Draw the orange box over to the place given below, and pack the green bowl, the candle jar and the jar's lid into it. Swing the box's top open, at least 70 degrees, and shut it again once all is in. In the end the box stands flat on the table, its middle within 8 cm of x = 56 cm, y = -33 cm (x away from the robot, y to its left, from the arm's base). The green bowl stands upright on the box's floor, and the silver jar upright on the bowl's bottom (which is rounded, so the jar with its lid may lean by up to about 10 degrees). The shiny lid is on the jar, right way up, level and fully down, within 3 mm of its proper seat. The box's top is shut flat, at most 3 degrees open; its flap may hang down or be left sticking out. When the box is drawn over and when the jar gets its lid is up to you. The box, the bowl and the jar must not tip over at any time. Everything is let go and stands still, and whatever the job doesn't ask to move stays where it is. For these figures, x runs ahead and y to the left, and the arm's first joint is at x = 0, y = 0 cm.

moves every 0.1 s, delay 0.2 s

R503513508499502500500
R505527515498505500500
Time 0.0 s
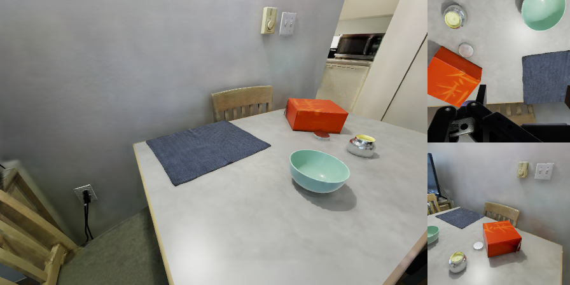C531 R602477363487597521409497458088e678421250

R510548529497509499500
R513564539496512499500
R516576547495514499500
R518582551495515498500
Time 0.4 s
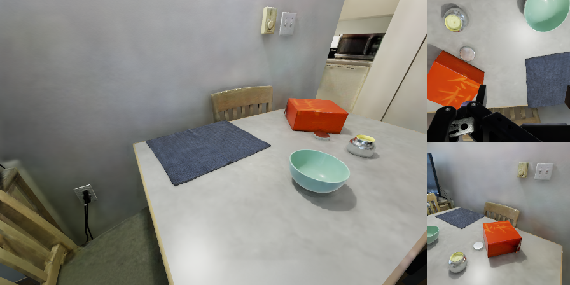C531 R603485366488597519408497462088e676420253

R518582553495516498500
R517581553495516498500
R516578551495515498500
R515575550495515497500
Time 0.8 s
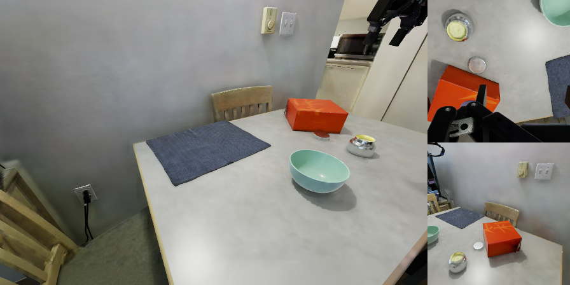C531 R608509379491599515403495476088e669418267

R514571550495514497500
R513568551496514497500
R512566551496513498500
R512566551496513498500
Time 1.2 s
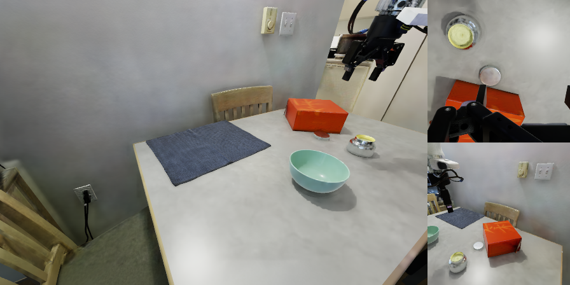C531 R613532391495599509401496490088e662420285

R512565551496513497500
R512565551496513497500
R511565550497513498500
R512565550497513498500
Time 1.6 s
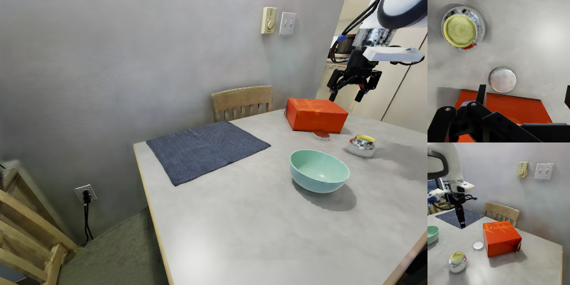C531 R617552403497600504400497502088e656427304

R509561543497511498500
R507556537498509499500
R502546528499506499500
R500538520500504500500
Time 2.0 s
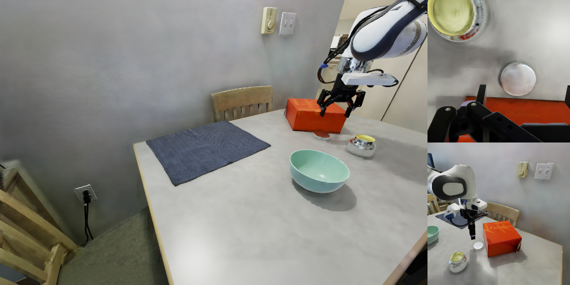C531 R621571413500600500401500513088e652438320

R498522514501503500500
R498510510501503500500
R499501508
R499497507
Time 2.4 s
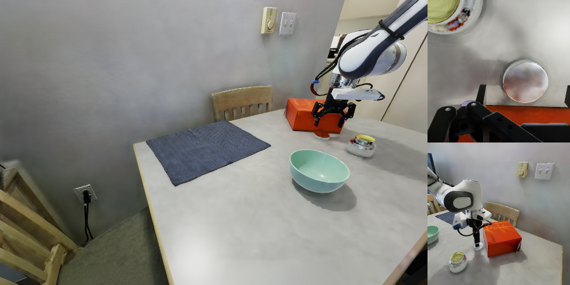C531 R622583417500600499401501516088e650446328

R499497506
R500498505
R500499504
R501500502
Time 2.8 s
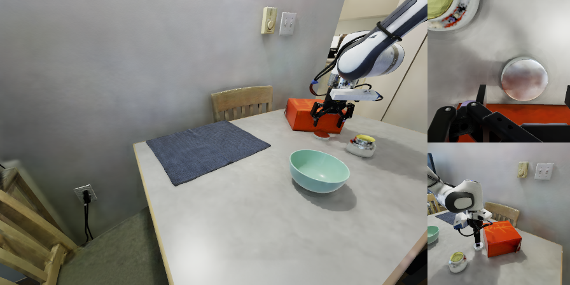C531 R621583418500600500401500517088e650447328

hold
hold
hold
hold
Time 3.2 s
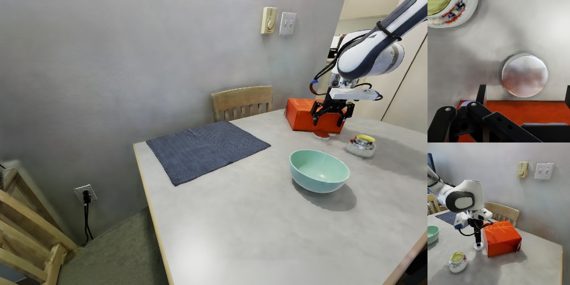C531 R622583419500600500402500518088e650447328

hold
hold
hold
hold
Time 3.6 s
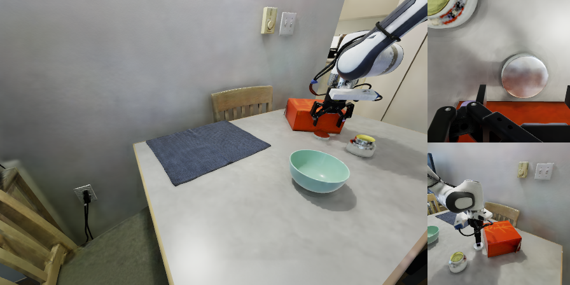C531 R621583419500600500402500518088e649447329

hold
R498506500
R496513500
R495518500
R496521501
R496516502
R498514504
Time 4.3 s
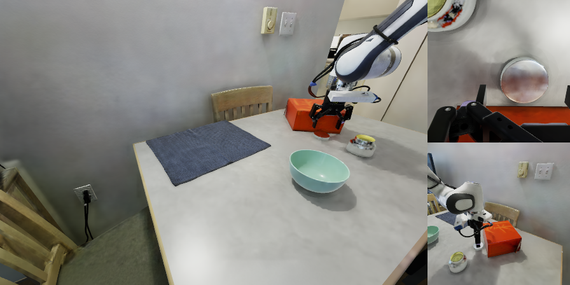C531 R621586418501600499402501518088e649449330

R498511504
R498510504
R498510504
R498511504
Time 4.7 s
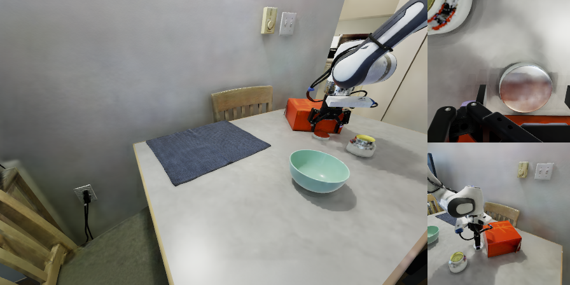C531 R621590418501600498402501518088e648451331

R498511504
R498509504
R498506503
R498503503
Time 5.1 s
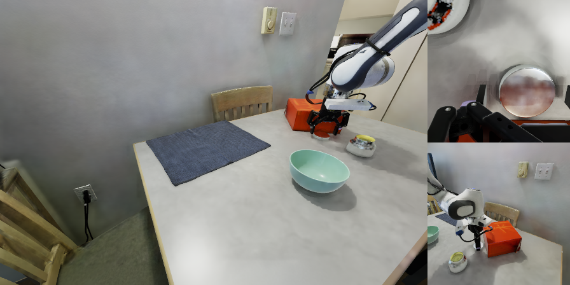C531 R621593418501600498402501518088e647453332

R499501503
R499501503
R499501503
R499501502
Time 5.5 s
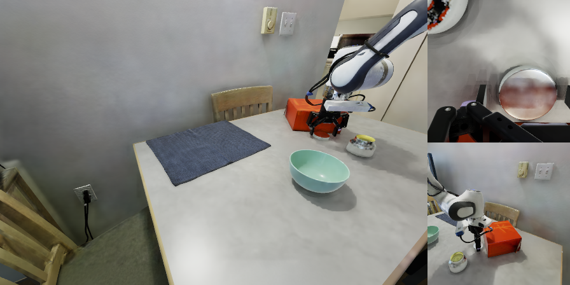C531 R620594419501600499402501518088e647454333

hold
hold
hold
hold
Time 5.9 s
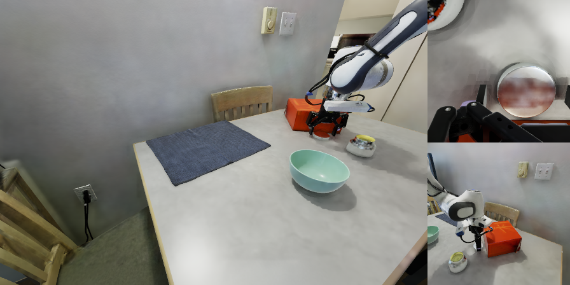C531 R620594419501600500402501518088e647454333

hold
R500500499500500501460
R500500499500500501460
R500500498500500500460
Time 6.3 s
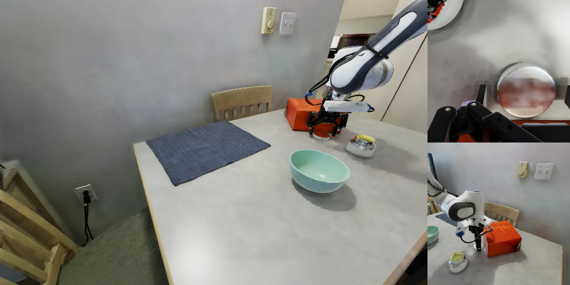C531 R620594420500600500402500518086e647454333

R500500498500499500460
R500500498500499500460
R501500498500499500460
R501500498500499500460
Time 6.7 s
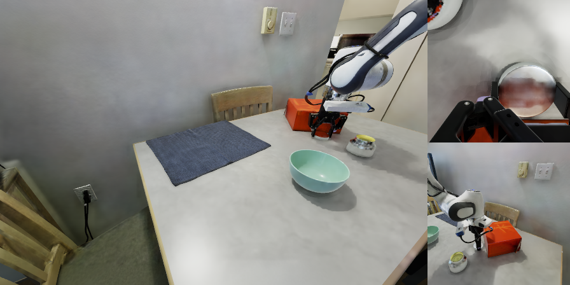C531 R620594420500600500402500518063e647454333

hold
hold
R501500498
R501500498
R501500498
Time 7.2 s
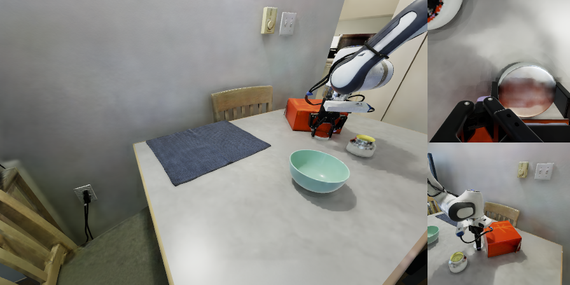C531 R620594420500600500402500518063e647454333

R501500498
hold
hold
hold
hold
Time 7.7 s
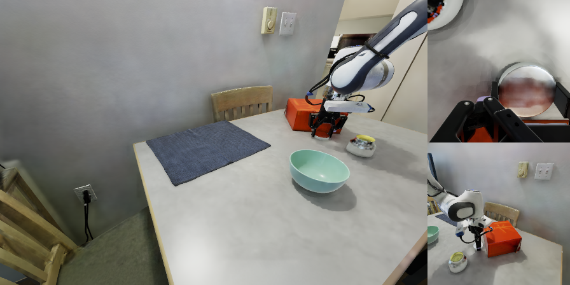C531 R620594419500600501402500518063e647453333

R501485498
R502471497
R503450496
R505433495
R513430484495493500490
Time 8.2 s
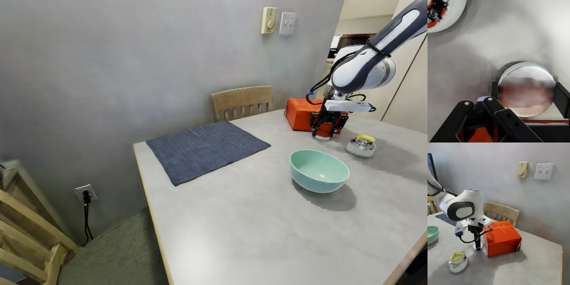C531 R620592419500600500402500518063e648452331

R522434473492485499490
R531453461488477499490
R536471455486472499490
R537485453485469499490
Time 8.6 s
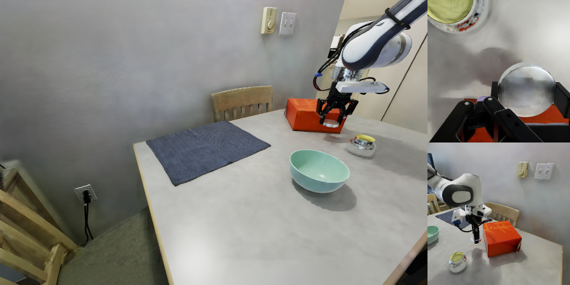C531 R623575415500600496400501509063e652442325

R537492453485468499490
R527499463489475499490
R519503473493483499490
R509501486497491499490
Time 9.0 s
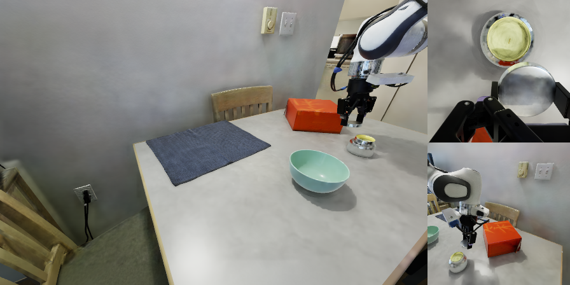C531 R635572400505598481402500479063e657437320

R504497495499495499490
R501493502
R501491505
R501491506
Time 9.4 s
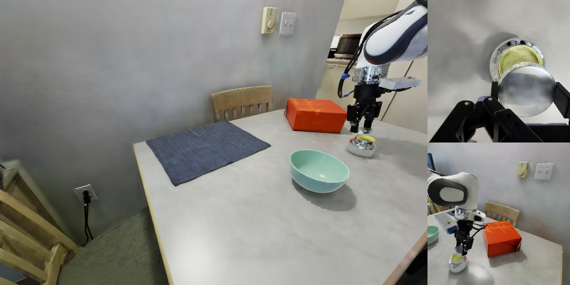C531 R638575394507597476405499468063e658436319

R501491506
R501492505
R501494504
R501497502
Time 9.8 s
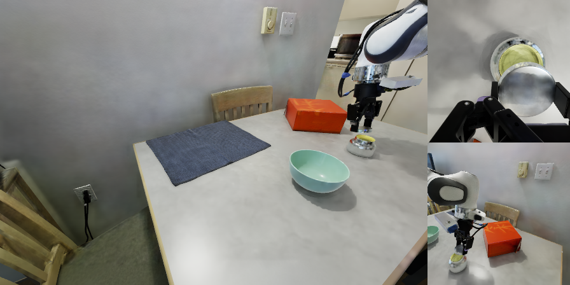C531 R638574395508597477406500467063e658436319

hold
hold
hold
hold
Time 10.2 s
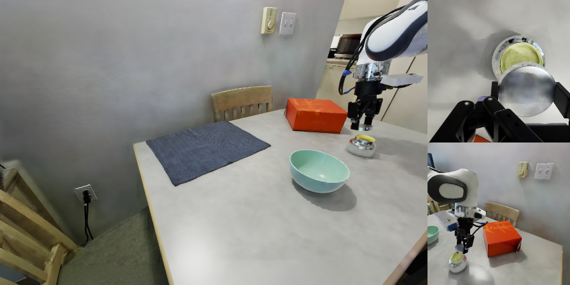C531 R638572395508597478406500467063e658435318

R499501502
R499501502
R499501502
R499502502
R499502501
R500502501
R500502501
R500502501
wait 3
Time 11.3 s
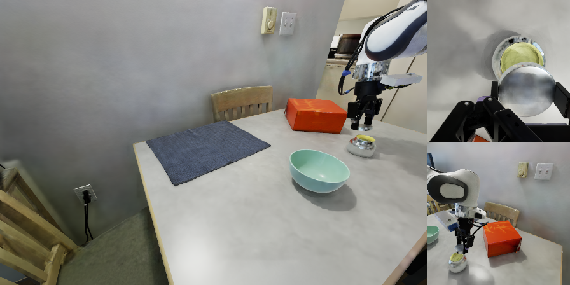C531 R638572395508597477406500467063e658435318

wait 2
R500505499
R501510498
R501515498
R501519498
R502517497
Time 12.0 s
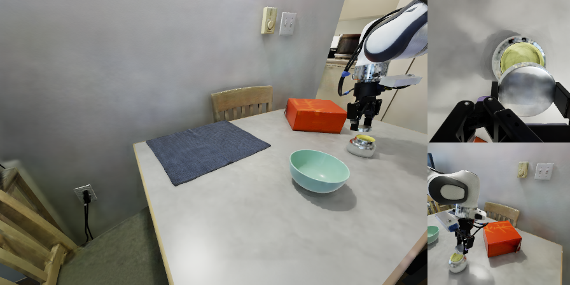C531 R638574395508597477405500467063e658436319

R503515495
R504510493
R505506490
R505503488
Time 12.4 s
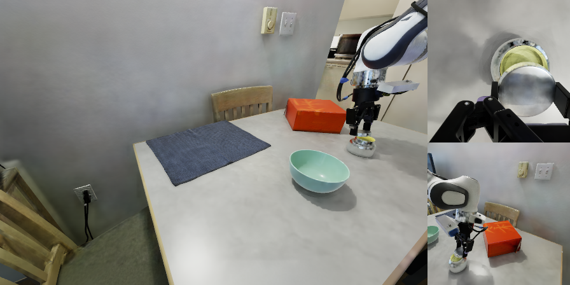C531 R639578394508597475406500467063e658438321

R506501487
R506500487504500501490
R505500486506500502490
R505502487510500503490
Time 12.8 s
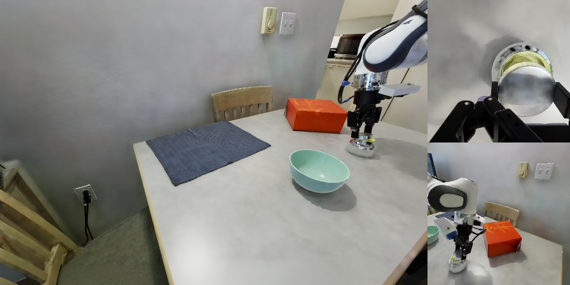C531 R639580392508597475406500467063e658437321

R505503488512500504490
R505505488514500505490
R505507488514500505490
R505510488514500505490
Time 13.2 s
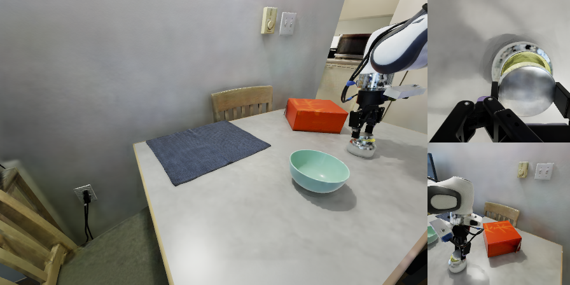C531 R639579392506598484406500467063e659435318

R505512488513500505490
R505513488509500504490
R505513487505500503490
R506513487
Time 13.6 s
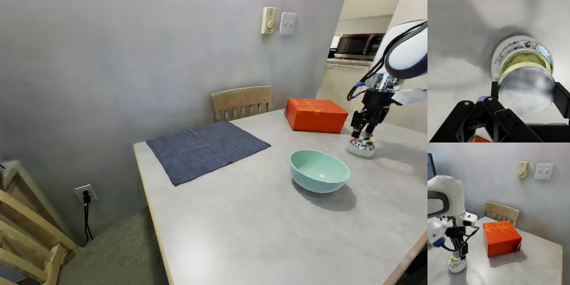C531 R639579392502600497406501467063e660432314

R506513487
R506513487
R506513487
R506513487
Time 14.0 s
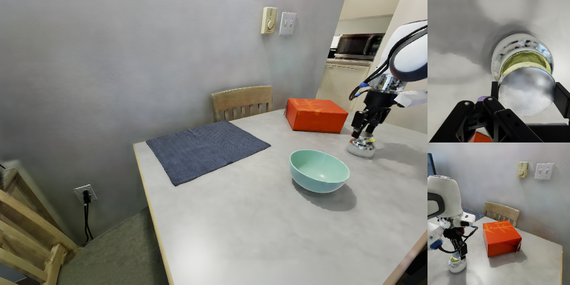C531 R639579392501600501405501467063e660431313

R506513487
R504506490
R503499493
R502491496499500500490
R500484500
R499481504492500498490
R498479508486500496490
R496482511482500495490
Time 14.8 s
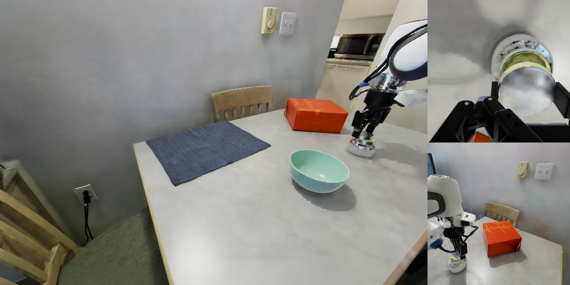C531 R639578392501600499405501467063e660431313

R494487514481500495490
R493497511486500497490
R493504509492500498490
R494507505496500500490
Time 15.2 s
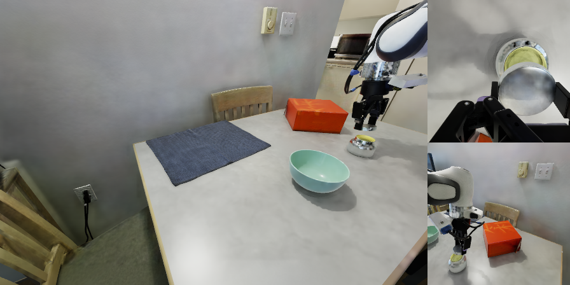C531 R640571394507598482405501468063e659432315

R495506501
R495502499
R495500499
R496499499
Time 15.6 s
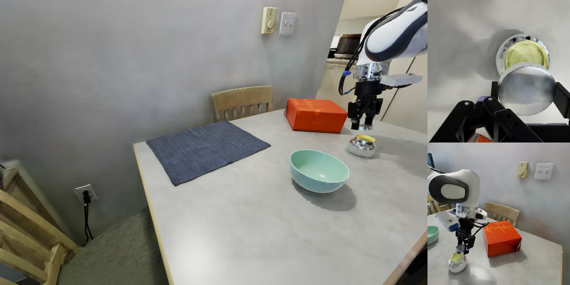C531 R639573396508597477405500468063e658436319

R496499499
R497500499
R498500499
hold
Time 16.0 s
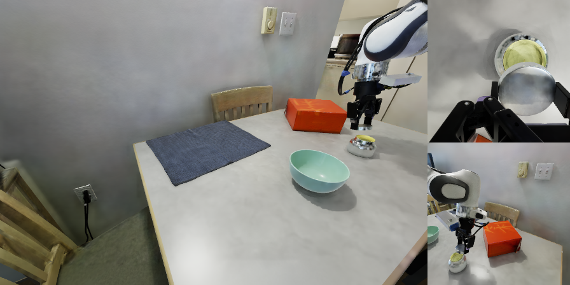C531 R639573396508597477405500467063e658436319

hold
hold
R500505498
R501511497
R501516496
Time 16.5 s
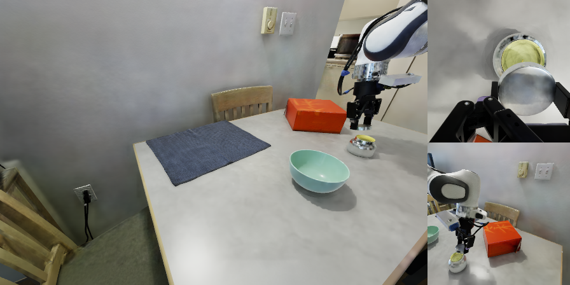C531 R638573396508597477405500468063e658436319

R501519495
R501518494
R502516493
R503511491
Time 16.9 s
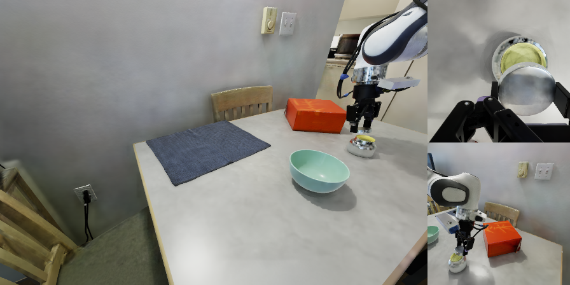C531 R638576394508597475405500468063e658437320

R504506489
R505503488
R505501487
R506500488505499501490
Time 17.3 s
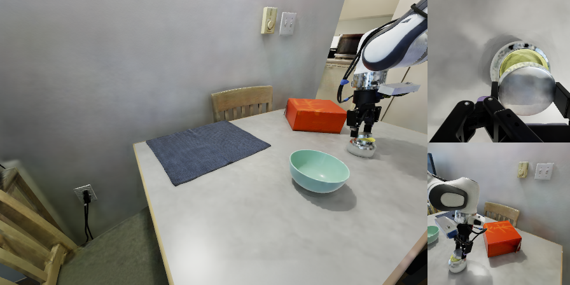C531 R639579392508596475405499468063e658438321

R506499488507499501490
R505500490510499503490
R505502491513500504490
R505504492514500504490
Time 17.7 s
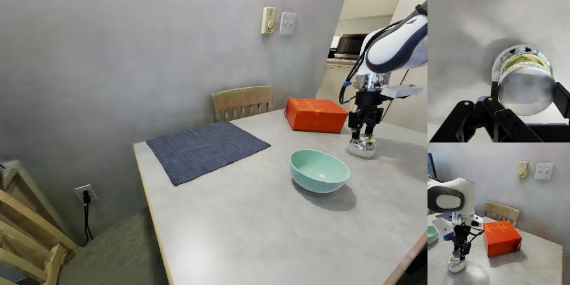C531 R639580391507597477405499468063e658436319

R506506492515500505490
R506508492514500505490
R506511492514500505490
R506511492510499503490
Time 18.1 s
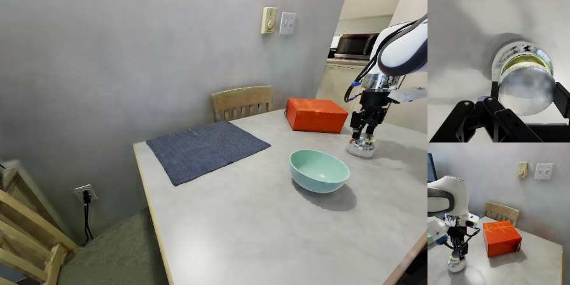C531 R639579391503599490405500468063e659433315

R506511491506499502490
R506511491503499501490
R506512491
R506512491
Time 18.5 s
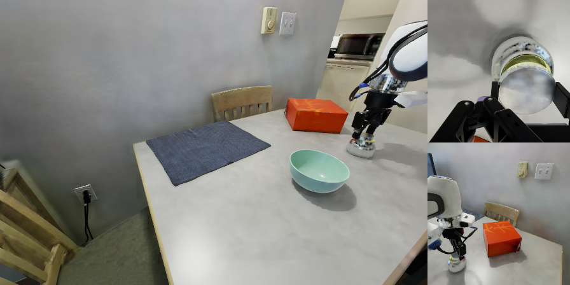C531 R639579391500600499405500469063e660431313

R506511491
R506511491
R506511491
R505504493
R503497496
R502490498499499500490
R500483501498500499490
R499480506492499497490
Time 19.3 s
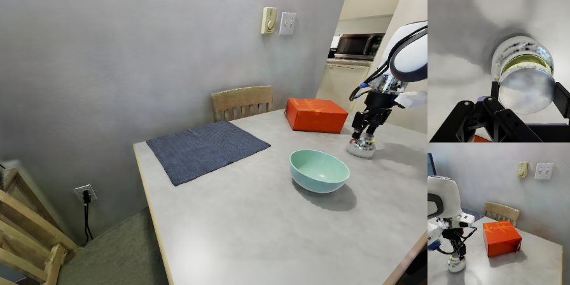C531 R639579391500600500405500469063e660431312

R498479511486499495490
R497482514483499494490
R496488518482498494490
R497497515488499496490
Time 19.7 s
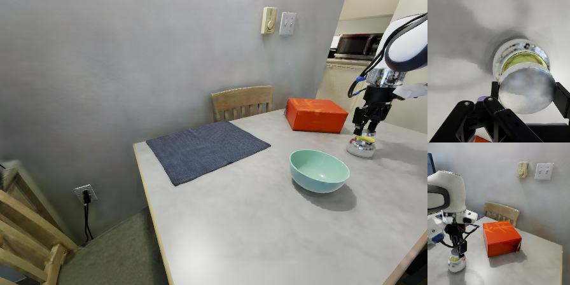C531 R639574391503599490405500469063e660431313

R498505512493499497490
R500508508497499498490
R501506504
R502503503
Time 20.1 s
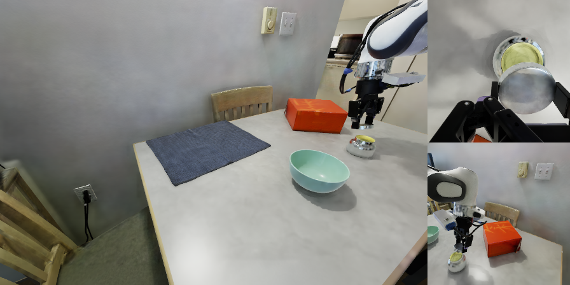C531 R638572395507597478405499468063e658434317

R502500502
R502500502
R503500501
R503501501
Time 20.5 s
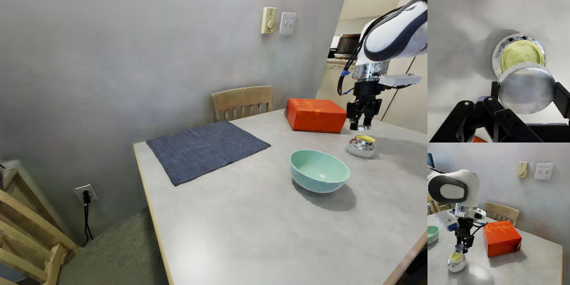C531 R637573395507597477405499468063e658435318

R503501501
R503501501
R502500501
hold
hold
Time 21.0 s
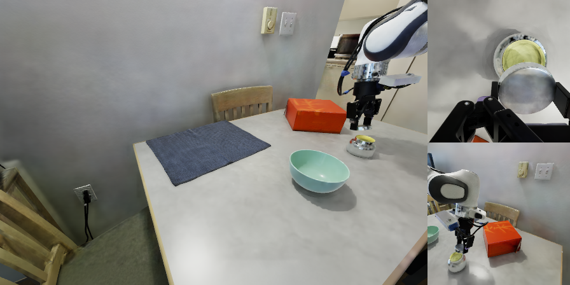C531 R638573395508597477405500467063e658436319

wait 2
R500505498
R499510497
R499515495
R499519495
R500518494
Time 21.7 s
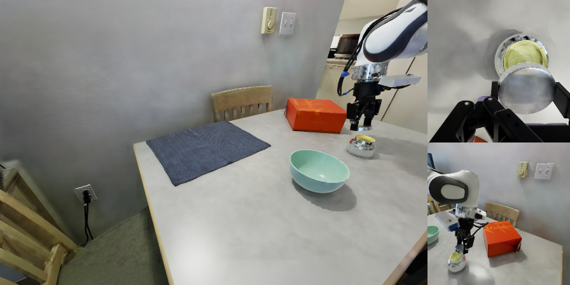C531 R638574395508597476405500467063e658436319

R501515493
R503510490
R504505488
R504502487
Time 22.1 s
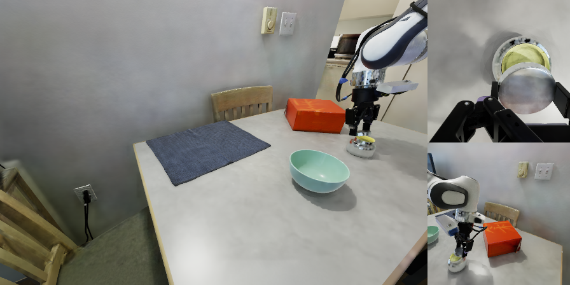C531 R638578393509596475405500467063e657438321

R504500485
R504499486504500502490
R504498486506500503490
R504499488510500504490
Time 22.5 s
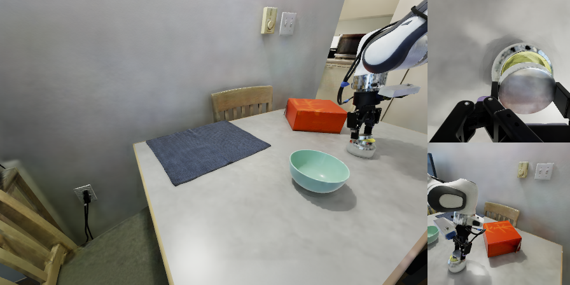C531 R639580391509596475405500467063e657437321

R503501489512500505490
R503503489514500505490
R503505489515500506490
R503507489514500506490
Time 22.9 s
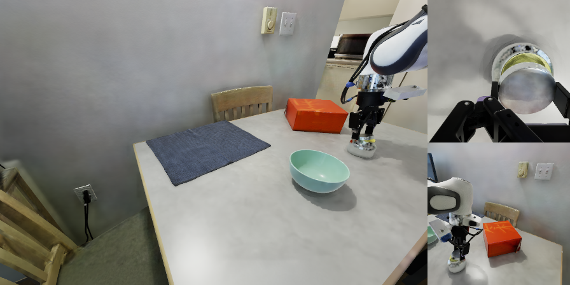C531 R639580391506598483405501467063e658435318

R503510489513500506490
R503510489509500504490
R504510489505500503490
R504510489502500502490
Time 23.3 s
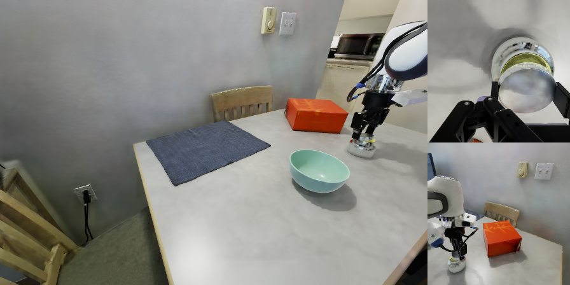C531 R639580391502600497405501468063e659432314

R504510489
R504510489
R504510489
R504510489
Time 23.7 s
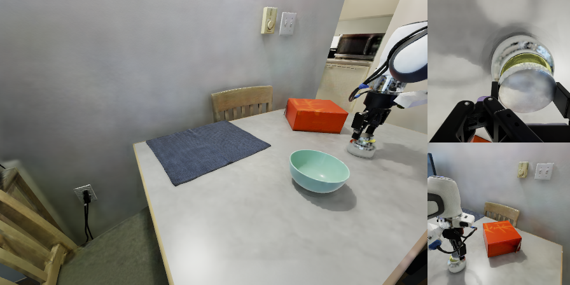C531 R639580391501600500405501468063e659431313

R504510488
R503504491
R502497494
R501490497499500500490
R500483501
R498480505492500498490
R497478509486500496490
R495480511482500495490
R494486514482500495490
R494496512487500497490
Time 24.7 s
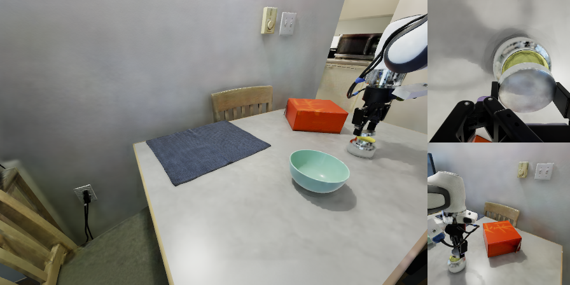C531 R639575392505599490405501468063e659431313

R495504509492500499490
R496507505496500500490
R497505501
R497502500
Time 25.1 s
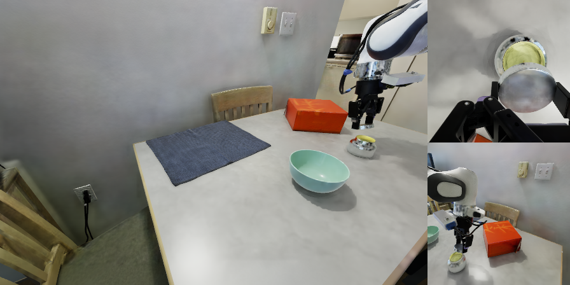C531 R638572395509597478405501467063e658434317

R497500499
R497499499
R497499499
R497500499
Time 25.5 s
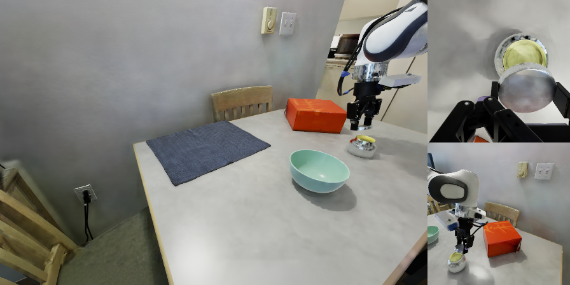C531 R638573395509597477405501467063e657436318

R498500499
hold
hold
hold
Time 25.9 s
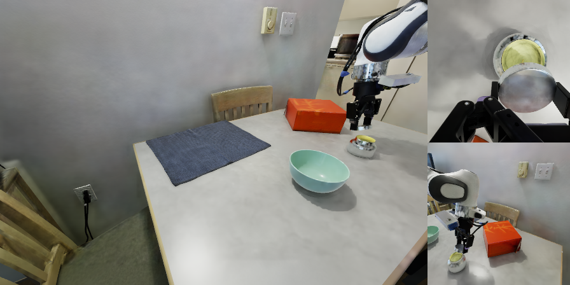C531 R638573395509597477406501467063e657436319

hold
R500505498
R501510497
R501515496
R502519495
R502518494
R503516493
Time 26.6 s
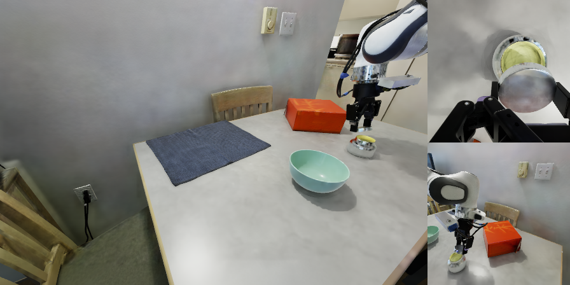C531 R638575394509597476406501467063e657436319

R503511491
R504506490
R504503489
R505501487
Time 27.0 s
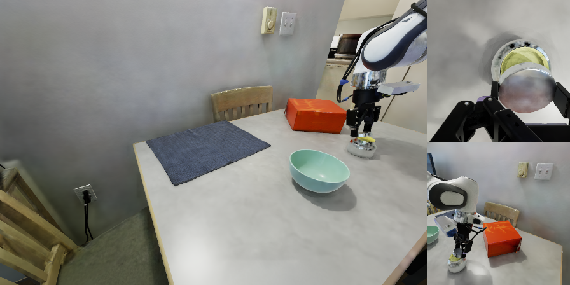C531 R638579392509596475405500467063e657437321

R505500488505500502490
R505499488507500503490
R505500489510500504490
R504502489512500504490
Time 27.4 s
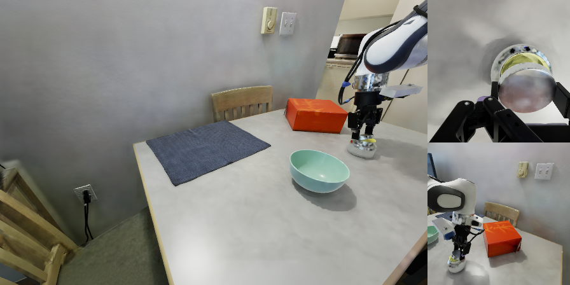C531 R639580390509597476405500467063e657437320

R504503490513500505490
R503504489514499505490
R503506489514499505490
R503509489513499505490
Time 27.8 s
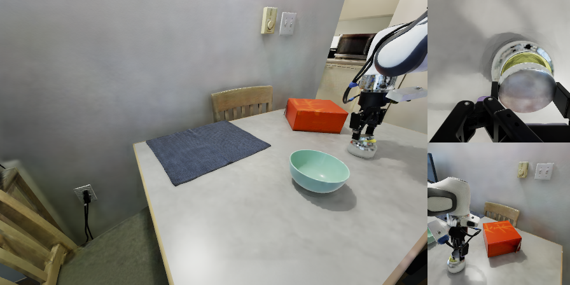C531 R639580391505599487405501468063e658434316

R504509489509499504490
R504510489505499503490
R504510489
R504510489
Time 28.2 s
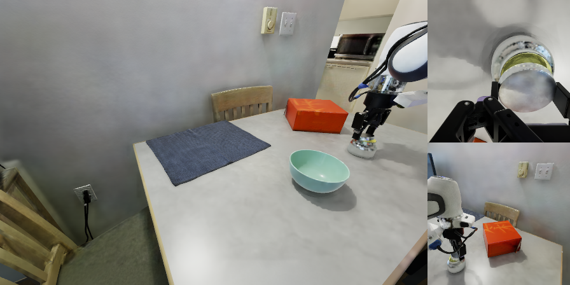C531 R639580391501600499405501468063e659431313

R504510489
R504510489
R504510489
R504510489
R503503492
R502496494
R501490498499500500490
R500483501498500499490
R498480505491499497490
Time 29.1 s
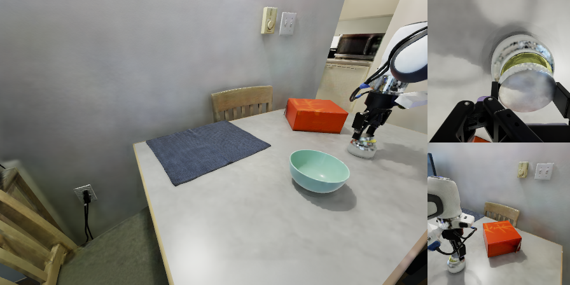C531 R639580391500600500405500468063e660431313

R496478510486499495490
R495481513483499495490
R494487516483499494490
R495496514488499496490
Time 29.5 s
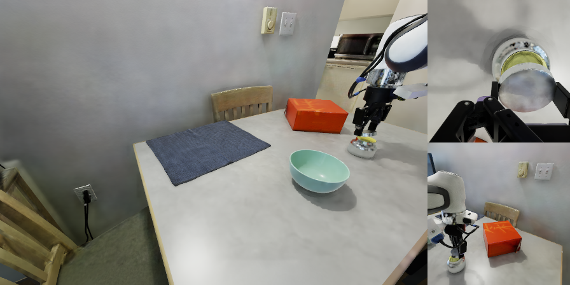C531 R639575391503599490405500468063e660431313

R496504511493499497490
R497507507497499498490
R498506503
R499503502
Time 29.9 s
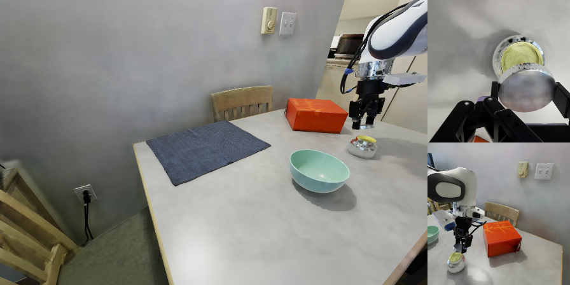C531 R638572394507597478405499468063e659434317

hold
hold
hold
R503500501
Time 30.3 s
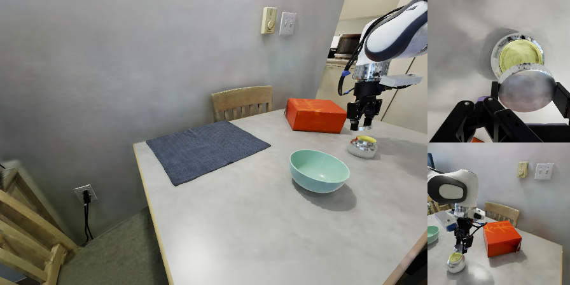C531 R637573394507597477405499468063e658435318

R503501501
R503501501
R503501500
hold
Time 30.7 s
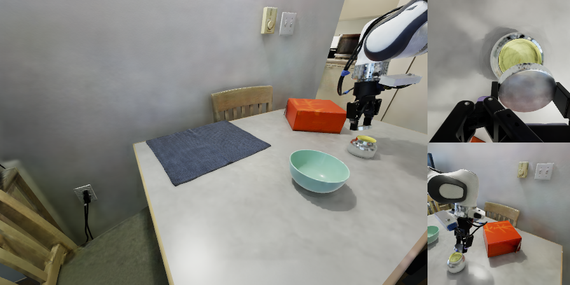C531 R637573395507597477405500468063e658435318

hold
hold
hold
hold
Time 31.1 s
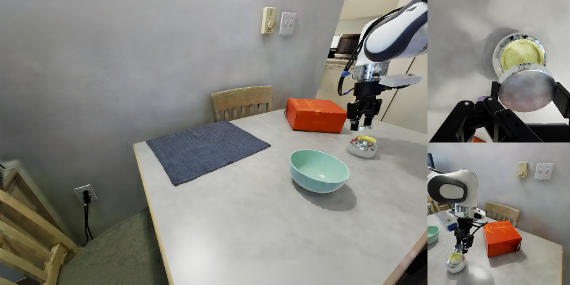C531 R638573395508597477406500467063e658435318

R500501499505500502490
R500503498509500504490
R501504496513500505490
R503503491515500506490
R504500488516500506490
R505498487516500506490
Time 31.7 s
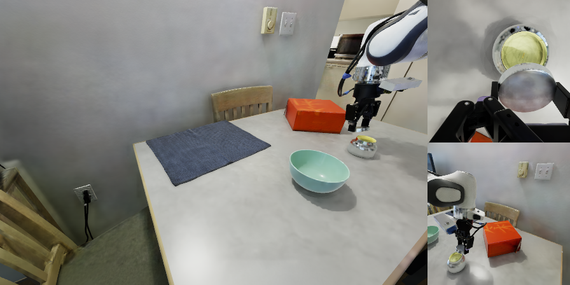C531 R637575396506599485406501467063e658435317

R505498485512500505490
R506499485509500504490
R506498488505500503490
R506498490504500502490
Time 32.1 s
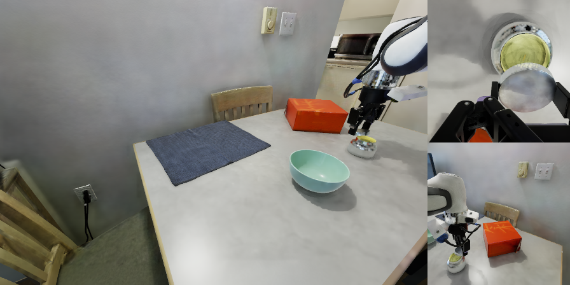C531 R637577395502600498406501467063e659432314

R506499491503500502490
R505499492502500502490
R505498490
R506497490
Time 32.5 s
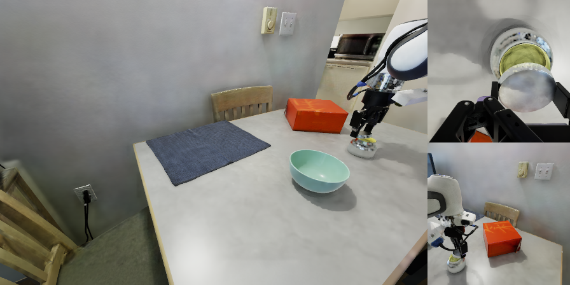C531 R638579393501600500406501467063e659431313

R505496492
R505495493
R504495494
R504495495
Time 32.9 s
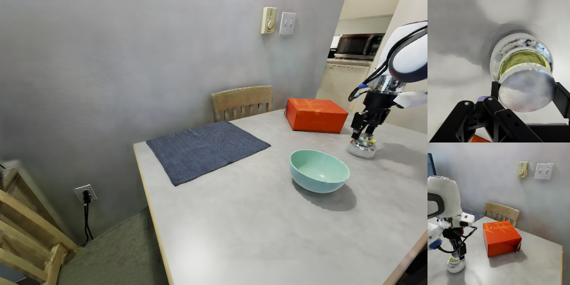C531 R638580391501600500406501467063e659431313

R504495496
R504495496
R503495496
R501495497
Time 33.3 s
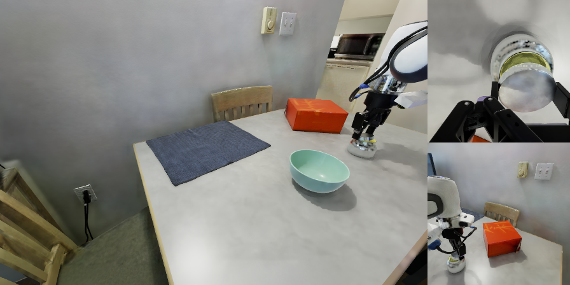C531 R639579391501600500405501467063e659431312

R499497498
R497498499
R497500500
R497501500
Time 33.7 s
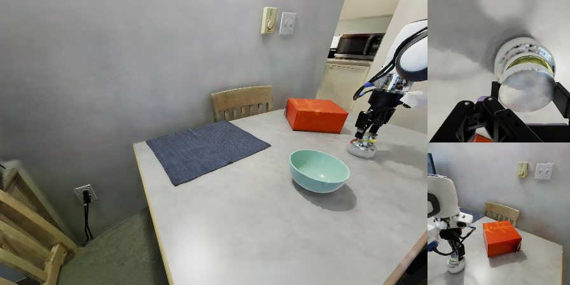C531 R640578390500600501406501467063e660430311

R499502501
R500502501
R500502501
R500502501
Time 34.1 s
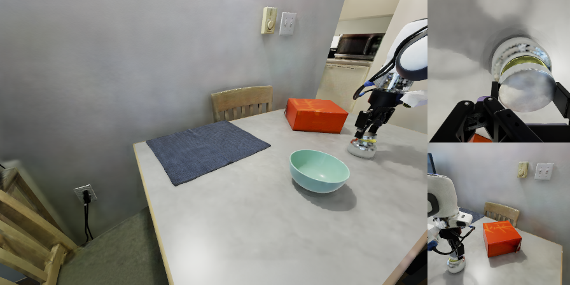C531 R639578389499600501406500467063e660430310

R500502501
R500502501
R500502501
R500502501
R500502501
R499501501
R499501502
R499500502
R499500502
R500500500
R501500497
R502500495
R503501493
R503501493502500501490
R503501493504500501490
R503501493506500502490
R502500493507500502490
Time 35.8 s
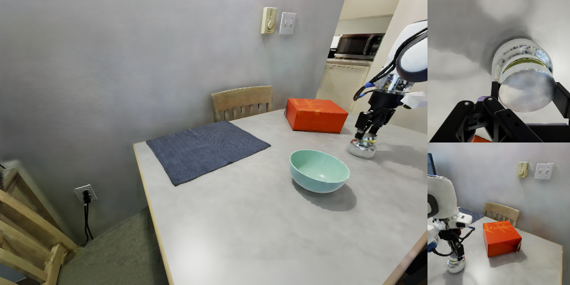C531 R640579389499600502406500467063e660430310

R502499492507500502490
R502498492507500502490
R503498492507500502490
R503500491507500503490
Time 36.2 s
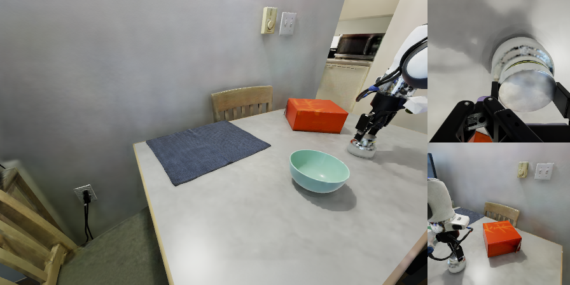C531 R640580390497600509405500467063e661430310

R503501491507500503490
R503502491506500502490
R503503490506500502490
R503504490506500502490
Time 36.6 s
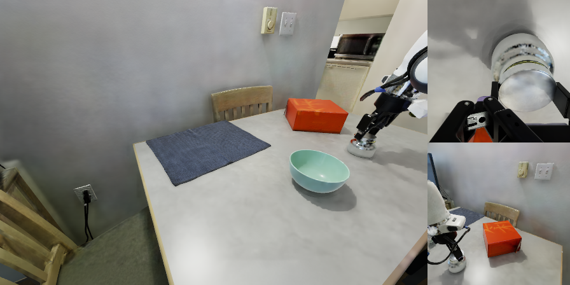C531 R639579390494598518405500468063e661429310

R503505490504500501490
R503505490
R503506490
R503506490
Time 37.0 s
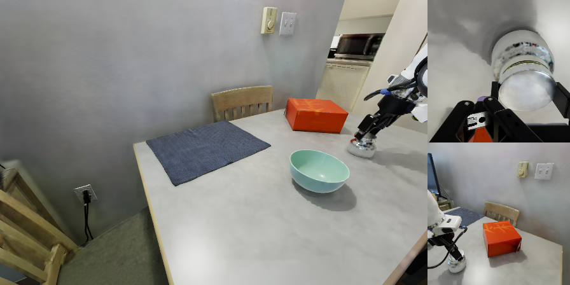C531 R639579390492597525405500468063e662429310

R503506490
R503506490
R503506490
R503506490
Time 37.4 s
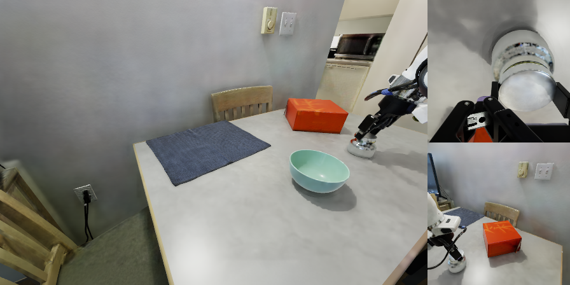C531 R639579390492596526405500468063e662429310

R502504493497499499490
R501501496497499499490
R500499499496499499490
R499498501494499499490
R499498501492499498490
R500497501491500497490
R500497501491500497490
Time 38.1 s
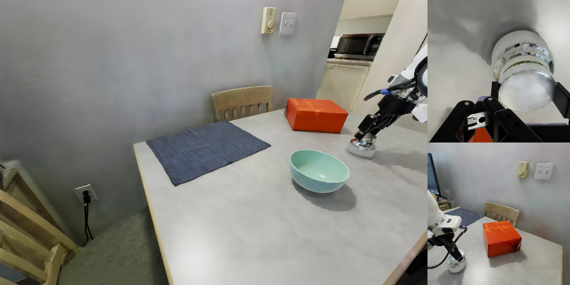C531 R639579390492597523405500468063e662429310

R500496502491500496490
R500496502493500497490
R500496503496500497490
R500498502498500498490
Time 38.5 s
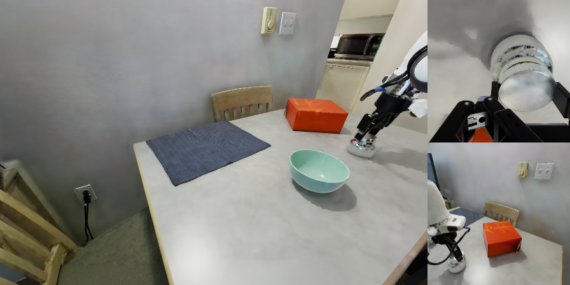C531 R639579390494599515405499467063e662429310

R501500500
R501500498
R502499497
R502498496
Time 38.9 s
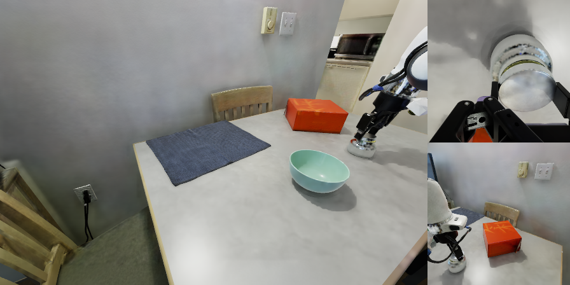C531 R639579390494599513406499467063e661429310

R503499495
R503499494
R504499492
R503499492
R503497494
R502496497
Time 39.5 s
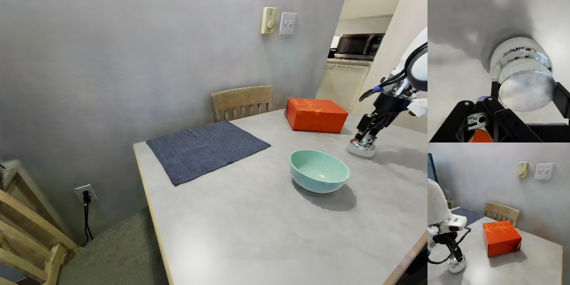C531 R640580389494599513406499467063e661429310

R502496498
R502495498
R502495498
R502495498
R501495498
R501496498
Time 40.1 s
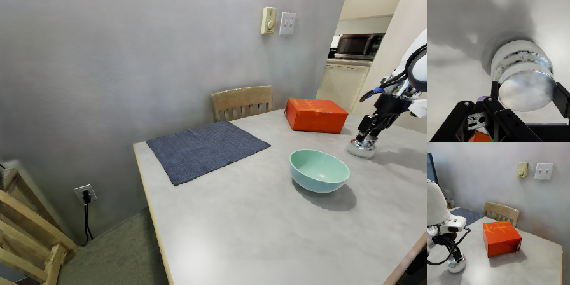C531 R640580388495599512406499467063e661429310

R500496498
R500498498
R500499498
hold
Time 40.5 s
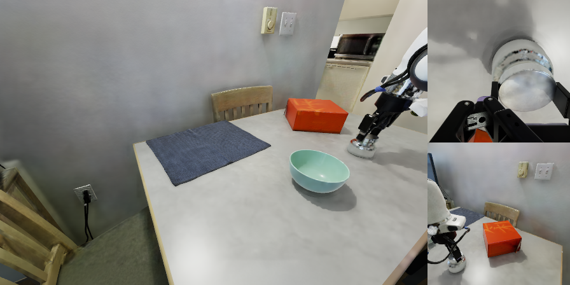C531 R640579388496599513406500467063e661429309

hold
hold
hold
hold
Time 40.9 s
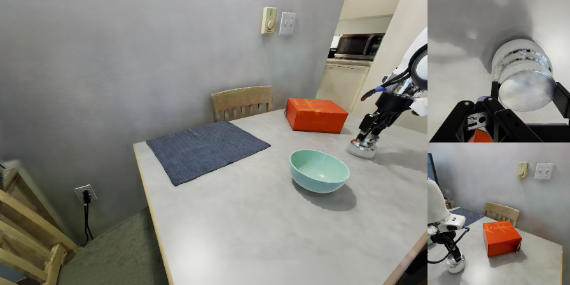C531 R640579388496599513405500467063e661428308

hold
R500501500502500501490
hold
R501501500504500501490
R500501501504500502490
R500500501505500502490
R501500501504500502490
R501500501503500501490
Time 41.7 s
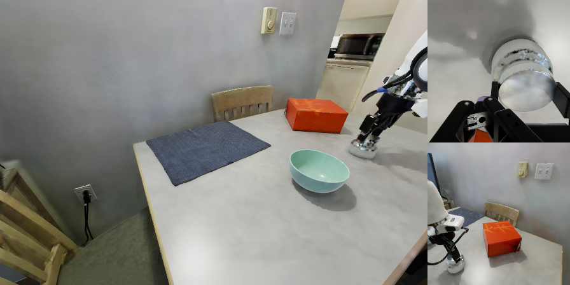C531 R640579387495599514405500467063e661428308

R501500501
R500501502
R500502502
R500503501
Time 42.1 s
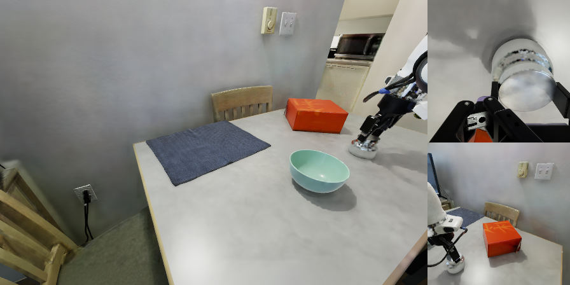C531 R640579387495599516405500467063e661428308

R500504501
R500505501
R500505501
R500505501
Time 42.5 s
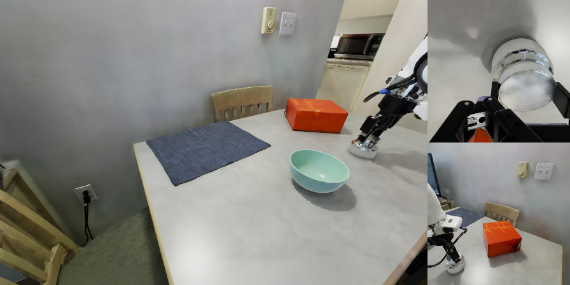C531 R640579387495598517405500468063e661428308

R500505502
R500505502
R500505502
R500504502
R500503502
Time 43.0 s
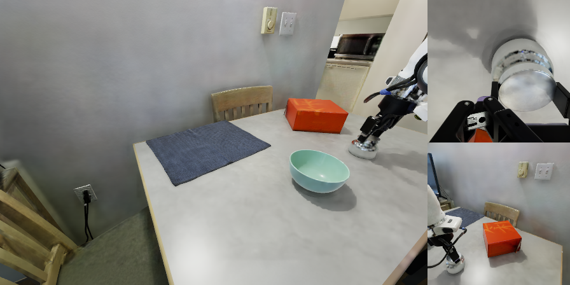C531 R640580387495598517405500468063e661428308

R500501502
R499500502
R499499502
R499499502
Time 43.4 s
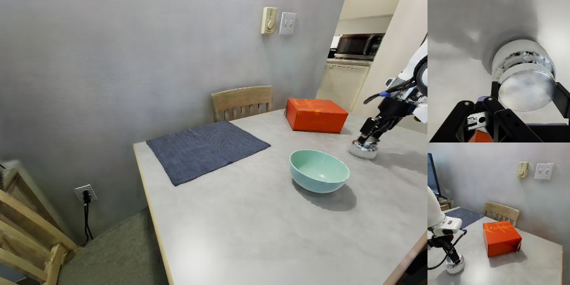C531 R641581387494598518405500468063e661429309

R499499502
hold
hold
hold
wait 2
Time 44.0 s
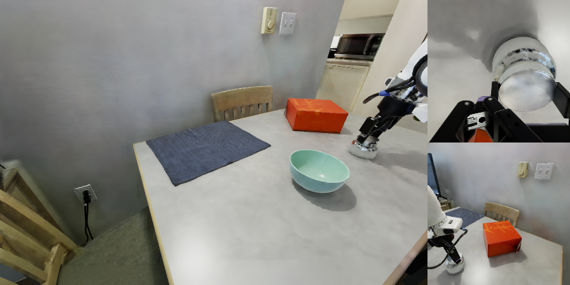C531 R640580387494598518405500467063e661429309

R500501499501500501490
R500502500503500501490
R500502500505500502490
R501503500507500502490
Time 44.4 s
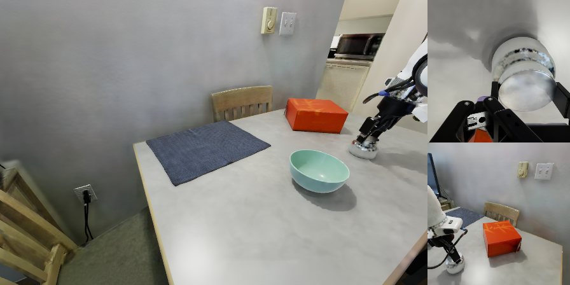C531 R640581387494598518405500467063e661429310

R501502498505500502515
R501502497504500501515
R501501496502500501515
R500500496502500500508
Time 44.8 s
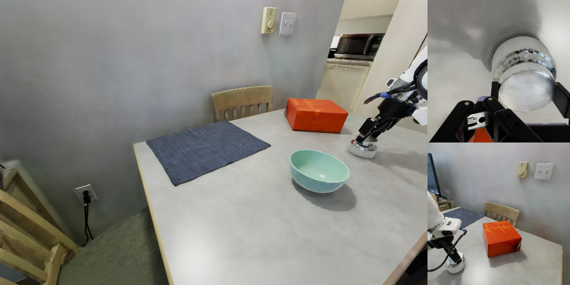C531 R640581388492597522405500467066e662430311

R500500497
R501499497
R501500497
R500499497
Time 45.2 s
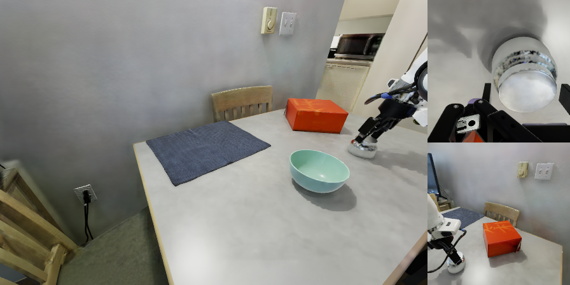C531 R640581388492597523405500467078e662430311

hold
hold
hold
R501498500
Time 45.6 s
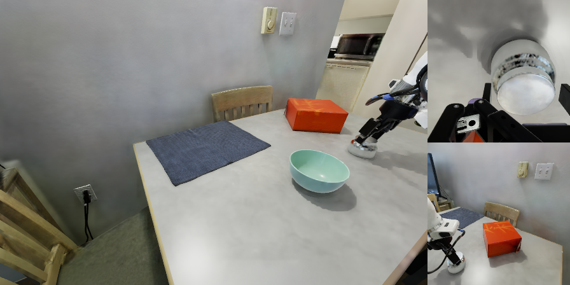C531 R640582387492597524406500467077e662430311

hold
hold
hold
hold
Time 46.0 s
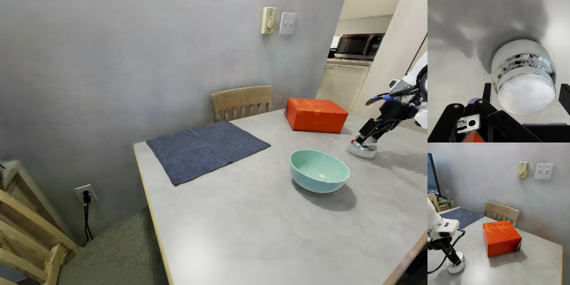C531 R640582387492597524406500467077e661430311

hold
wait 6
R499487500
R499474500
R496461505499497500500
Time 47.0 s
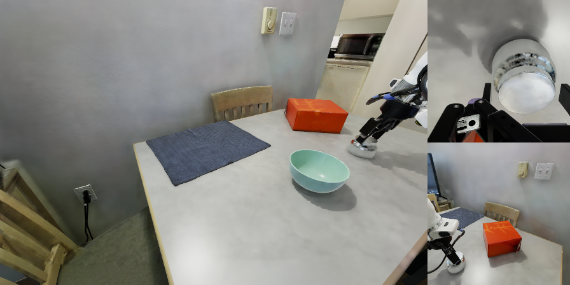C531 R640581387492597524405500467077e661429310

R492453510499495499500
R481452525499487497500
R473455541498480494500
R466463553498474493500
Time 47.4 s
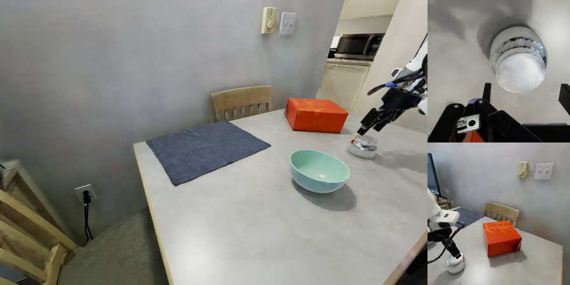C531 R638572389492597524406501466077e662426304

R463471561498472492500
R462483564498471491500
R461494566497472491500
R461506566497473492500
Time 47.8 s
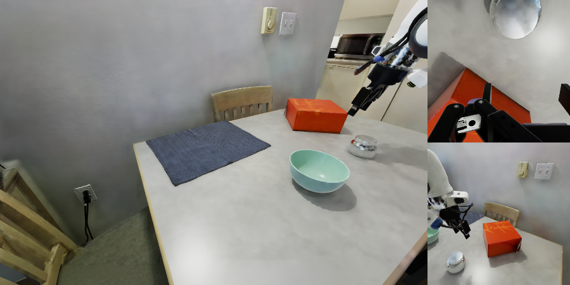C531 R629557401493597522416506447077e662425300

R461514566497473492500
R463519566497474493500
R464521565498475493500
R466520563498477493500
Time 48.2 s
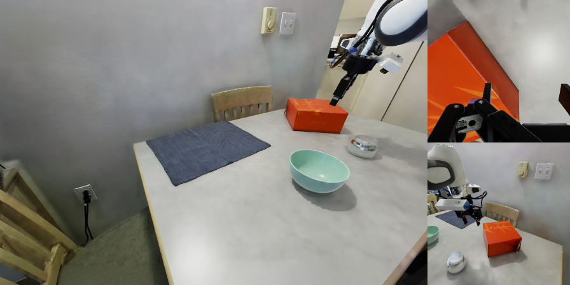C531 R617554416495598518432510427077e659430310

R467519561498478493500
R469518559498479493500
R470518557498479494500
R473518555499481494500
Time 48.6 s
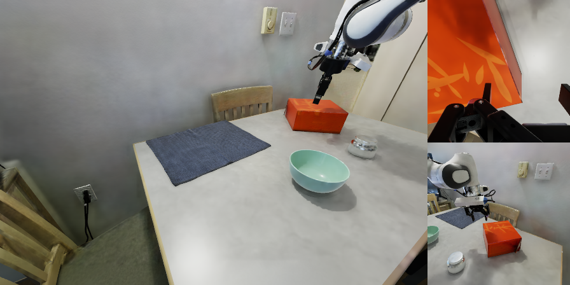C531 R607556429497599516450512414077e654440322

R475518553499482495500
R478518551499483495500
R479518548499484495500
R483517545499486495500
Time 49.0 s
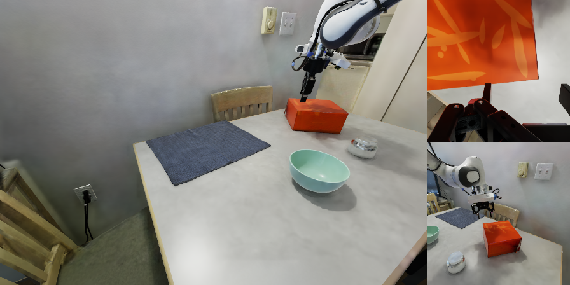C531 R598557441500599514466513407077e649451331

R486517541499487496500
R492516533500491497500
R499515525500494498500
R504514519500497499500
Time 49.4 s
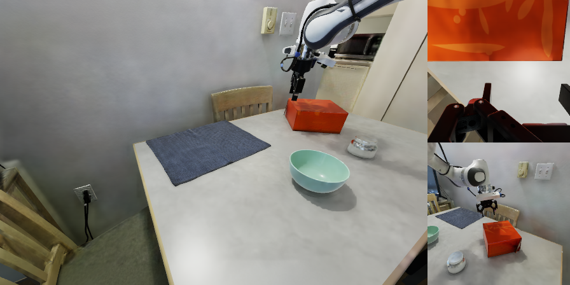C531 R591558449502599513479513403077e645462337

R507512515
R507511512
R507511510
R506510509
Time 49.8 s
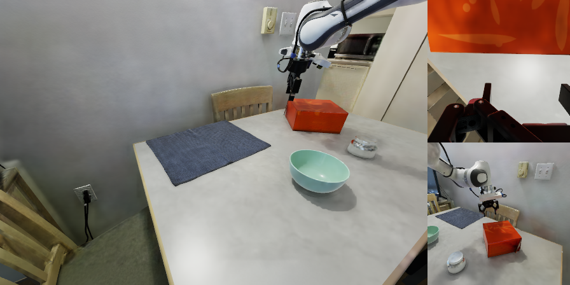C531 R589559452502599513481514403077e643467339

R505507507
R503503505
R501499502
R499497500
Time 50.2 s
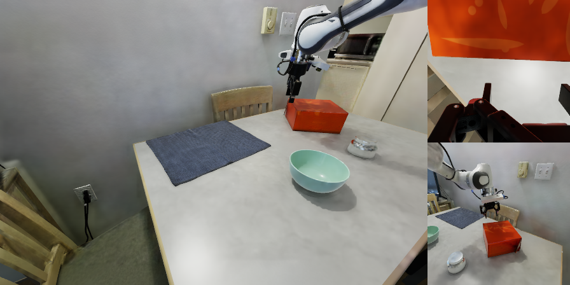C531 R591562454503599513482514403077e643471341

R498497498
R499498497
R500499497
R501500498
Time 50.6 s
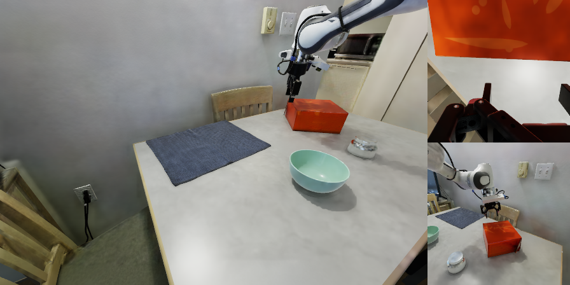C531 R591562455502599513482513402077e644472341

R502500498
R502500498
R501500498
R501500498
R502500498
R501500498
R501499498
R501498499
R501498499
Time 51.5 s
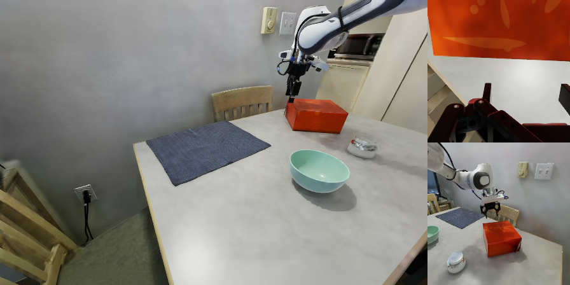C531 R591563455502599513482513402077e644472341

R501498500
hold
hold
hold
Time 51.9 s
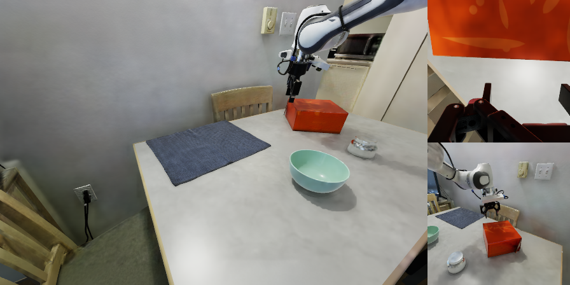C531 R591562454502599513483513402077e644471341

R498513501
R496525500
R495533501
R495538503
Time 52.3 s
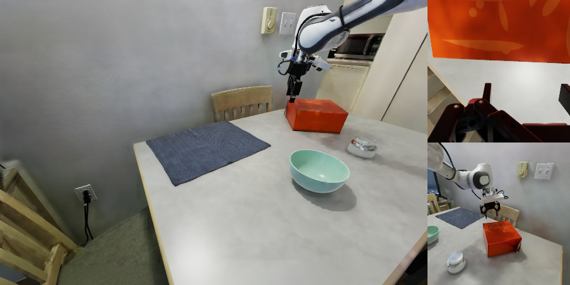C531 R592563454503599513483513402077e644471341

R500535504
R504529505
R510519503502500501500
R513511501
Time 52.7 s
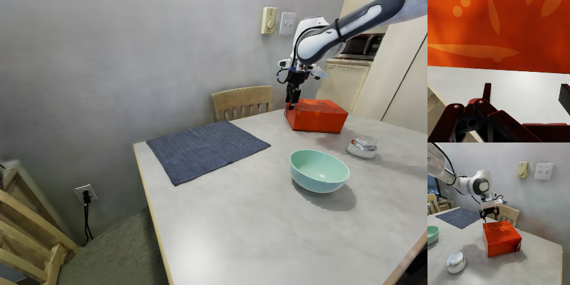C531 R592572453503599512484512402077e643473342

R518506492501496502500
R523501483501492502500
R529498473500487501500
R533496465500485501500
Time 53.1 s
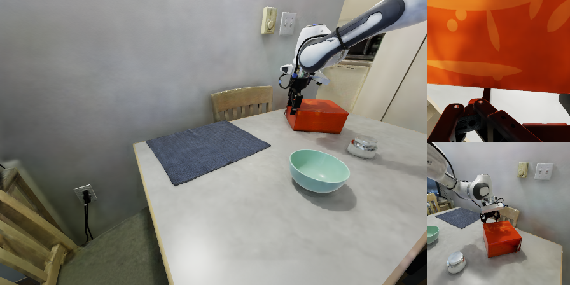C531 R596576452503599513485514402077e645472342

R538495459499482502500
R542495455499480502500
R548495454499478502500
R551494454500478502500
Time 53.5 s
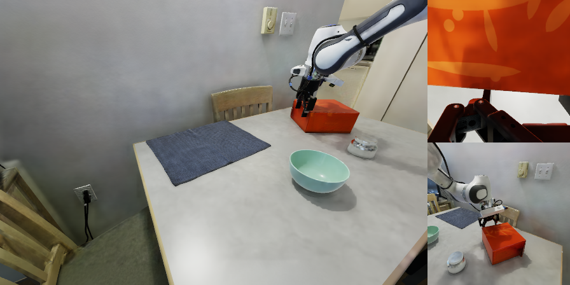C531 R606577446502599514498514401077e652461339

R552494457500477502500
R553493461501477502500
R553493466501477502500
R554492471501477502500
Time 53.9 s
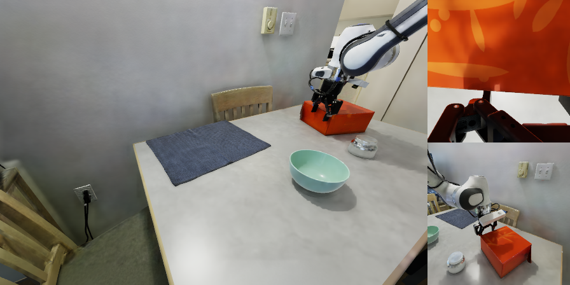C531 R623577434499599513518512402077e663450334

R549492478501479502500
R543492485502480502500
R533492491502483503500
R525493496502486503500
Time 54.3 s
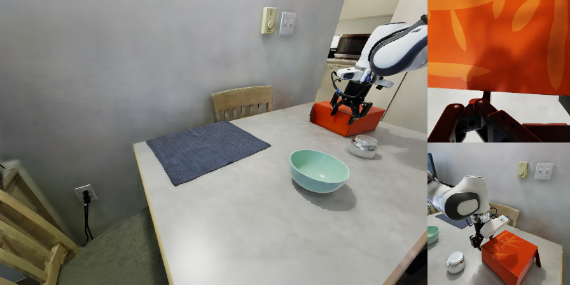C531 R642577425497599511538511408077e673443328

R512493500502490503500
R501492504502494503500
R493492507502496503500
R490492509503498503500
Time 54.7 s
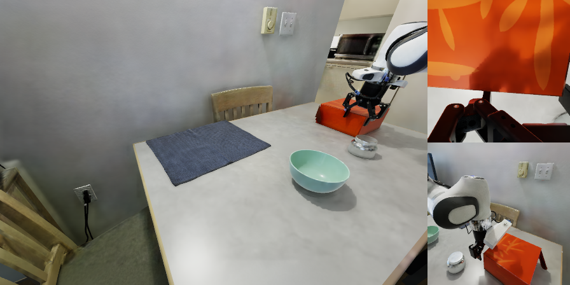C531 R653577421496599510549511414077e679441325

R490492509503498503500
R492493509502499503500
R494494507502499503500
R496496506
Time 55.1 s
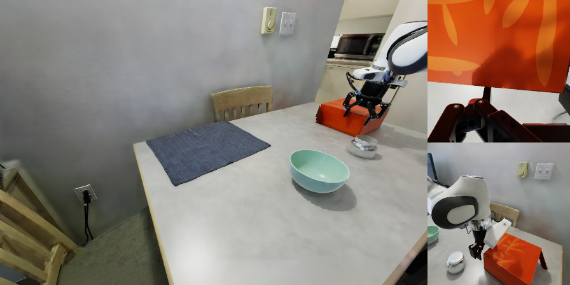C531 R652577421495599511551512415077e680441325

R498498505
R499500503
R499501502
R498501502
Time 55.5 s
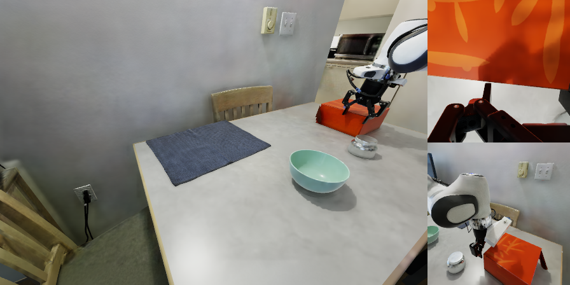C531 R651575423493599512551514415077e680441325

R498501502
R499501502
R499502501
R500502501
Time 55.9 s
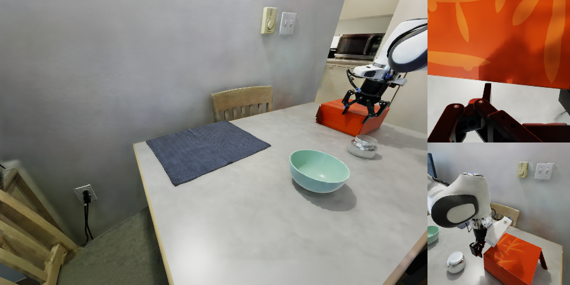C531 R651575423493599512551514415077e680441325

R500502501
R500502501
R500502501
hold
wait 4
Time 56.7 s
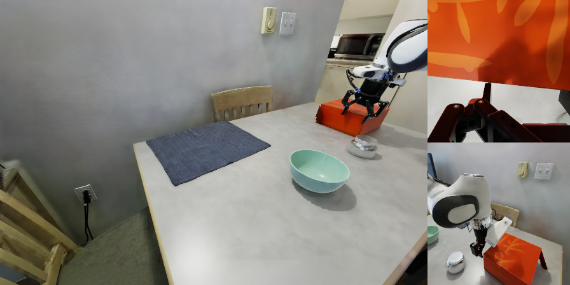C531 R650575423492599512551514415077e680441325

hold
R491493494
R482486488
R481467488
R486449487
R496447499499510500500
R505451510498519501500
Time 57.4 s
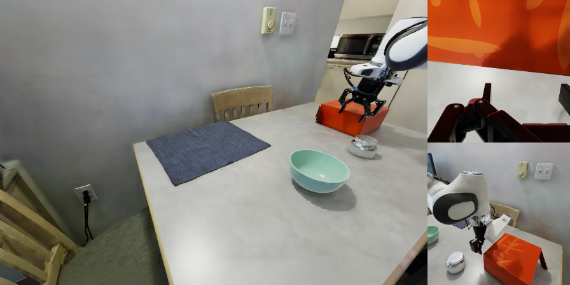C531 R646572423491599513551516416077e680440324

R510469524497528504500
R510486535497534506500
R509498542497537507500
R507506546497538507500
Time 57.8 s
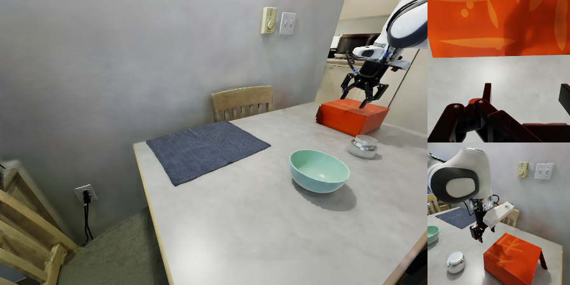C531 R645559428490599514536516408077e677436320

R504509549496539508500
R503509551496539508500
R503507552496539508500
R504506553497540507500
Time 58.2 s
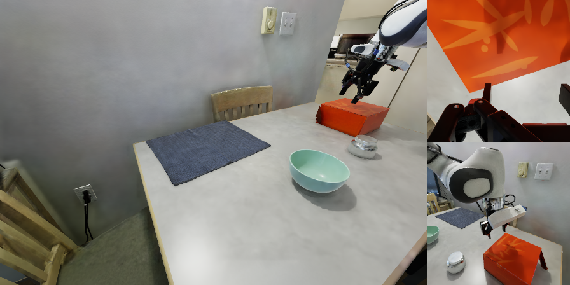C531 R648558440487598516499516401077e677441326

R504505554497540507500
R504505554497540507500
R505505554497539508500
R505505554497539508500
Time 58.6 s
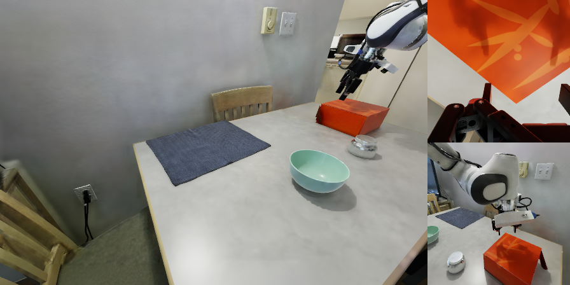C531 R649559454486597519461512409077e675450334

R506505552497538507500
R506506551497537506500
R505505546497532505500
R504505541498528505500
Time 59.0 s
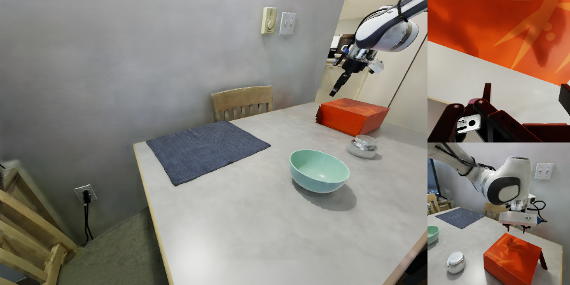C531 R650560468485596522430505429077e672460341

R503504530499520503500
R504504519499513501500
R504503511499508500500
R504501506499505499500
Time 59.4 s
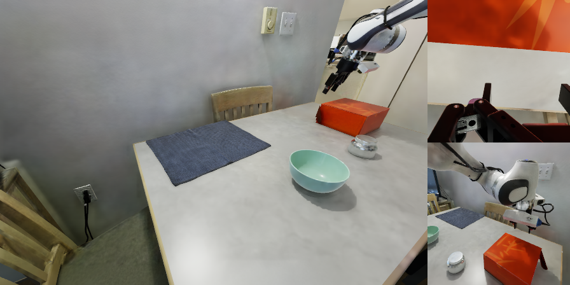C531 R650560478485596524415500447077e670471346

R504500503499504499500
R504500501498504499500
R504501500499503499500
R502501500
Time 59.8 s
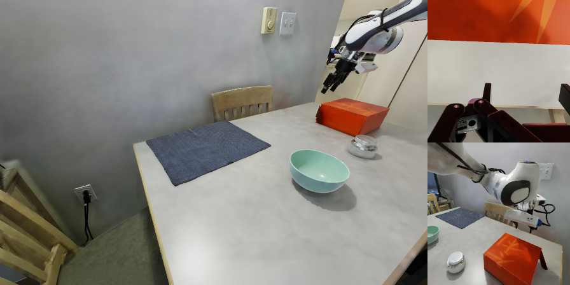C531 R650561480485596525413500450077e669474347

R502502500
hold
hold
hold
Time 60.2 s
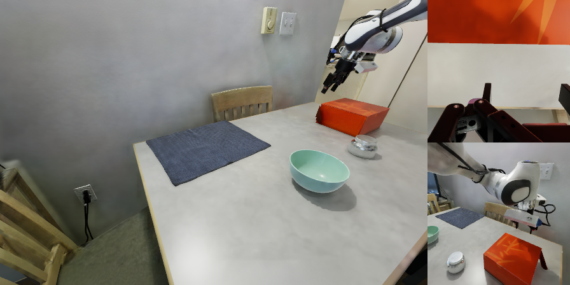C531 R651561480486596524412500452077e669474347

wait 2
R500511499
R499522497
R500531497
R500535498
R501531496
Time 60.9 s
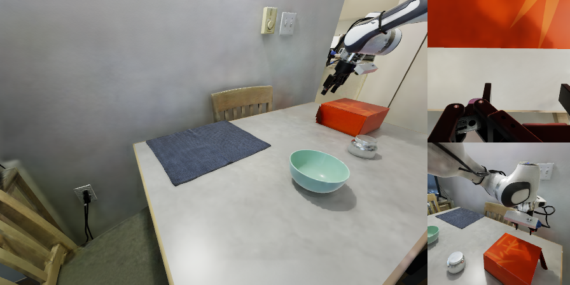C531 R651564480487596523412499452077e669476347

R503526493
R505516489
R508508485
R508502475499497499500
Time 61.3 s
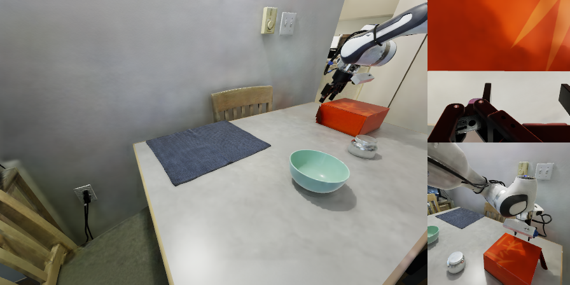C531 R651573479487596523412499453077e669479348

R508498464497495498500
R509494449495492497500
R509492439494489496500
R510492439494489496500
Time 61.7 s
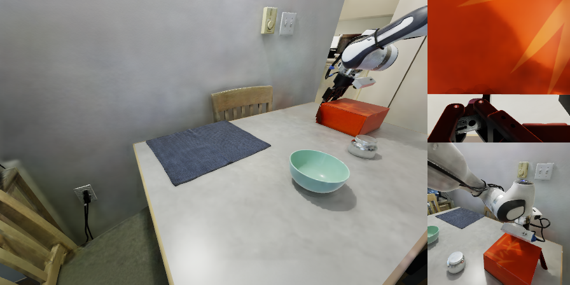C531 R653577475487597522412500452077e669476347

R509493443494490496500
R507494456496492497500
R504495468498494497500
R503495478500495498500
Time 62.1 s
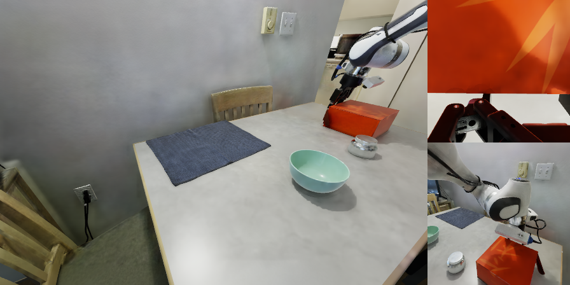C531 R655576463489598516416499446077e671466344

R502496484501496498500
R503496487501496498500
R503496489501496498500
R502497489500497499500
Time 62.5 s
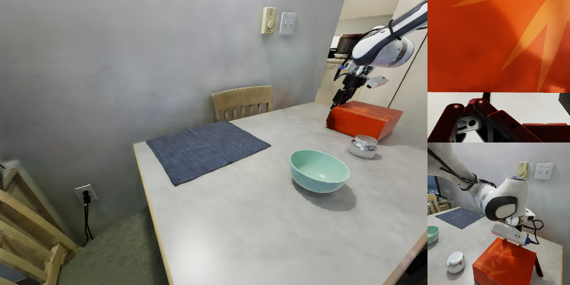C531 R655576459489598514416499445077e671462342

R501500490
R499502492
R498503495
R498503498
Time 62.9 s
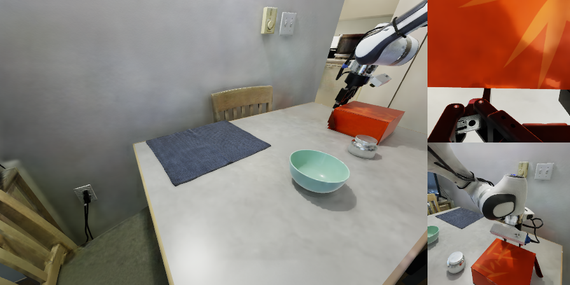C531 R657574457490598515418501443077e671459340

R498503501
R499502502
R499501503
R500501503
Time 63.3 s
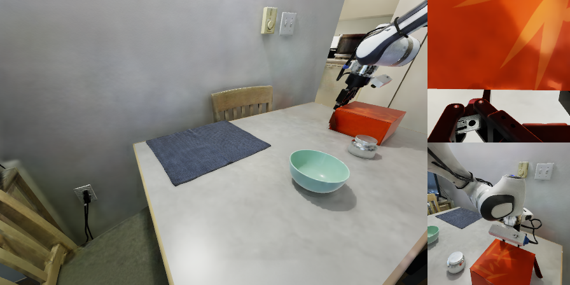C531 R656575456490598514418500443077e672459340

R500501503
R500501503
R500501503
R500501503
R500501503
R500501503
R499501503
R499501503
R499501502
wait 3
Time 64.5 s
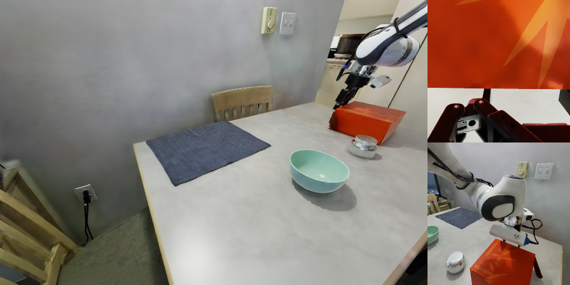C531 R656575457490598514418500443077e672459340

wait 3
R493492508
R487484517
R485468516501500498466
R485457512502500495466
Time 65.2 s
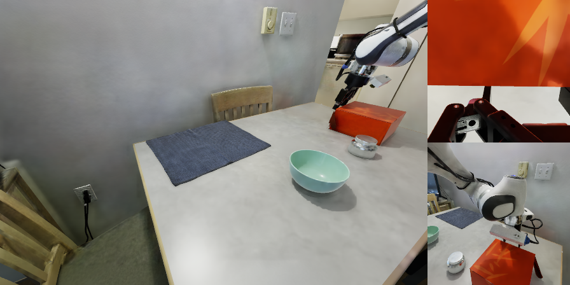C531 R656574458489598514418500443077e672460340

R482469498506499487470
R479483485509499479480
R478497475511499475490
R477506470512499474500
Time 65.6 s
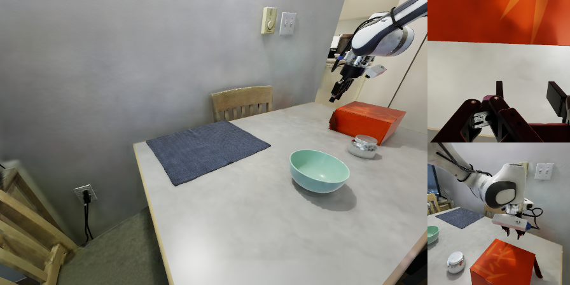C531 R650565462494598518419506441049e667459340

R481507469512499476500
R487505470512499478500
R490502472512499479500
R491500474512499480500
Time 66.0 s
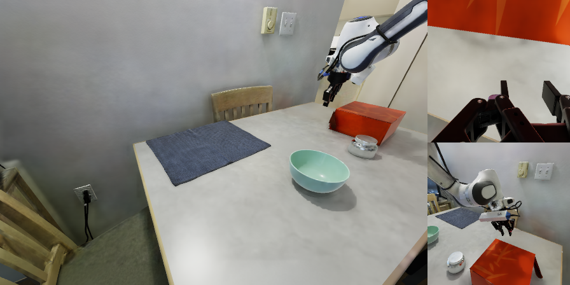C531 R641568457519594529426533441044e653455335

R489500474512499481500
R487501475513499481500
R484504475513498479500
R483508476514498478500
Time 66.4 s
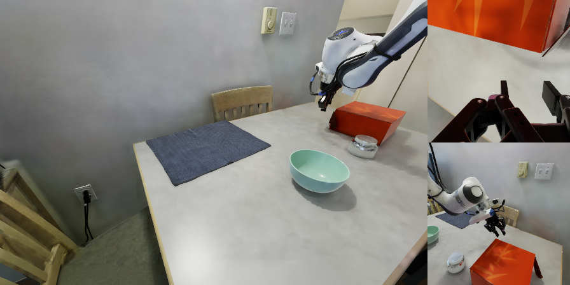C531 R636570451538584539437555445044e639454330

R484512476514498476500
R485513478515498475500
R495515485512499480500
R504515492510499486500
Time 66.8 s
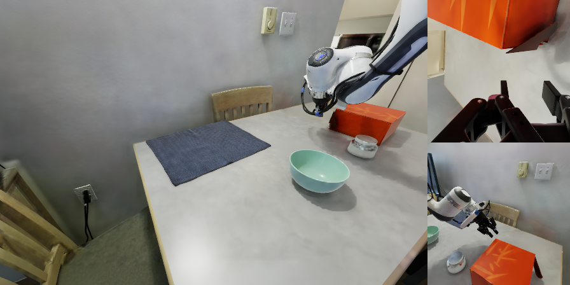C531 R629574443554568550453574451044e624458323

R514514501508499491500
R520512507507500495500
R520511508506500496500
R516511507505499498500
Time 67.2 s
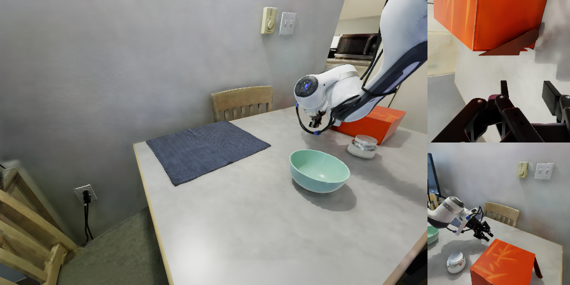C531 R627580439562554556465584458044e614466319

R509508505503499499500
R504503504
R501499504
R500497504
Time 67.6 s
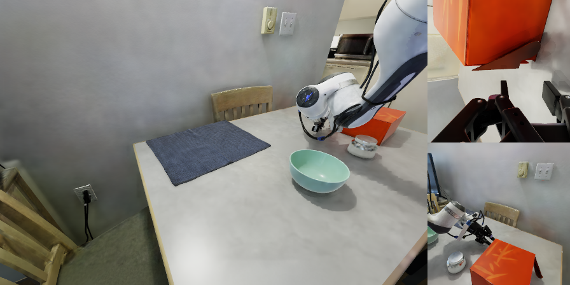C531 R632584440564551557468586461044e613470320

R501496503
R502497502
R502498501
hold
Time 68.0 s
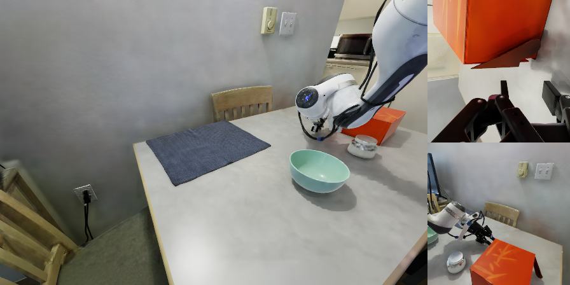C531 R632584440564550558468586461044e612471320

R501500498
R501500497
R501500497
R501500497
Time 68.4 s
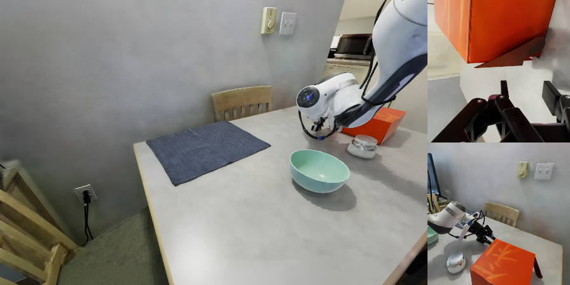C531 R632584441563550559467586462044e612471320

hold
hold
hold
hold
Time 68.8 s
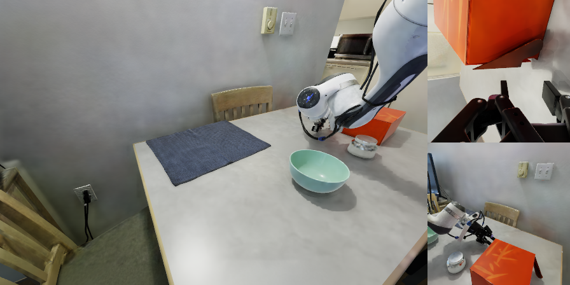C531 R632584441564550559468586462044e612471320

hold
R502502501
R504506503
R507510505500499500500
R508514507
R511516508
R512517510
R512514510
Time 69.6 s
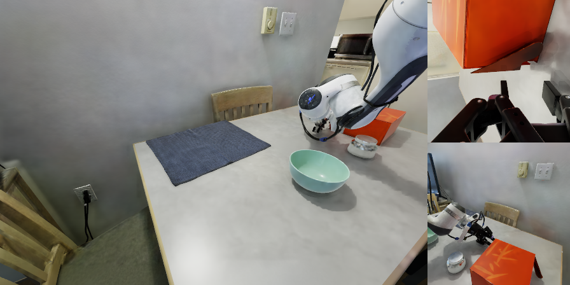C531 R634585441563550559468586461044e612472320

R512512510
R511507509
R513509507
R514511506
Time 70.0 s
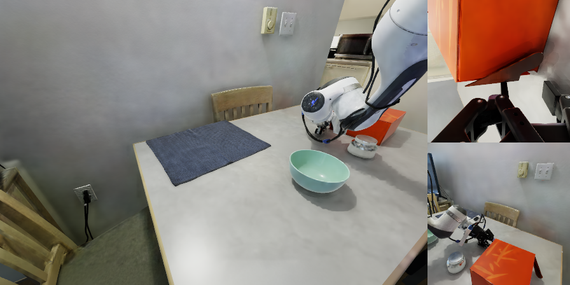C531 R637588442563550559468587461043e612473321

R515511506
R514513505
R514514505
R513513504
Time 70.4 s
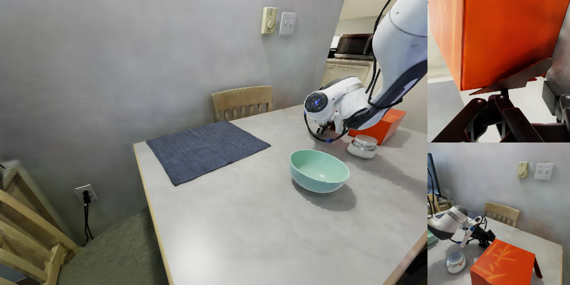C531 R640587443563549560469587462043e613474322

R513513504
R514514504
R513516504
R511516503
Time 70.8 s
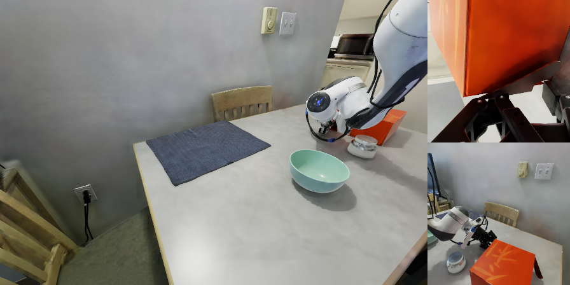C531 R643587444563549560469587462043e613474323

R509518503
R507519502
R507519502
R500500500500500500500
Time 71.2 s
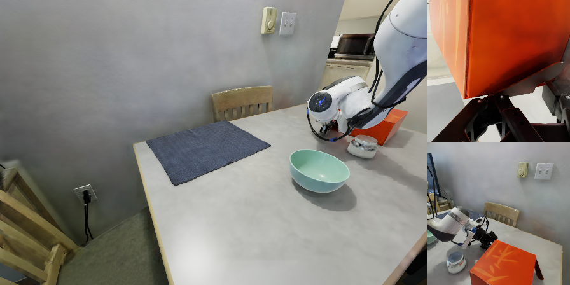C531 R644587445563549560469587462044e614474323

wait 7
R500497499
R500494498
R501491498500500499500
R501488497500500498500
R501483498500500495500
R502479499501500492500
R502477499501500489500
R502476500501500487500
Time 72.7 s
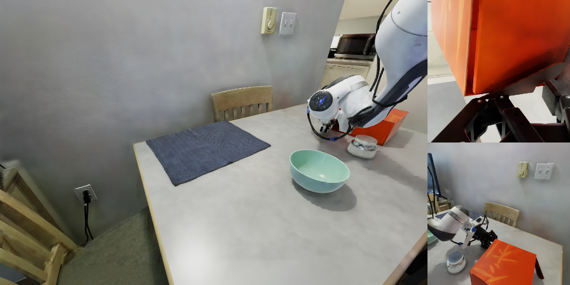C531 R644586445563548561470588462044e614474323

R502482499500501489500
R502487499499501492500
R502492500499500495500
R503494501499500496500
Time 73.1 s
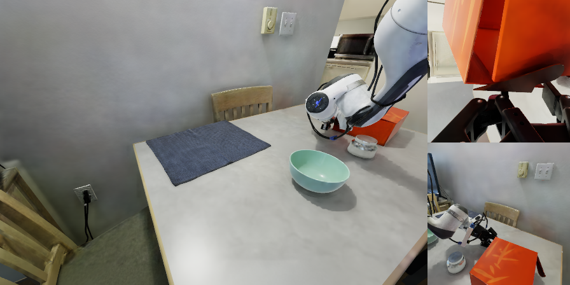C531 R644581445567541562477591464044e612473321

R503494501499500497500
R503495501498500497500
R502495500499501497500
R500497500
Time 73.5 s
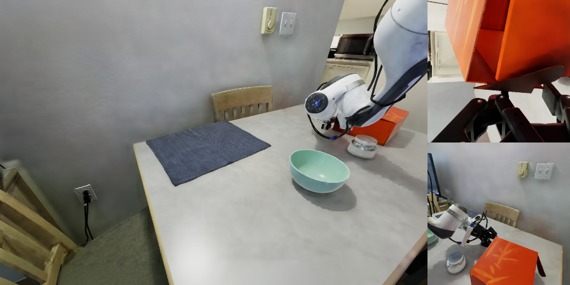C531 R644580445567540562479591464044e612473320

R499498500
R498499500
R498500500
hold
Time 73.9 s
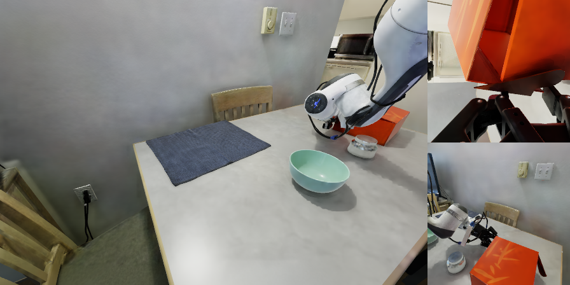C531 R645579445569538562482591464044e612473320

R499502500
R499502500
hold
hold
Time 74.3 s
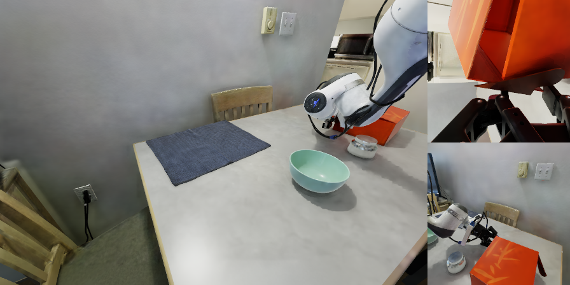C531 R645579445569539561481591464044e612473320

hold
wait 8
R503489502503501498500
R505478504506503495500
R506466505509505493500
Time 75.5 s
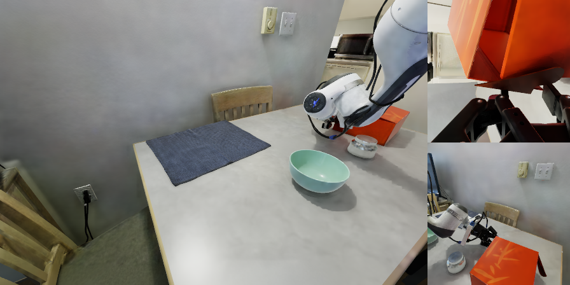C531 R644579445569539561481591464044e611473320

R506459504511506492500
R506452502512506493540
R508447499513507495540
R516443493517507502540
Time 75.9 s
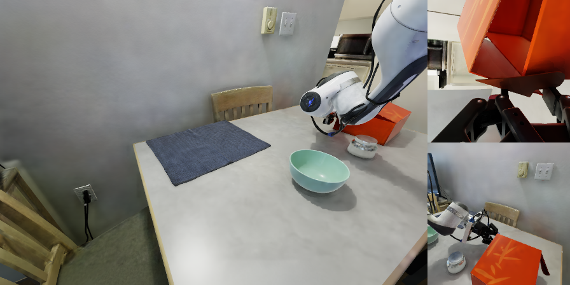C531 R647571446575530560485595471045e611473319

R522441487521507509531
R529441478524508515522
R533442470525508518512
R535444458526510521500
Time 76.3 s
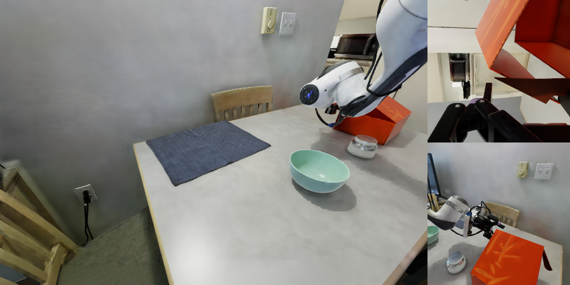C531 R651556447579521558483598488081e610469316

R536447449525511523500
R537453440525513524500
R538458433525515525500
R538466428526517525500
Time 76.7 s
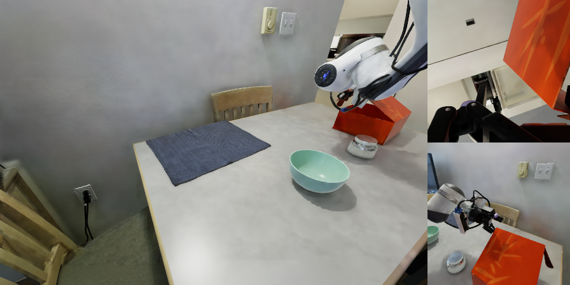C531 R661539439583520552467593516088e613456308

R537472426526518525500
R536480425526519525500
R535487425526519524500
R533495429525518523500
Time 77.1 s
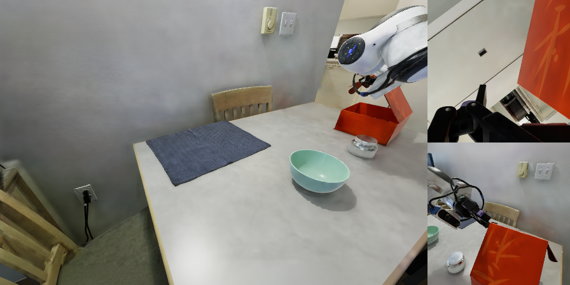C531 R673527422587526542455576547088e621441297

R530502434524517521500
R526509440522515519500
R522515446521514518500
R519520452520512516500
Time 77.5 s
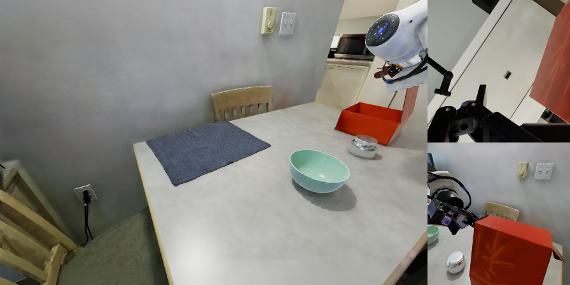C531 R684521403590531531456552574088e635428288

R517526456518510516500
R514527464516508512500e502496478
R512520471516506508500
R506510482513503504500
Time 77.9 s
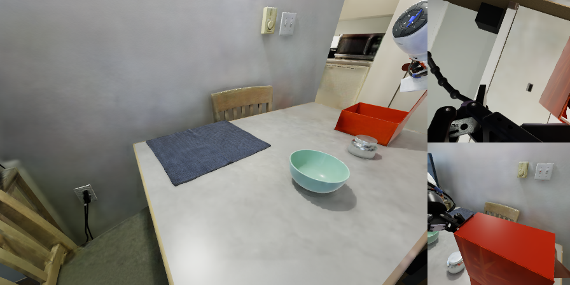C531 R691525389589539524462531587088e650422283

R502502490510501502500
R500499496507500501500
R499498499506500502500
R499500501505500502500
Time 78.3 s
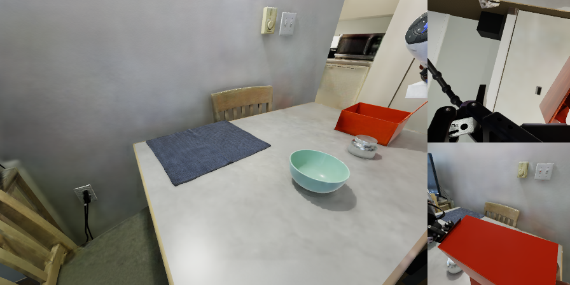C531 R694529383588540524465523591088e648422280

R499501501505500502500
R499501500503500502500
hold
hold
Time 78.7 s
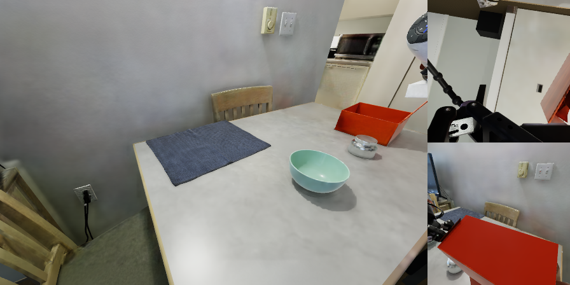C531 R694528383588540525465520592088e646422278

hold
hold
hold
hold
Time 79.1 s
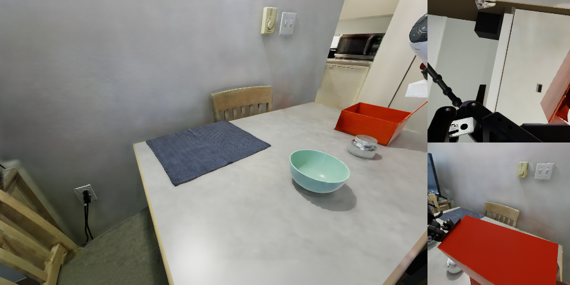C531 R693528383588541526465518592088e646422277

hold
R486495500
R472489499
R456486497499499501460
R446482496497498500460
R435492491492494503460
R427503486487491507466e492502478
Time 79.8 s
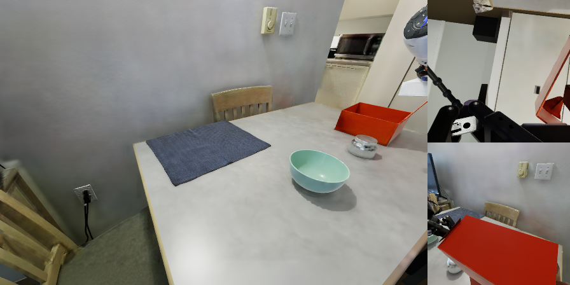C531 R685528382586543527464516592079e645422275

R419513482483488510476e498501482
R415518480481487512486
R412521481480485514500
R410524481479485515500
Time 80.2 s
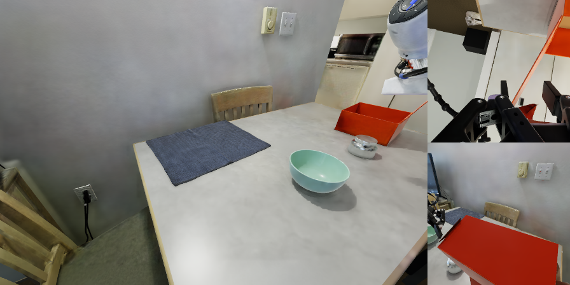C531 R663530377580553529454522586042e642423269

R414526482479486515500
R418527483479487515500e523494539
R431524485481489513500e525495546
R442520488483491511500
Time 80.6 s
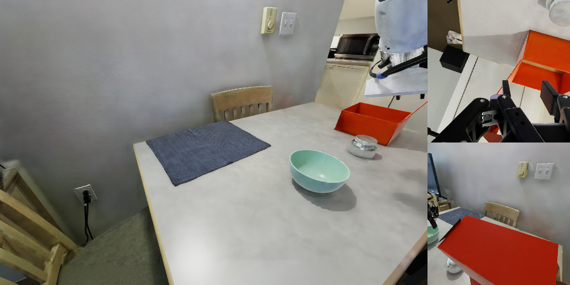C531 R637536371568567531438528574040e644422268

R447516490484492511500
R447514490484493511500
R439514489484491512500
R433515488485489511500
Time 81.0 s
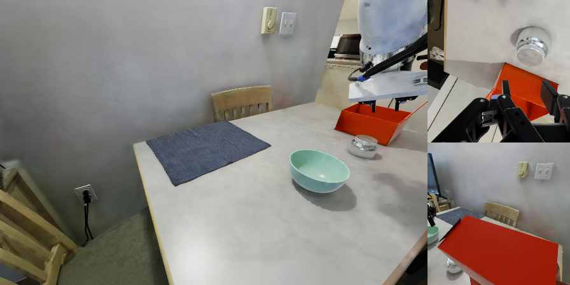C531 R619543366557578527429531563040e646422275

R427517487485487511500
R423520487485485511500
R418523486484484511500
R415525487483484512500
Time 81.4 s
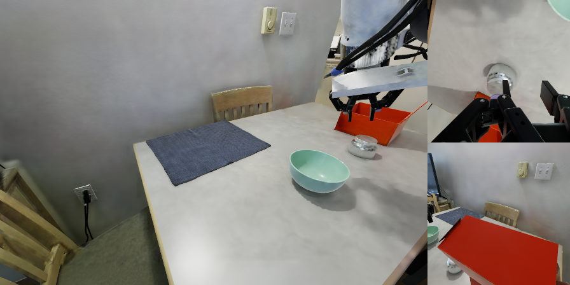C531 R599548360542589518419528551040e639424275

R414526487483484512500
R413527487483484512500
R426530490485485510500e460529520
R438533492487487509500e465529521
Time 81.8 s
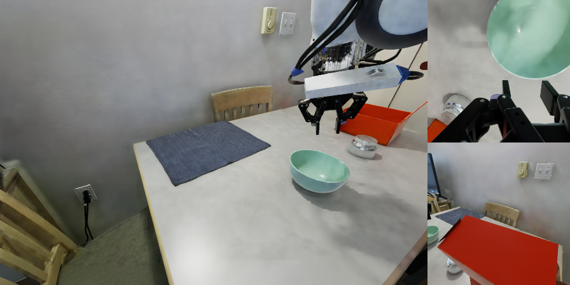C531 R573555353527596508409523534040e627430274

R461534496490491506500
R479534499493494504500
R489524501496496502500
R493514501497497501500
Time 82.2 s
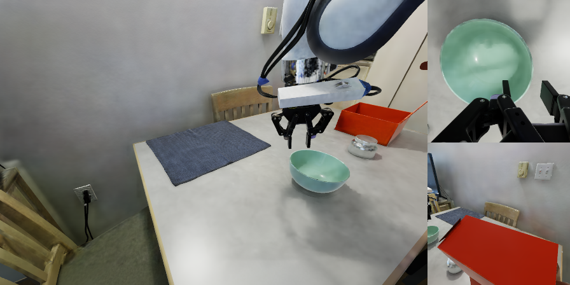C531 R557564350518598499404518522040e618437277

R493505500497498501500
R493501499497498502500
R494500498497498502500
R495501498497498501500
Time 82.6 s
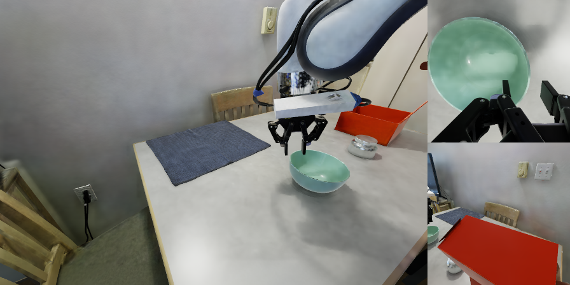C531 R556569351518598499404518521040e615440278

R497500498
R498500498
R500500498
R501499498
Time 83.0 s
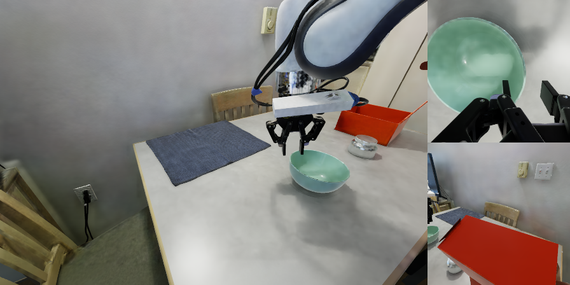C531 R555569351517599498403517519040e615440279

R501499498
R501499498
hold
hold
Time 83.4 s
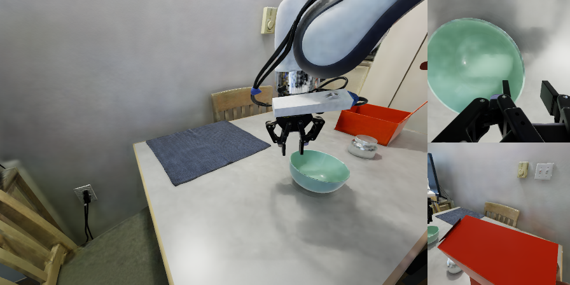C531 R555569350517598497403517518040e615440280

R500509499
R499517499
R499520499
R500523501
R499522504
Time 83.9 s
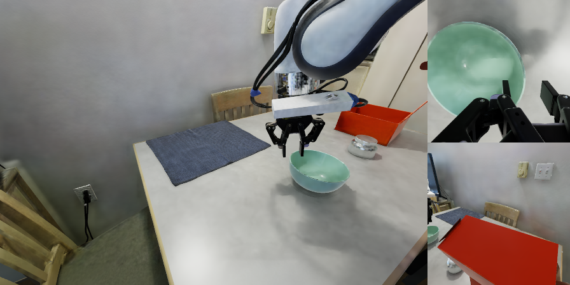C531 R555570349518598496403518519040e614441280

R499519505
R498514506
R498512506
R498511506
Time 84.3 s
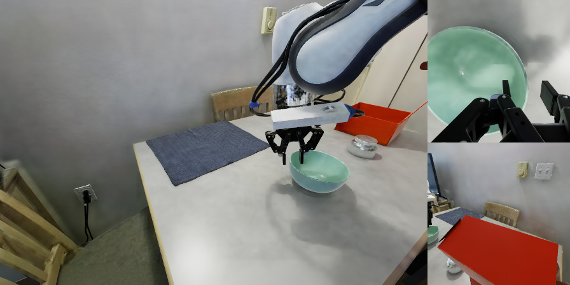C531 R556576348519598495404519519040e612443280

R499512505
R499513505
R499512505
R499509505
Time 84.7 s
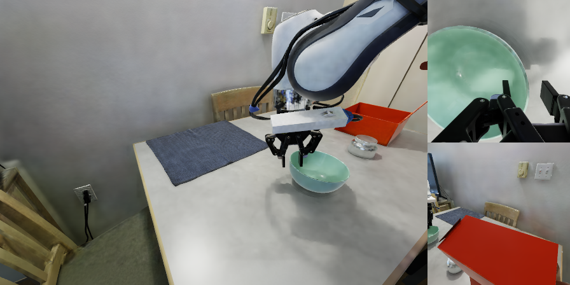C531 R556578348518598495404519519040e611444281

R499506505
R498504505502500502460
R498503505502500502460
R499503504502500501463
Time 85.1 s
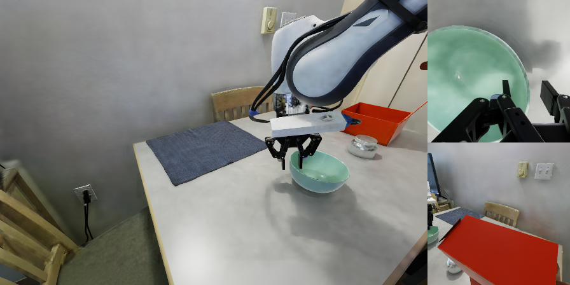C531 R556580348518598495404519519038e610445281

R501503502501500501474
R501502500500500500484
R501501499500500500494
R501501499500500500495
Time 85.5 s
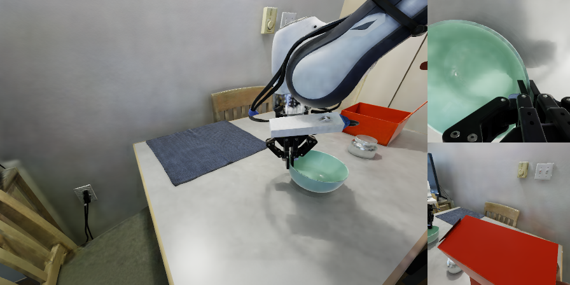C531 R555580350517598497403518519005e610446281

R501501499500500500495
R501501499500500500495
R501501499
R501501499
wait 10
R502486499
R502471499
R509453505
R517436511
R536425521
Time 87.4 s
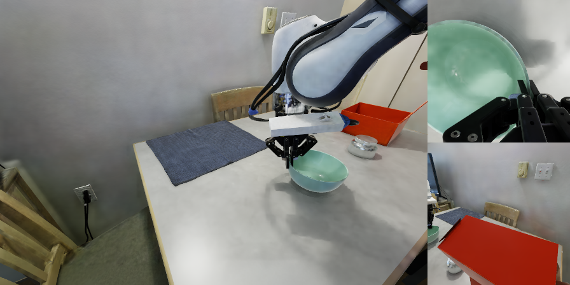C531 R555579350516599497403517519005e611444281

R550421529
R564429537
R572439542
R577458547
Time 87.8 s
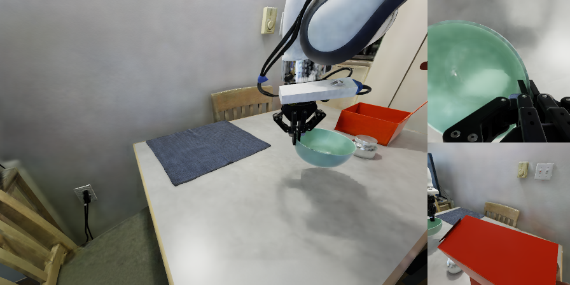C531 R561562359516599498403516519005e619437282

R579473550e536483520
R579484553498499498495e527491523
R577489555499498497495
R574490557
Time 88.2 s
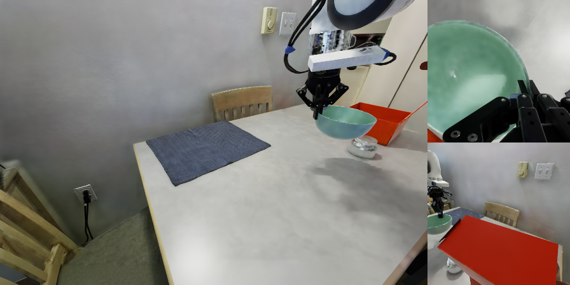C531 R582551376515599497403515520005e629431287

R571490559
R570490563501498498495
R570490567501498497495
R569491569501499497495
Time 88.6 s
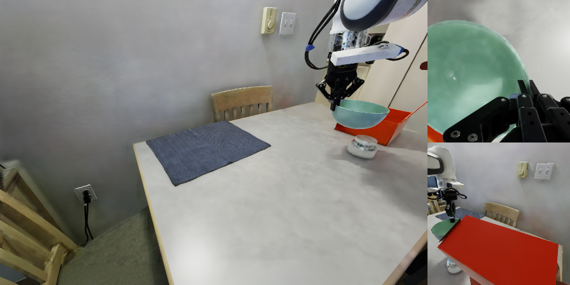C531 R605551392515599496403515519005e634431295

R568492570501499497495
R567494569500499497495e500525544
R566495567499499497495e504528547
R564496561498499497495
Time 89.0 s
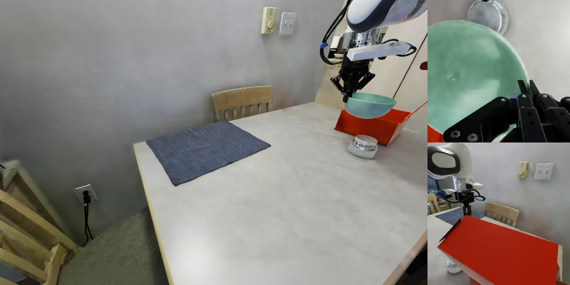C531 R628549411515599498403515518005e635435305

R562496555
R558496548
R554496543
R542496535
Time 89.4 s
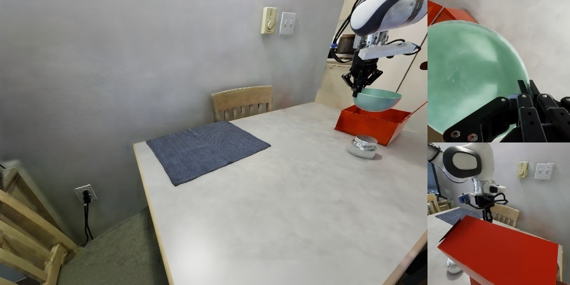C531 R649550428516599499403516518005e638441317

R531495528
R515494518
R503493511
R497492506
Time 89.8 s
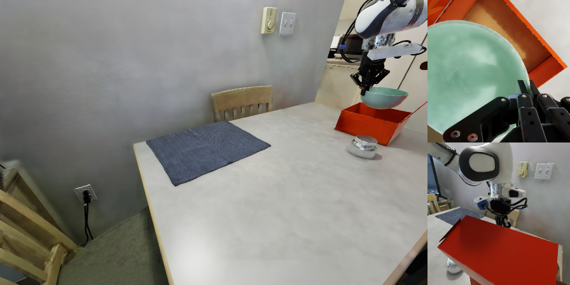C531 R664551437516599498403516517005e642447325

R495491504
R496491503
R498492502
R501495502
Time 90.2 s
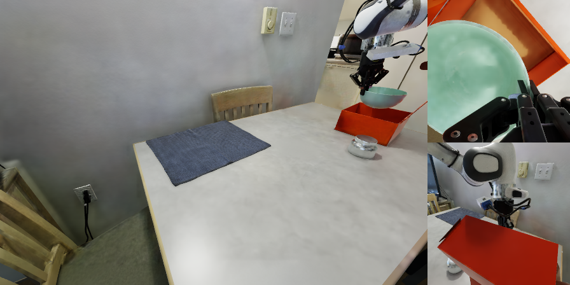C531 R664551439517599498403517517005e642448326

R503498501
R504500500
R504501499
R503500499
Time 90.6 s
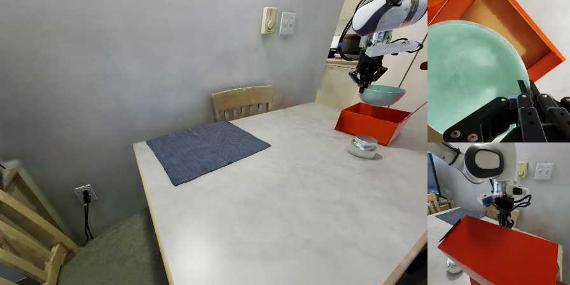C531 R663549440516599497403517516005e642449327

hold
hold
hold
hold
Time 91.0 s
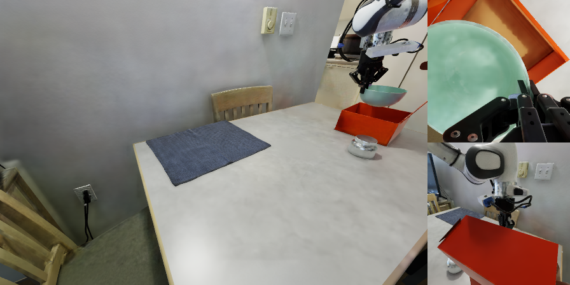C531 R664550440517598496403517516005e642449327

hold
hold
hold
hold
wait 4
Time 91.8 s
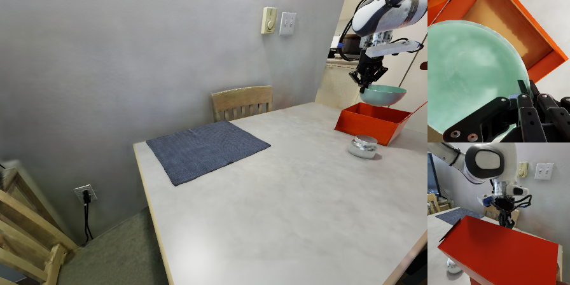C531 R664549440517598497403518517005e642449327

R505508494
R508517489500499500495
R509529489
R507538491
R503545495501497501495
R499551498502497502495
R497552501502497502495
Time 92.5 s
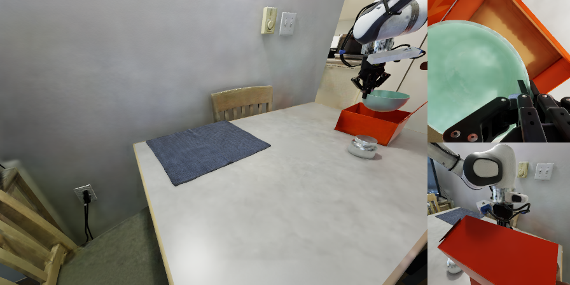C531 R667556437519598495403519518005e641450327

R496552503502498503495
R497542505501498504495
R498533506501498504495
R498524506502498505495
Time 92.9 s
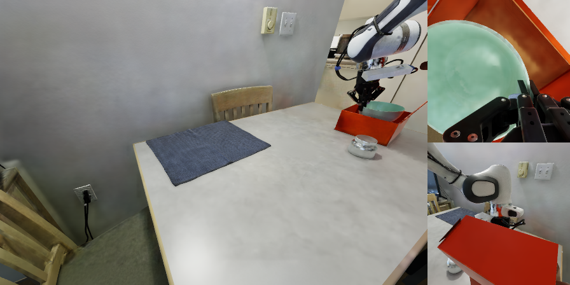C531 R667570435521598496404521517005e639454330

R497518508502498505495
R496517508502498505495
R496517507502498505495
R496515507502498505495
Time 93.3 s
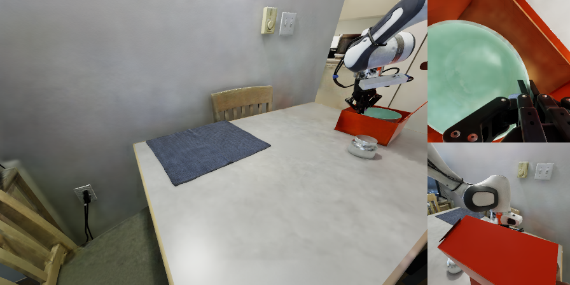C531 R667576435521598496404522517005e638458332

R496512507502498505495
R497509507501499504495
R496507507501499504495
R496506507501499504519
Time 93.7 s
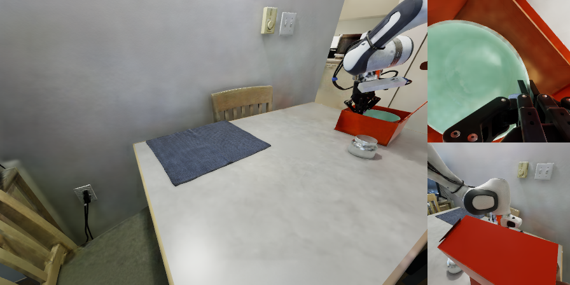C531 R667578435521598496404521516005e638459333

R496506507501499505519
R498505506501499504518
R499504504501499503508
R499503502
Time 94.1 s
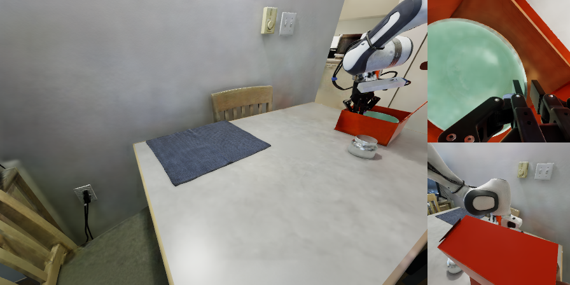C531 R667579436519598496403519516020e639459333

R498502501
R498501500
hold
hold
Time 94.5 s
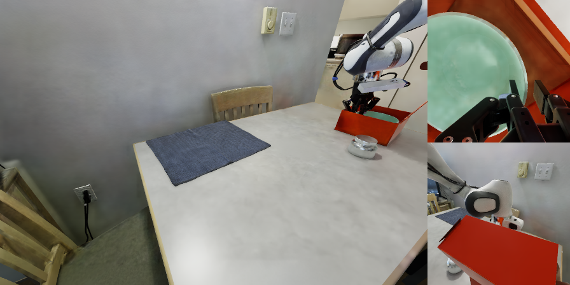C531 R667580437517599497403517516024e640459334

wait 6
R497485500
R494470500
R490453497501501499540
R488438491501502499540
R487444475504506499540
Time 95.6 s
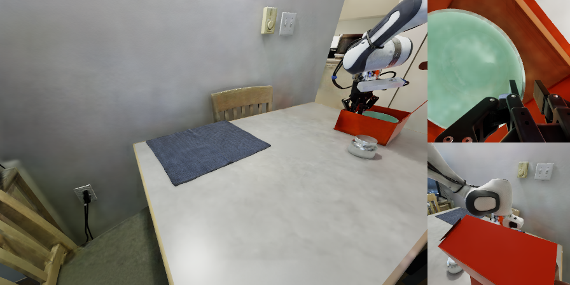C531 R665578438516599499403516515025e639458333

R487456461507509498540
R487473447509511498540
R487485440511512498532
R486491437511513498522
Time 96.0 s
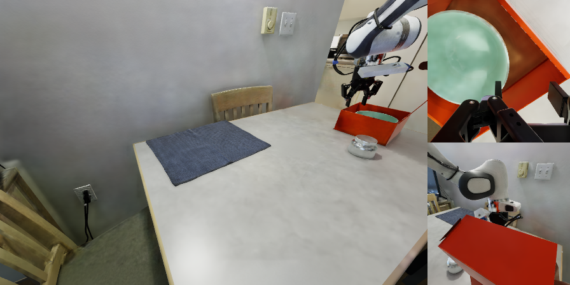C531 R660563438517598505403515520061e637450325

R487492436512513499513
R487493438511512499500e506461447
R488495440511512500500
R488498443510511501500
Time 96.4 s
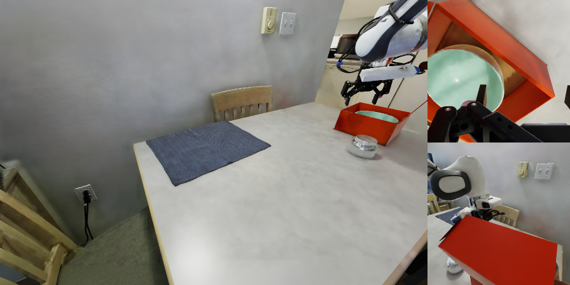C531 R654561426521596517406514532088e633441312

R488500445510510502500
R488503447510510502500
R487506448510510501500
R486511446510510501500
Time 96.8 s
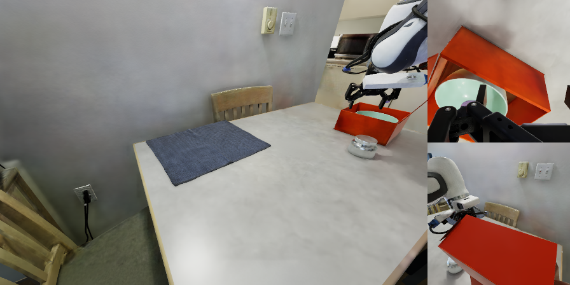C531 R650561413524593526410511543088e631435300

R485514445511510500500
R487519447511510500500
R489523450512511499500
R496525464509509498500
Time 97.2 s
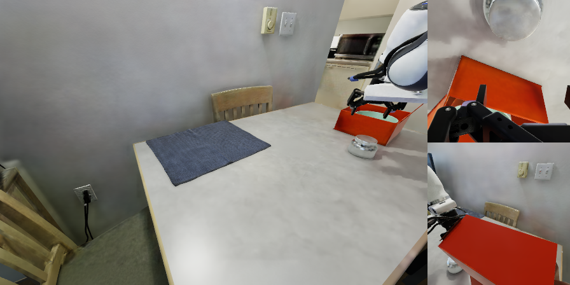C531 R643564399525591534414504551088e626434290

R503526477506507498500
R507518489504505498500
R508511496502504499500
R507505499501503500500
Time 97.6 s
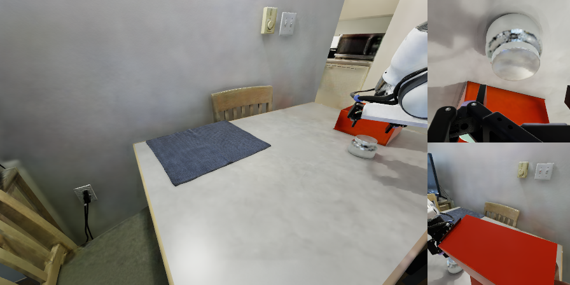C531 R639571389528587540417501556088e618438282

R505503498500503501500
R504502498500503502500
R503502497500503502500
R502502497
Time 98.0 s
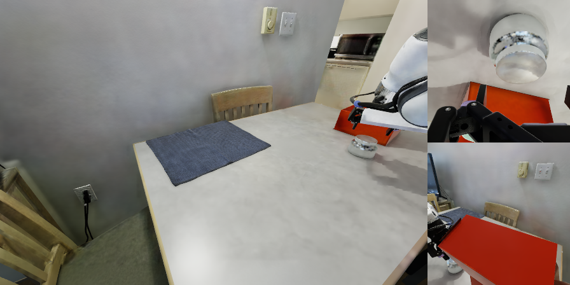C531 R640572389530586541418501557088e615440282

R501502497
R500502497
R499501497
R499500497
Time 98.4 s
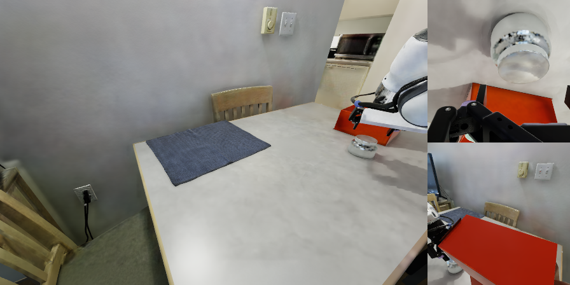C531 R641573389530586541419500559088e615440283

R499500498
R499500498
R498499499
hold
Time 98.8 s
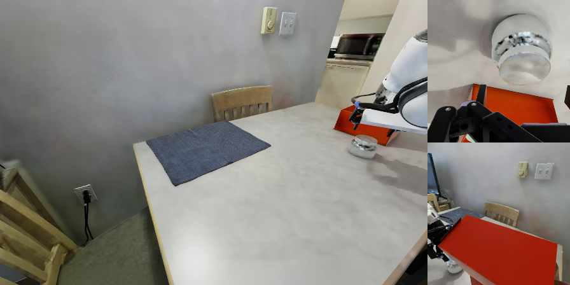C531 R641573388530586541419500559088e615440283

hold
hold
hold
hold
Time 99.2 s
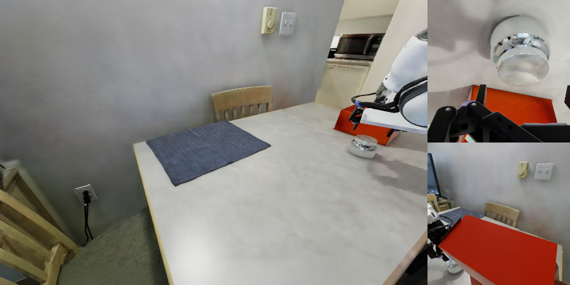C531 R641573388529586541419499559088e616440283

hold
R501507499
R501515499
R501521500
R502524501
R504522504
R504521505
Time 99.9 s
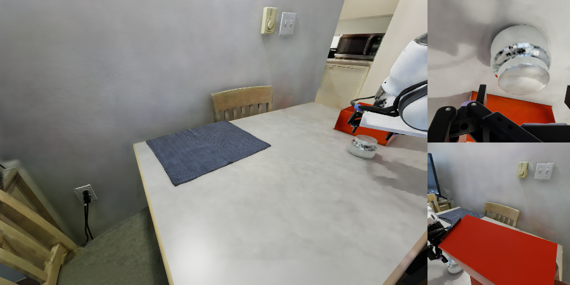C531 R640576387528587540419499559088e616440285

R503520506
R502519507
R502515508
R503515508
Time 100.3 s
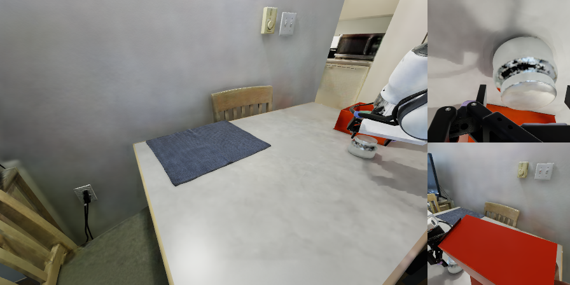C531 R640581386528588540419499558088e615442289

R503514508
R503515507
R503515506
R503516506
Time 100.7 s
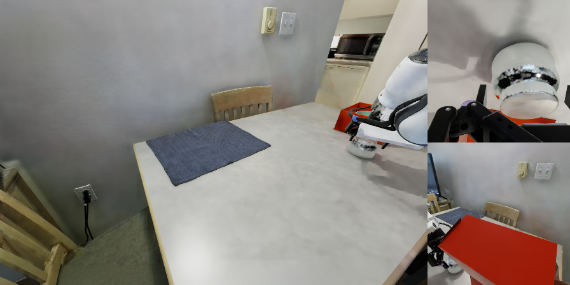C531 R640584386528587540419499558088e614445291

R503516506
R503514506
R503511506
R503508506
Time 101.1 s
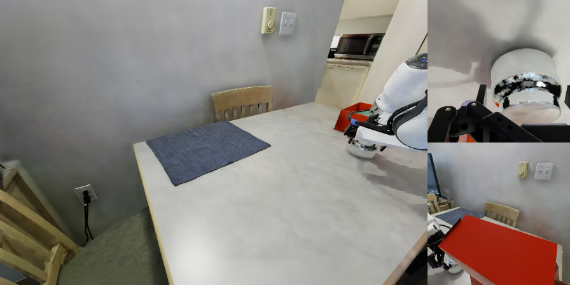C531 R640587386528587540419499558088e613446293

R503507506
R503507505
R503507505
R503506504
R503505504500500499460
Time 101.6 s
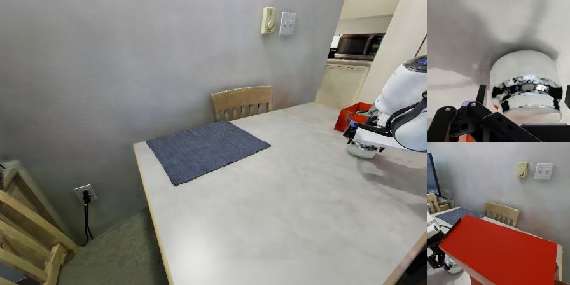C531 R640588387528587540419499559088e612447294

R502503502500500499460
R501501501500500500460
R500500499500500500460
R500500498499500500460
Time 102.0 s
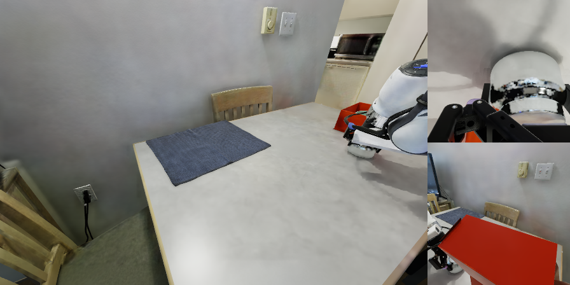C531 R641589388529586541419500559079e610449295

R500500498499500500460
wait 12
R500486499
R501472499
R504454503
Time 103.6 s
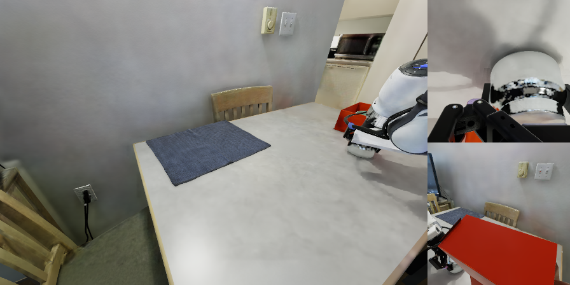C531 R641589388530586541419500559079e611449294

R504439507
R508433510
R512433510500499503490
R518440518499507503490
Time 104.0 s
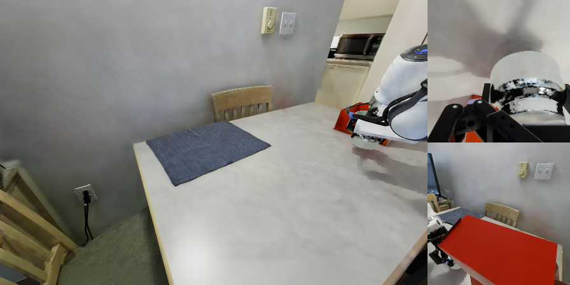C531 R643579391532586540421501561079e612445289

R522446526499514503490
R522461536500522502490
R520471545501528501490
R518480549503533499490
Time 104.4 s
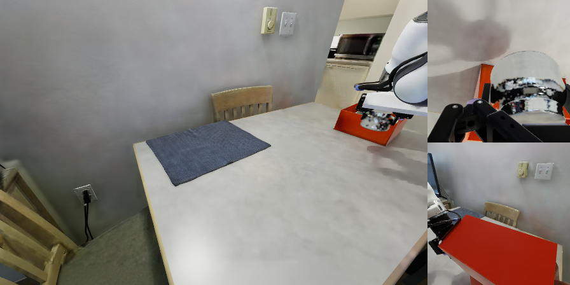C531 R649564396534587535427501569079e617439284

R520486553504535497490
R519491553504534496490
R518495552503534496490
R521496552503532496490
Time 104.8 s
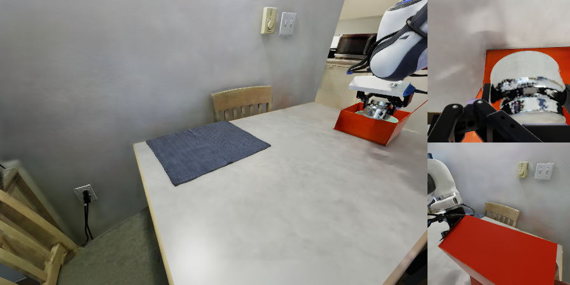C531 R656558405541589520453501588079e616443291

R523496552503531496490
R533496552503526496490
R542497552503521497490
R549498548503514497490
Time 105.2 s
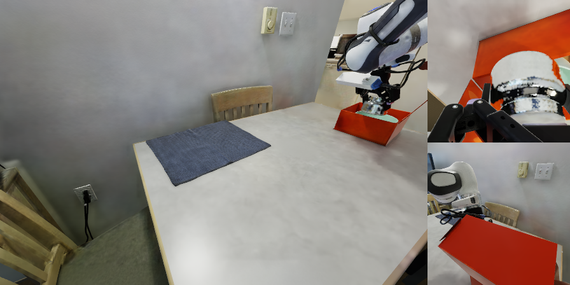C531 R663558416547588505485503599079e613454305

R552498543503508498490
R542498534503504498490
R530497528
R513496520
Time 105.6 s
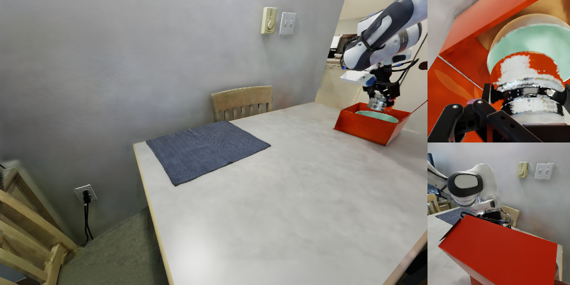C531 R679559427549587498500502600079e617462319

R501495516501497500490
R495495512501497500490
R494495511501497500490
R495494510501497500490
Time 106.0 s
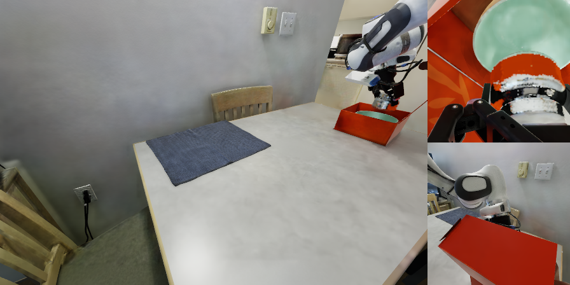C531 R686560431550587498503501600079e620464324

R497494509
R498495508
R500496505
R502497503
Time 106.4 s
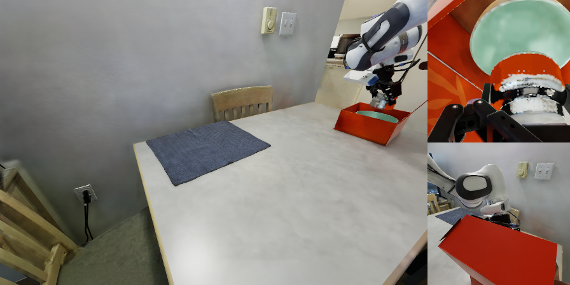C531 R684559432549587499501501600079e620464324

R503498501
R503498501
R502499500
hold
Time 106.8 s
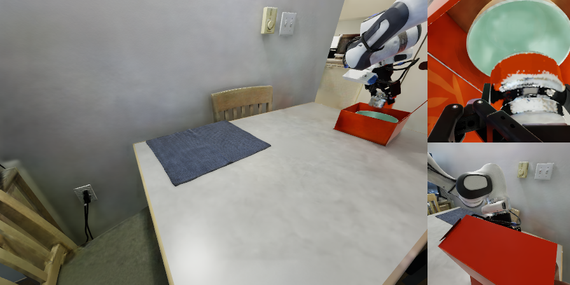C531 R684559433549587499500501600079e621464324

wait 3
R500508498
R502517497
R502530497
R502540497
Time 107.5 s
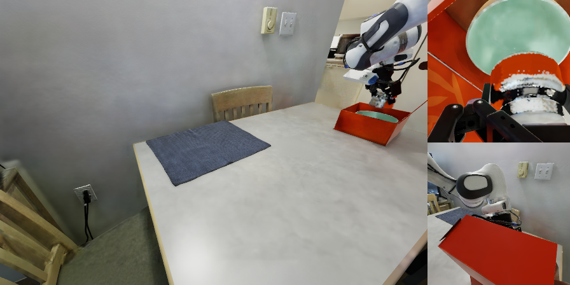C531 R685559433550587499500501600079e620465324

R502548498
R502551499
R502547499
R501542500
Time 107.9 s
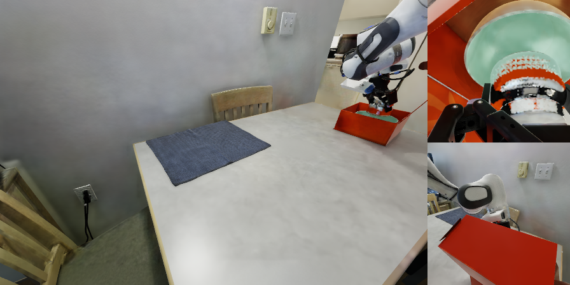C531 R685569432550587499500502600079e619470326

R499531502
R498523503
R497517504503502501490
R497515504503502501490
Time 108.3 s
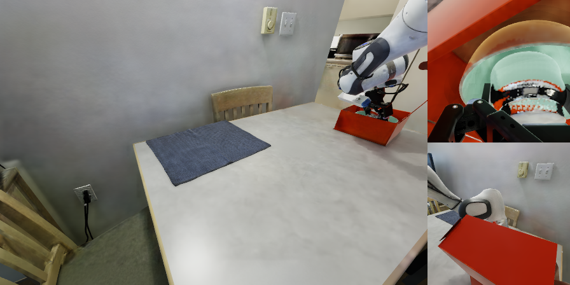C531 R686580431551586498498503600079e619475329

R497516503503502501490
R497517503502502501490
R498514503502502501490
R498510503502502501490
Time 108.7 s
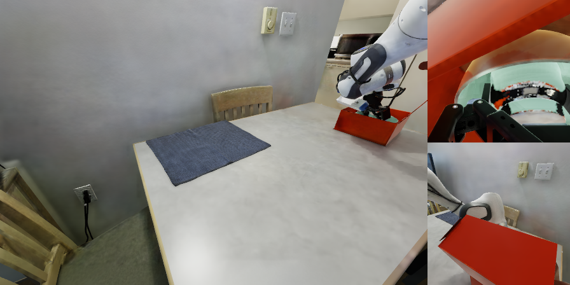C531 R686584432551586499498502600079e619478329

R498507503503502502490
R498507501502502502490
R498507501502502502490
R497507501502502502490
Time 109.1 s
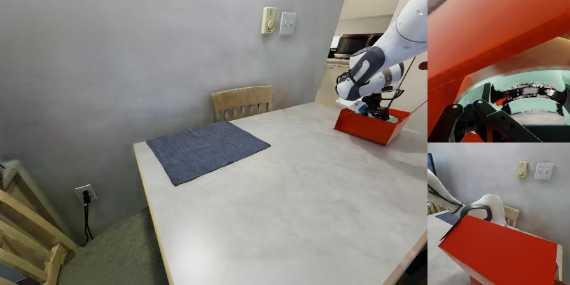C531 R686585432551586499498502600079e619479330

R497507500502502501514
R497506499501501501509
R497506498500501501509
R498505498
R498503497
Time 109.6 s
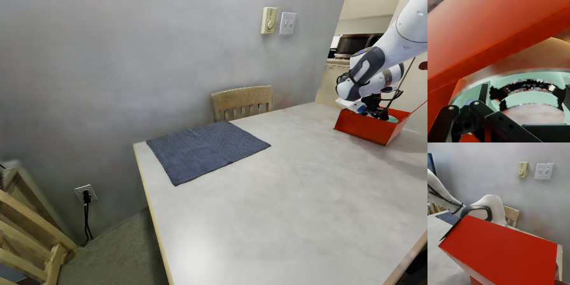C531 R686586433551586500500500600086e619479330

R498503497
R498503497
R498503498
R498503498
R498503498
R498503498
R498503498
R498503498
R498503498
R498503498
R498503498
R498503498
R498503498
R498503498
R496492497
R494480497
R491469495
R490458493
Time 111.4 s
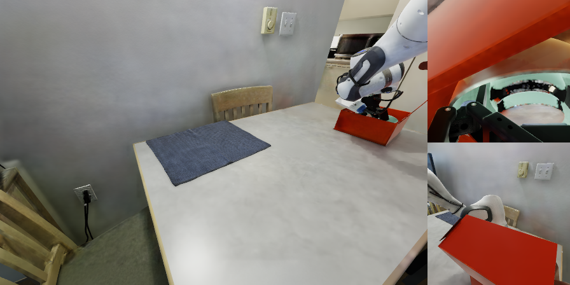C531 R686586433550587500500499600088e620478330

R485448486
R480442477
R472435465497500498500
R466432455497499497500
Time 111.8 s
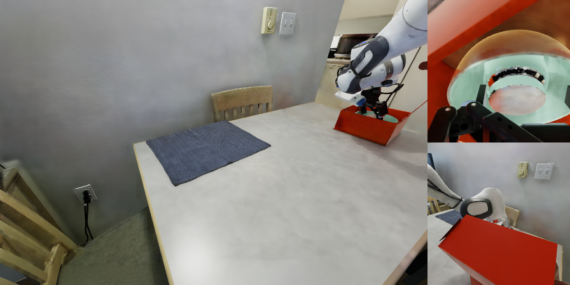C531 R683578435549587502500498600088e619474328

R467436446497497494500
R471443441497496492500
R478454437497494489500
R485461437498493487500
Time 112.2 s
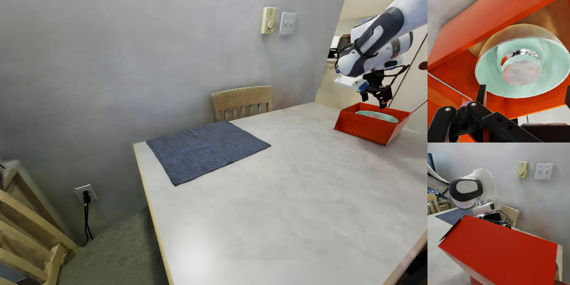C531 R673560429552585504497498600088e614464316

R489465439498492485500e478478430
R491466442499490484500e480483429
R492465445500489484500
R492464446501489485500
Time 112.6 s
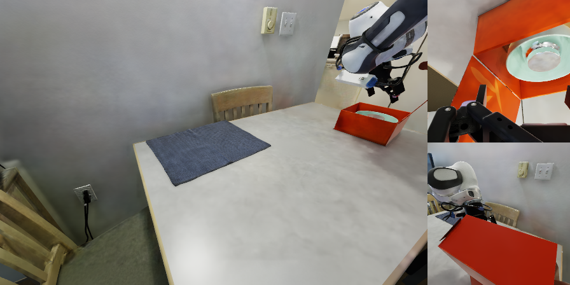C531 R666550414562578507489501599088e606458299

R498464446501489485477
R505463447501489484477
R519465450502489484480
R530467454503490484491
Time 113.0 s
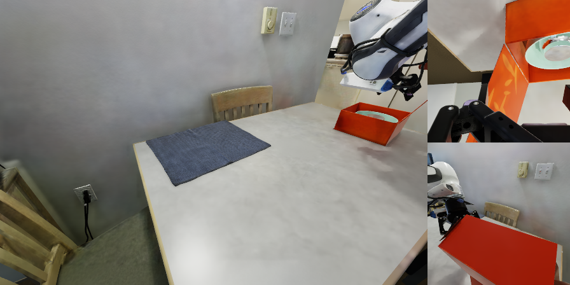C531 R661544400571569513478504597079e601456280

R539470459503490485500
R544472463502491485500
R542473468502492487500
R537474472501492489500
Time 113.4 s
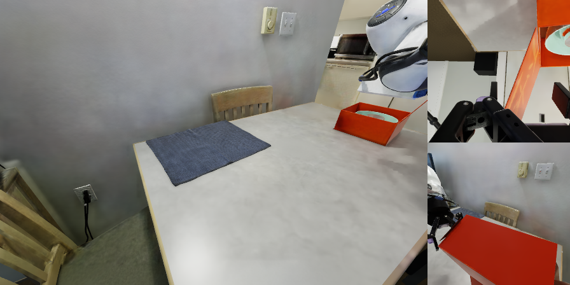C531 R667539388578559521469507595065e600458264

R525476481501494492500
R515478488501495495500
R507481494501497497500
R504482497500498498500
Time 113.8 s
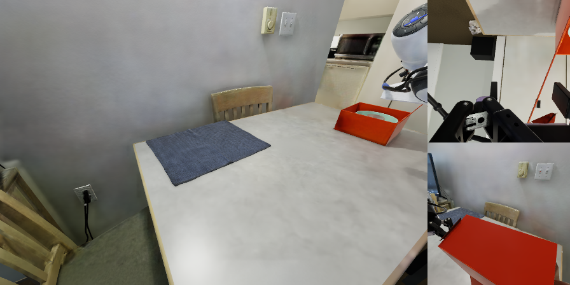C531 R677537381581552526465509593065e599461256

R503482498
R503483498
R502486498
R501491497
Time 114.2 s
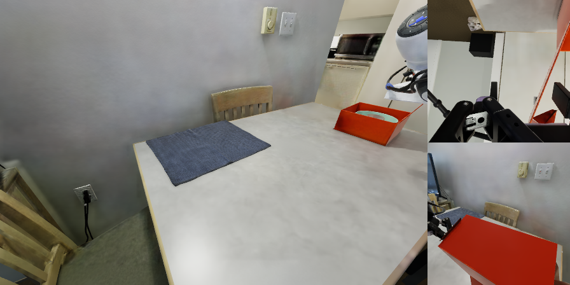C531 R678535380582551527464509593065e599461255

R500496497
R500499498
hold
hold
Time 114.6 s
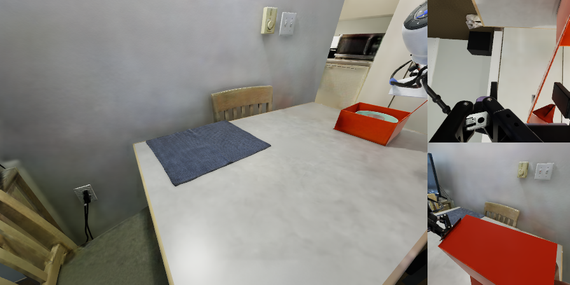C531 R678532380582550528462509592065e600461253

hold
hold
hold
hold
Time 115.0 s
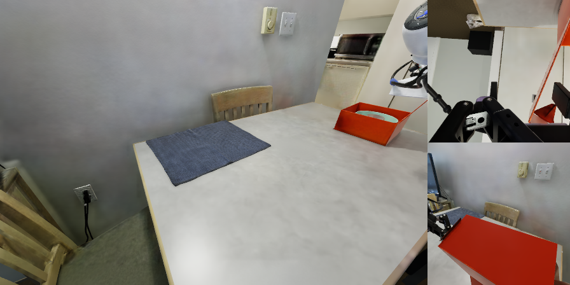C531 R678532380582550528463509592065e600461253

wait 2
R507499511499499499495
R516498522497498499495
R522497533494496498476
R526497541493494498480
R511498548488489494484
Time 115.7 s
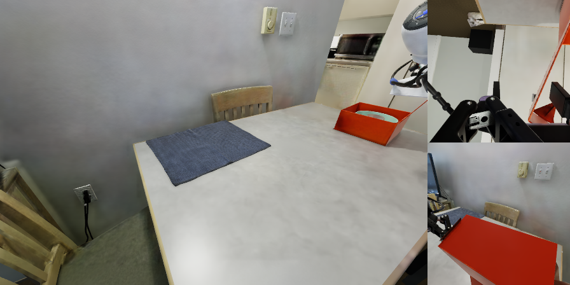C531 R680531381583549528462512592058e599461255

R493500552482484491494
R474505555478480488490
R463509557475477487490
R460517557474476485490
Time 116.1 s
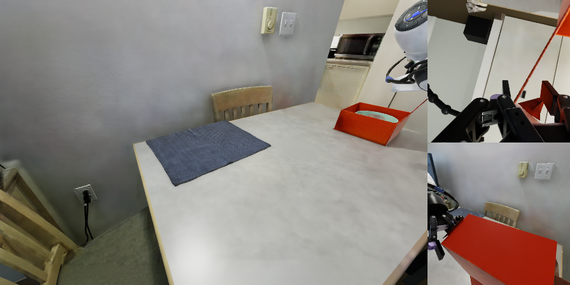C531 R685528394584545530456527585040e597462267

R461522556473477484500
R465530554473478482500
R467535553473478481500
R471542550474478479500
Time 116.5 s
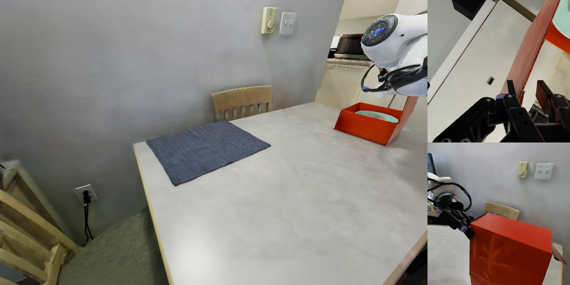C531 R673530409584539538446555563029e597464276

R473547548474478478500
R476553543475479477500
R479558538475480476500
R484554530478483479500
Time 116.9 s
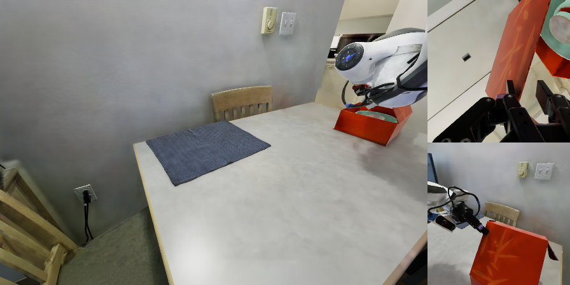C531 R664541422582532546450580533029e595471286

R489550524481486482500
R493543518484489486500
R495538515486491489500
R497528510490494493500
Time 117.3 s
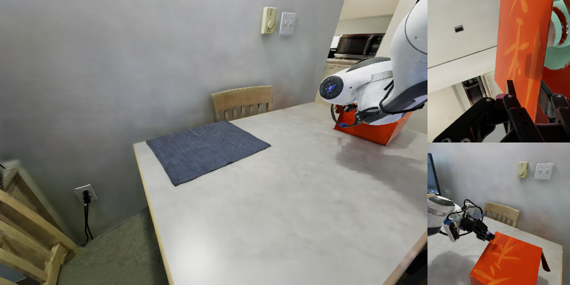C531 R659554429581525553466594508029e593482292

R498519507494497497500
R499513505496498500500
R500511503497499501500
R501511501497499502500
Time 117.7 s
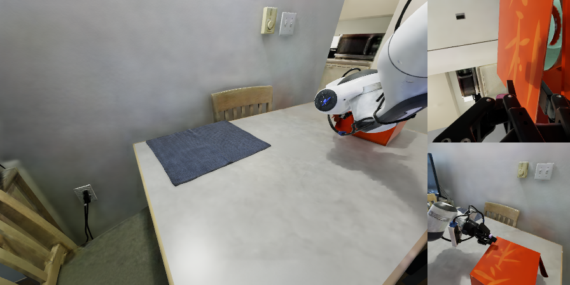C531 R658560432580522556474597499029e593487295

R501511500497499502500
R501510500
R501508500
R500505499
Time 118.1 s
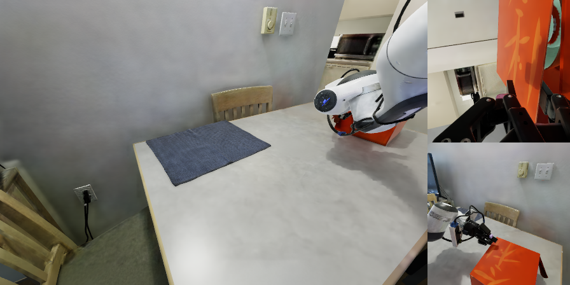C531 R657561432580523556474597497029e593488295

R499502499
hold
hold
hold
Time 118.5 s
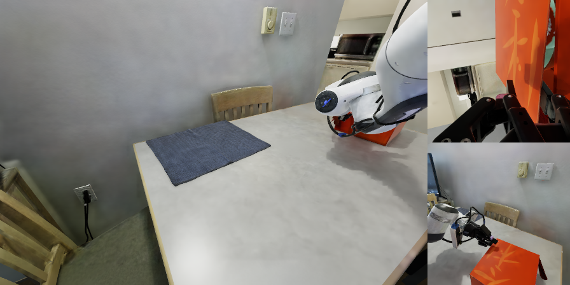C531 R658563433579524556473596496029e593488296

hold
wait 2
R501500498
R502500498
R502500498
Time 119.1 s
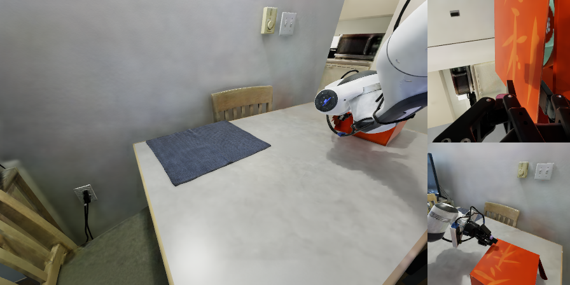C531 R657562433579525556473596496029e594487296

R502500498
R502500499
R502499499
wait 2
R495500497
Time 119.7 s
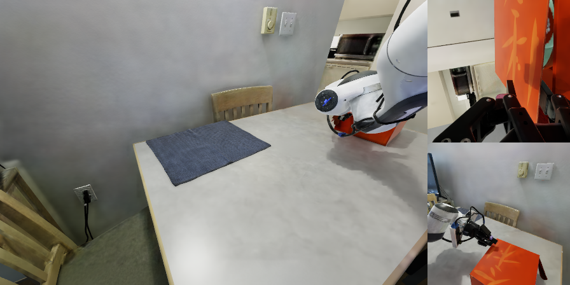C531 R657563432579525556473596496029e594487296

R490500493
R485501490
R481501487500500499500
R479500484499500499540
R479498483499501500540
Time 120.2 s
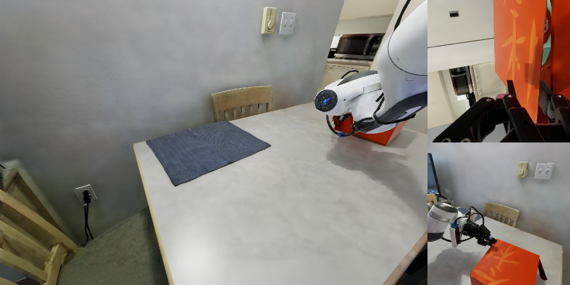C531 R656563432579525556472596495029e593486295

R480490480498502505540
R481483478496502509540
R482477476494503513536
R483472474494504516526
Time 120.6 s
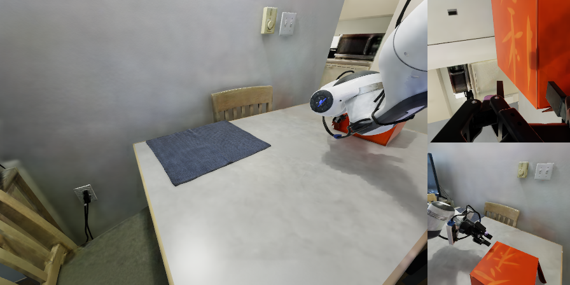C531 R650563428578527556471596494057e593483292

R485473474494504516517
R487476474494504516507
R492485479495503511500
R496492484497503507500
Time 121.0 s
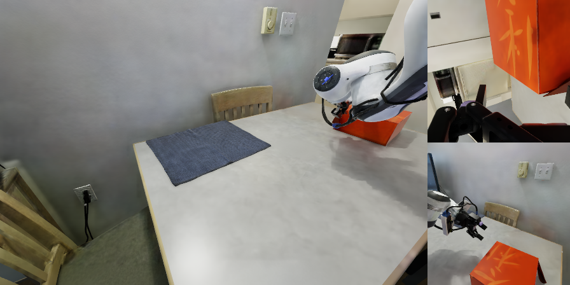C531 R644555424574540554459591489088e597469289

R499497489499502503500
R500499492
R499499494
R498498496
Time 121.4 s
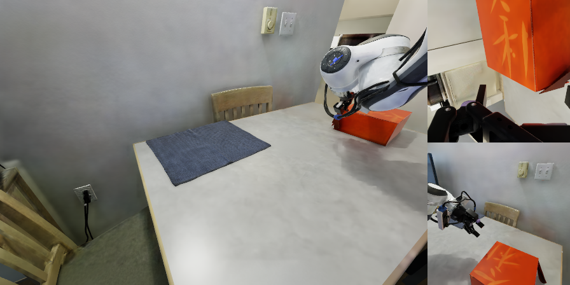C531 R643553421571548551452587486088e601459288

R498497497
R500496500
R502496502
R503497503
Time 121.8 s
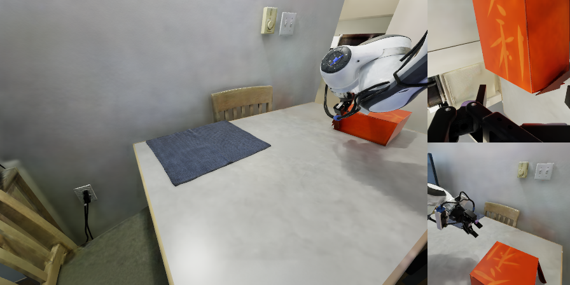C531 R642553419571549551451586486088e601459287

R502499503
R501500502
hold
R498500502
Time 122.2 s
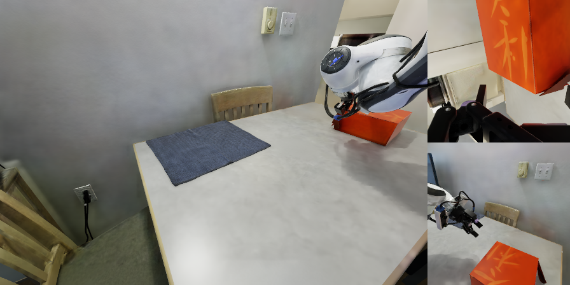C531 R643553419572547551452587487088e600460286

R498499502
R498499502
R498500502
hold
hold
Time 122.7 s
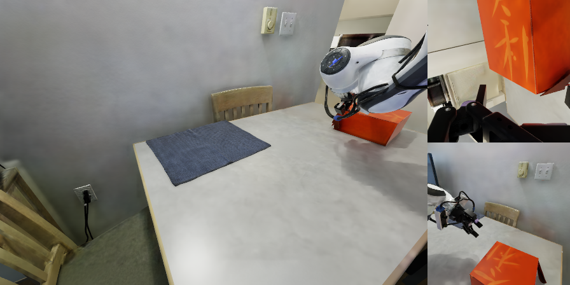C531 R643552419573546551453587488088e600461286

hold
hold
hold
hold
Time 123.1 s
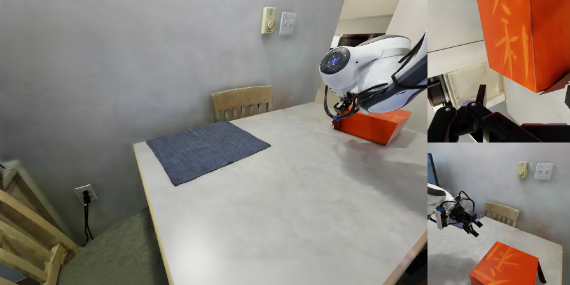C531 R643552419572546551453587488088e600461286

hold
hold
hold
hold
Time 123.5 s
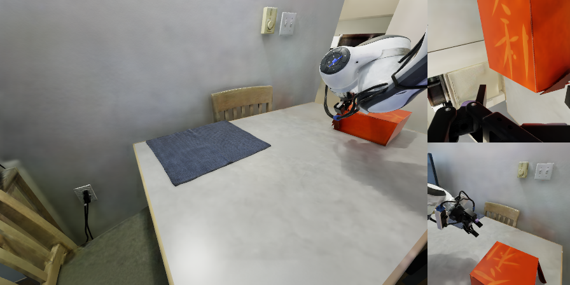C531 R643552419572546551453587488088e600461286

hold
hold
hold
hold
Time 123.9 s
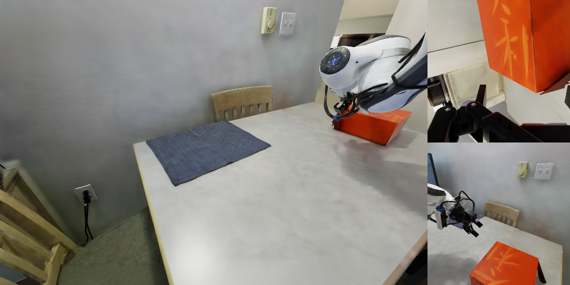C531 R643552419572546551453587488088e600461286

done
